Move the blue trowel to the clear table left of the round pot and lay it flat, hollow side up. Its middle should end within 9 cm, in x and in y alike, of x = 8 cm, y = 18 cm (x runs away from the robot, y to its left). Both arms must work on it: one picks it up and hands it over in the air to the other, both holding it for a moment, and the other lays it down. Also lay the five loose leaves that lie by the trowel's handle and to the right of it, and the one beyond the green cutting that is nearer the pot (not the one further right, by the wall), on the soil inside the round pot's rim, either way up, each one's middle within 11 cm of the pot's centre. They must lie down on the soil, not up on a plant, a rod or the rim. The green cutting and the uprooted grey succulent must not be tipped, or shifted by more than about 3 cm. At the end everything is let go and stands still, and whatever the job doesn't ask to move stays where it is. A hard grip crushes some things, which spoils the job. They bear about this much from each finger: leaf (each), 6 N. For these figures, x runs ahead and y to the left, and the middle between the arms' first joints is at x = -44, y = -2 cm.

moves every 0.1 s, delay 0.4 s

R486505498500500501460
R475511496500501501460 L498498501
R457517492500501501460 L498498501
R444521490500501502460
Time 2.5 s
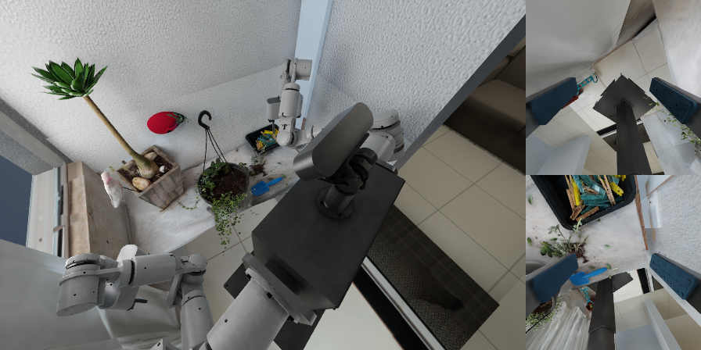C555 R524677444506600499598494518094e520640394 L397700271500600497501503600094e446665279

R439523489500500502469
R439523490500501502482e500501497
R439524489500501502493e502501505
R442524491500500502500
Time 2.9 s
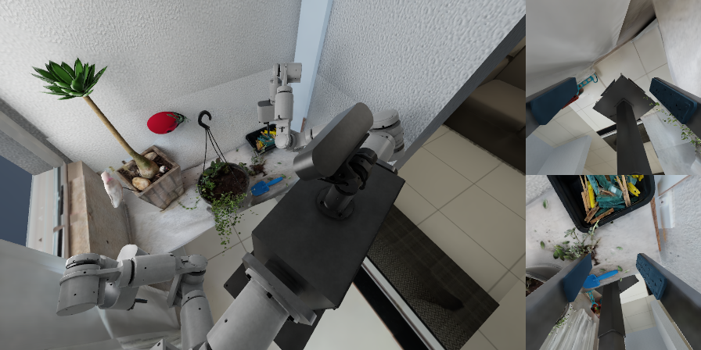C555 R510681442503600501599497515051e519639389 L397700271499600497501503600094e446665279

R442522491500500502500
R443521491500501502500
R458516494e501482522
R473511497500500501500e503485523
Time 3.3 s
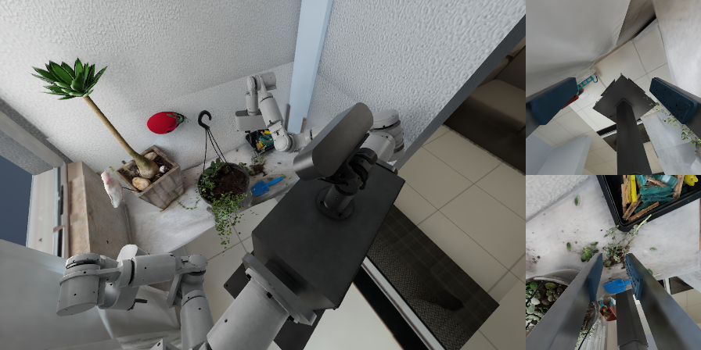C555 R483691437500600501599500514028e517637387 L397700271499600497501503600094e446665279

R490507501
R499503501
R502502501
R503502501
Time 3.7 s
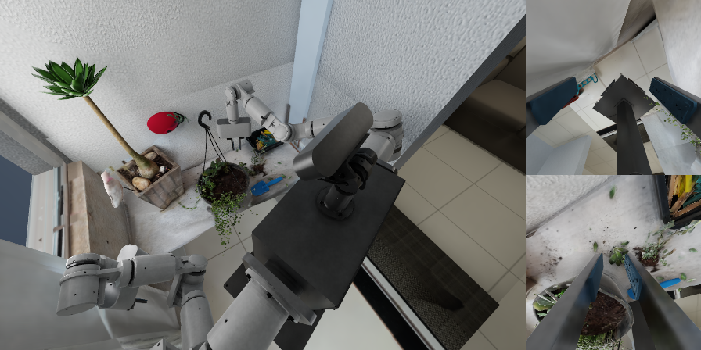C555 R461698433497600502599503514027e516629392 L397700271499600497501503600094e446665279

R503503501
R503503501
R502501501
hold
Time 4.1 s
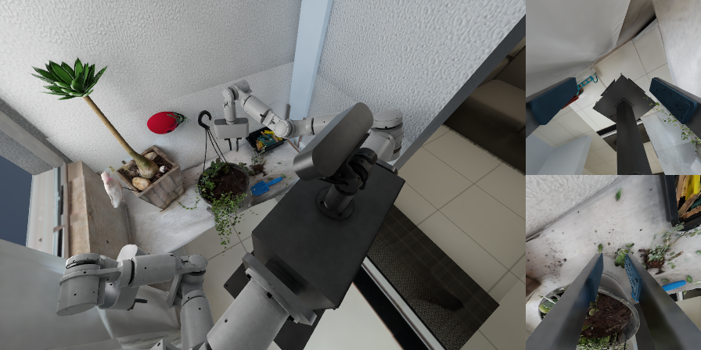C555 R459699433496600502599504514027e517627394 L397700271499600497501503600094e446665279

hold
hold
R498500499e500500500
R492500498499501502500e501499503
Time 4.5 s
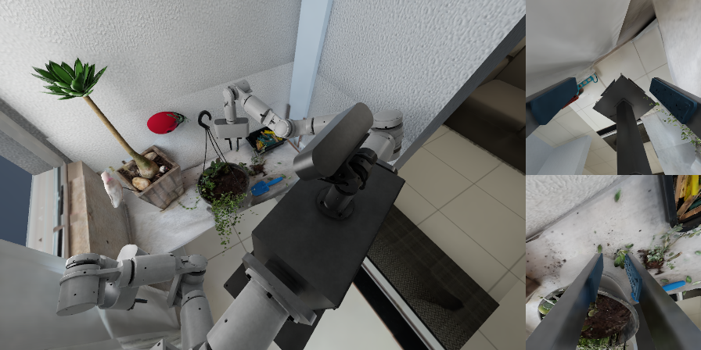C555 R459699434496600502599503513027e517627395 L397700271499600497501503600094e446665279

R485501496498502504500e502498507
R481502493497503505500e503496511
R479503490496505506500e505494514
R481506488494508505500e506492517
R485509488491510504500e507487521
R490509490490514504500e509487522
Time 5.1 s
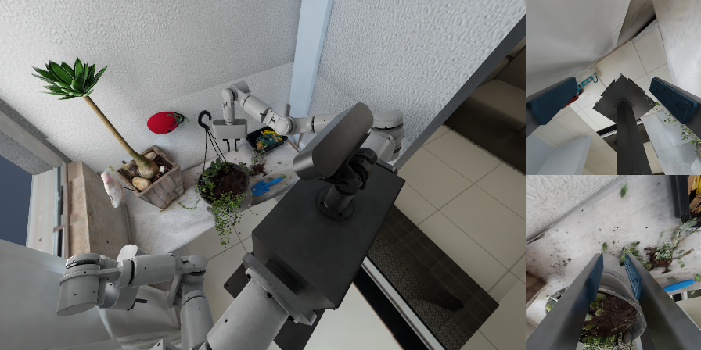C555 R455700432493600500599507511027e518626397 L397700271499600497501503600094e446665279

R495510492488518503500e511490522
R503513497487521501500e511485523
R507511504487524499500e511484521
R510511508487526499500e512488520
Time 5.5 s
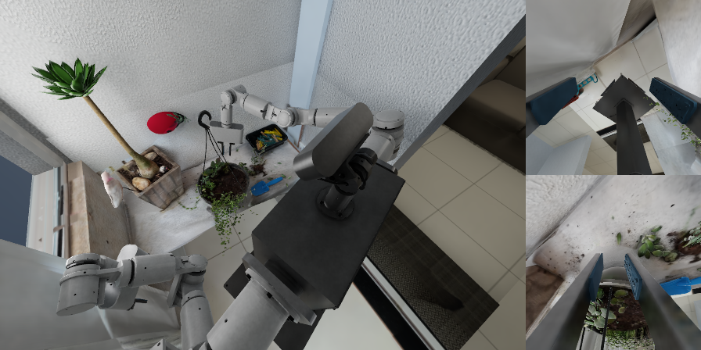C555 R447703426485598490599515496027e520621405 L397700271499600497501503600094e446665279

R513511513488528498500e513488519
R516508521489528497500e512490516
R514507522490526498500e511491514
R514506520492523498500e510491512
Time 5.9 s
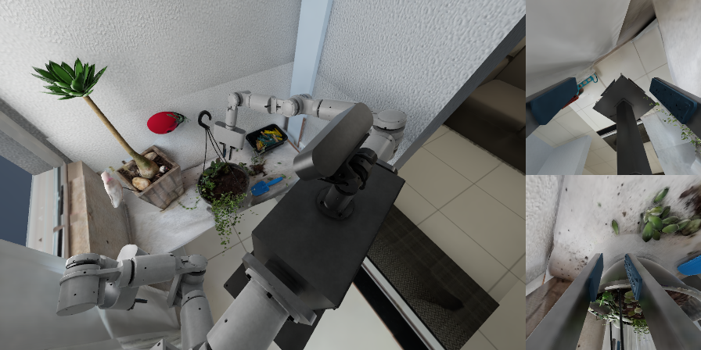C555 R448709424479595477592511461027e525616414 L397700271499600497501503600094e446665279

R510504517495517498500e507492508
R506502511497510499500e504496505
R503501504499503500500e502497502
hold
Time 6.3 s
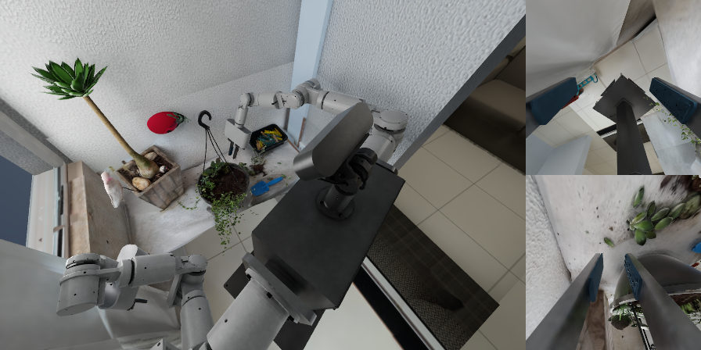C555 R454713432472592472569499428027e529612421 L397700271499600497501503600094e446665279

hold
hold
hold
R490503493497501508507
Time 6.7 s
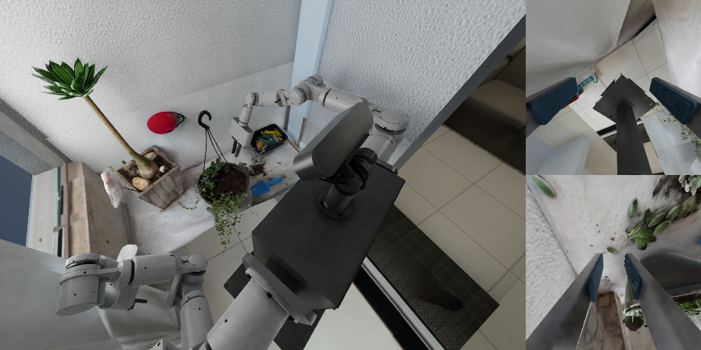C555 R457713435470591472560495420027e531610423 L397700271499600497501503600094e446665279

R480506485493501516507
R471508478489503523500
R466512474487503529500
R477519482490503520500
R489524491494503509500
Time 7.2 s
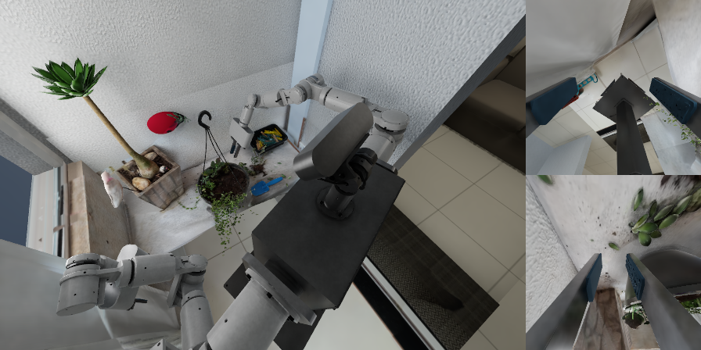C555 R453714434462587470560498420032e532611424 L397700271499600497501503600094e446665279

R495524495498501503500
R499524498
R501514498
R501505498
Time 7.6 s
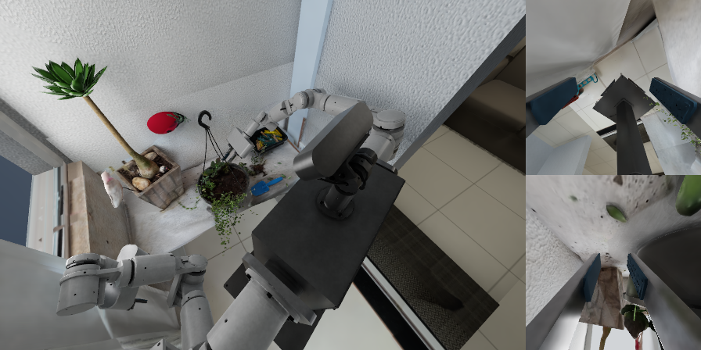C555 R443720425437566460557505418034e537622429 L397700271499600497501503600094e446665279

hold
hold
hold
hold
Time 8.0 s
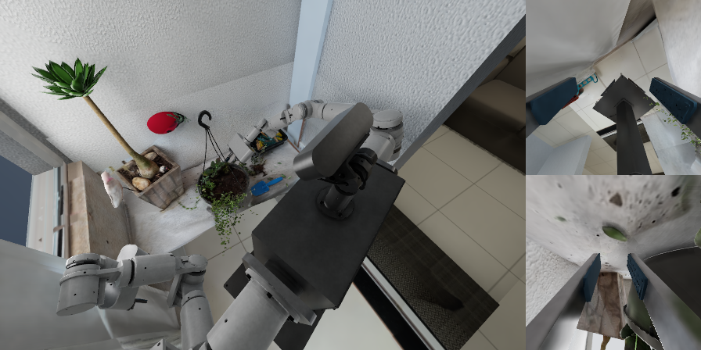C555 R442727425435565460557505418034e537632427 L397700271499600497501503600094e446665279

R499504498
R499509497
R499512496
R499512496500499500500
R503507502502499498500
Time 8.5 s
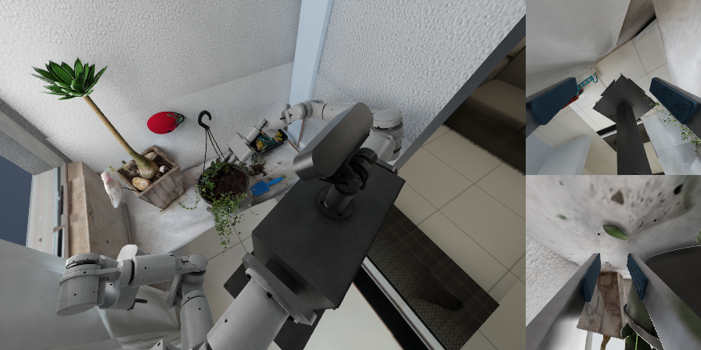C555 R441727425435565460557506418034e537633427 L397700271499600497501503600094e446665279

R507503507504500494500
R507500512506500493500
R506499512506500493500
R507500512505500493500
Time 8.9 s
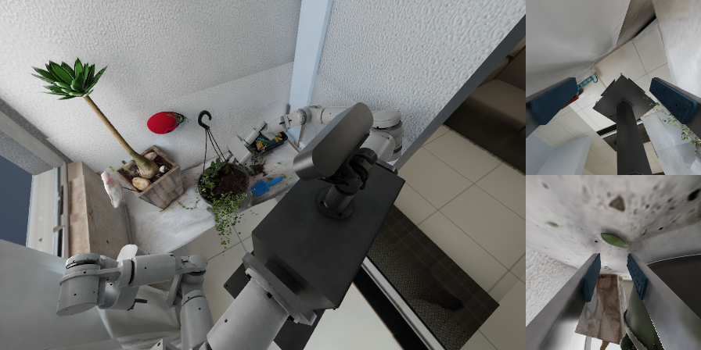C555 R441731424436565460557506418034e537637425 L397700271499600497501503600094e446665279

R507500512505499493500
R507501511505500493500
R508501512506500493500
R507499512506500493500
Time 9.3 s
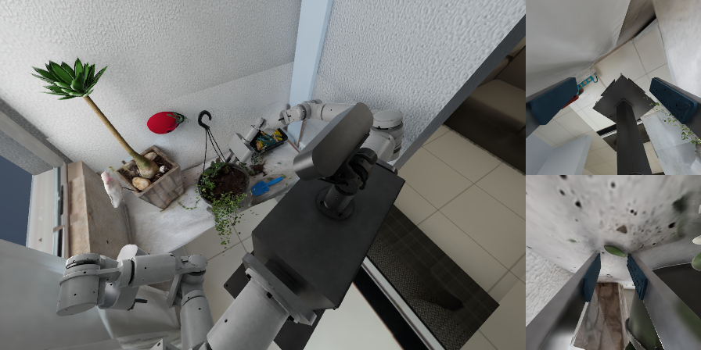C555 R444732428443574465557505418034e536632425 L397700271499600497501503600094e446665279

R507500512506499493500
R507501511505499494500
R507501510505500494500
R504495504503499496500
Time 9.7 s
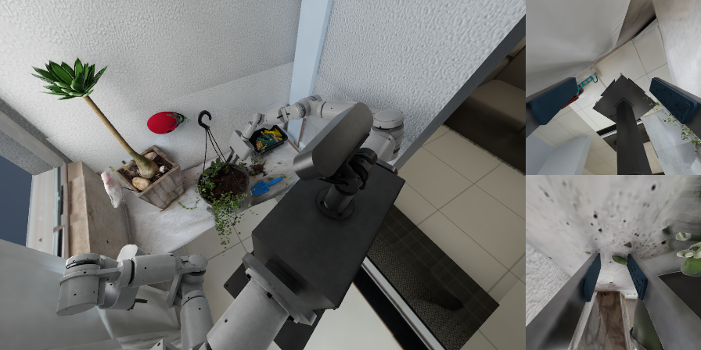C555 R447732433451582471557505418034e534629424 L397700271499600497501503600094e446665279

R500488500502497499500
R499491500505493499500
R499496500507489498500
R499499498508487498500
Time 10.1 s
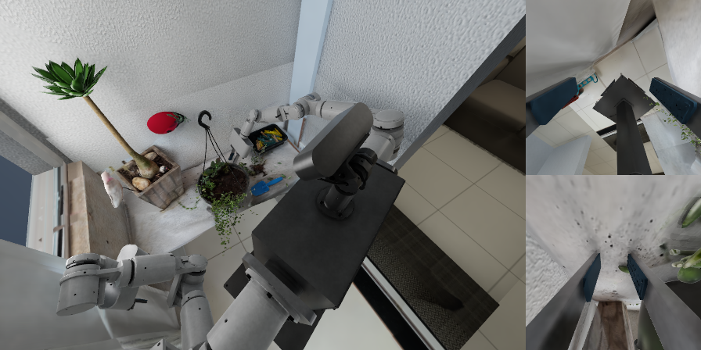C555 R450732437458588477558506419034e533627422 L397700271499600497501503600094e446665279

R500500498508486498500
R500500498508487498500
R500501498508487498500e496506493
R499500498508487498500
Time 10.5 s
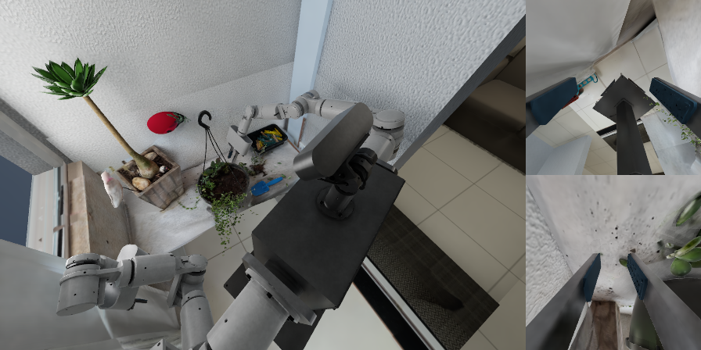C555 R449728438463591480568511427034e531626421 L397700271499600497501503600094e446665279

R499500498508487498500
R499500498508487498500
R499500498508487498500
R500501498508487498500
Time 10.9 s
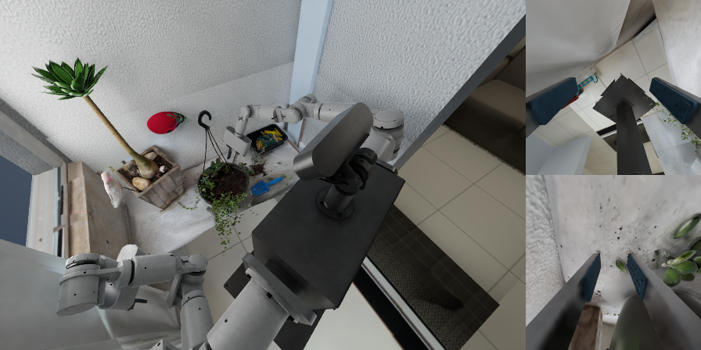C555 R449728437469594484581517444034e530629418 L397700271499600497501503600094e446665279

R499500498508487498500
R499500498508487498500
R499499499508487498500
R499499499508487498500
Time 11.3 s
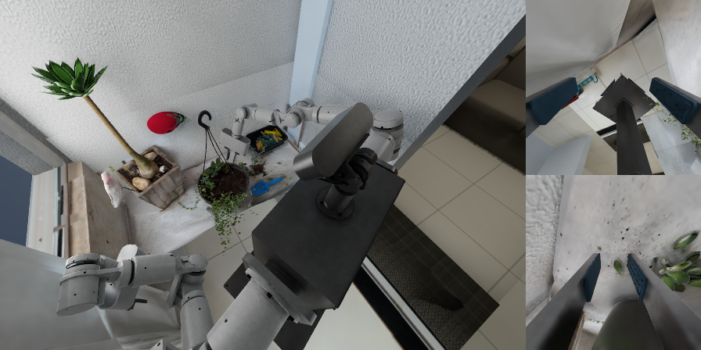C555 R449728436474596490591520463034e528632414 L397700271499600497501503600094e446665279

R499499498508487498500
R499499498508487499500
R499499498508487499500
R499500499508487499500e507515500
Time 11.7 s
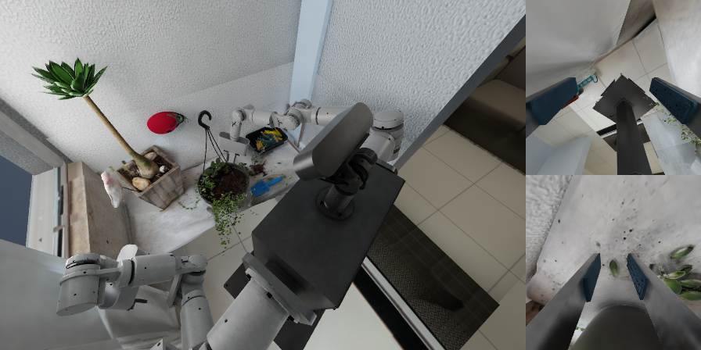C555 R450729435479598497597520483034e526632411 L397700271499600497501503600094e446665279

R502503497508487497500e503506499
R499499500509487498500
R498499498508487499500
R499500498508487498500
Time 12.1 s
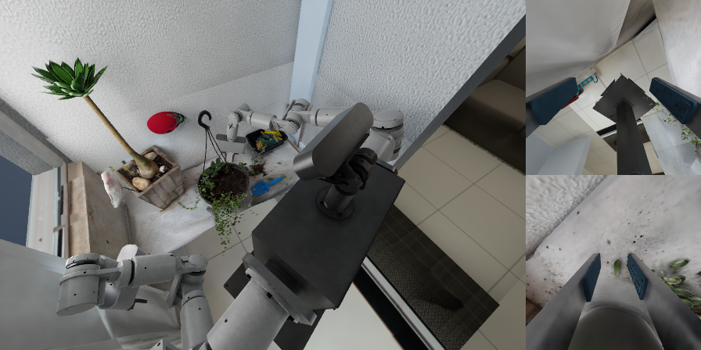C555 R448727435480598505598520506034e527635409 L397700271499600497501503600094e446665279

R500501499508487498500
R499500499507489498492
R501501499506490498492
R500500500504494499500
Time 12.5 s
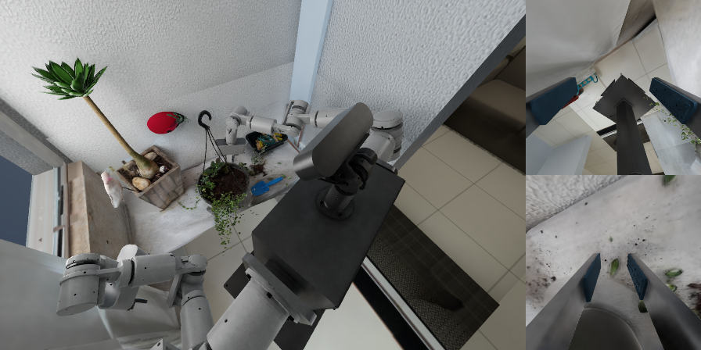C555 R448727435481597514595515526034e528639409 L397700271499600497501503600094e446665279

hold
hold
hold
hold
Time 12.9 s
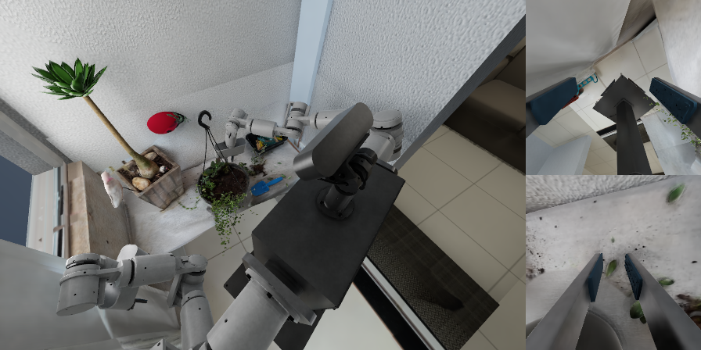C555 R447727434481596520590509542027e529642408 L397700271499600497501503600094e446665279

R499499504500503501500e499498500
R497496513500508502500e495492497
R495494521501513502500e488483493
R496494521501517503500e484475489
R498497511499517502500e484472489
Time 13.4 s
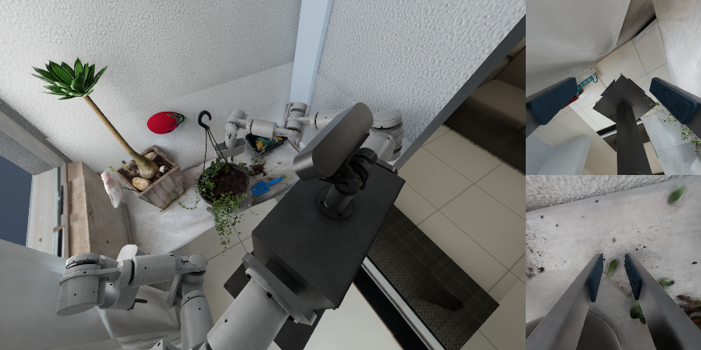C555 R447727434481596521590509542027e529642408 L397700271499600497501503600094e446665279

R501501500498514501500e483469485
R501503483497511500500e485473485
R500504473497506500500e487474486
R501504470497502500500e490475489
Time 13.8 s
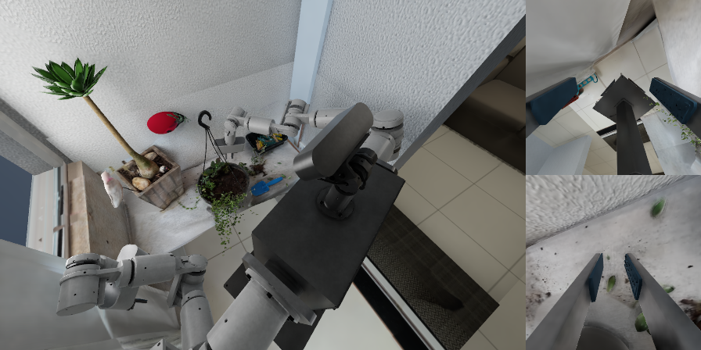C555 R447727442483595525597511522027e525635405 L397700271499600497501503600094e446665279

R499500478498501500500e495486495
R498500492e499499500
R500501499
hold
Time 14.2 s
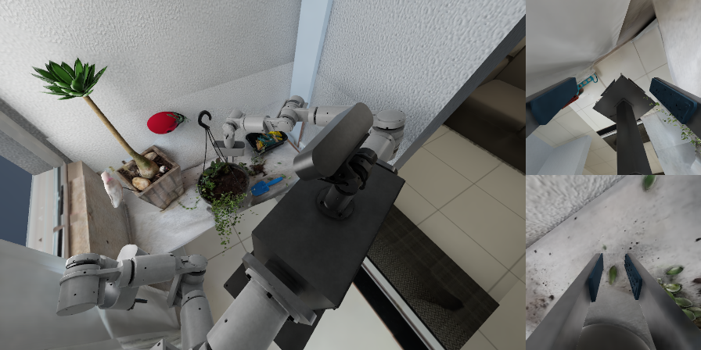C555 R448729435486596523599512508027e519624400 L397700271499600497501503600094e446665279

hold
hold
hold
R499500500
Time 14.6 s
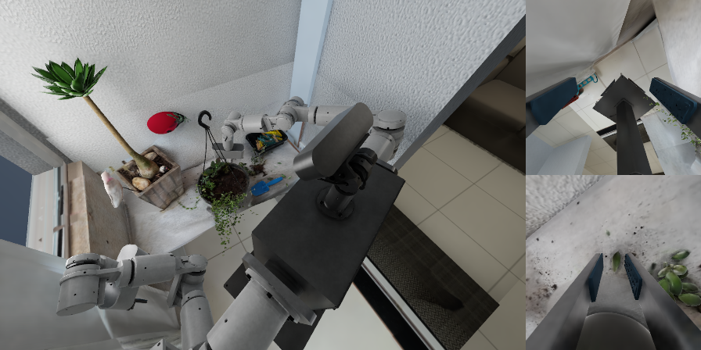C555 R448728431486597522599512507027e518620399 L397700271499600497501503600094e446665279

R499501501
R499502501
R500503501
R500502501
R500502501
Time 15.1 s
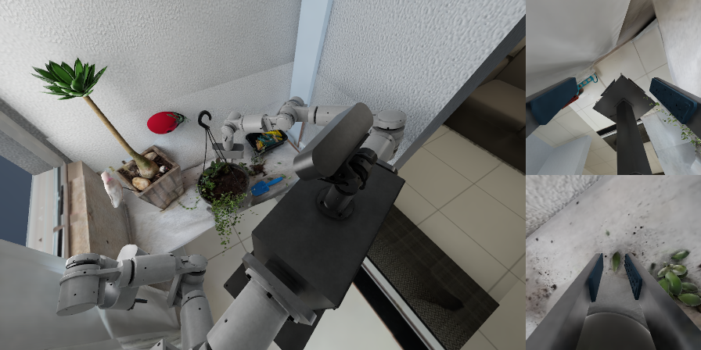C555 R447728431486596522599513507027e518621399 L397700271499600497501503600094e446665279

R500503500
R500503500
R500503500499499500500
R500503500
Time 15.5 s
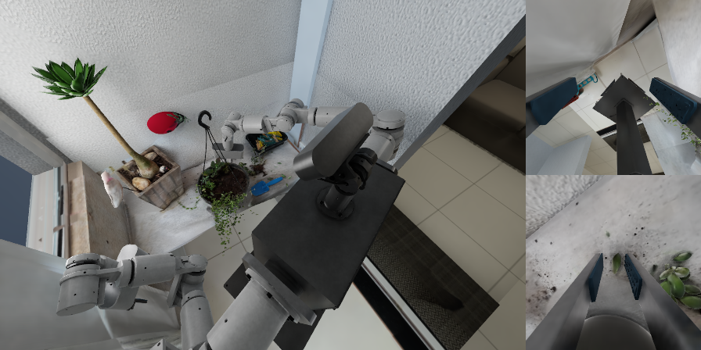C555 R447729432486597522599513507027e519623399 L397700271499600497501503600094e446665279

R500503500
R501503500
R500503500
R500502500
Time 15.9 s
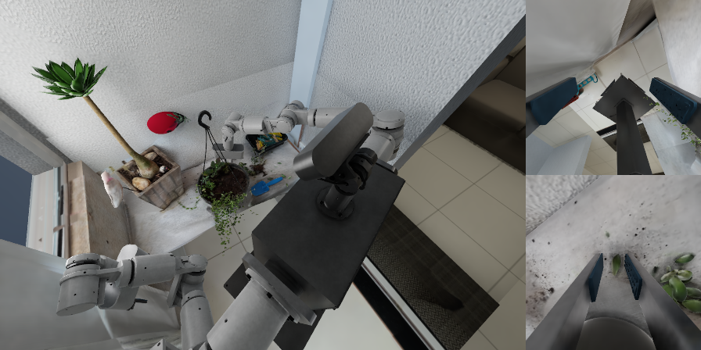C555 R447730432486597522599513508027e519625399 L397700271499600497501503600094e446665279

R501503499
R500502499
R500502500
R500502500
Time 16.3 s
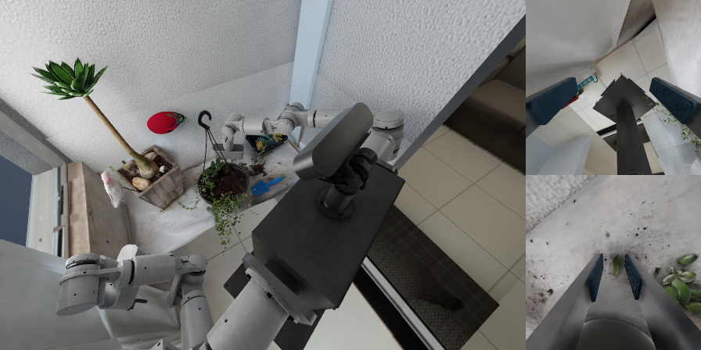C555 R447731432486597521599513508027e519626399 L397700271499600497501503600094e446665279

R500502500
R500502499
R500502499
R500502500
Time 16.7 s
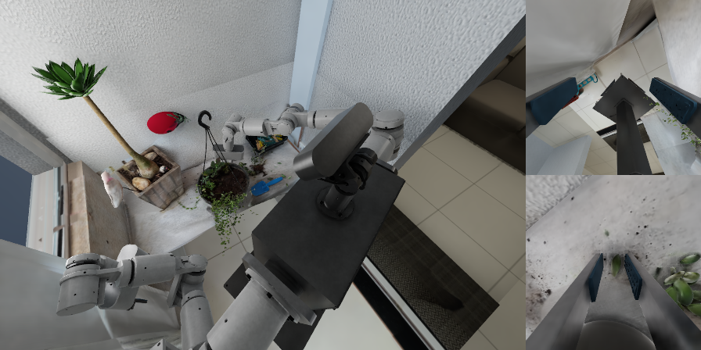C555 R447732432486597521599513508027e519628399 L397700271499600497501503600094e446665279

R500502500
R500502500
R501503499
R501502499
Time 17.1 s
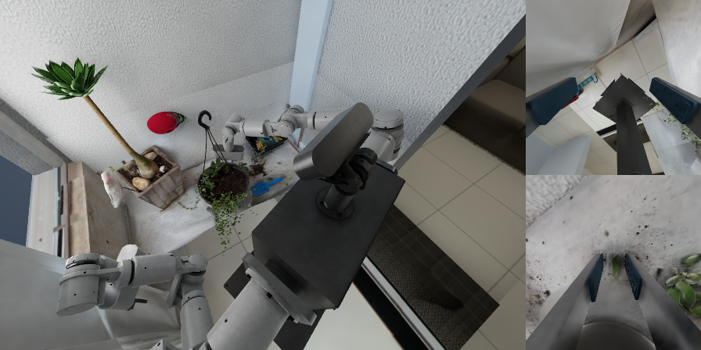C555 R447732432486597521599513508027e520629399 L397700271499600497501503600094e446665279

R500501500
R500500500
hold
hold
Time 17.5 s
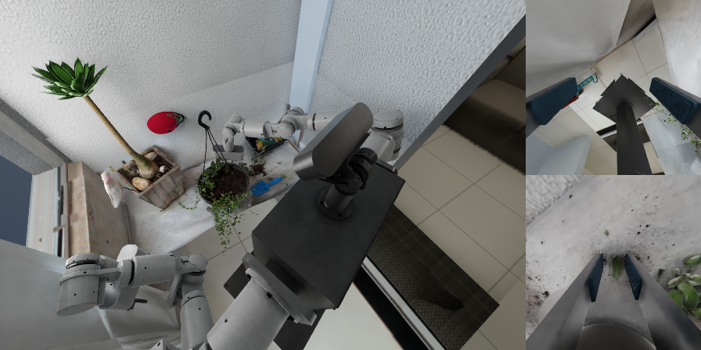C555 R447733432486597521599513508027e520631399 L397700271499600497501503600094e446665279

hold
R500501500500500500493
R500501500501500500493
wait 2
R499500500500500500490
R499500500500500500490
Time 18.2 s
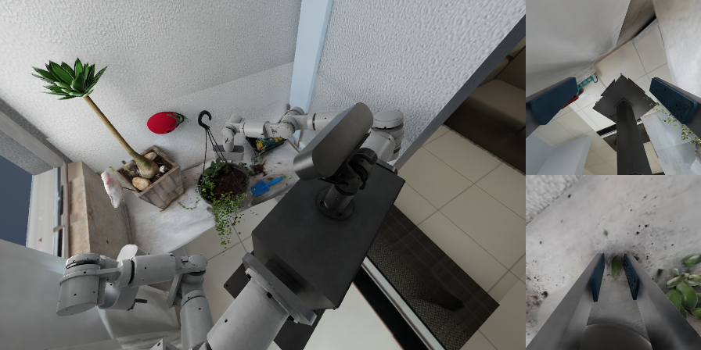C555 R447733432486597521599513508023e520631399 L397700271499600497501503600094e446665279

R500501499499500500494
R502502499
R502500499
Re500503499
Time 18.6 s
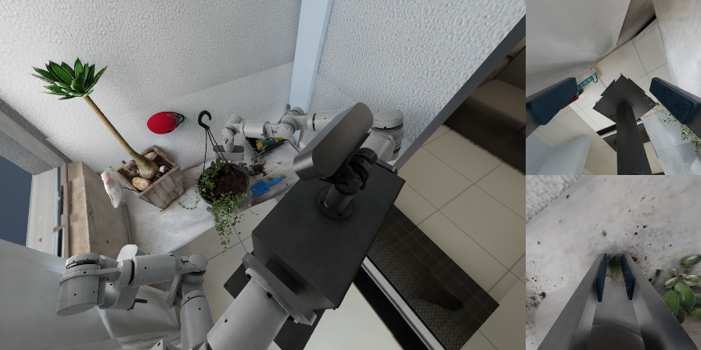C555 R447733432487597522599512508016e520631398 L397700271499600497501503600094e446665279

Re501508498
hold
hold
hold
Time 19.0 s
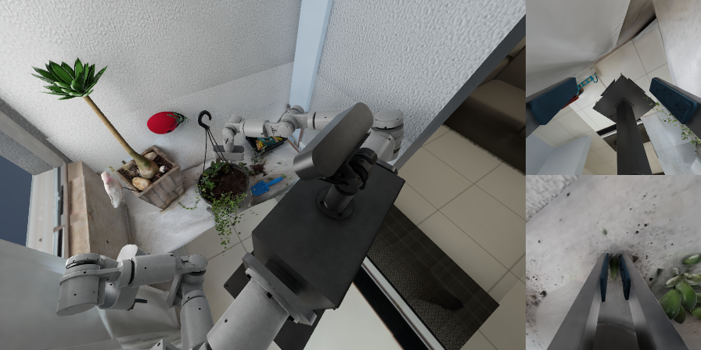C555 R447733432486597521599513508013e520630399 L397700271499600497501503600094e446665279

hold
hold
R500500500500500500507
R500500499500500500507
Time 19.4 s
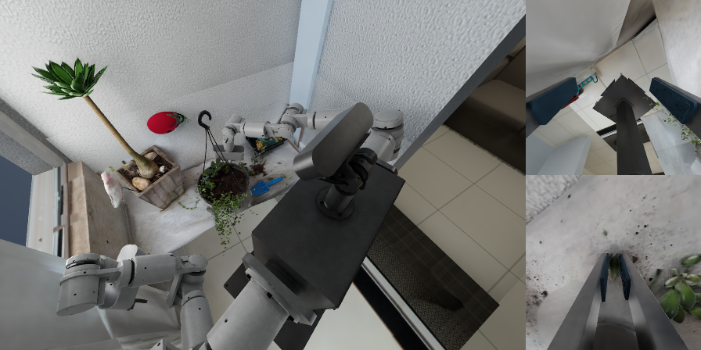C555 R447733432486597521599513508013e520631399 L397700271499600497501503600094e446665279

hold
hold
hold
hold
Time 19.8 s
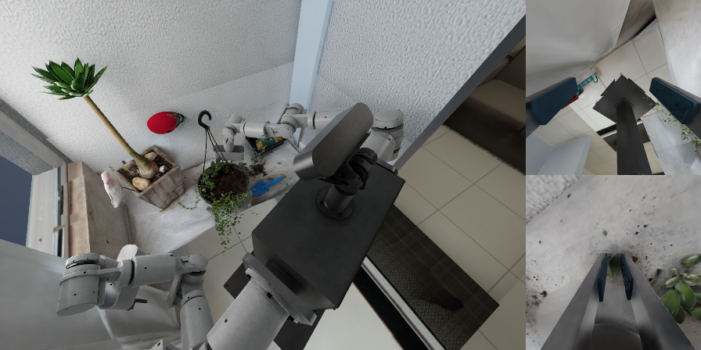C555 R447733432486597521599513508018e521631399 L397700271499600497501503600094e446665279

hold
hold
R500500500500500500491
R499500500500500500491
R499500500501500500495
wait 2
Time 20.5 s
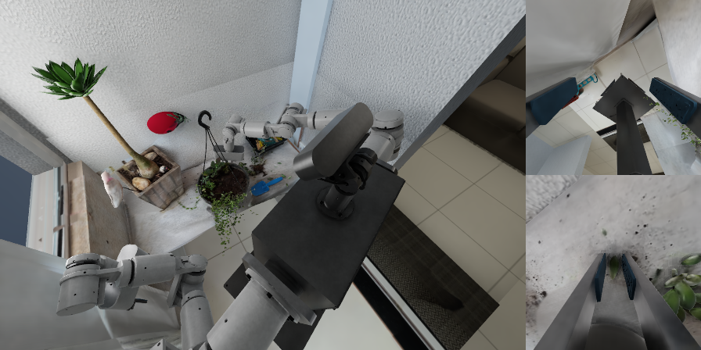C555 R447733432486597521599513508018e521631399 L397700271499600497501503600094e446665279

hold
hold
hold
hold
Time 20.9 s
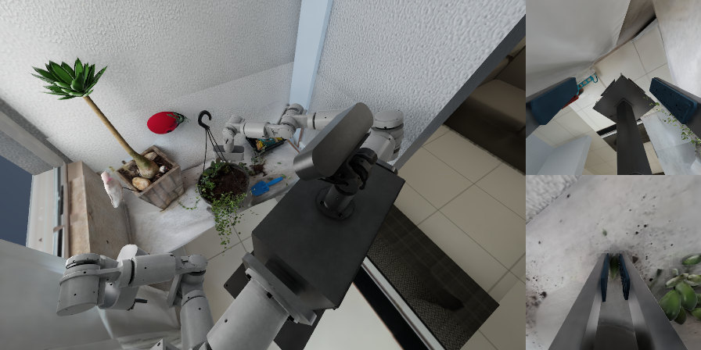C555 R447733432486597522599513508012e521631399 L397700271499600497501503600094e446665279

hold
R500500500500500500507
R500500500500500500507
hold
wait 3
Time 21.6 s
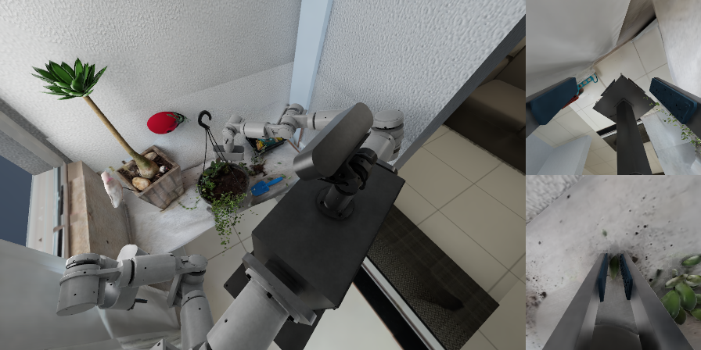C555 R447733432486597522599513508017e521631399 L397700271499600497501503600094e446665279

hold
hold
R500500500500500500491
R500500500500500500491
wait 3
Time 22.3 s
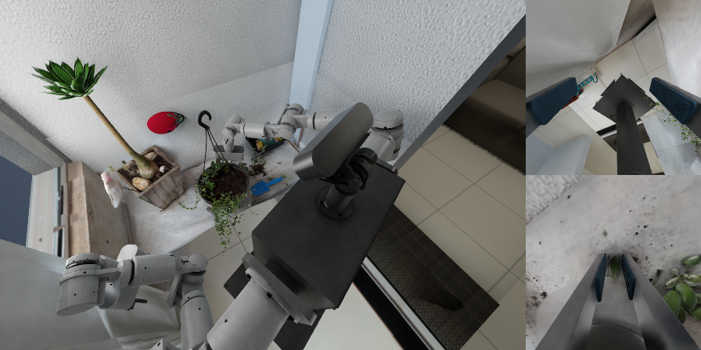C555 R447733432486597522599513508017e521631399 L397700271499600497501503600094e446665279

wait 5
R500494500
R500488500
R501479500
R501473500
R499475500
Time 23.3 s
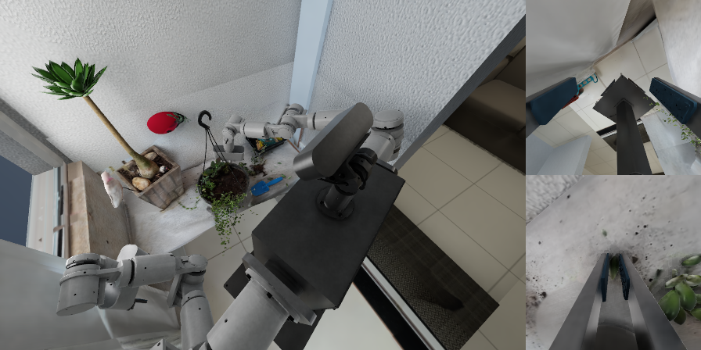C555 R448733432486597522599512508012e520630399 L397700271499600497501503600094e446665279

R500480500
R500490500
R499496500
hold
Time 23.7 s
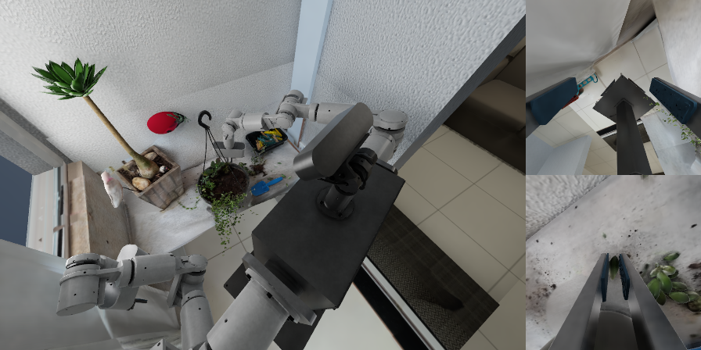C555 R449725432487597522599512508012e518616398 L397700271499600497501503600094e446665279

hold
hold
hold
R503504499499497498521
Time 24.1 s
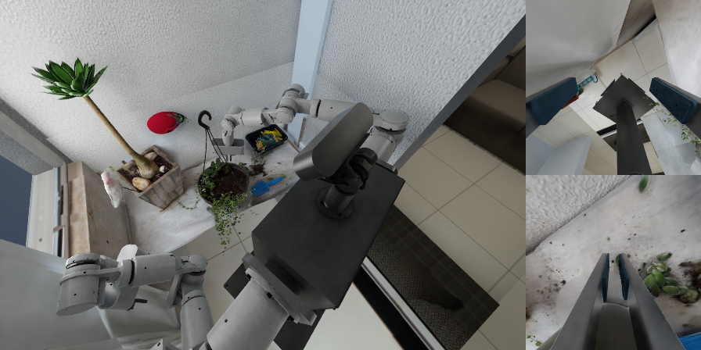C555 R449721432486596522599512508011e517611397 L397700271499600497501503600094e446665279

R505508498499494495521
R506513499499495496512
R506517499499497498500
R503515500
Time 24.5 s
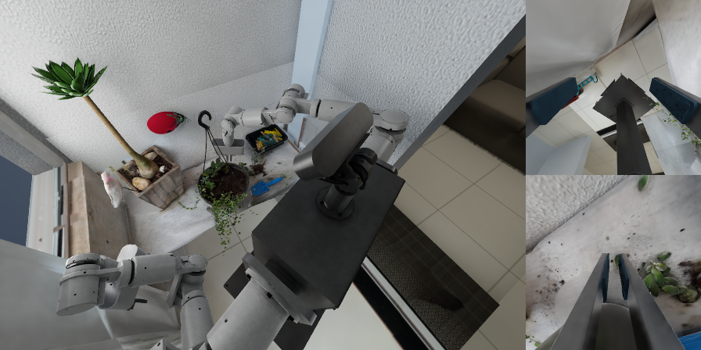C555 R449721432487597522599512509016e518612397 L397700271499600497501503600094e446665279

R501514500
R501509500
R501503500
hold
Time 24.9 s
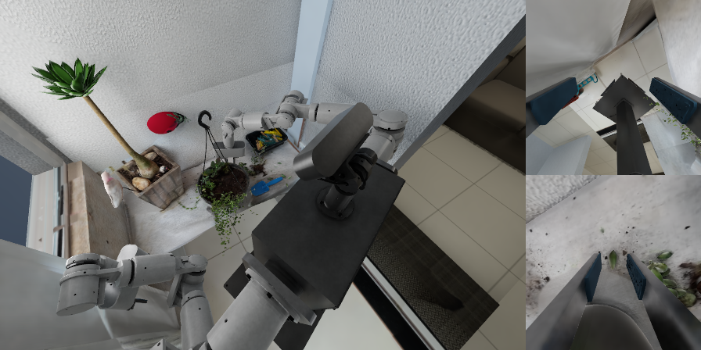C555 R450726431489598519599508515032e518618398 L397700271499600497501503600094e446665279

hold
R500501501
R501501501501500500500
R501502501
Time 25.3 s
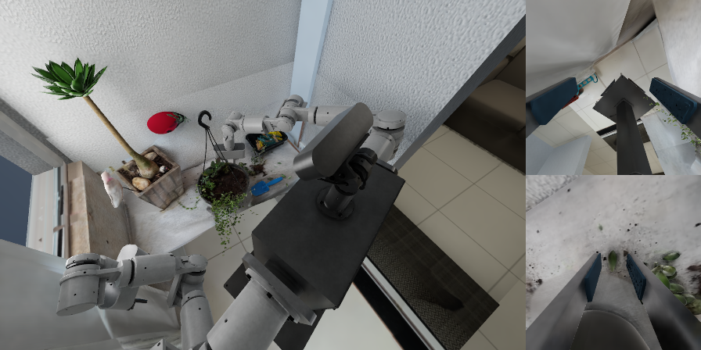C555 R450729430489598519599508515032e519622399 L397700271499600497501503600094e446665279

R501502502501501499500e501507499
R501502501
R500500500
R500500500
R501502500
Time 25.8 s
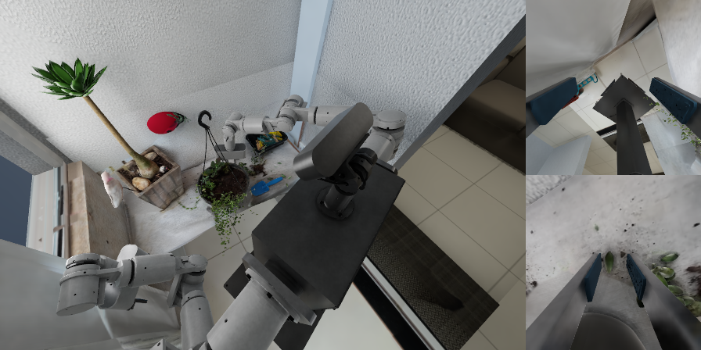C555 R451730431490597520599507515032e519623399 L397700271499600497501503600094e446665279

hold
hold
hold
hold
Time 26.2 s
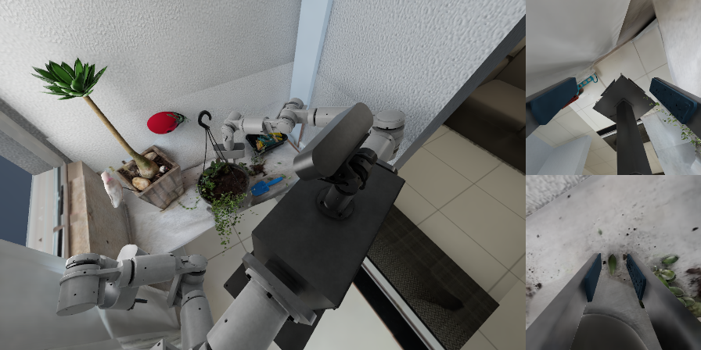C555 R451730432491597521599506514032e519624399 L397700271499600497501503600094e446665279

R500501500
R500502500
R499503500
R500503500500499500500
R501503499e499495500
R500503499
R499502500500499501500
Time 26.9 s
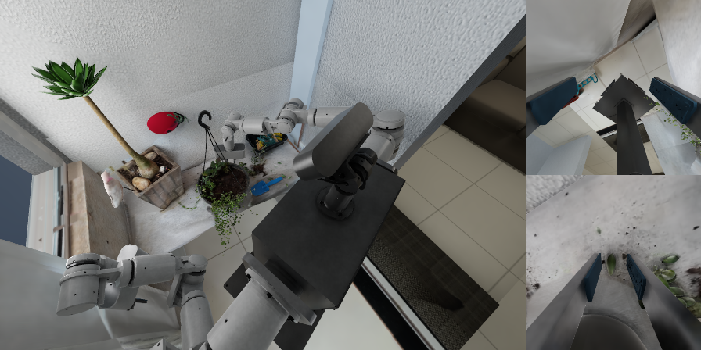C555 R450730431490597521599507514032e519625399 L397700271499600497501503600094e446665279

R501503500e500497500
R500501500
R499502500
R500503500
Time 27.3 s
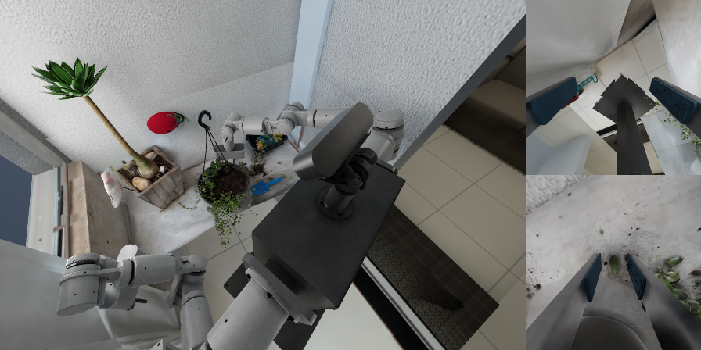C555 R450731431490597521599507515032e519626399 L397700271499600497501503600094e446665279

R499502501
R500503500
R500503500
R500502500
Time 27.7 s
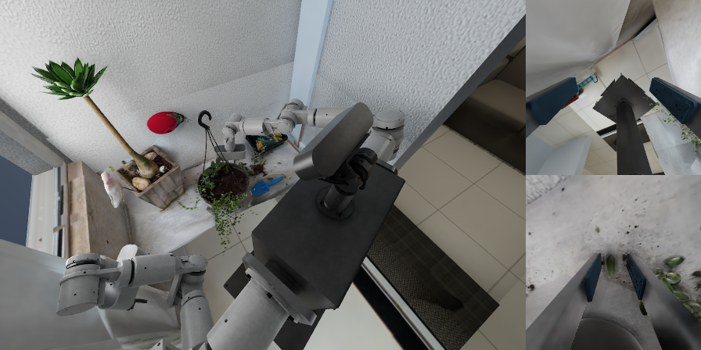C555 R450732432489597521598508516032e519626399 L397700271499600497501503600094e446665279

R501502500
R501502500
R500500500
R500500500
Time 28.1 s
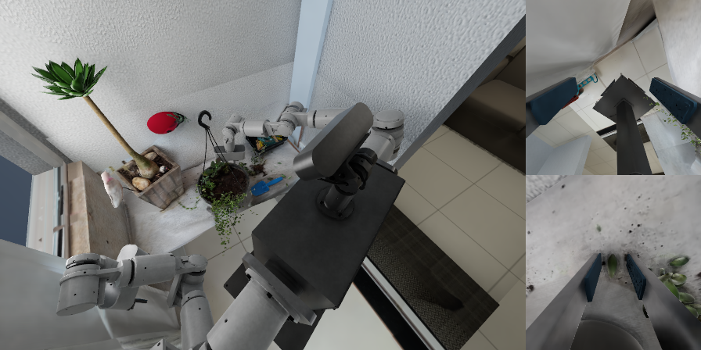C555 R450733431489597521598508516032e520628399 L397700271499600497501503600094e446665279

hold
hold
hold
hold
R500500500500500500488
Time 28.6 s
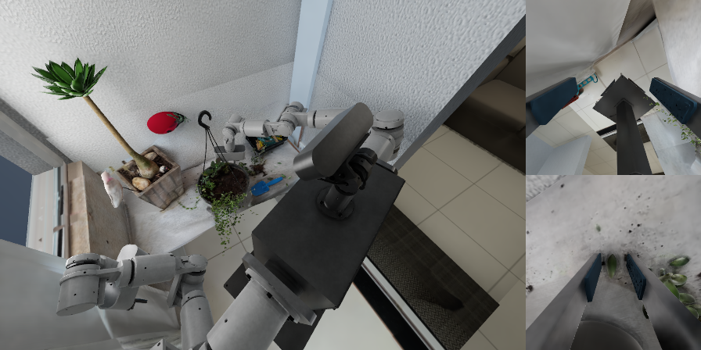C555 R450733431489597521598508516032e520628399 L397700271499600497501503600094e446665279

R500500500500500500488
R499500500500500500493
hold
R501502499500500500490
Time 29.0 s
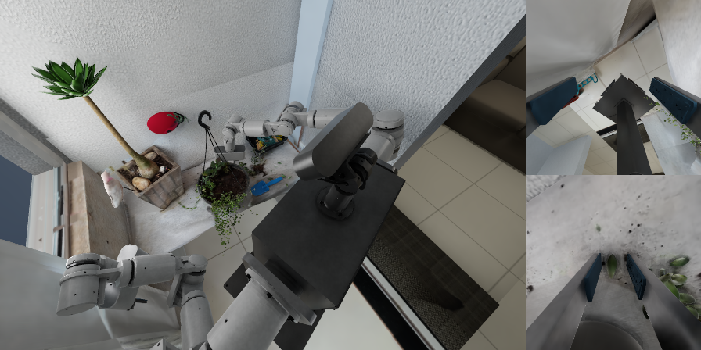C555 R450733431489597521598508516029e520628399 L397700271499600497501503600094e446665279

R501501500500500500490
R499499500500500500494
hold
hold
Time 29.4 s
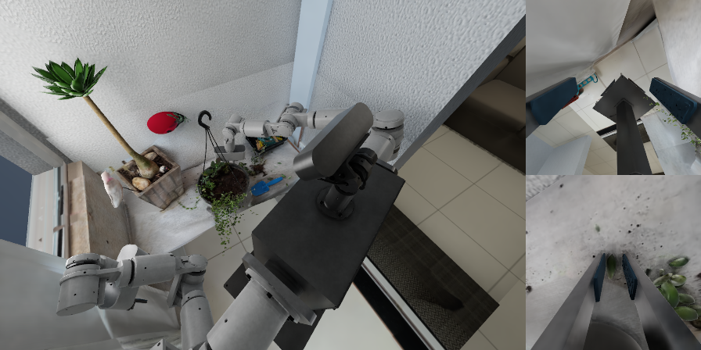C555 R450733432489597521598507516019e520629399 L397700271499600497501503600094e446665279

hold
hold
hold
hold
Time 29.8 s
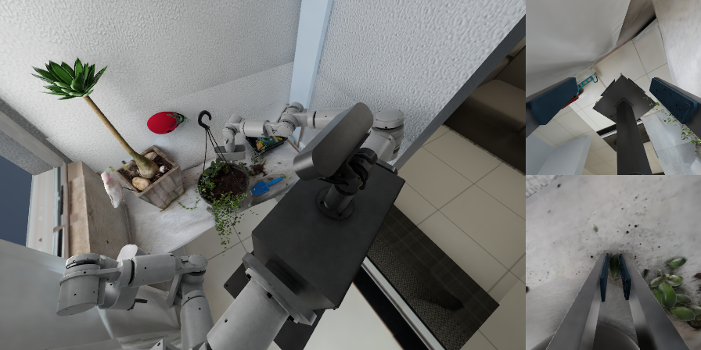C555 R451733432490597521598507516013e520628399 L397700271499600497501503600094e446665279

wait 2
R500495500
R500489500
R501481500
R501475499
R501476499
R500480500
R500489500
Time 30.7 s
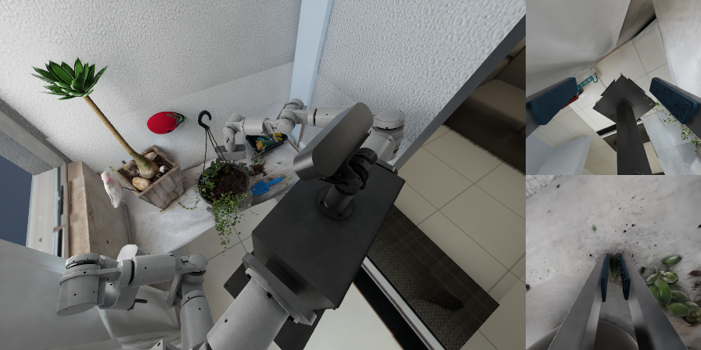C555 R452731432490597521599506516013e519623399 L397700271499600497501503600094e446665279

R499497500
hold
hold
hold
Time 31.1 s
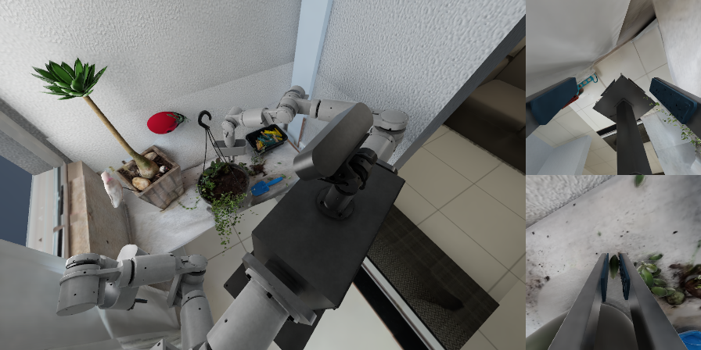C555 R452723432490597521599507515012e518611398 L397700271499600497501503600094e446665279

hold
R508495494496506501500
R516490489493513502500
R524481483490521504500
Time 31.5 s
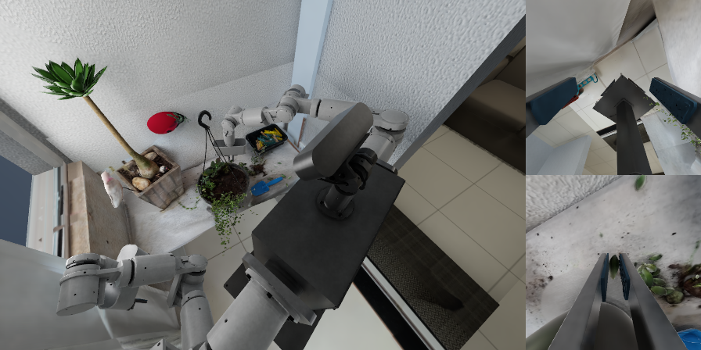C555 R452722432490597521599507516012e518609398 L397700271499600497501503600094e446665279

R531477477486527505500
R533474475484529506500
R534473475484530506500
R533473475484530506500
R532475475485530506500
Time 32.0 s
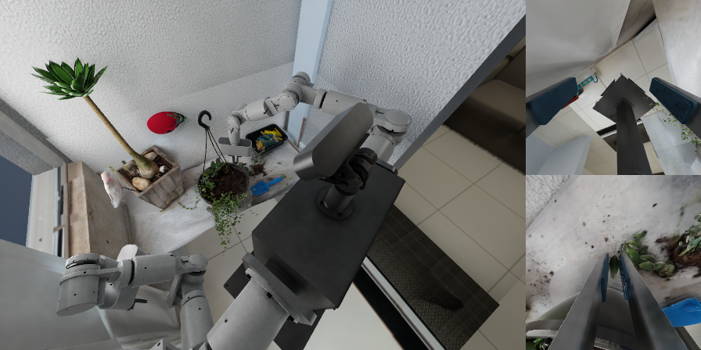C555 R461718425490599511599511491012e520596401 L397700271499600497501503600094e446665279

R524478475485530506500
R515481476484530506500e535483532
R499486474488519506500
R486490470492508507500
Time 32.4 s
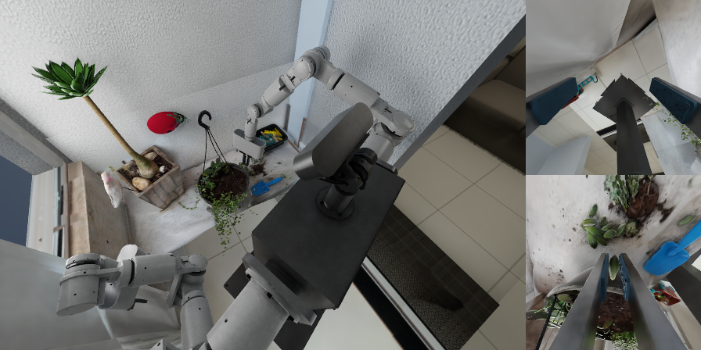C555 R476708413483598493584511446012e531576409 L397700271499600497501503600094e446665279

R473496471495502506500
R466500475496501505500
R465503477497500505500
R467506478497500505500
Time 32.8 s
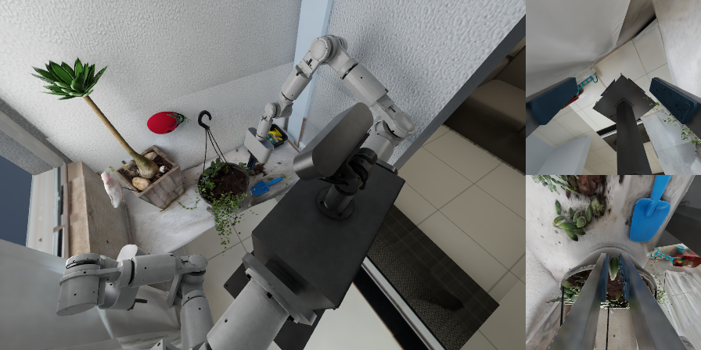C555 R479701401469593482560504420012e542569419 L397700271499600497501503600094e446665279

R476511484498500503500
R484515489
R490517493
R493517494
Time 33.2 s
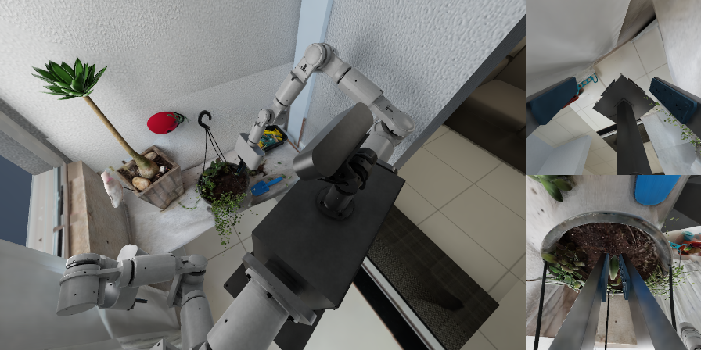C555 R465701391462589477558504419012e539574419 L397700271499600497501503600094e446665279

R496510497
R499502499
hold
hold
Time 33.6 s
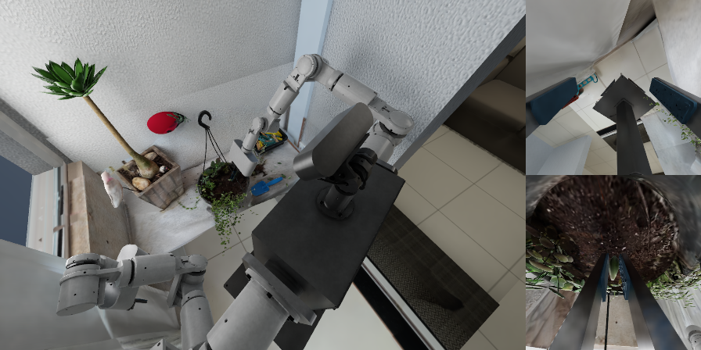C555 R459707387460589476558504419012e534581418 L397700271499600497501503600094e446665279

hold
R500500500500500500512
R500500500500500500512
R500500500500500500506
hold
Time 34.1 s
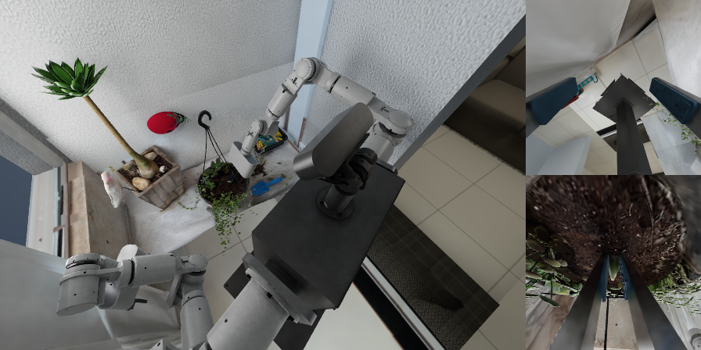C555 R458708386460589476558504419012e532583418 L397700271499600497501503600094e446665279

hold
hold
R504491503
R509481505
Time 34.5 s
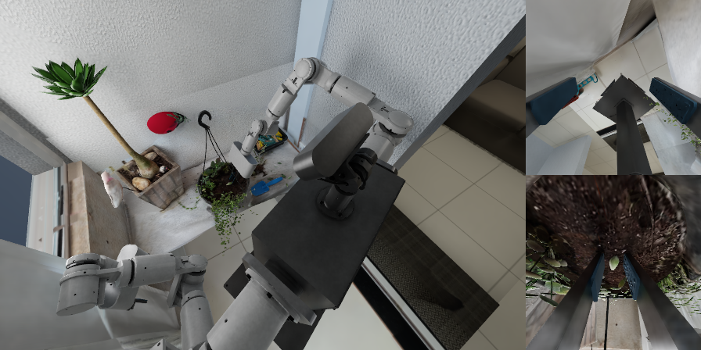C555 R458708386460589476558504419024e533583418 L397700271499600497501503600094e446665279

R518479512502500497500
R526483518504500494500
R539490526508500489500
R550496531510500485500
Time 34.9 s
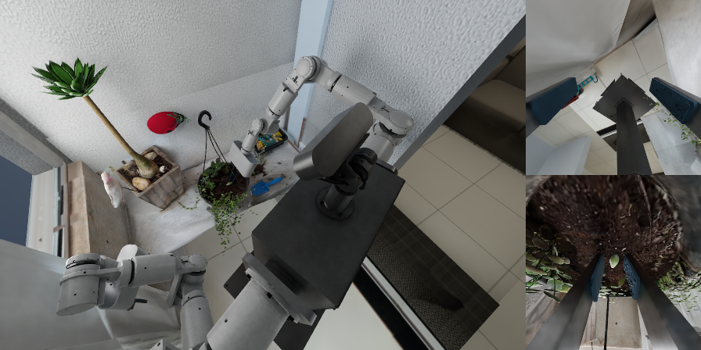C555 R459706387460588476558504419024e533581417 L397700271499600497501503600094e446665279

R554501528510499486500
R556506523508499488500
R557513517506499491500
R557516513504499494500
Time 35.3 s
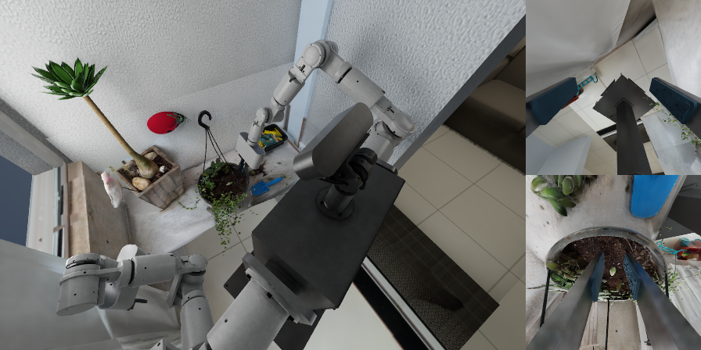C555 R473700396472594483558503419024e536569411 L397700271499600497501503600094e446665279

R557518510503499495500
R557519509503499495500
R558520508504499495500
R558521508504499494500
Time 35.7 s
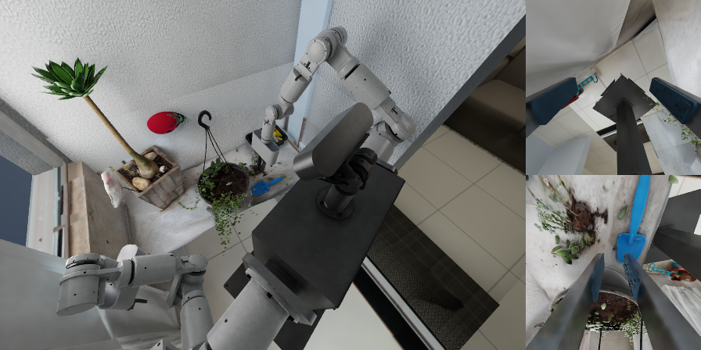C555 R497704404488599493560502420024e538563406 L397700271499600497501503600094e446665279

R546523506503499495500
R534526505502500496500
R521528502
R512529501
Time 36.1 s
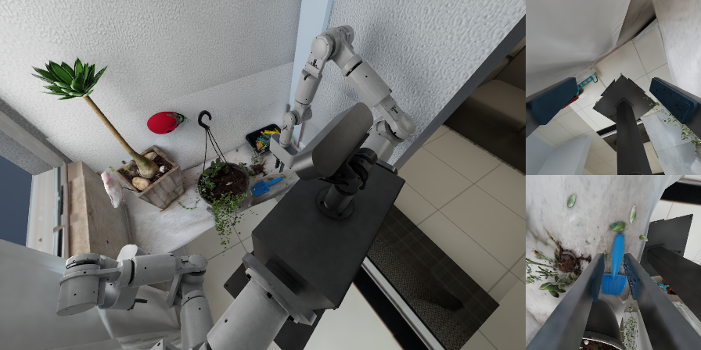C555 R522712408495600499561502421024e542565414 L397700271499600497501503600094e446665279

R506527500
R502524500
R501513499
R501503499
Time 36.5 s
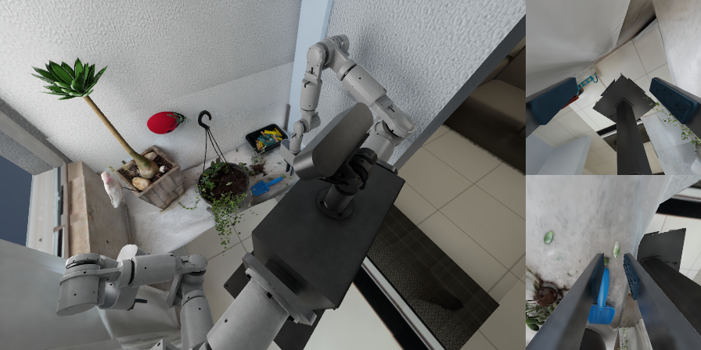C555 R535723410500600501562501421024e542575422 L397700271499600497501503600094e446665279

hold
hold
R499501500500501500500
R499502499500503501500
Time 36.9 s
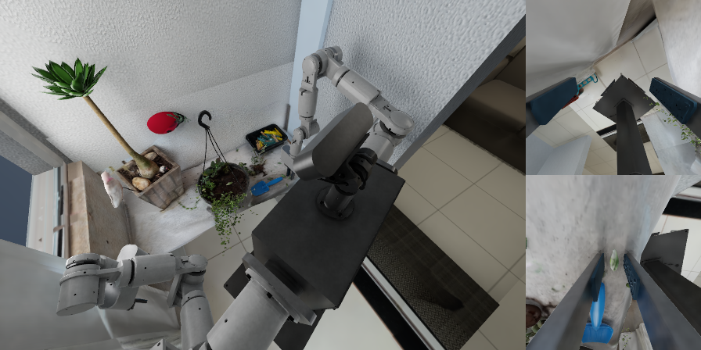C555 R536731410501600501562500421024e540583426 L397700271499600497501503600094e446665279

hold
R500501499500502500500
R500502499500502500500
hold
R500502500
R499502500
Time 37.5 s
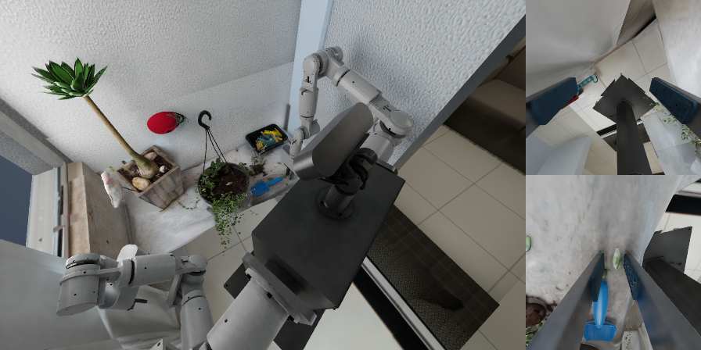C555 R535731410499600502560502420024e541584427 L397700271499600497501503600094e446665279

R500502500
hold
R500501500e496500496
R500502500e495500495
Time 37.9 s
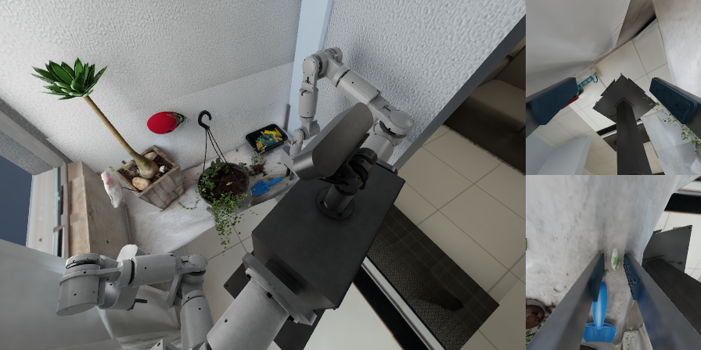C555 R535732410499600501559501419024e541584427 L397700271499600497501503600094e446665279

hold
hold
R500501500
hold
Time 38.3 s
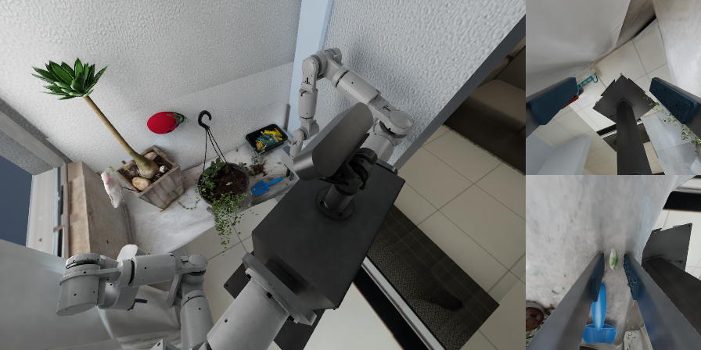C555 R535733409499600501558501419024e540585427 L397700271499600497501503600094e446665279

R500501500
R500502500
hold
hold
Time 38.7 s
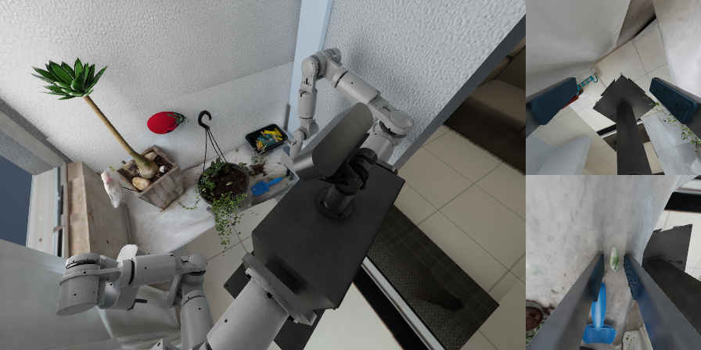C555 R535733409499600501559501419024e540585426 L397700271499600497501503600094e446665279

R500501500
hold
R500502500
hold
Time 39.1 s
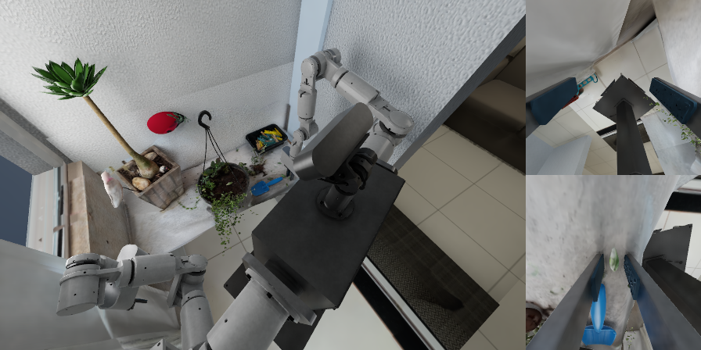C555 R535733409499600501559501419024e539585426 L397700271499600497501503600094e446665279

R500500500
hold
R500499500
hold
hold
R500499500500501500494
R500499500500501499494
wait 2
R500500500500500500490
R500500500500500500490
R500500500500500500495
hold
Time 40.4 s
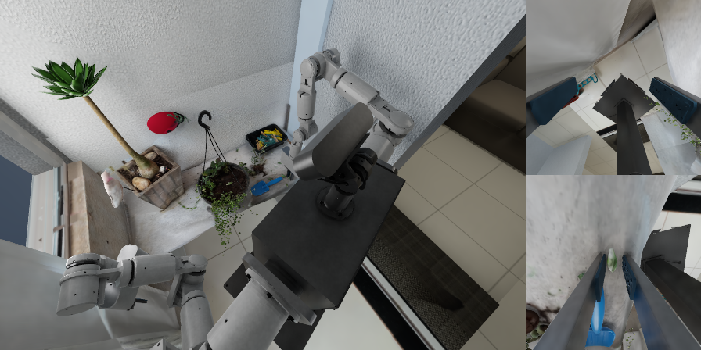C555 R536733409500600500558500419020e539585425 L397700271499600497501503600094e446665279

hold
hold
R500493501
R500487501
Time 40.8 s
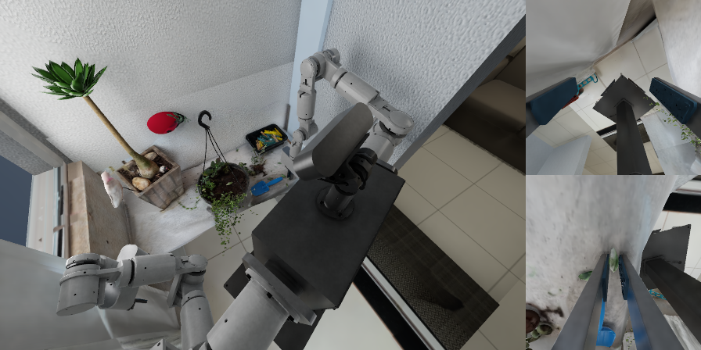C555 R536733409500600501558500419011e539585425 L397700271499600497501503600094e446665279

R500480500
R500476500
R499478501
R499481501
R499489500
R499497500
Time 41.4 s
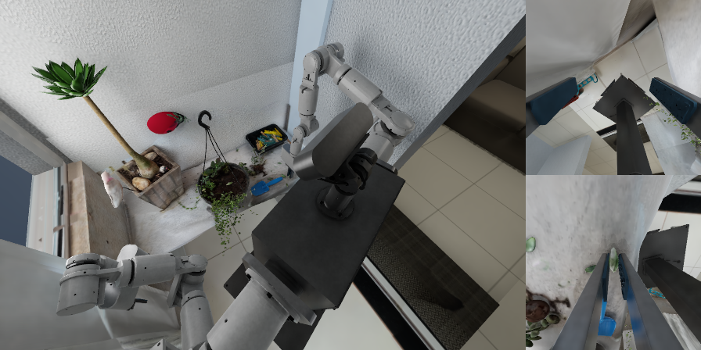C555 R535727409500600501558501419011e541579424 L397700271499600497501503600094e446665279

hold
hold
hold
R489495498499500501500
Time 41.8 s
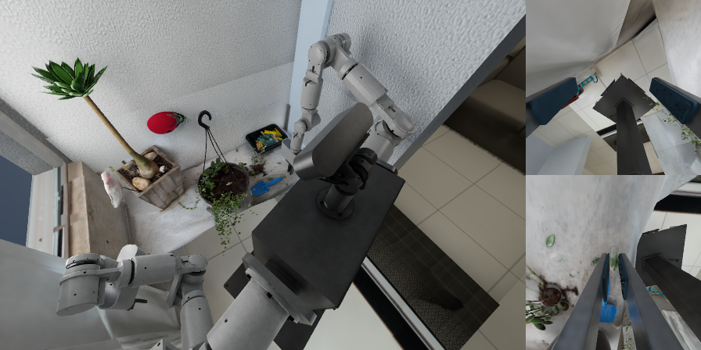C555 R535721410500600501558501419011e543572421 L397700271499600497501503600094e446665279

R477490497
R461483495498500503500
R450478493498500504500
R445476492498499504500
R443475491498499504500
R443475491498499504500
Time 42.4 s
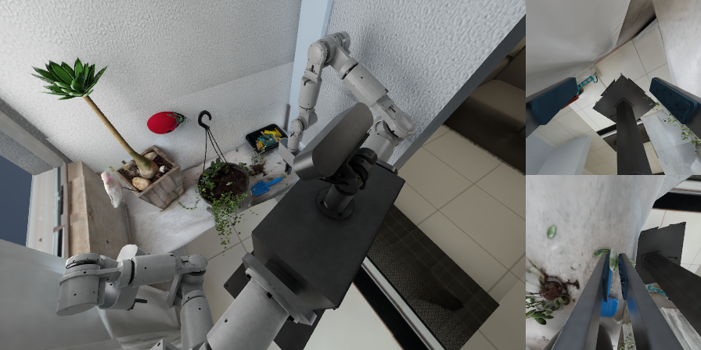C555 R529718408499600499558500419011e541570417 L397700271499600497501503600094e446665279

R443476491497499504500
R447481489497500504500e491501486
R452486486498500504500
R457492483498499504500
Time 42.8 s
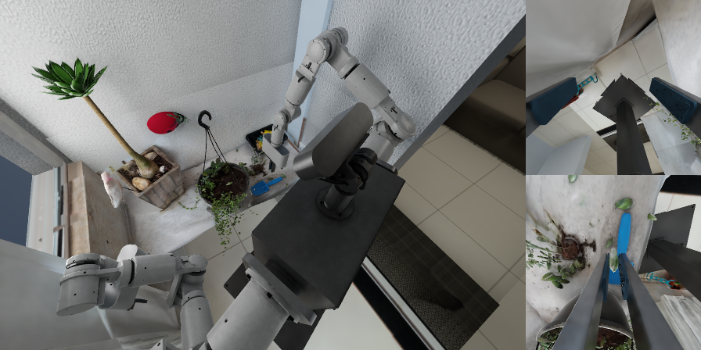C555 R506708405493600496559501419011e538564407 L397700271499600497501503600094e446665279

R460498481498499503500
R464504479498500503500
R467508478498500503500
R477512484
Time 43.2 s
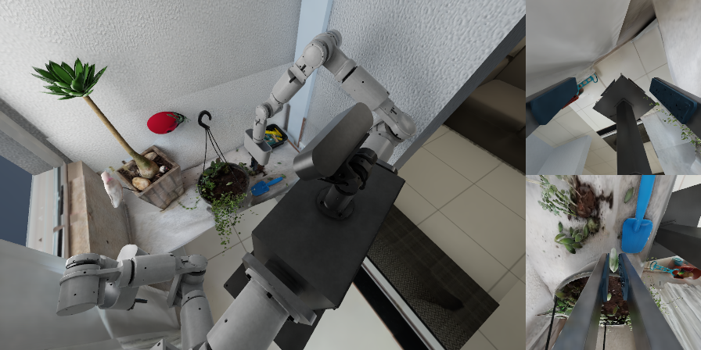C555 R483700400487599493559502419011e534564400 L397700271499600497501503600094e446665279

R485515489
R490517493
R493517495e493517505
R497510497e497510506
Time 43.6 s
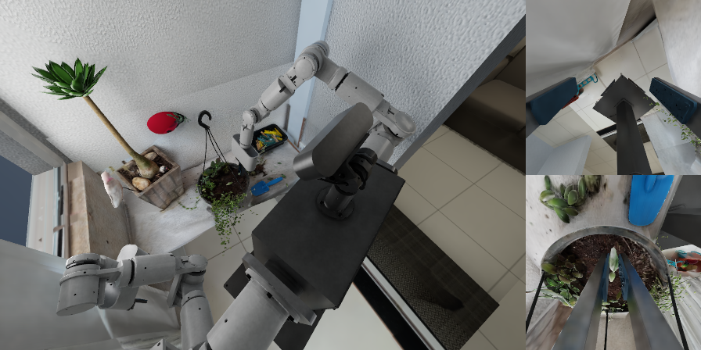C555 R468702392482598490559502419011e528570396 L397700271499600497501503600094e446665279

R499502499
hold
hold
hold
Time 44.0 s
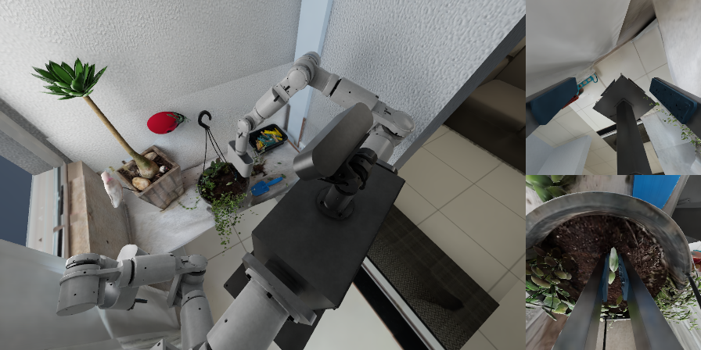C555 R464708389482598490559502419011e524577395 L397700271499600497501503600094e446665279

hold
R500500500500500500513
R500501500500500500513
R500500500500500500506
hold
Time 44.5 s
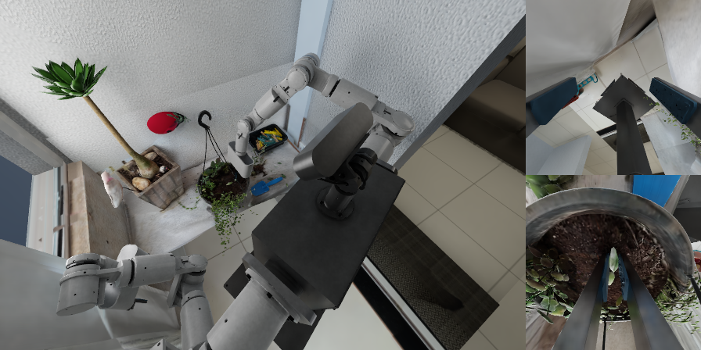C555 R464709389482598489559502419011e524578395 L397700271499600497501503600094e446665279

hold
hold
R503490502
R506479504
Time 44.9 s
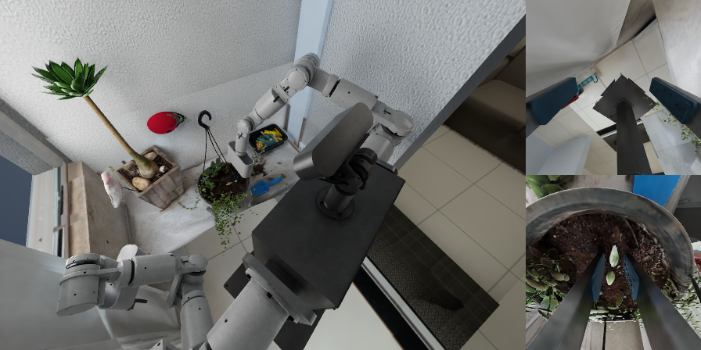C555 R464709389482598489559502419023e524577395 L397700271499600497501503600094e446665279

R516478512502500498500
R527483518503500496500
R541491523504499494500
R551497526505499493500
R550503518505488495500
R546508509503476497500
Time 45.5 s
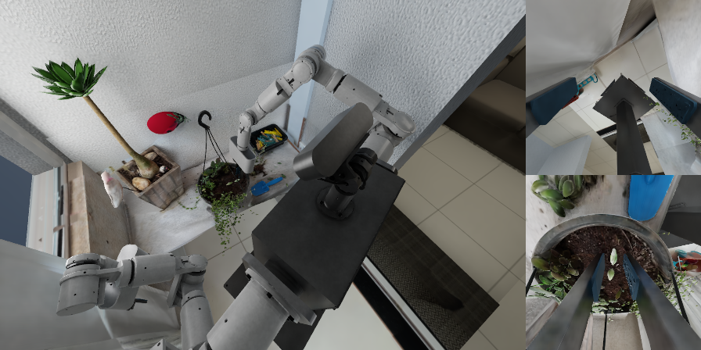C555 R469702392484598491559502419023e527571396 L397700271499600497501503600094e446665279

R547513502502471498500e515496524
R547515497503468499500
R547517495502466499500
R548518495502467499500
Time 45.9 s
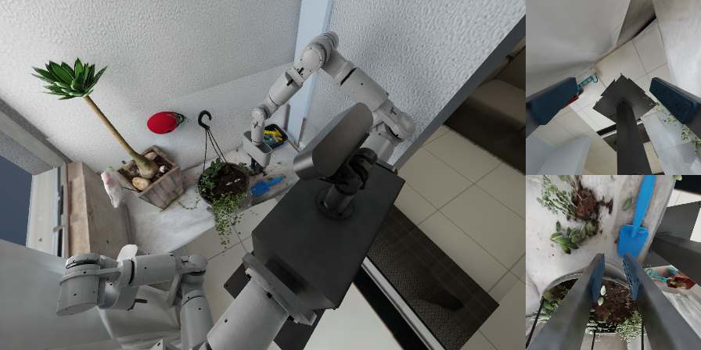C555 R490702400494600496570502428023e533564399 L397700271499600497501503600094e446665279

R548518494502467499500
R547519494502466499500
R535521496502473499500
R525522497502480499500
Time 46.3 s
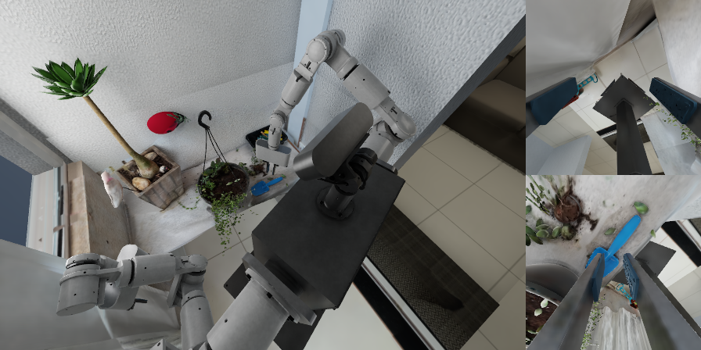C555 R510708400497600498595502470023e537564406 L397700271499600497501503600094e446665279

R515526498501490500500
R510529498
R505526498
R502522499
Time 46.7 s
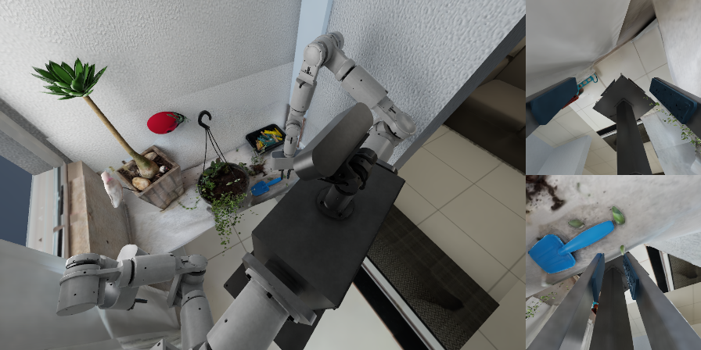C555 R527717398499600501599501513023e536568409 L397700271499600497501503600094e446665279

R501512499
R501504499
hold
hold
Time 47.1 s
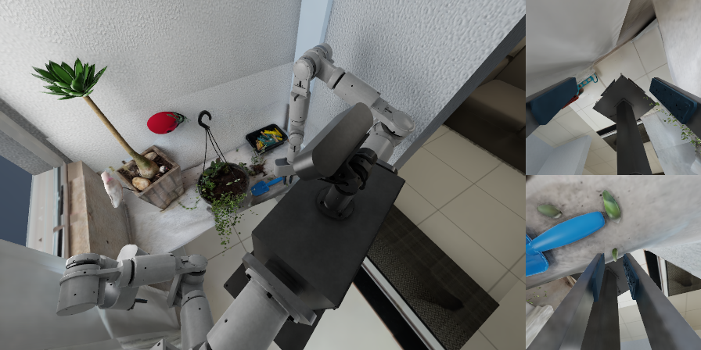C555 R531728397499600501598501519023e530578409 L397700271499600497501503600094e446665279

hold
R500501501500499500500
R500501501500497500500
R500502501500497499500
R500502502500497499500
R500502501
R500502501500498500500
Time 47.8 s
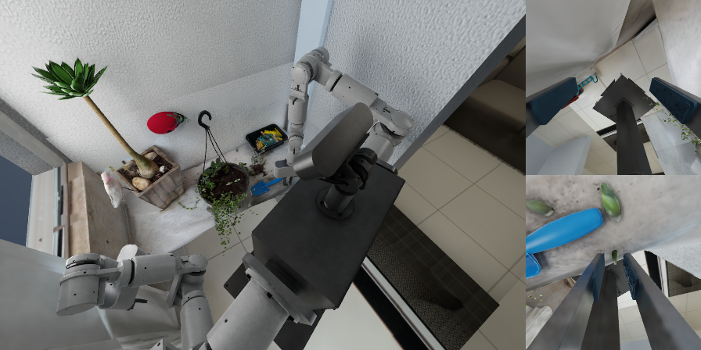C555 R531730397499600501598501520023e529581409 L397700271499600497501503600094e446665279

R500502501
R501502501500498500500
R501502500
R500502500500498500500
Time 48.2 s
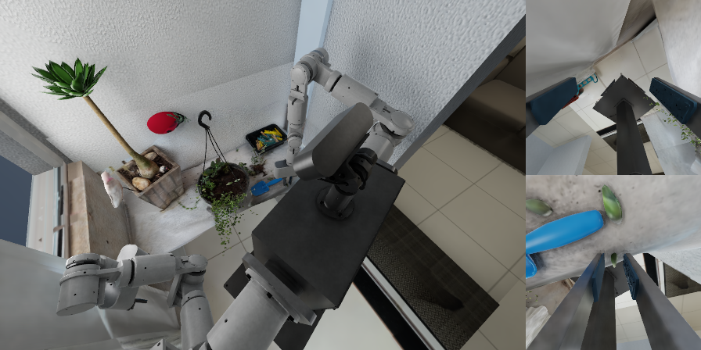C555 R531731398500600501597500523023e529582409 L397700271499600497501503600094e446665279

R500503500
R500503500
R500502500
R500502500
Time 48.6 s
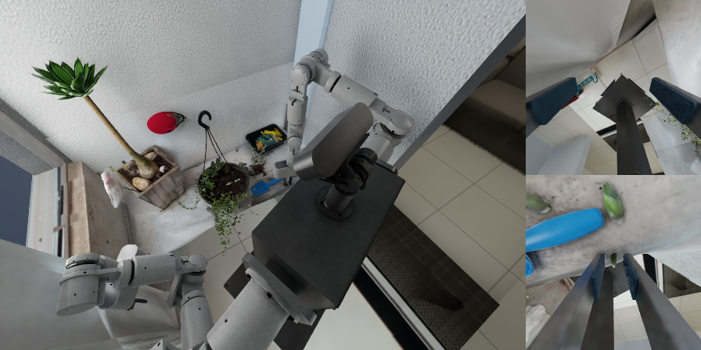C555 R531731398500600501597500525023e528582410 L397700271499600497501503600094e446665279

R500503500
R500502500
R500501500
R500501500
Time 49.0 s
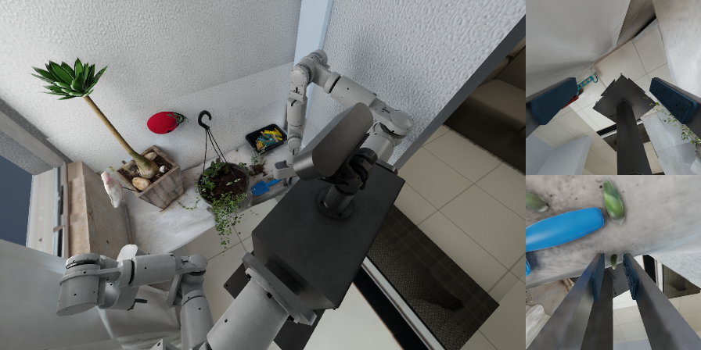C555 R531732398500600501597500526023e528583410 L397700271499600497501503600094e446665279

R500501500
R500501500
R500501500
R501502500
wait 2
R499501500
R499501500
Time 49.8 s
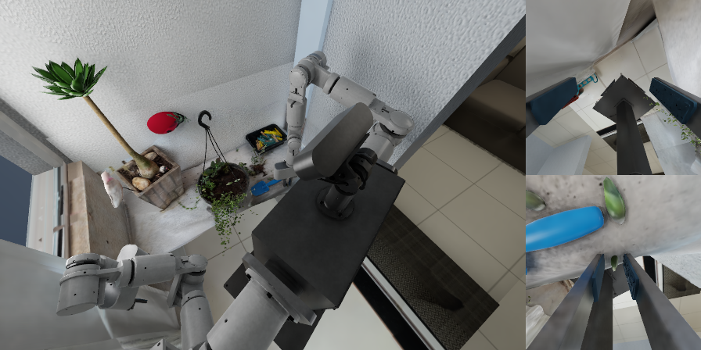C555 R531733398500600501597500526023e528584410 L397700271499600497501503600094e446665279

R500500500
hold
R500499500
hold
hold
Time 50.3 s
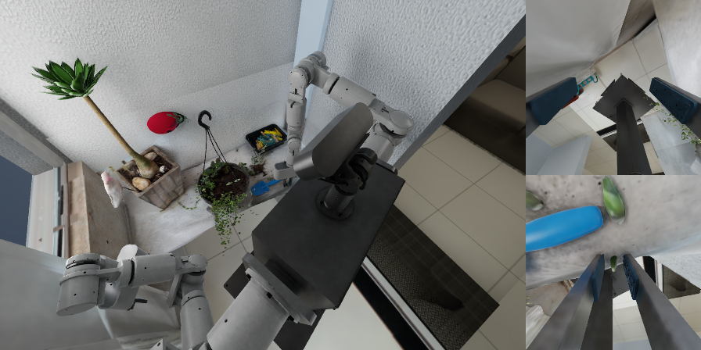C555 R531734398500600501597500526023e528585410 L397700271499600497501503600094e446665279

R500499500500500500493
R500499500500500500493
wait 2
R500500500500500501491
R500500500500500500491
hold
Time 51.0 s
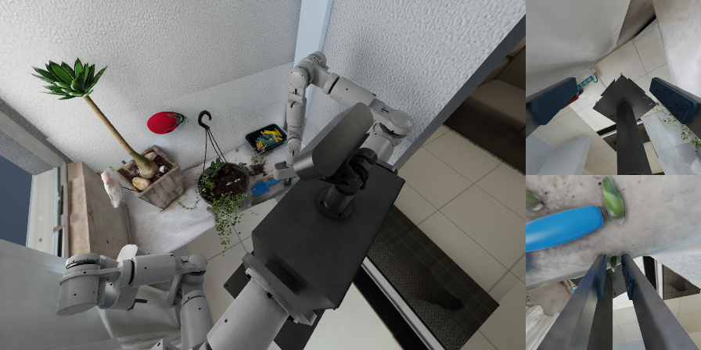C555 R531733398500600501596500526018e528585410 L397700271499600497501503600094e446665279

hold
hold
hold
hold
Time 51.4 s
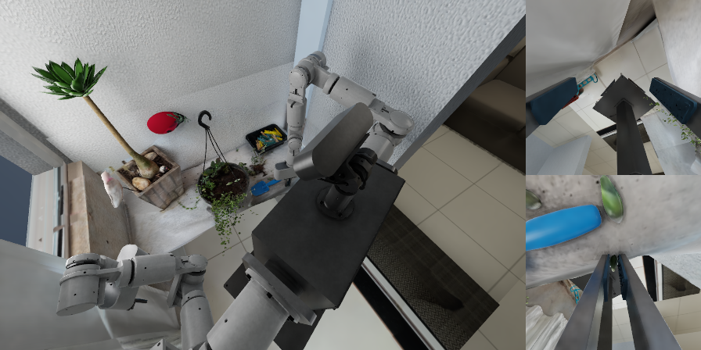C555 R532733398501600501596499526009e528585410 L397700271499600497501503600094e446665279

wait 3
R500494500
R500487500
R500480500
R500475500
R499477501
R499481501
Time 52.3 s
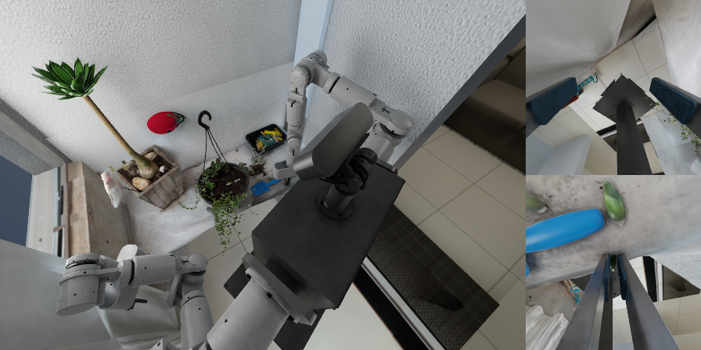C555 R531732398500600501596500526009e528583409 L397700271499600497501503600094e446665279

R499490500
R499498500
hold
hold
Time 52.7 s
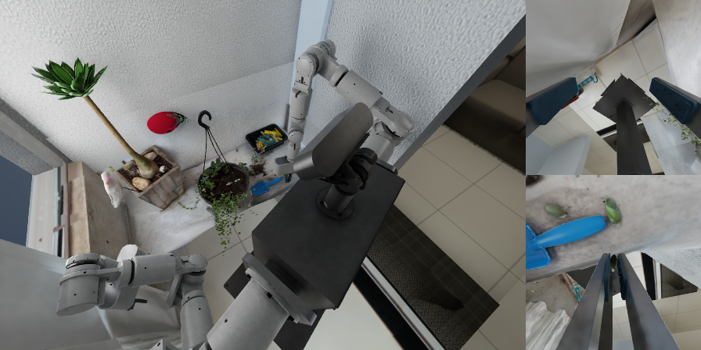C555 R531723398500600501596499526009e532574409 L397700271499600497501503600094e446665279

R489493500499504501500
R477487499498509502500
R461480499496515504500
R450474498495520505500
R445471498495522505500
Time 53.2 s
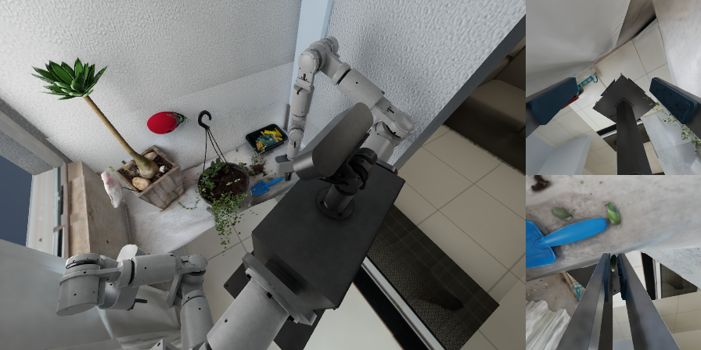C555 R531721398500600501597500526009e534571409 L397700271499600497501503600094e446665279

R445471497495521504500
R445474495495521505500
R445477492495522505500
R452485487496513504500
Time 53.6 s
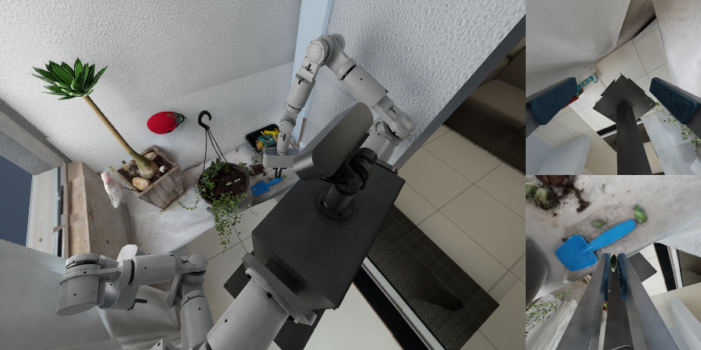C555 R514712397494600496600506502009e539567412 L397700271499600497501503600094e446665279

R457491484498503503500
R460496481498500502500
R461500478498500503500
R464504477498500503500
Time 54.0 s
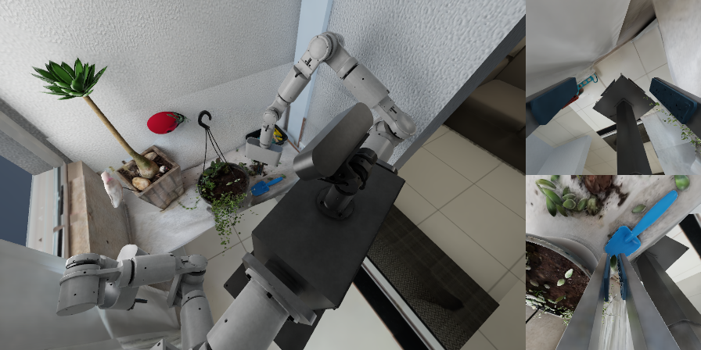C555 R490701395485599492595512471009e538564409 L397700271499600497501503600094e446665279

R466506478
R476511483499500501500
R485515488e488518497
R491517493
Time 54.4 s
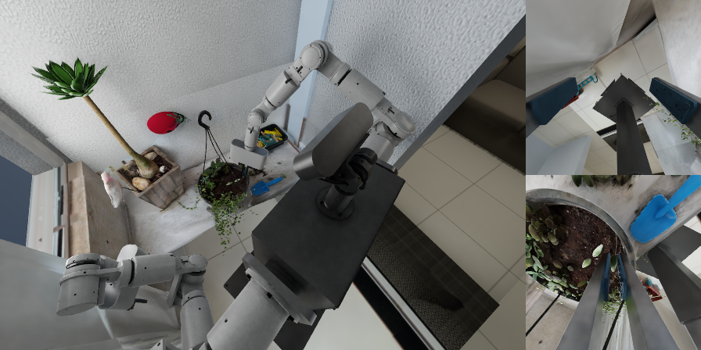C555 R472699387480597490594516469009e532568403 L397700271499600497501503600094e446665279

R492517494
R496510496
R499503499
hold
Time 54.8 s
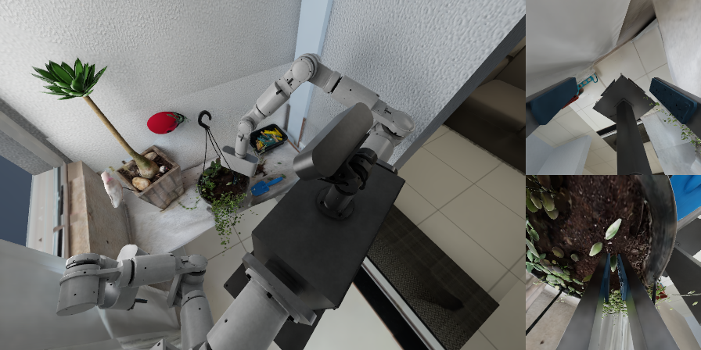C555 R463704381479597488593517468009e526575399 L397700271499600497501503600094e446665279

hold
hold
R500500500500500500516
R500500500500500500516
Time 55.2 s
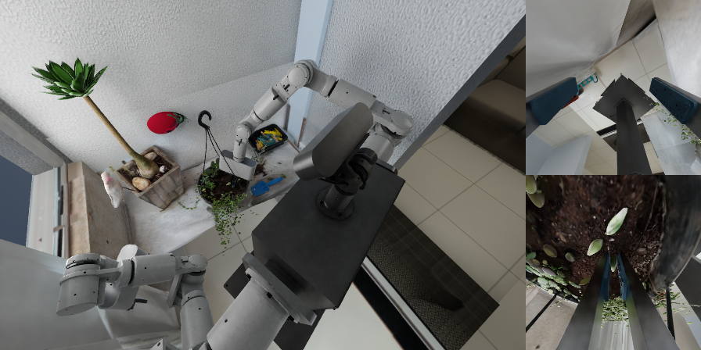C555 R461708379479597488594517469009e524578399 L397700271499600497501503600094e446665279

R500500500500500500508
hold
hold
hold
R504489502
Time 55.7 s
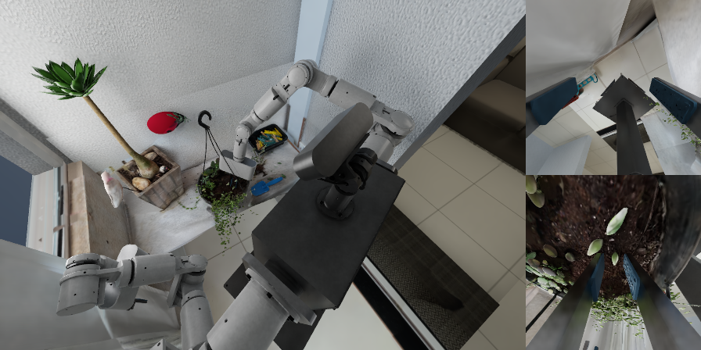C555 R461708379479597488594517469024e524578399 L397700271499600497501503600094e446665279

R508478504
R520478514501500498500
R533484521503500496500
R545492529504500494500
R552498535505500492500
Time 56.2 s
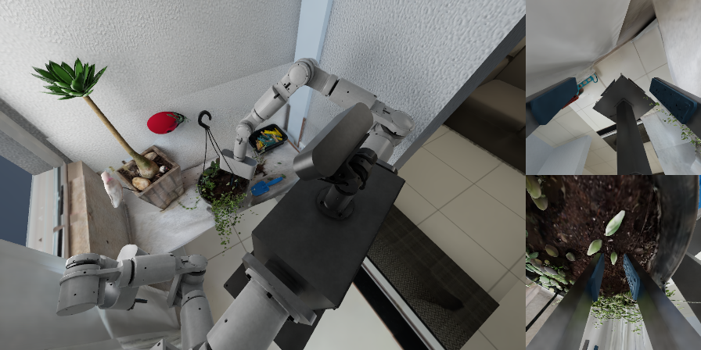C555 R462705380479597488594517469024e526576399 L397700271499600497501503600094e446665279

R549503537504509493500
R543505536502517495500
R536509535500527496500
R532511534500535497500
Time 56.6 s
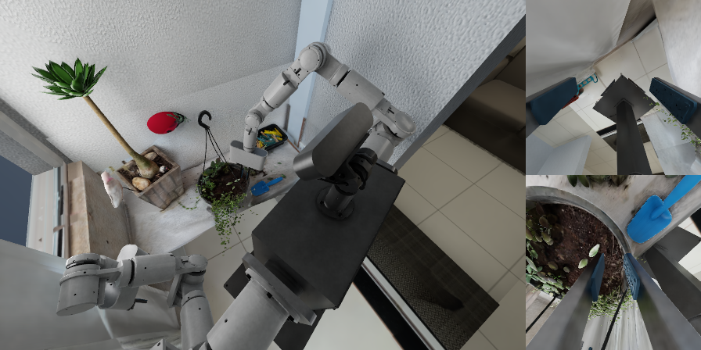C555 R478700389486599492594511469024e532567402 L397700271499600497501503600094e446665279

R530513535500536497500
R529514536499536497500
R530515536499536498500
R530516535500536498500
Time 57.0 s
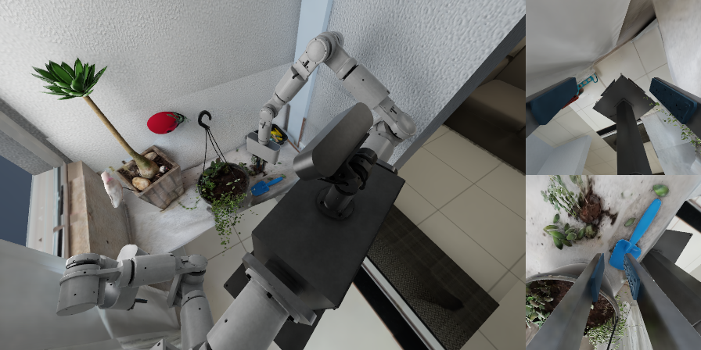C555 R496703404493600497581504441024e538564407 L397700271499600497501503600094e446665279

R530516535500537497500
R530516534499537497500
R524518527499532497500
R518520521500527498500
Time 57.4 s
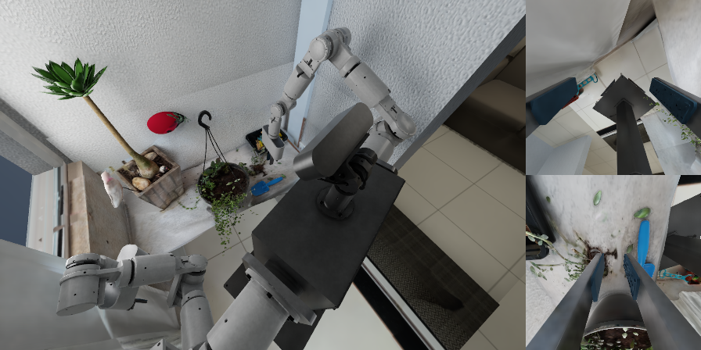C555 R508708420495600500539502408024e541565413 L397700271499600497501503600094e446665279

R512525513500514499500
R508530509500503500500
R505529504
R502525500
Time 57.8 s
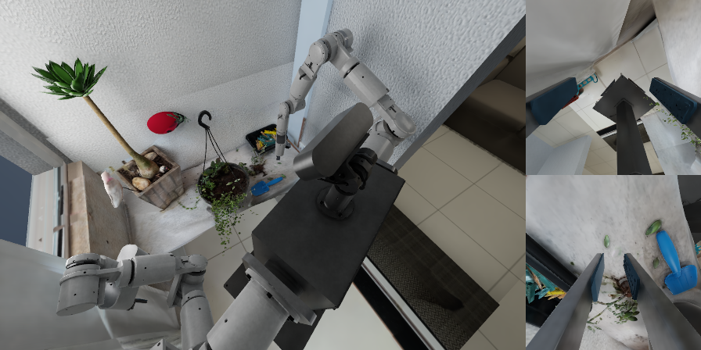C555 R519716433499600501488501401024e542571420 L397700271499600497501503600094e446665279

R501514499
R501504500
hold
hold
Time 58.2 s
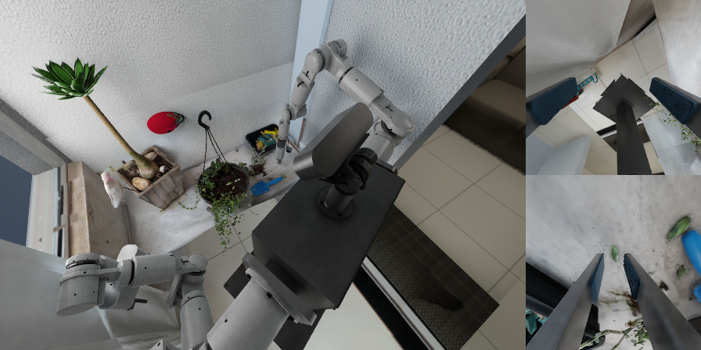C555 R522727436500600501481501402024e542580425 L397700271499600497501503600094e446665279

hold
R499501500
R499502500499499499500
R498502499
R498502500
hold
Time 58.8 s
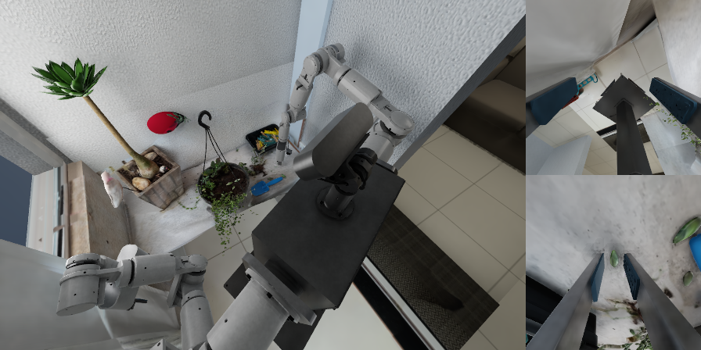C555 R522730436500600501481501402024e541583426 L397700271499600497501503600094e446665279

R499502500500499500500
R499502500
R499502500
R499502500
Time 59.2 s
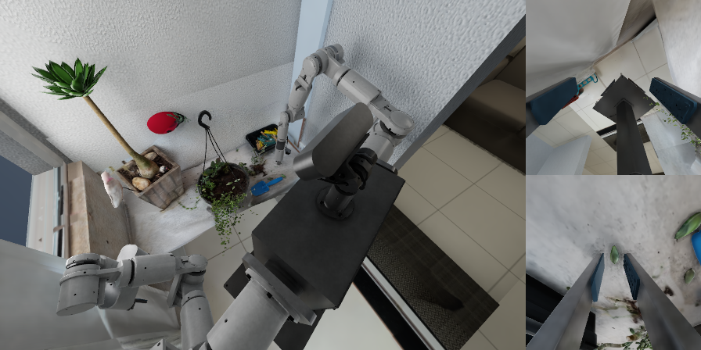C555 R521730436500600500482500402024e541584426 L397700271499600497501503600094e446665279

R500503499
R500503500
R500502500
R500502500
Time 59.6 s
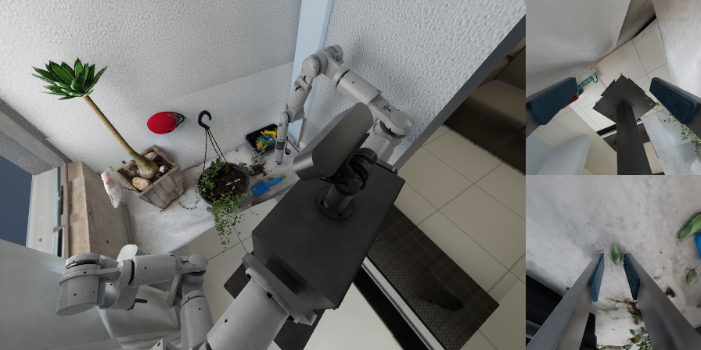C555 R521731436501600500482500402024e540584426 L397700271499600497501503600094e446665279

R499503500
R500503500
hold
R500501500
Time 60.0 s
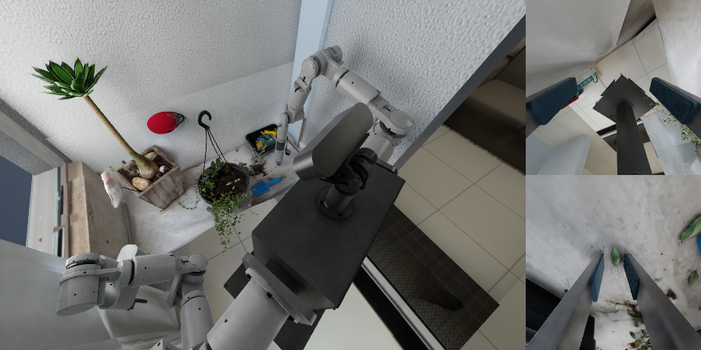C555 R521732436501600500482500402024e540585426 L397700271499600497501503600094e446665279

hold
R499501500
R500501500
R500502500
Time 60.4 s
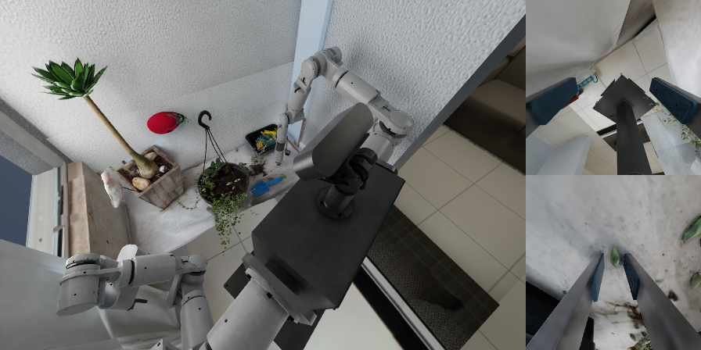C555 R521733436501600500482500402024e540586427 L397700271499600497501503600094e446665279

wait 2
R500501500
R500501500
R500502499
hold
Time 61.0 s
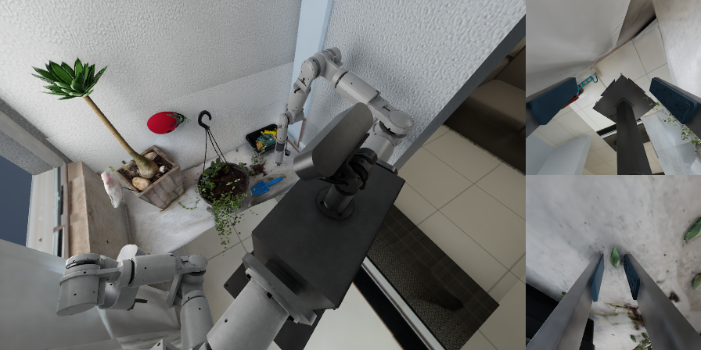C555 R521733436501600500483500402024e540587427 L397700271499600497501503600094e446665279

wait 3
R501499500
R501498500
hold
R499500501500499500494
R500500500501499500494
R500499500
hold
R500500500500500500490
R500500500500500500490
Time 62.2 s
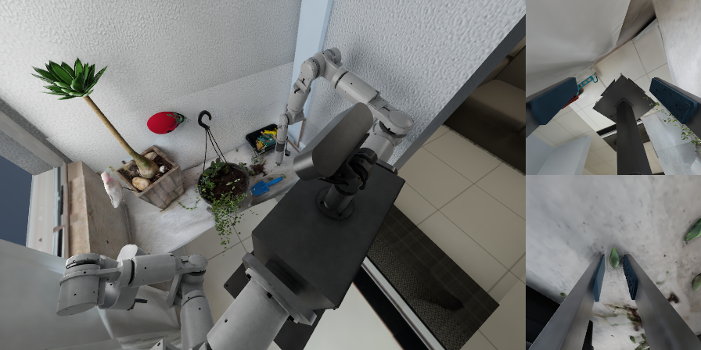C555 R521734436501600500483500401021e540587427 L397700271499600497501503600094e446665279

R500500500500500500495
hold
hold
hold
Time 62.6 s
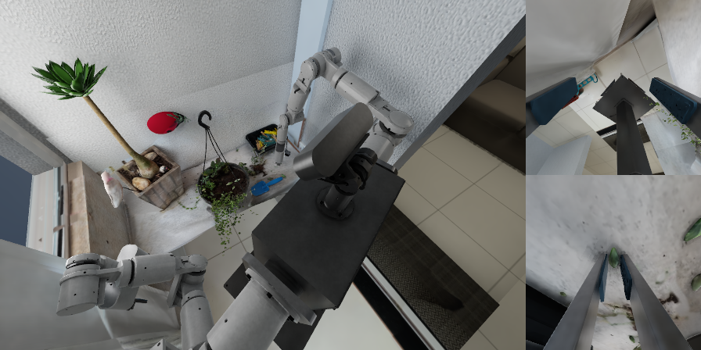C555 R521733436501600500483501401013e540586426 L397700271499600497501503600094e446665279

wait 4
R500494500
R500488500
R500480501
R500475500
R499477501
R499481501
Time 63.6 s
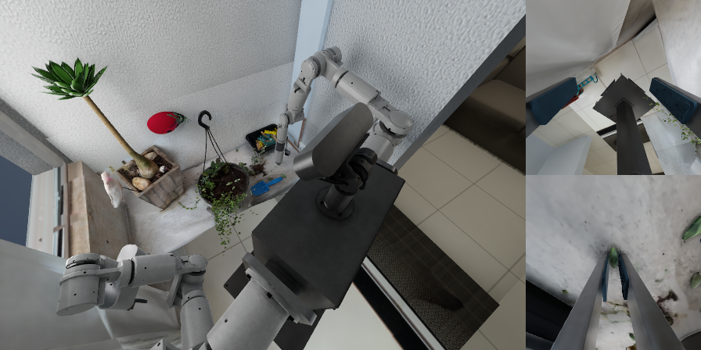C555 R521732436500600501483501401011e540585426 L397700271499600497501503600094e446665279

R499490500
R500497500
hold
hold
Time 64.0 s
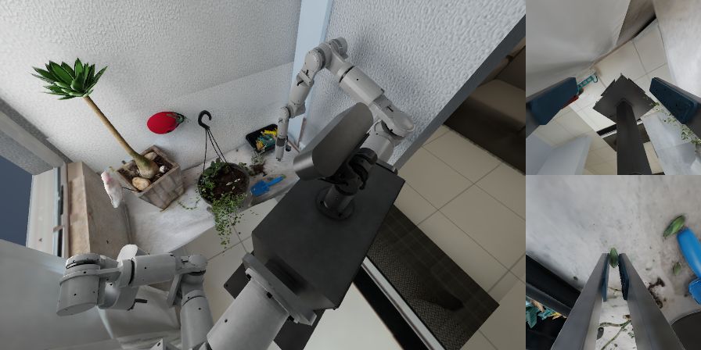C555 R521723436500600501483501401011e541578424 L397700271499600497501503600094e446665279

hold
R490495494499498502500
R481490488499497503500
R467482479498496505500
R458477473497495507500
R454475471496495507500
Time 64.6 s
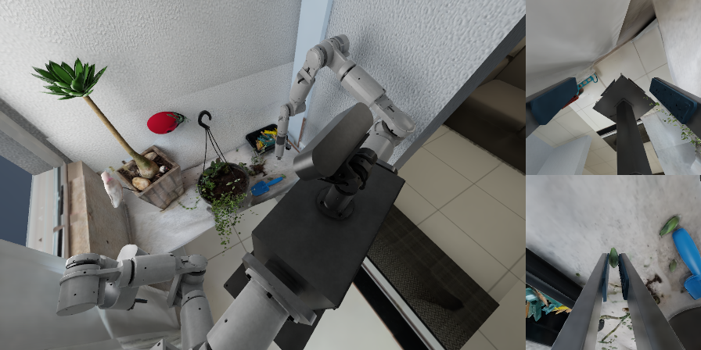C555 R520721436500600501483500401011e542575422 L397700271499600497501503600094e446665279

R453474470496494507500
R452475470496494508500
R452476470497494508500
R454481471497495507500
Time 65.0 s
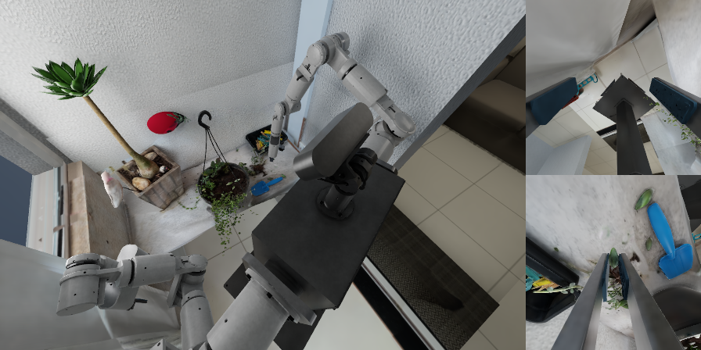C555 R507713426493600496490496401011e541571418 L397700271499600497501503600094e446665279

R457486472497496506500
R460491475497498504500
R462495476497499503500
R463499475498499504500
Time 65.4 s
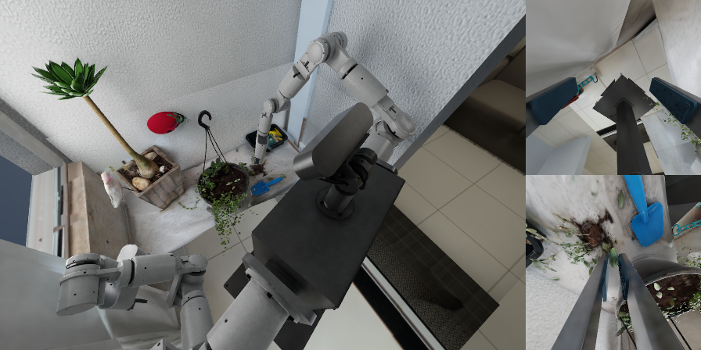C555 R486703414482598490499490401011e539567413 L397700271499600497501503600094e446665279

R464501476498500504500
R466504478498500503500
R467506479498500503500
R477511483
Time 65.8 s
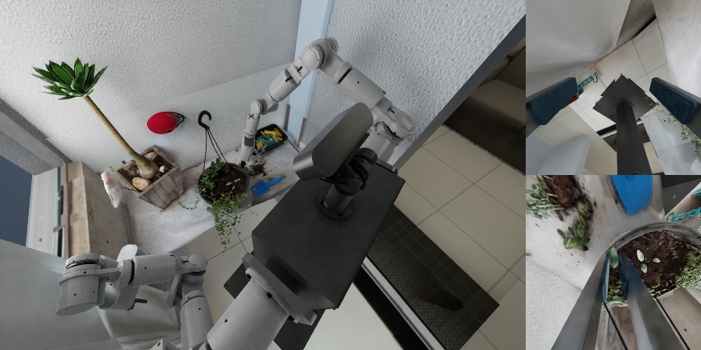C555 R469699403476596486503486401011e533570407 L397700271499600497501503600094e446665279

R486515489
R490516493
R492516494
R497509496
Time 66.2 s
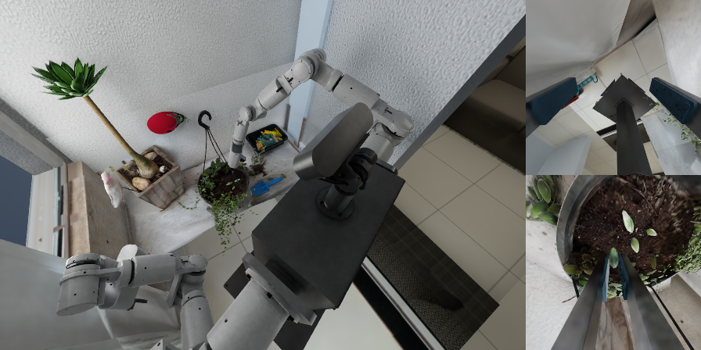C555 R454701395471594484503484401011e527576402 L397700271499600497501503600094e446665279

R500503498
R500500500
hold
hold
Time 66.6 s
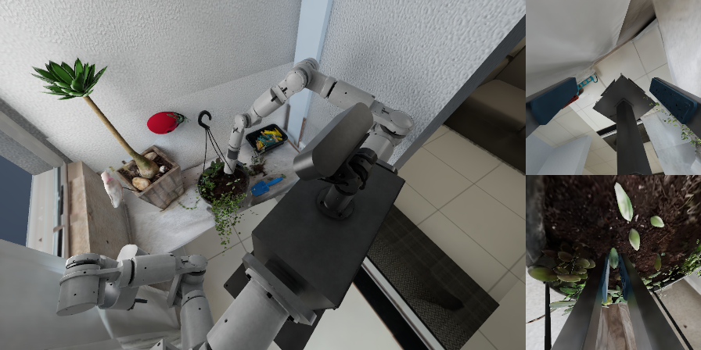C555 R450707392471594483504483401011e524582400 L397700271499600497501503600094e446665279

R500500500499500500509 L499501505500510500461
R500500500499500500509 L499502511500520501461
R504489503 L499503518500533501471
R509479506 L499504523500543501485e506503500
R520479514502500498525 L499504526500545502495e505504499
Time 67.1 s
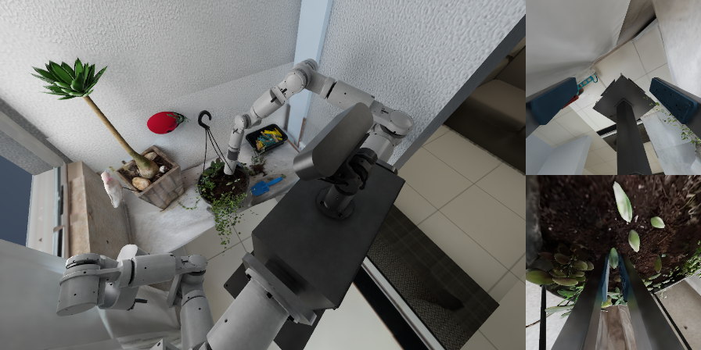C555 R450707391471594483504483402013e523582400 L397700271499600497504503600089e446665279

R530484520503500495525 L499504526500545502500
R543491527505500492515 L499505526500546501500
R552497532506500490500 L499505525500545501500
R557504527506496491500e514484507 L500504525500545502500
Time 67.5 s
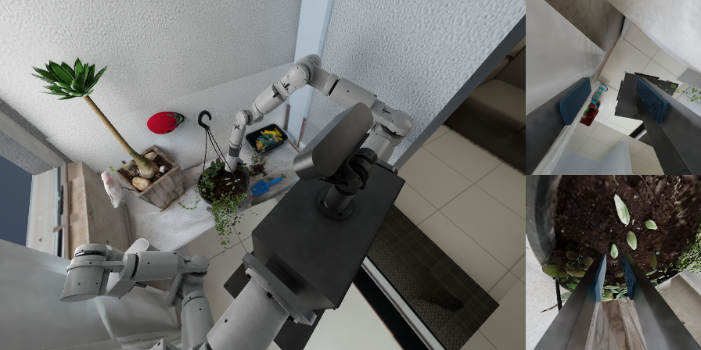C555 R453702393471594483503483402025e526578401 L396701279496600499555503584059e447666279

R560508520506492492500 L501504525500545502500
R560515510506485493500 L502505524499545502500
R559520502505479495500 L503504522498546502500
R559523497504477495500 L503504521497546503500
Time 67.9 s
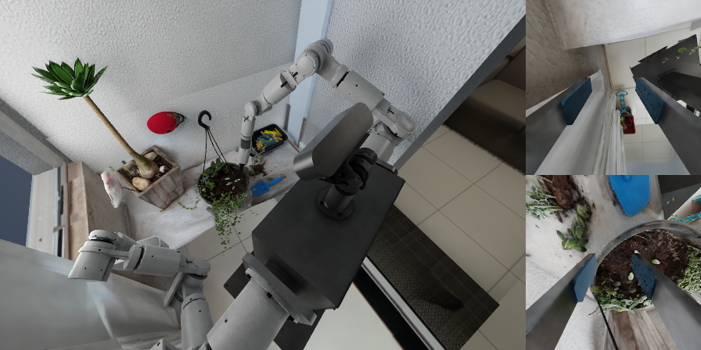C555 R473700404484598490503490401045e531569401 L396703291495600502596504528057e447669277

R558525495504477495500 L503504520497545504500
R545528495503482497500 L504504519498545505500
R533530497502487498500 L505504519498546504500
R518528498501493499500 L505504519497545504500
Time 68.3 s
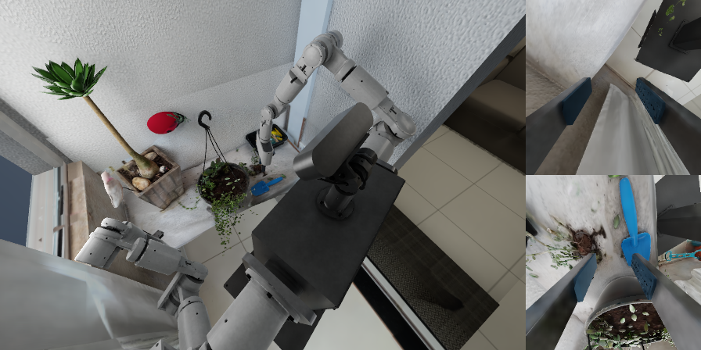C555 R499707408495600496527498404045e535566406 L397706301495600504591507459057e445670275

R507525499 L505504519497545504500
R502514499 L505504519497544504500
R501504499 L505503519498543504500
L504502514498532503500
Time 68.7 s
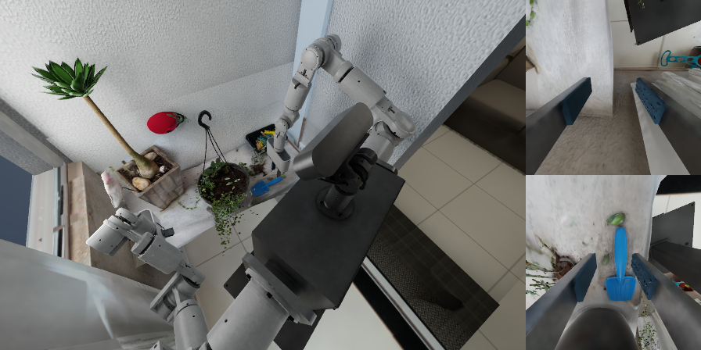C555 R516718407499600500549501413045e535570410 L400707310492600505542508410057e443672272

L502502509499520502500
L501501504500510501500
hold
hold
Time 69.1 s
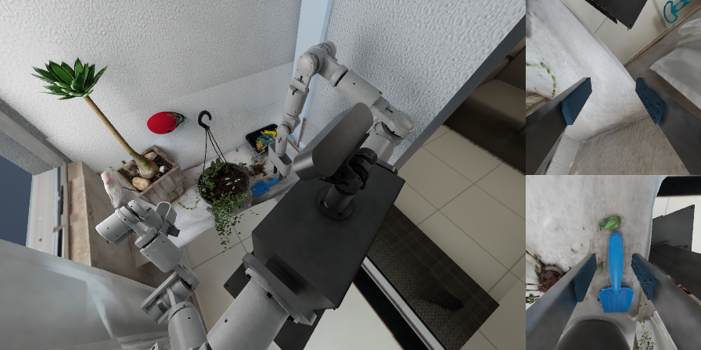C555 R518724406500600500550500413045e533576412 L402709317490599507479505402057e439673270

hold
R501507499501499499500
R503514498501498499500
R503516497
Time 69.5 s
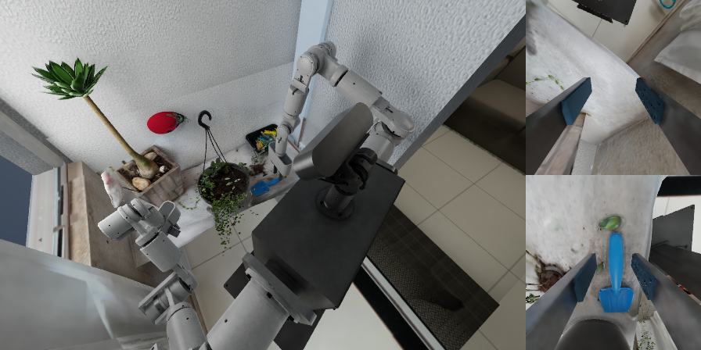C555 R518724406500600500550500413045e533576412 L403710319490599508466504406057e438673269

R502515498
R501514499
R501513500
R500507500500500500460
R500502500500500500460
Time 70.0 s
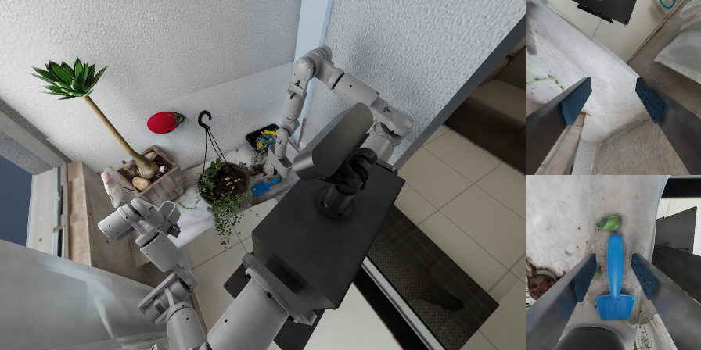C555 R518728405501600501551500414045e531580412 L403710319490599508465504406057e438673269

R500500500500500500466
R500500500500500500477
R500500500500500500477
R500500500500500500477
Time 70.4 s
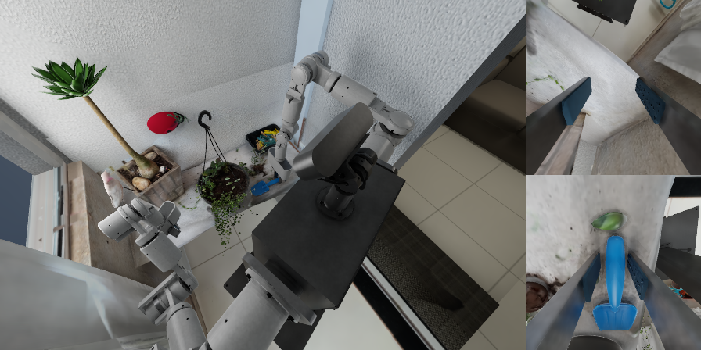C555 R518732405501600501552500414029e530584413 L403710319490599508465504406057e438673269

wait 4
R501493500
R502486500
R504479501
R506475502
R504479502
R503485502
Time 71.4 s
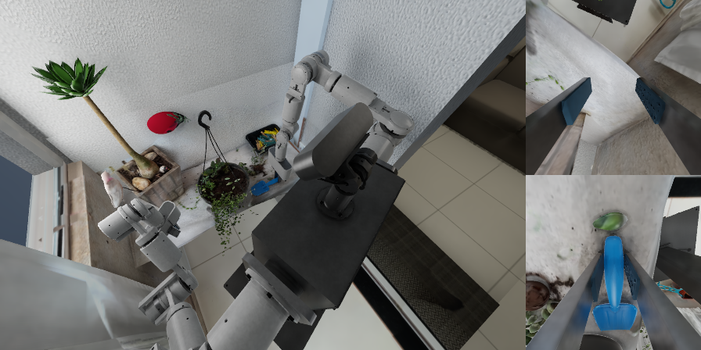C555 R518731405501600501552500414024e530582412 L403710319490599508465504406057e438673269

R502493501
R500498501
hold
hold
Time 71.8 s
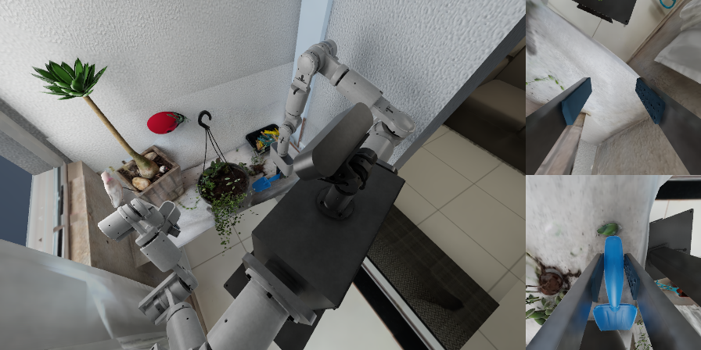C555 R520722406500600501552501414024e533574411 L403710319490599508465504406057e438673269

R499493488500493500490 L509494500500507501500
R497487476500486500490 L519489499501514501500
R493480460500478501490 L533481498502523501500
R490474449500472501490 L543476497502530501500
R484473445500470500490 L546474498502533501500
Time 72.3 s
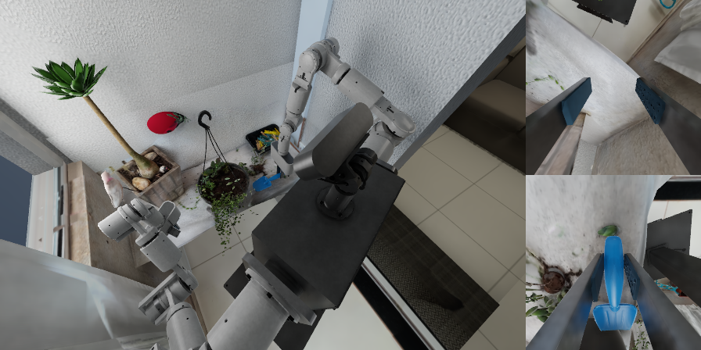C555 R521721405501600501553501415024e534572410 L403709319490599509464504407057e438673269

R479475445500470500490 L547475498502534501500
R472479447500479500490 L549478500503533501500
R467481449500488500490 L549480498503535502500
R461485451501491500490 L553485502504531503500
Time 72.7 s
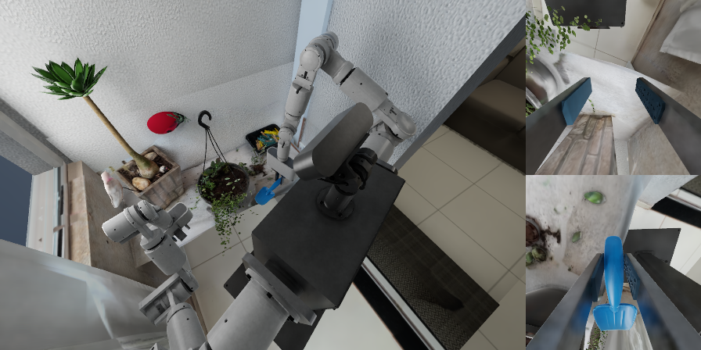C555 R518712387500600500578500438024e532564396 L417700318493599514433506426057e437673268

R458487453501492500490 L557488506506526503500
R459488454500492500490e487515494 L560492509507524503500
R460489457500492500490 L561496511507523503500
R470493469500493500490 L558498511506523503500e509494514
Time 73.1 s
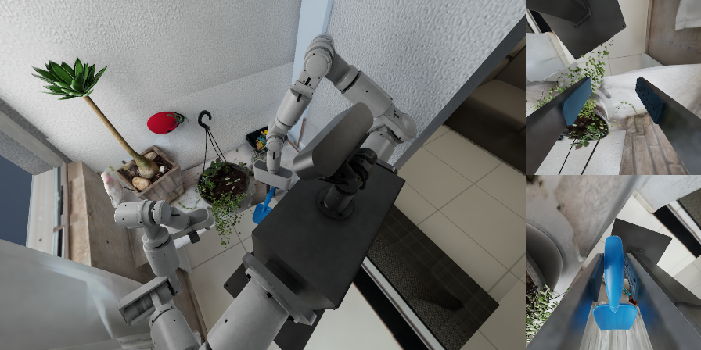C555 R505703365500600500593500462024e530560378 L439691318500598521406507467057e428669267

R481496479500495500490 L556498511506522503500e503490514
R492499489 L540498508505516502500
R497500497 L528499505503511501500
L513500502501505501500e497494505
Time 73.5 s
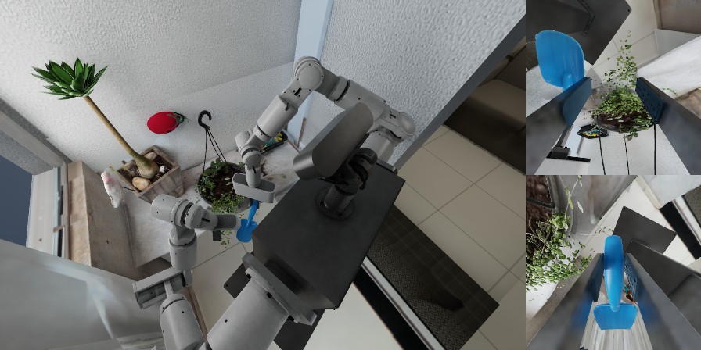C555 R487698346499600501596501472024e525566374 L464689322505595530400504503057e435668273

L503500500e493494502
hold
hold
hold
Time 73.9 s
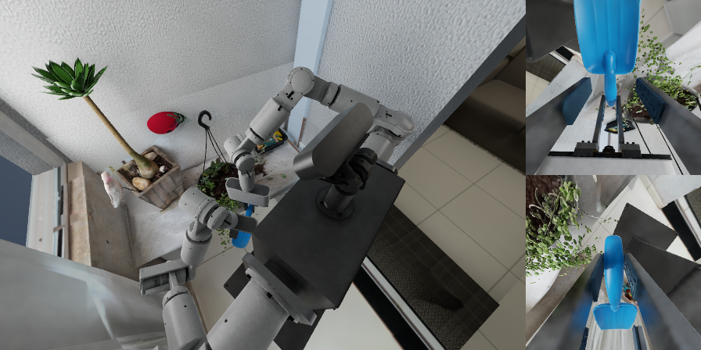C555 R484697343499600501597501475024e522571377 L479688325509594534403501524057e437666277

L502506507
L503513513500498500500
L502515512
L502515509e488498495
L501515507e486497495
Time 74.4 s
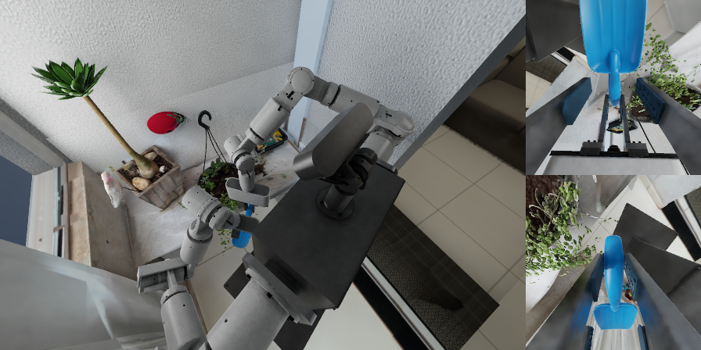C555 R484697343499600501597501475024e522571377 L480688326509594534403500525057e436665278

L500514506
L500508503500500500460
L500502501500500500460
L500500500500500500460
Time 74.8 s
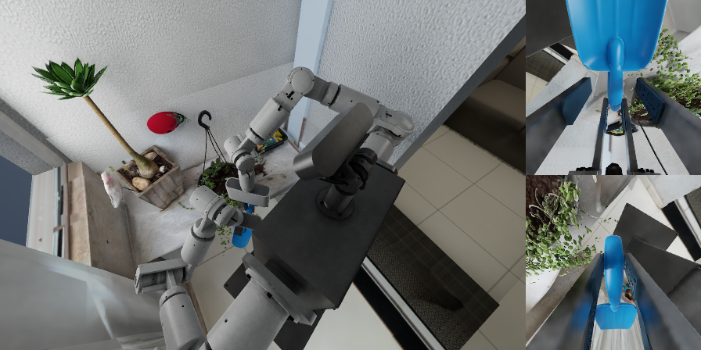C555 R484697343499600501597501475024e522571377 L481694330508594534403500523057e435666276

L500500500500500500468
L500500500500499500478
L500500500500499500479
L500500500500500500479
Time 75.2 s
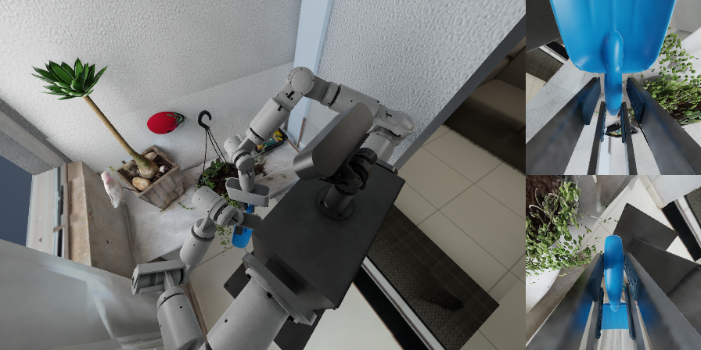C555 R484697343499600501597501475024e522571377 L481697331508594534403500523028e433666275

hold
hold
hold
hold
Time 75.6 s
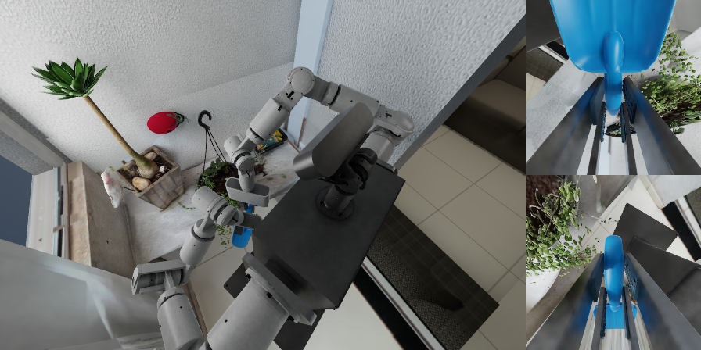C555 R484697343499600501597501475024e522571377 L481697331508593535403500523023e433666275

hold
hold
R500500500500500500522
R500500500500500500522
R500500500500500500517
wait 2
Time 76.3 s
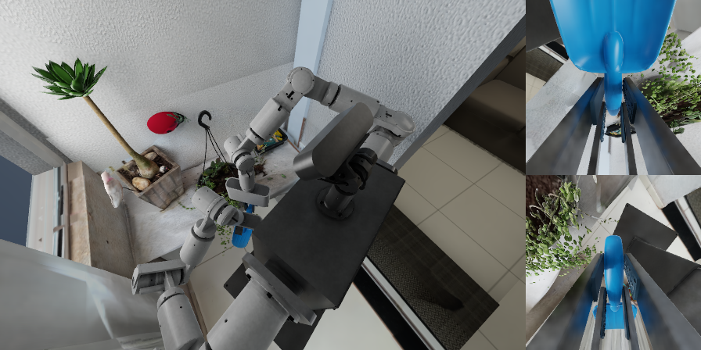C555 R484697343499600501597501475026e522571377 L481697331508593535403500523023e433666275

hold
hold
hold
hold
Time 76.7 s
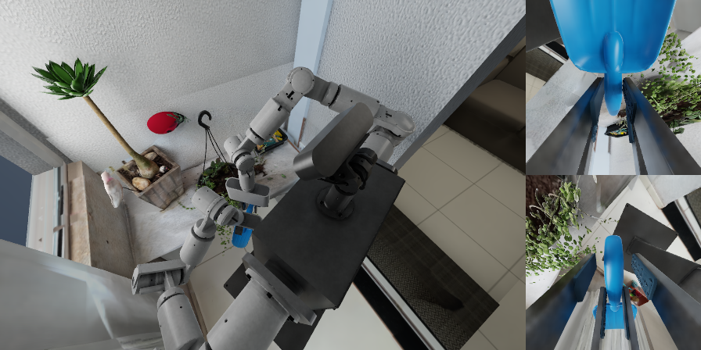C555 R484697343499600501597501475045e522571378 L481697331508593535403500523023e433666275

R504493509 L489497491498497500490
R507487517 L479494483495495501490
R509485525 L460491489495483500490
R511486528 L445488498496472500490
R518497535500491500482e512495537 L438489506497468500490e473481496
R524508541500483499482e511502543 L437491511497468500490e472479496
R529517546500480498491 L434499512498468500490
R531521549501480499500 L435506511499468501490
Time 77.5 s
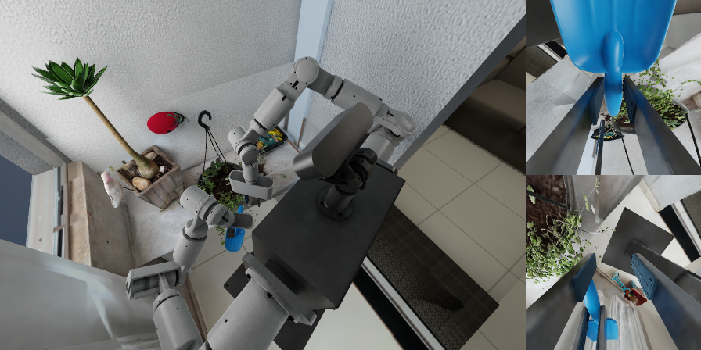C555 R488693350500600501597500475045e526567385 L469694327503595530400501505023e429664274

R532522550501479499500 L437514509500468502490
R532521549500479498500 L438521508502469503490
R533521549500479498500 L440527507502471503490
R533522550501479498500 L442531505502471503490
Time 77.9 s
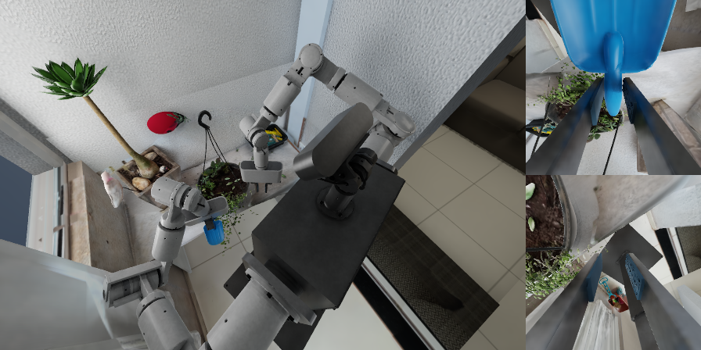C555 R498696368501600502600499500030e531567401 L442693331489597524410500457023e420658271

R532522550501479499500 L443533505502471503490
R532522549500479499500 L444534505502472503490
R528524541500482498500 L458533505502479503490
R523527533501484498500e509516516 L472532504501485502490
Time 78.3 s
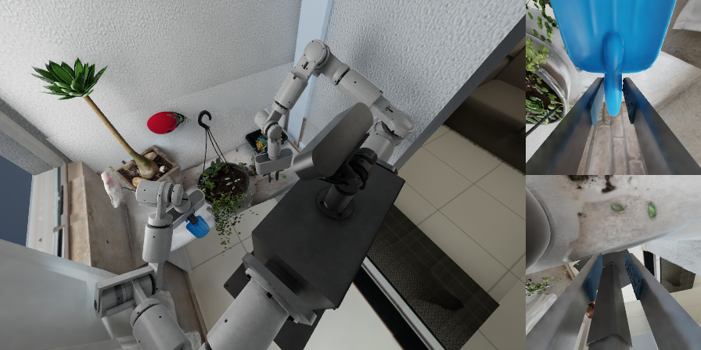C555 R512706390503600504594496533029e539571417 L416702335475595518438499421023e416660267

R514529520500491499500e497516506 L483531504500493501490
R508529510 L487530504
R503526504 L492528503
R502524501 L496524503
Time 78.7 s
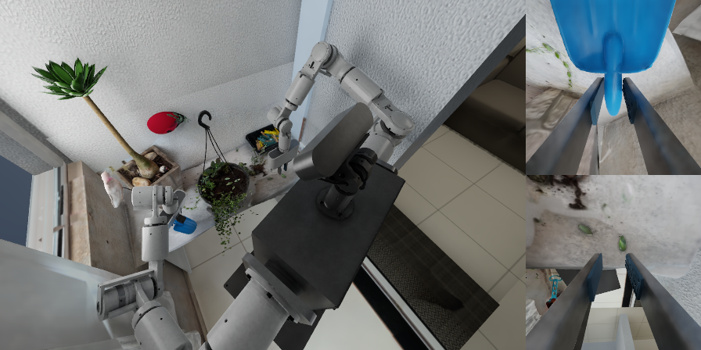C555 R525716408504600506580493560029e547577430 L394716337466594510471500404023e417662265

R501513499 L499513502
R500503499 L500504500
hold
hold
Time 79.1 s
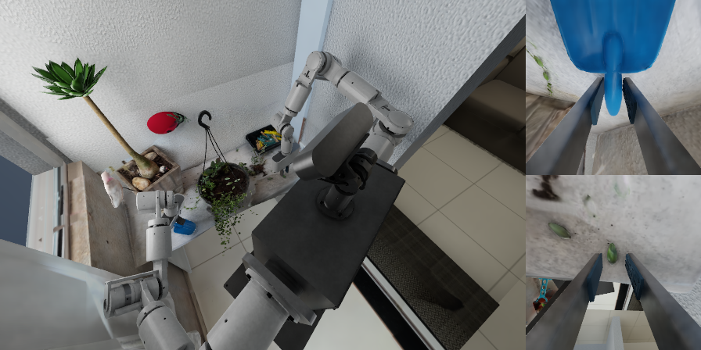C555 R528727413504600505577493563029e544584431 L389728339465593509475500403023e420665265

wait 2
L500501500
L500503500
L500502500
L500502500
L500502500
L500502500
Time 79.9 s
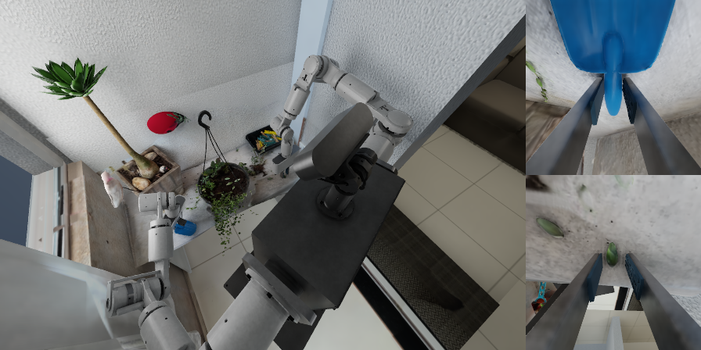C555 R528729412505600505577493563029e543587431 L389731339465593509475500403023e421666265

L500502500
L500503500
L500502500
L500502500
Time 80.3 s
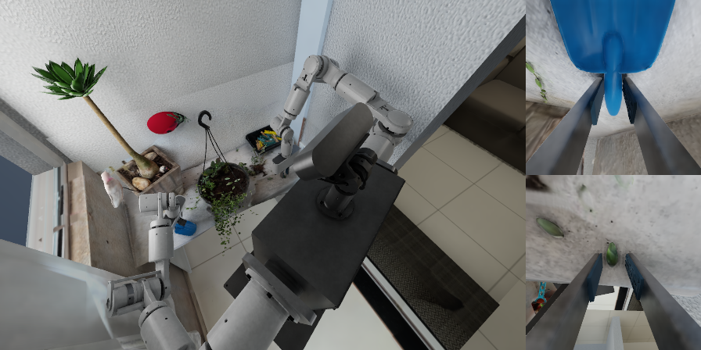C555 R528729412505600505577493563029e543587431 L389731339465593509475500403023e421666264

L500502500
L500502500
L500500500
hold
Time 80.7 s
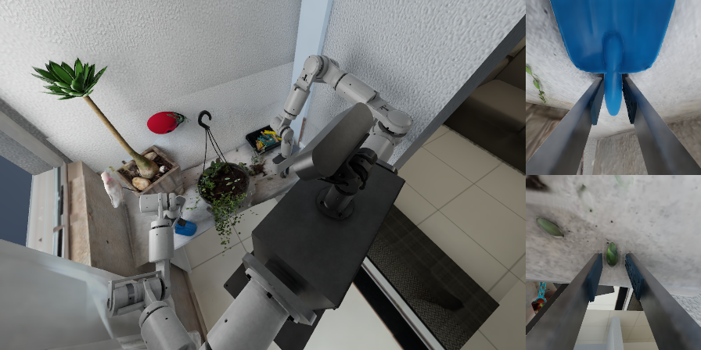C555 R528729412505600505577493563029e543587431 L389732339465593509475500403023e421666264

hold
hold
L500501500500500500524
L500500500500500500524
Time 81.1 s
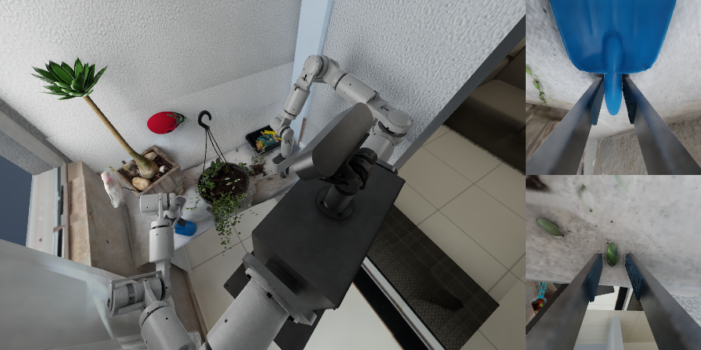C555 R528729412505600505577493563029e543587431 L389732339465593509474500403023e421666264

L500500500500500500518
L500500500500500500505
hold
hold
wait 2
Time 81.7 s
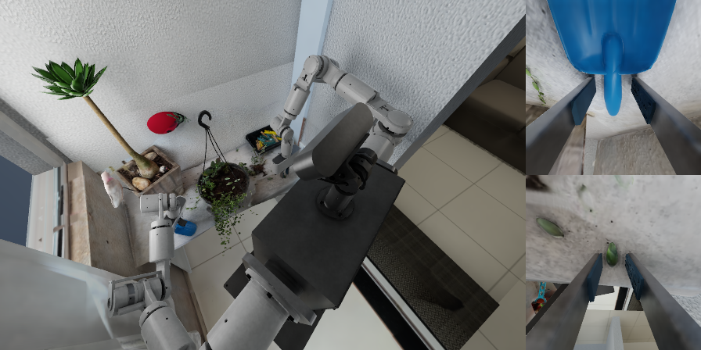C555 R528729412505600505577493563029e543587431 L389733339465593509474500403045e421666264

hold
L503487500
L506475499
L510464497
L514458496
L513464497
L511471497
L506485498
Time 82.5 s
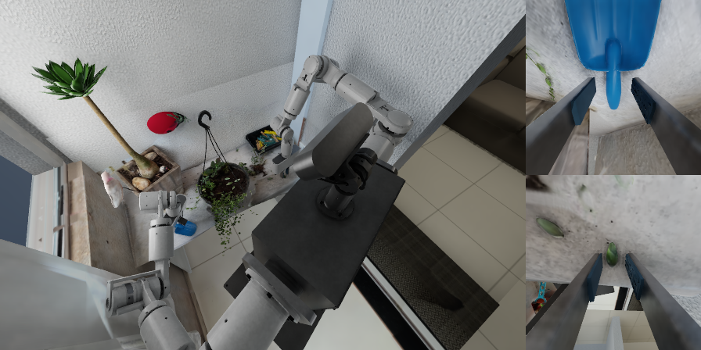C555 R528729412505600505577493563029e543587431 L392726339465593509474499403045e420665265

L501496500
hold
hold
R500502500500499501500
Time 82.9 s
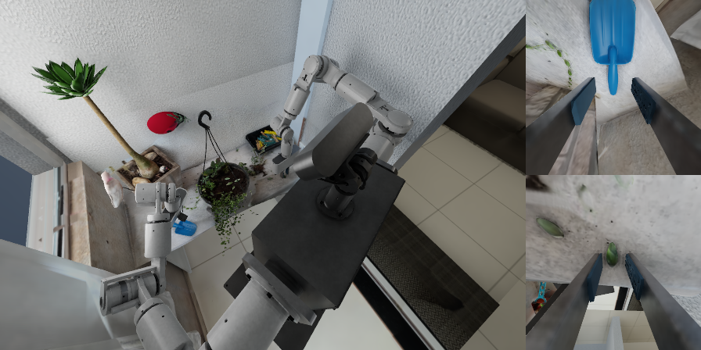C555 R528729412505600505577493563029e543587431 L396712337465593509474499403045e418661267

R500504499501498501500
R500506499
R499506499500498500500
R500505500
R500504500
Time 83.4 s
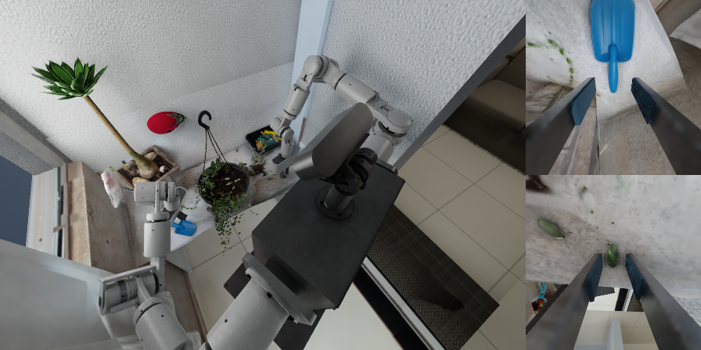C555 R528730412504600506577493564029e542587430 L396711337465593509474499403045e418661267

R500504500500500500492
R500503500500500500492
hold
hold
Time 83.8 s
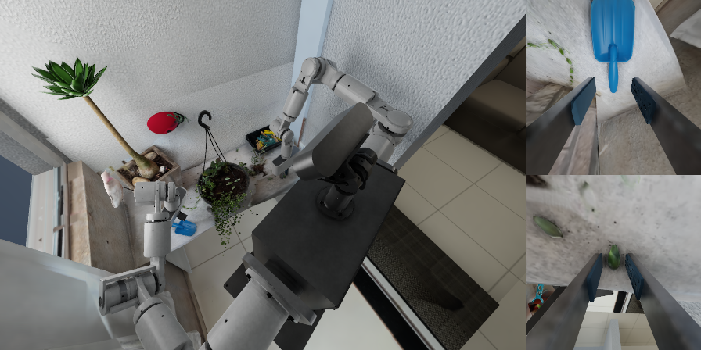C555 R528732412504600506575493565029e540588429 L396711337465593509474499403045e418661267

R500500500500500500490
R500501500500500500491
R500501500500500500495
hold
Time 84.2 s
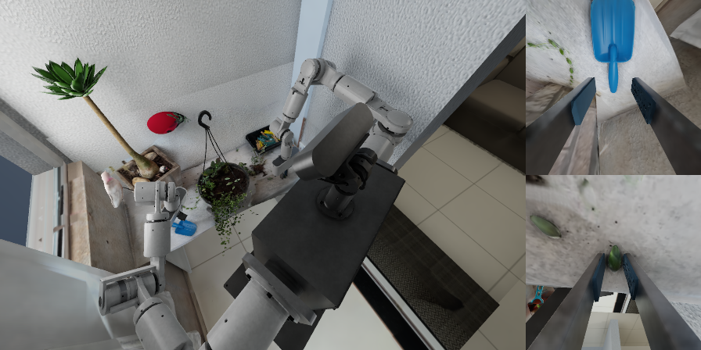C555 R527733412504600506575493566022e540589429 L396711337465593509474499403045e418661267

hold
hold
R500494500
R500488500
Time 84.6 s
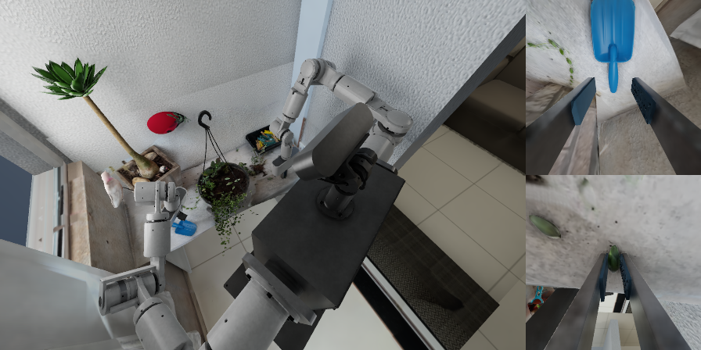C555 R527733412504600506575493566014e540589429 L396711337465593509474499403045e418661267

R500481501
R500476501
R500478501
R499481500
R499490500
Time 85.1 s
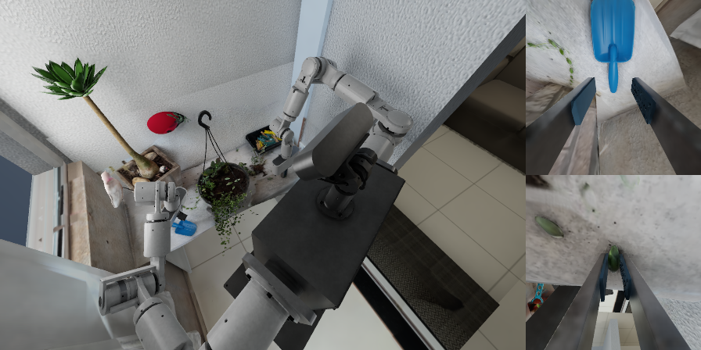C555 R528730412504600506575493566014e541587429 L396711337465593509474499403045e418661267

R500497500
hold
hold
hold
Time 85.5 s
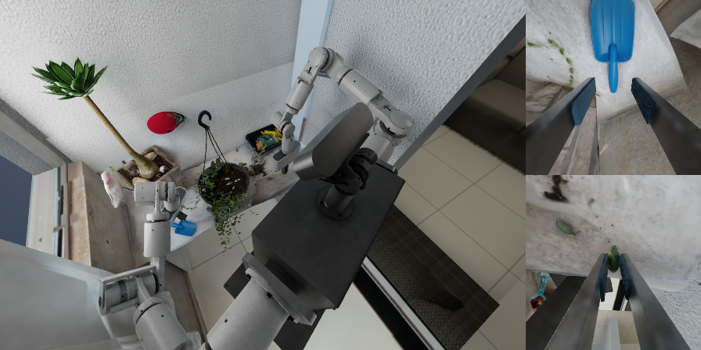C555 R527722412504600506575493566014e546581430 L396711337465593509474499403045e418661267

hold
R490495496499507501500
R481490493499514501500
R469482488498523503500
R460476483496531504500
R456474481496533504500
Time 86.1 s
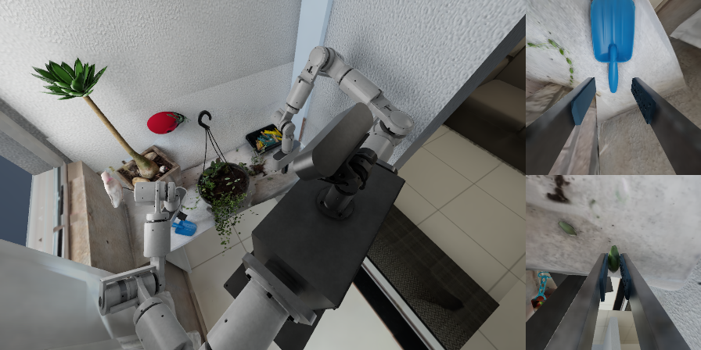C555 R527721412504600506576493564014e546580430 L396711337465593509474499403045e418661267

R456474481496533503500
R456476481496533504500
R457478481496533504500
R461482481496526503500
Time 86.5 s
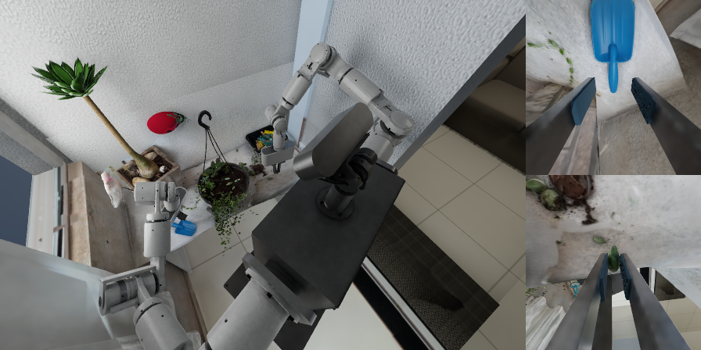C555 R514713406501600501595499531014e546577429 L396711337465593509474499403045e418661267

R464486481497519503500
R464493480498510503500e482500478
R463497478499502502500e479506478
R465503478499500502500
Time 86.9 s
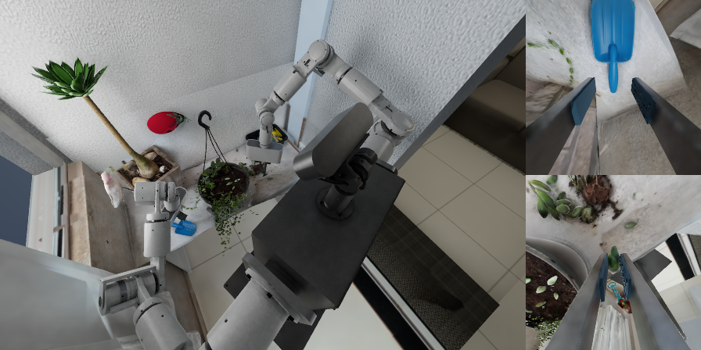C555 R495703398494600496598505482014e542573422 L396711337465593509474499403045e418661267

R468507477
R477512483
R485515488
R491516492
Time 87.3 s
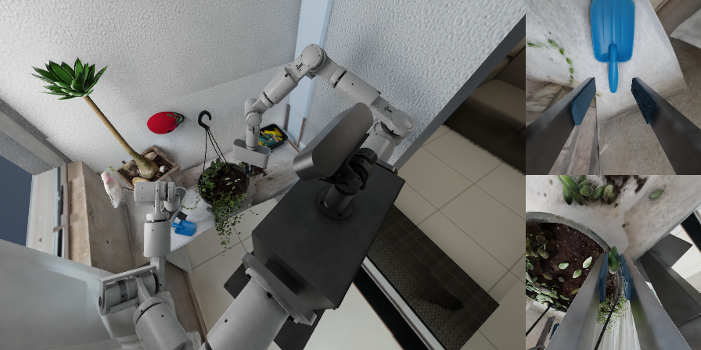C555 R478700390489599495595509469014e535574415 L396711337465593509474499403045e418661267

R492516494
R496510497
R500503499
hold
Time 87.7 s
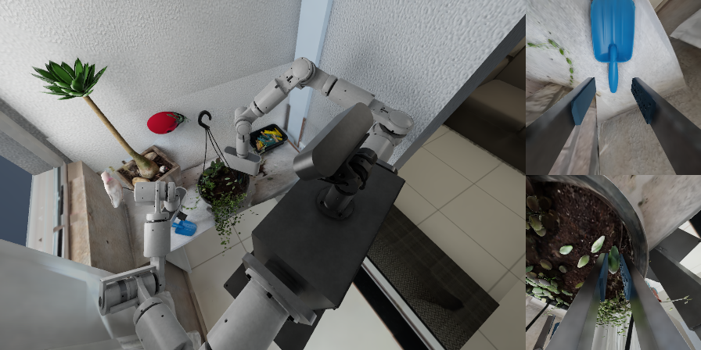C555 R470705384488599494595509470014e528581410 L396711337465593509474499403045e418661267

hold
R500500500499500501513
R500500500499500500513
R500500500500500500505
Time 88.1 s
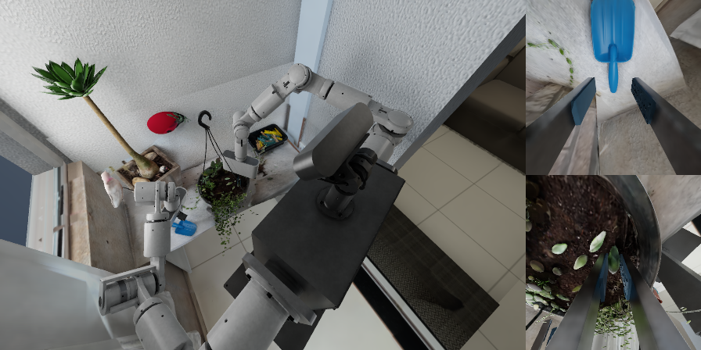C555 R468708383489599494595509469014e526584408 L396711337465593509474499403045e418661267

hold
hold
hold
R502489501
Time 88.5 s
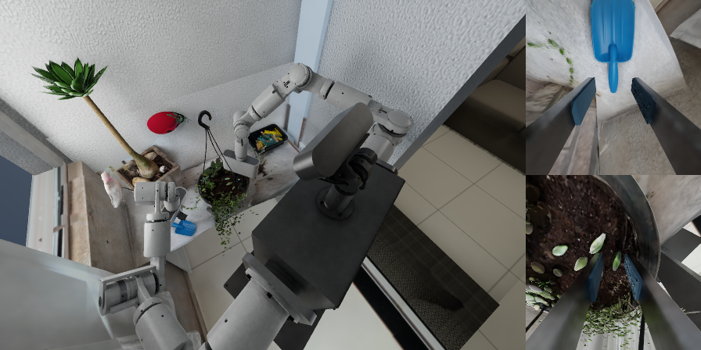C555 R468708383488599494595509469027e526584409 L396711337465593509474499403045e418661267

R505477503
R519478513501500499500
R532484521502500497500
R543494529503501496500
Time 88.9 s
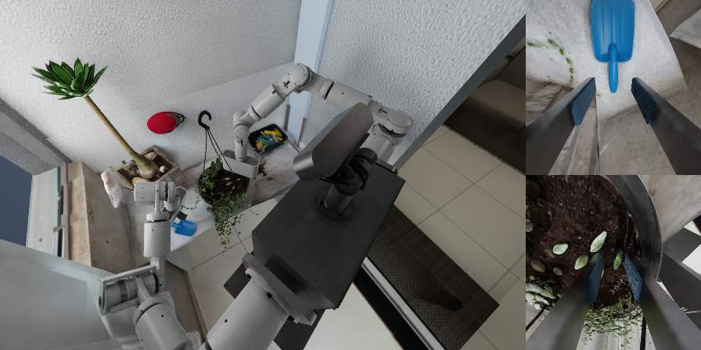C555 R469708382488599493595509470027e527583409 L396711337465593509474499403045e418661267

R550502534503501495500
R538508527501516496500
R523509517500531498500
R519511512500534499500e500491491
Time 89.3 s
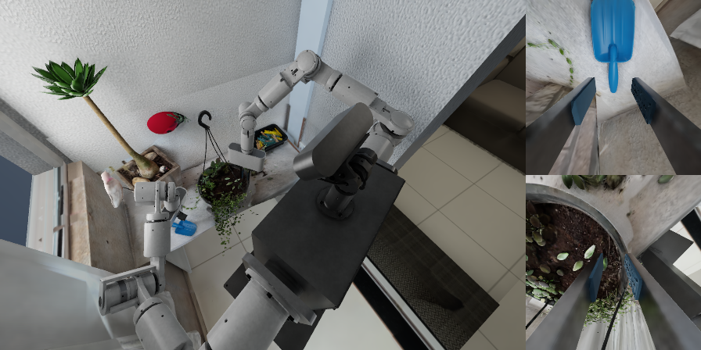C555 R479701388491599495595507470027e533575413 L396711337465593509474499403045e418661267

R519513513501535499500e498494490
R518515513501536498500
R518517513500534498500
R517518512500535498500
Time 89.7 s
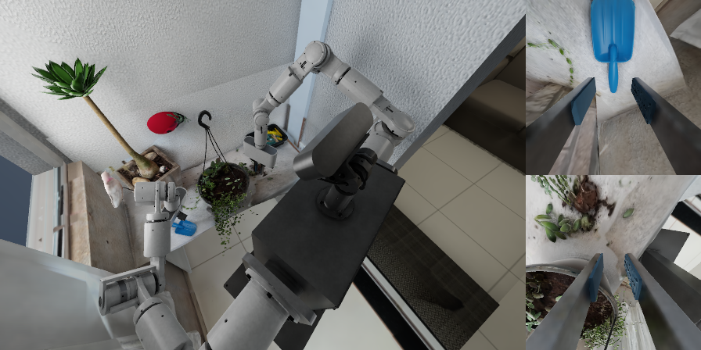C555 R493704398495600498582503442027e538571416 L396711337465593509474499403045e418661267

R516519511500535498500
R512519508500528499500e489507489
R510519506500523499500e488508488
R507524505500513500500
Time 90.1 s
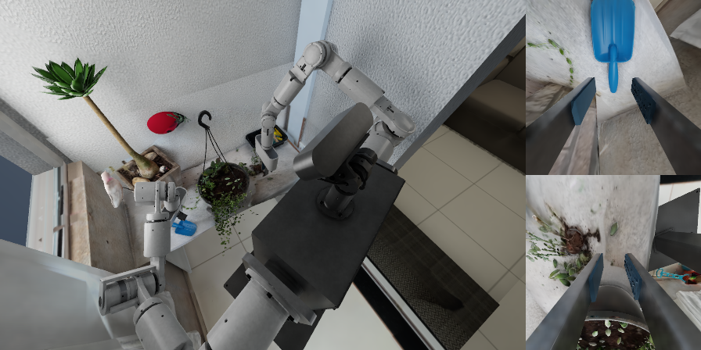C555 R500710404497600501540502408027e537570413 L396711337465593509474499403045e418661267

R506530503
R505528501
R502525500e489520497
R501514500e492511494
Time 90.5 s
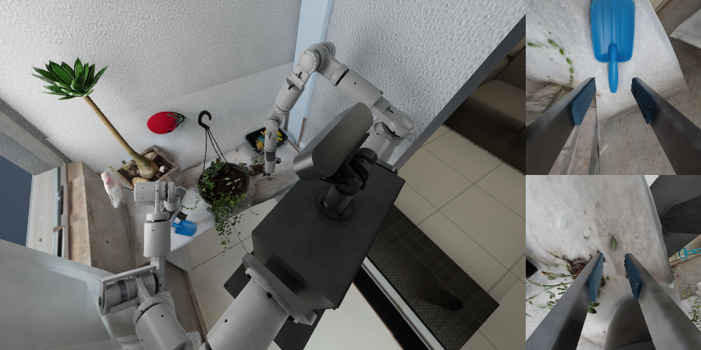C555 R505719407499600501503501400027e533574411 L396711337465593509474499403045e418661267

R500504499
R500500500
hold
hold
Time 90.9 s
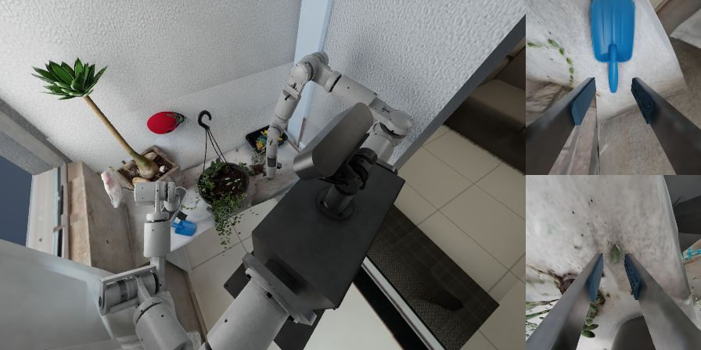C555 R507729408499600501502501400027e529582412 L396711337465593509474499403045e418661267

R501502501500496499500
R502504501500493499500
R502505501500494499500
R502505500500495499500
R501505500500497500500
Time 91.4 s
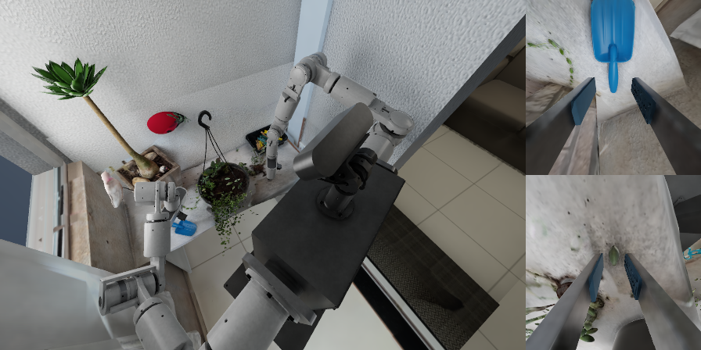C555 R507730408499600501502501400027e529584411 L396711337465593509474499403045e418661267

R500504500
R500503500500500500493
R500503500500500500493
hold
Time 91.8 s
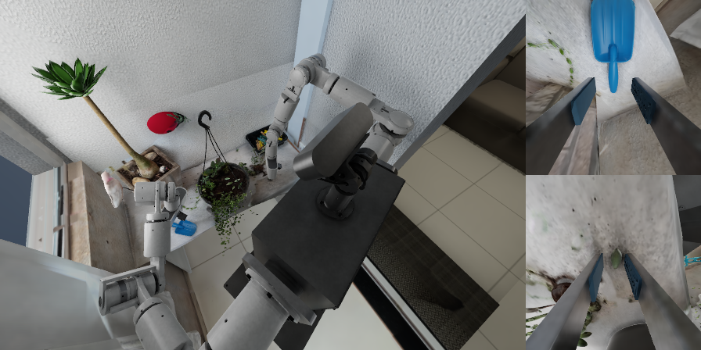C555 R507732408501600501510501401027e528585411 L396711337465593509474499403045e418661267

hold
R500500500500500500491
R500500500500500500491
R500500500500500500495
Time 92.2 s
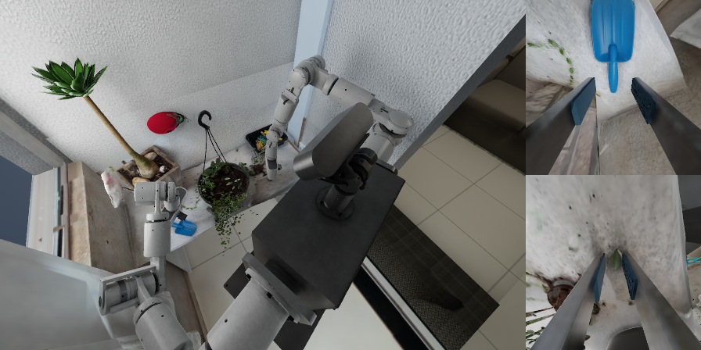C555 R507733408500600501511501401021e528586412 L396711337465593509474499403045e418661267

hold
hold
hold
R500494500
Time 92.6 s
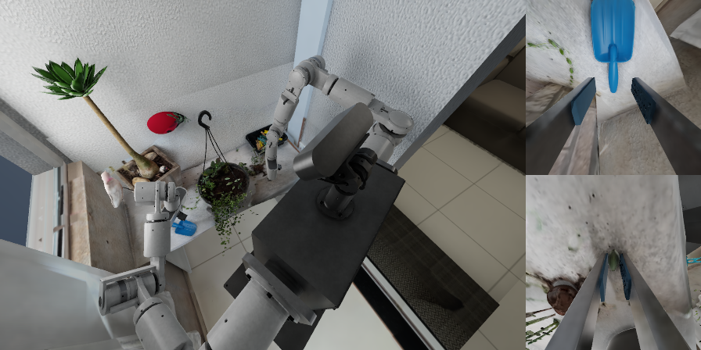C555 R507733408500600501511501401014e528586412 L396711337465593509474499403045e418661267

R500488500
R499480501
R500475500
R499477500
R499480501
R500489501
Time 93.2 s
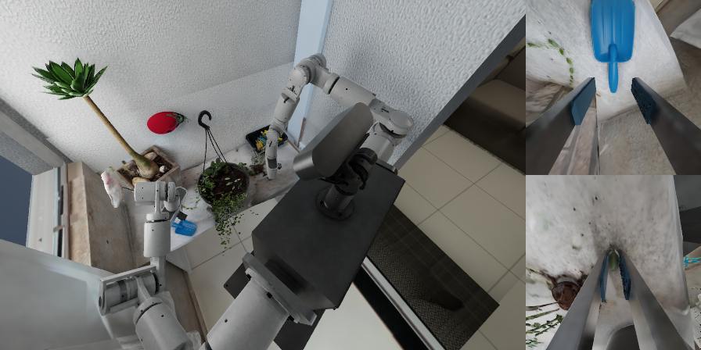C555 R507730408500600501511501401014e529583411 L396711337465593509474499403045e418661267

R500497500e499497495
Re498499495
hold
hold
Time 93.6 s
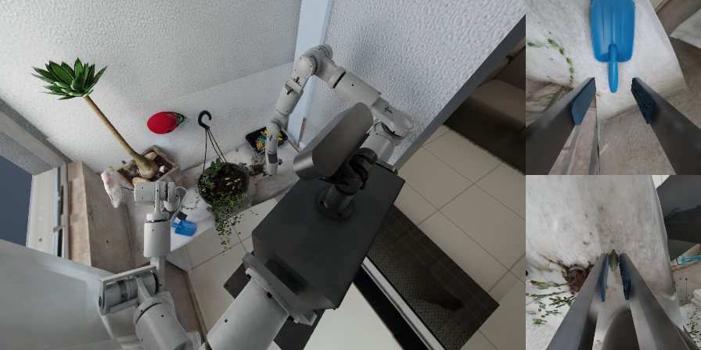C555 R507721409500600501511501401014e531576410 L396711337465593509474499403045e418661267

hold
R489491501499496501500
R478482501498493503500
R462470502498489505500
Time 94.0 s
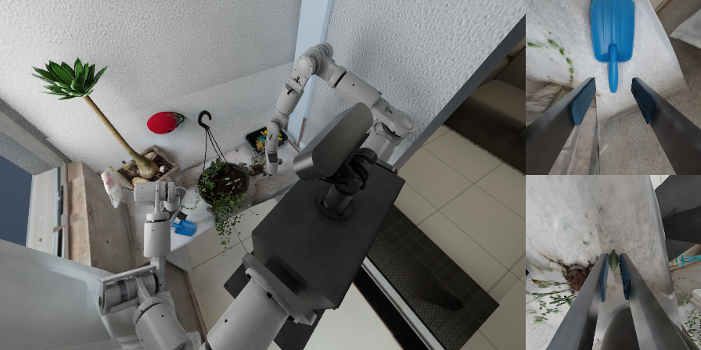C555 R507721408500600501511501401014e531575409 L396711337465593509474499403045e418661267

R453462501498484506500
R449463498498483507500
R450468494497484506500
R453480488497492504500
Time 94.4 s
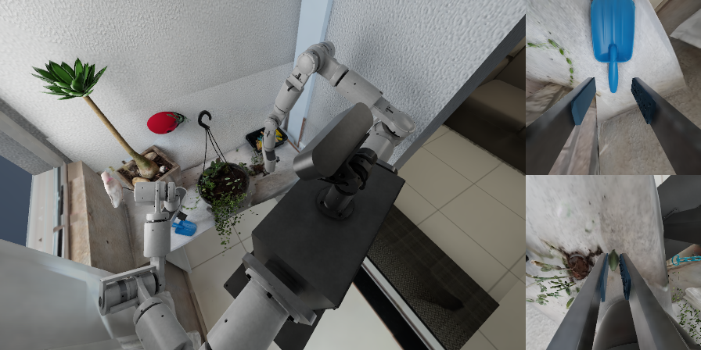C555 R501716408498600499519499402014e533573409 L396711337465593509474499403045e418661267

R457490483498499503500
R461501477498499502500
R462506475498499503500
R473512480
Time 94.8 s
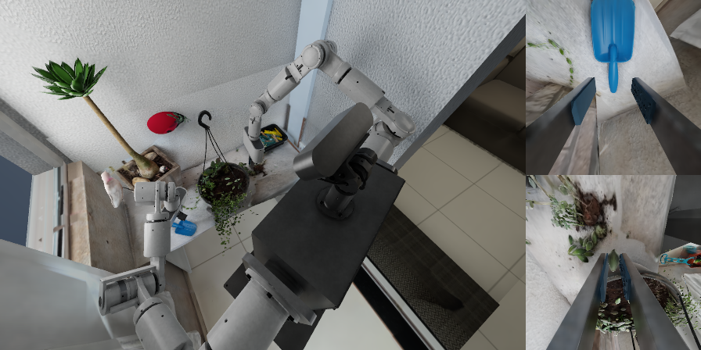C555 R479701407489599495541499409014e534570409 L396711337465593509474499403045e418661267

R483516487
R489518491
R492518493
R496511496
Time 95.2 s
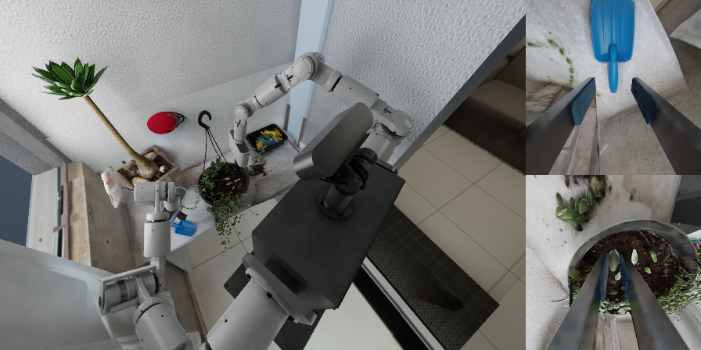C555 R463701399485599492542499409014e528577404 L396711337465593509474499403045e418661267

R499503498
hold
hold
hold
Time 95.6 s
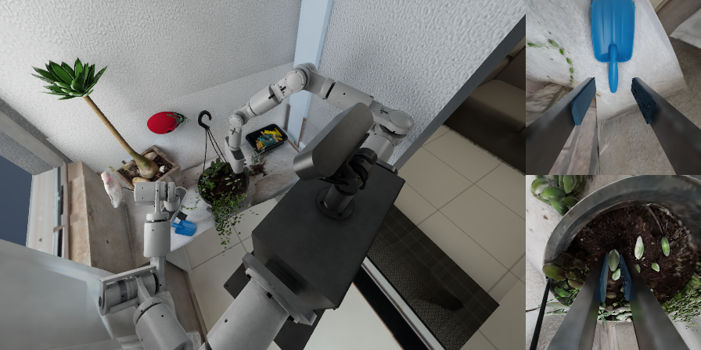C555 R458708395485599491542498409014e523584402 L396711337465593509474499403045e418661267

R500500499500500500509
R500500499500500500509
hold
hold
hold
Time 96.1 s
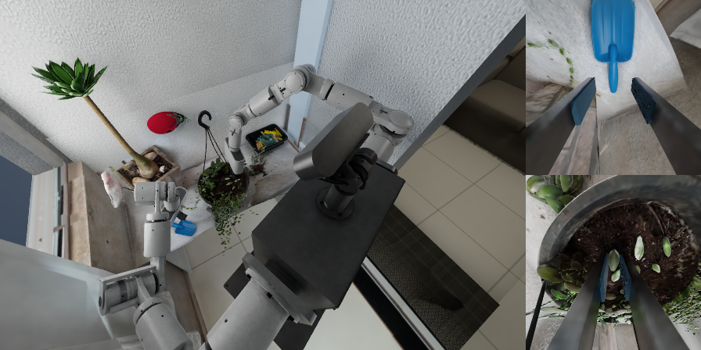C555 R458708395485599491542498409016e523584402 L396711337465593509474499403045e418661267

hold
R503489502
R505479503
R516478511501500499500
R528483518502500497500
R538489525503501496500
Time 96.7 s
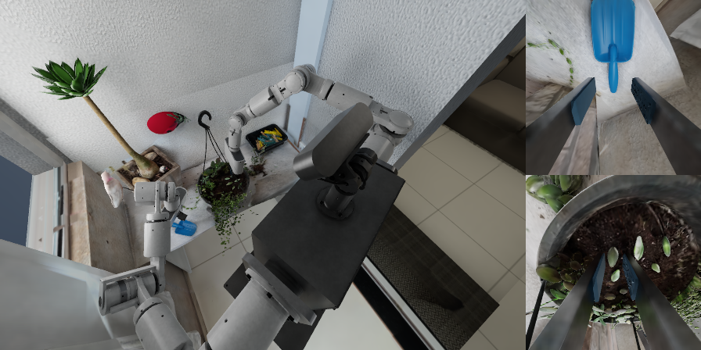C555 R459708395486599491542498409022e524583402 L396711337465593509474499403045e418661267

R544494528504501495500
R535496523503500496500
R523496515502500498500
R511498507
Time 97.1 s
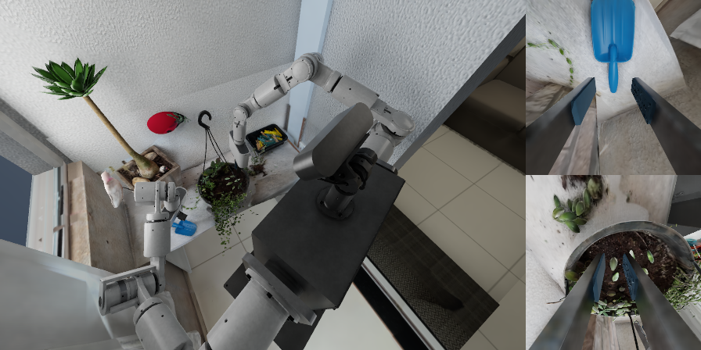C555 R467701400489599493541498409022e528575403 L396711337465593509474499403045e418661267

R502499503
hold
hold
hold
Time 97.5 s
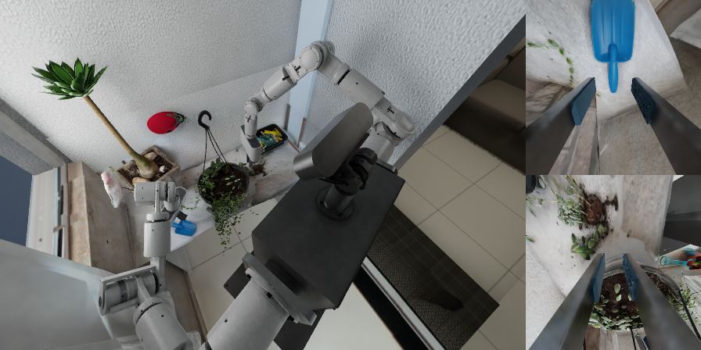C555 R481699408494600496541499409022e533569406 L396711337465593509474499403045e418661267

hold
hold
hold
hold
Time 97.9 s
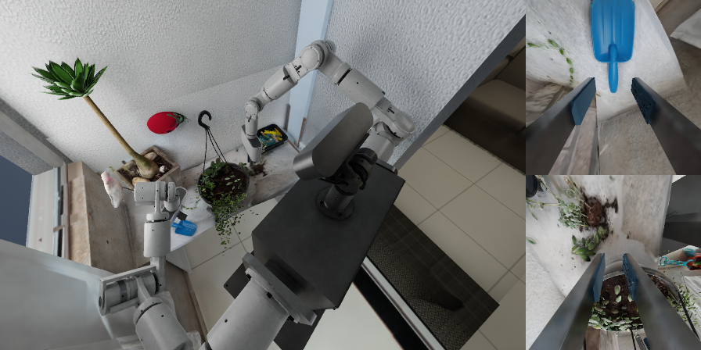C555 R481699408494600497541499409022e534569407 L396711337465593509474499403045e418661267

hold
hold
hold
hold
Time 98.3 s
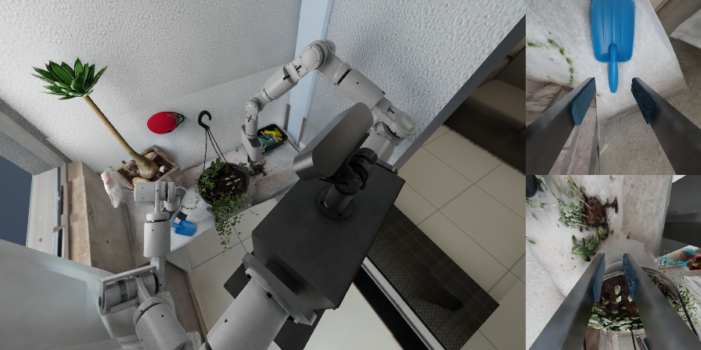C555 R481699408494600497541499409022e534569407 L396711337465593509474499403045e418661267

hold
hold
hold
hold
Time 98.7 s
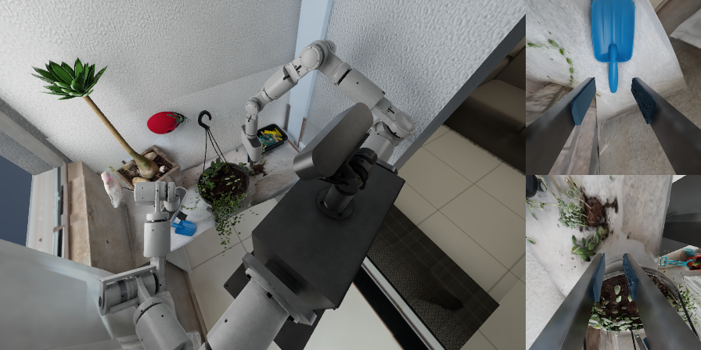C555 R481699408494600497541499409022e534569407 L396711337465593509474499403045e418661267

done
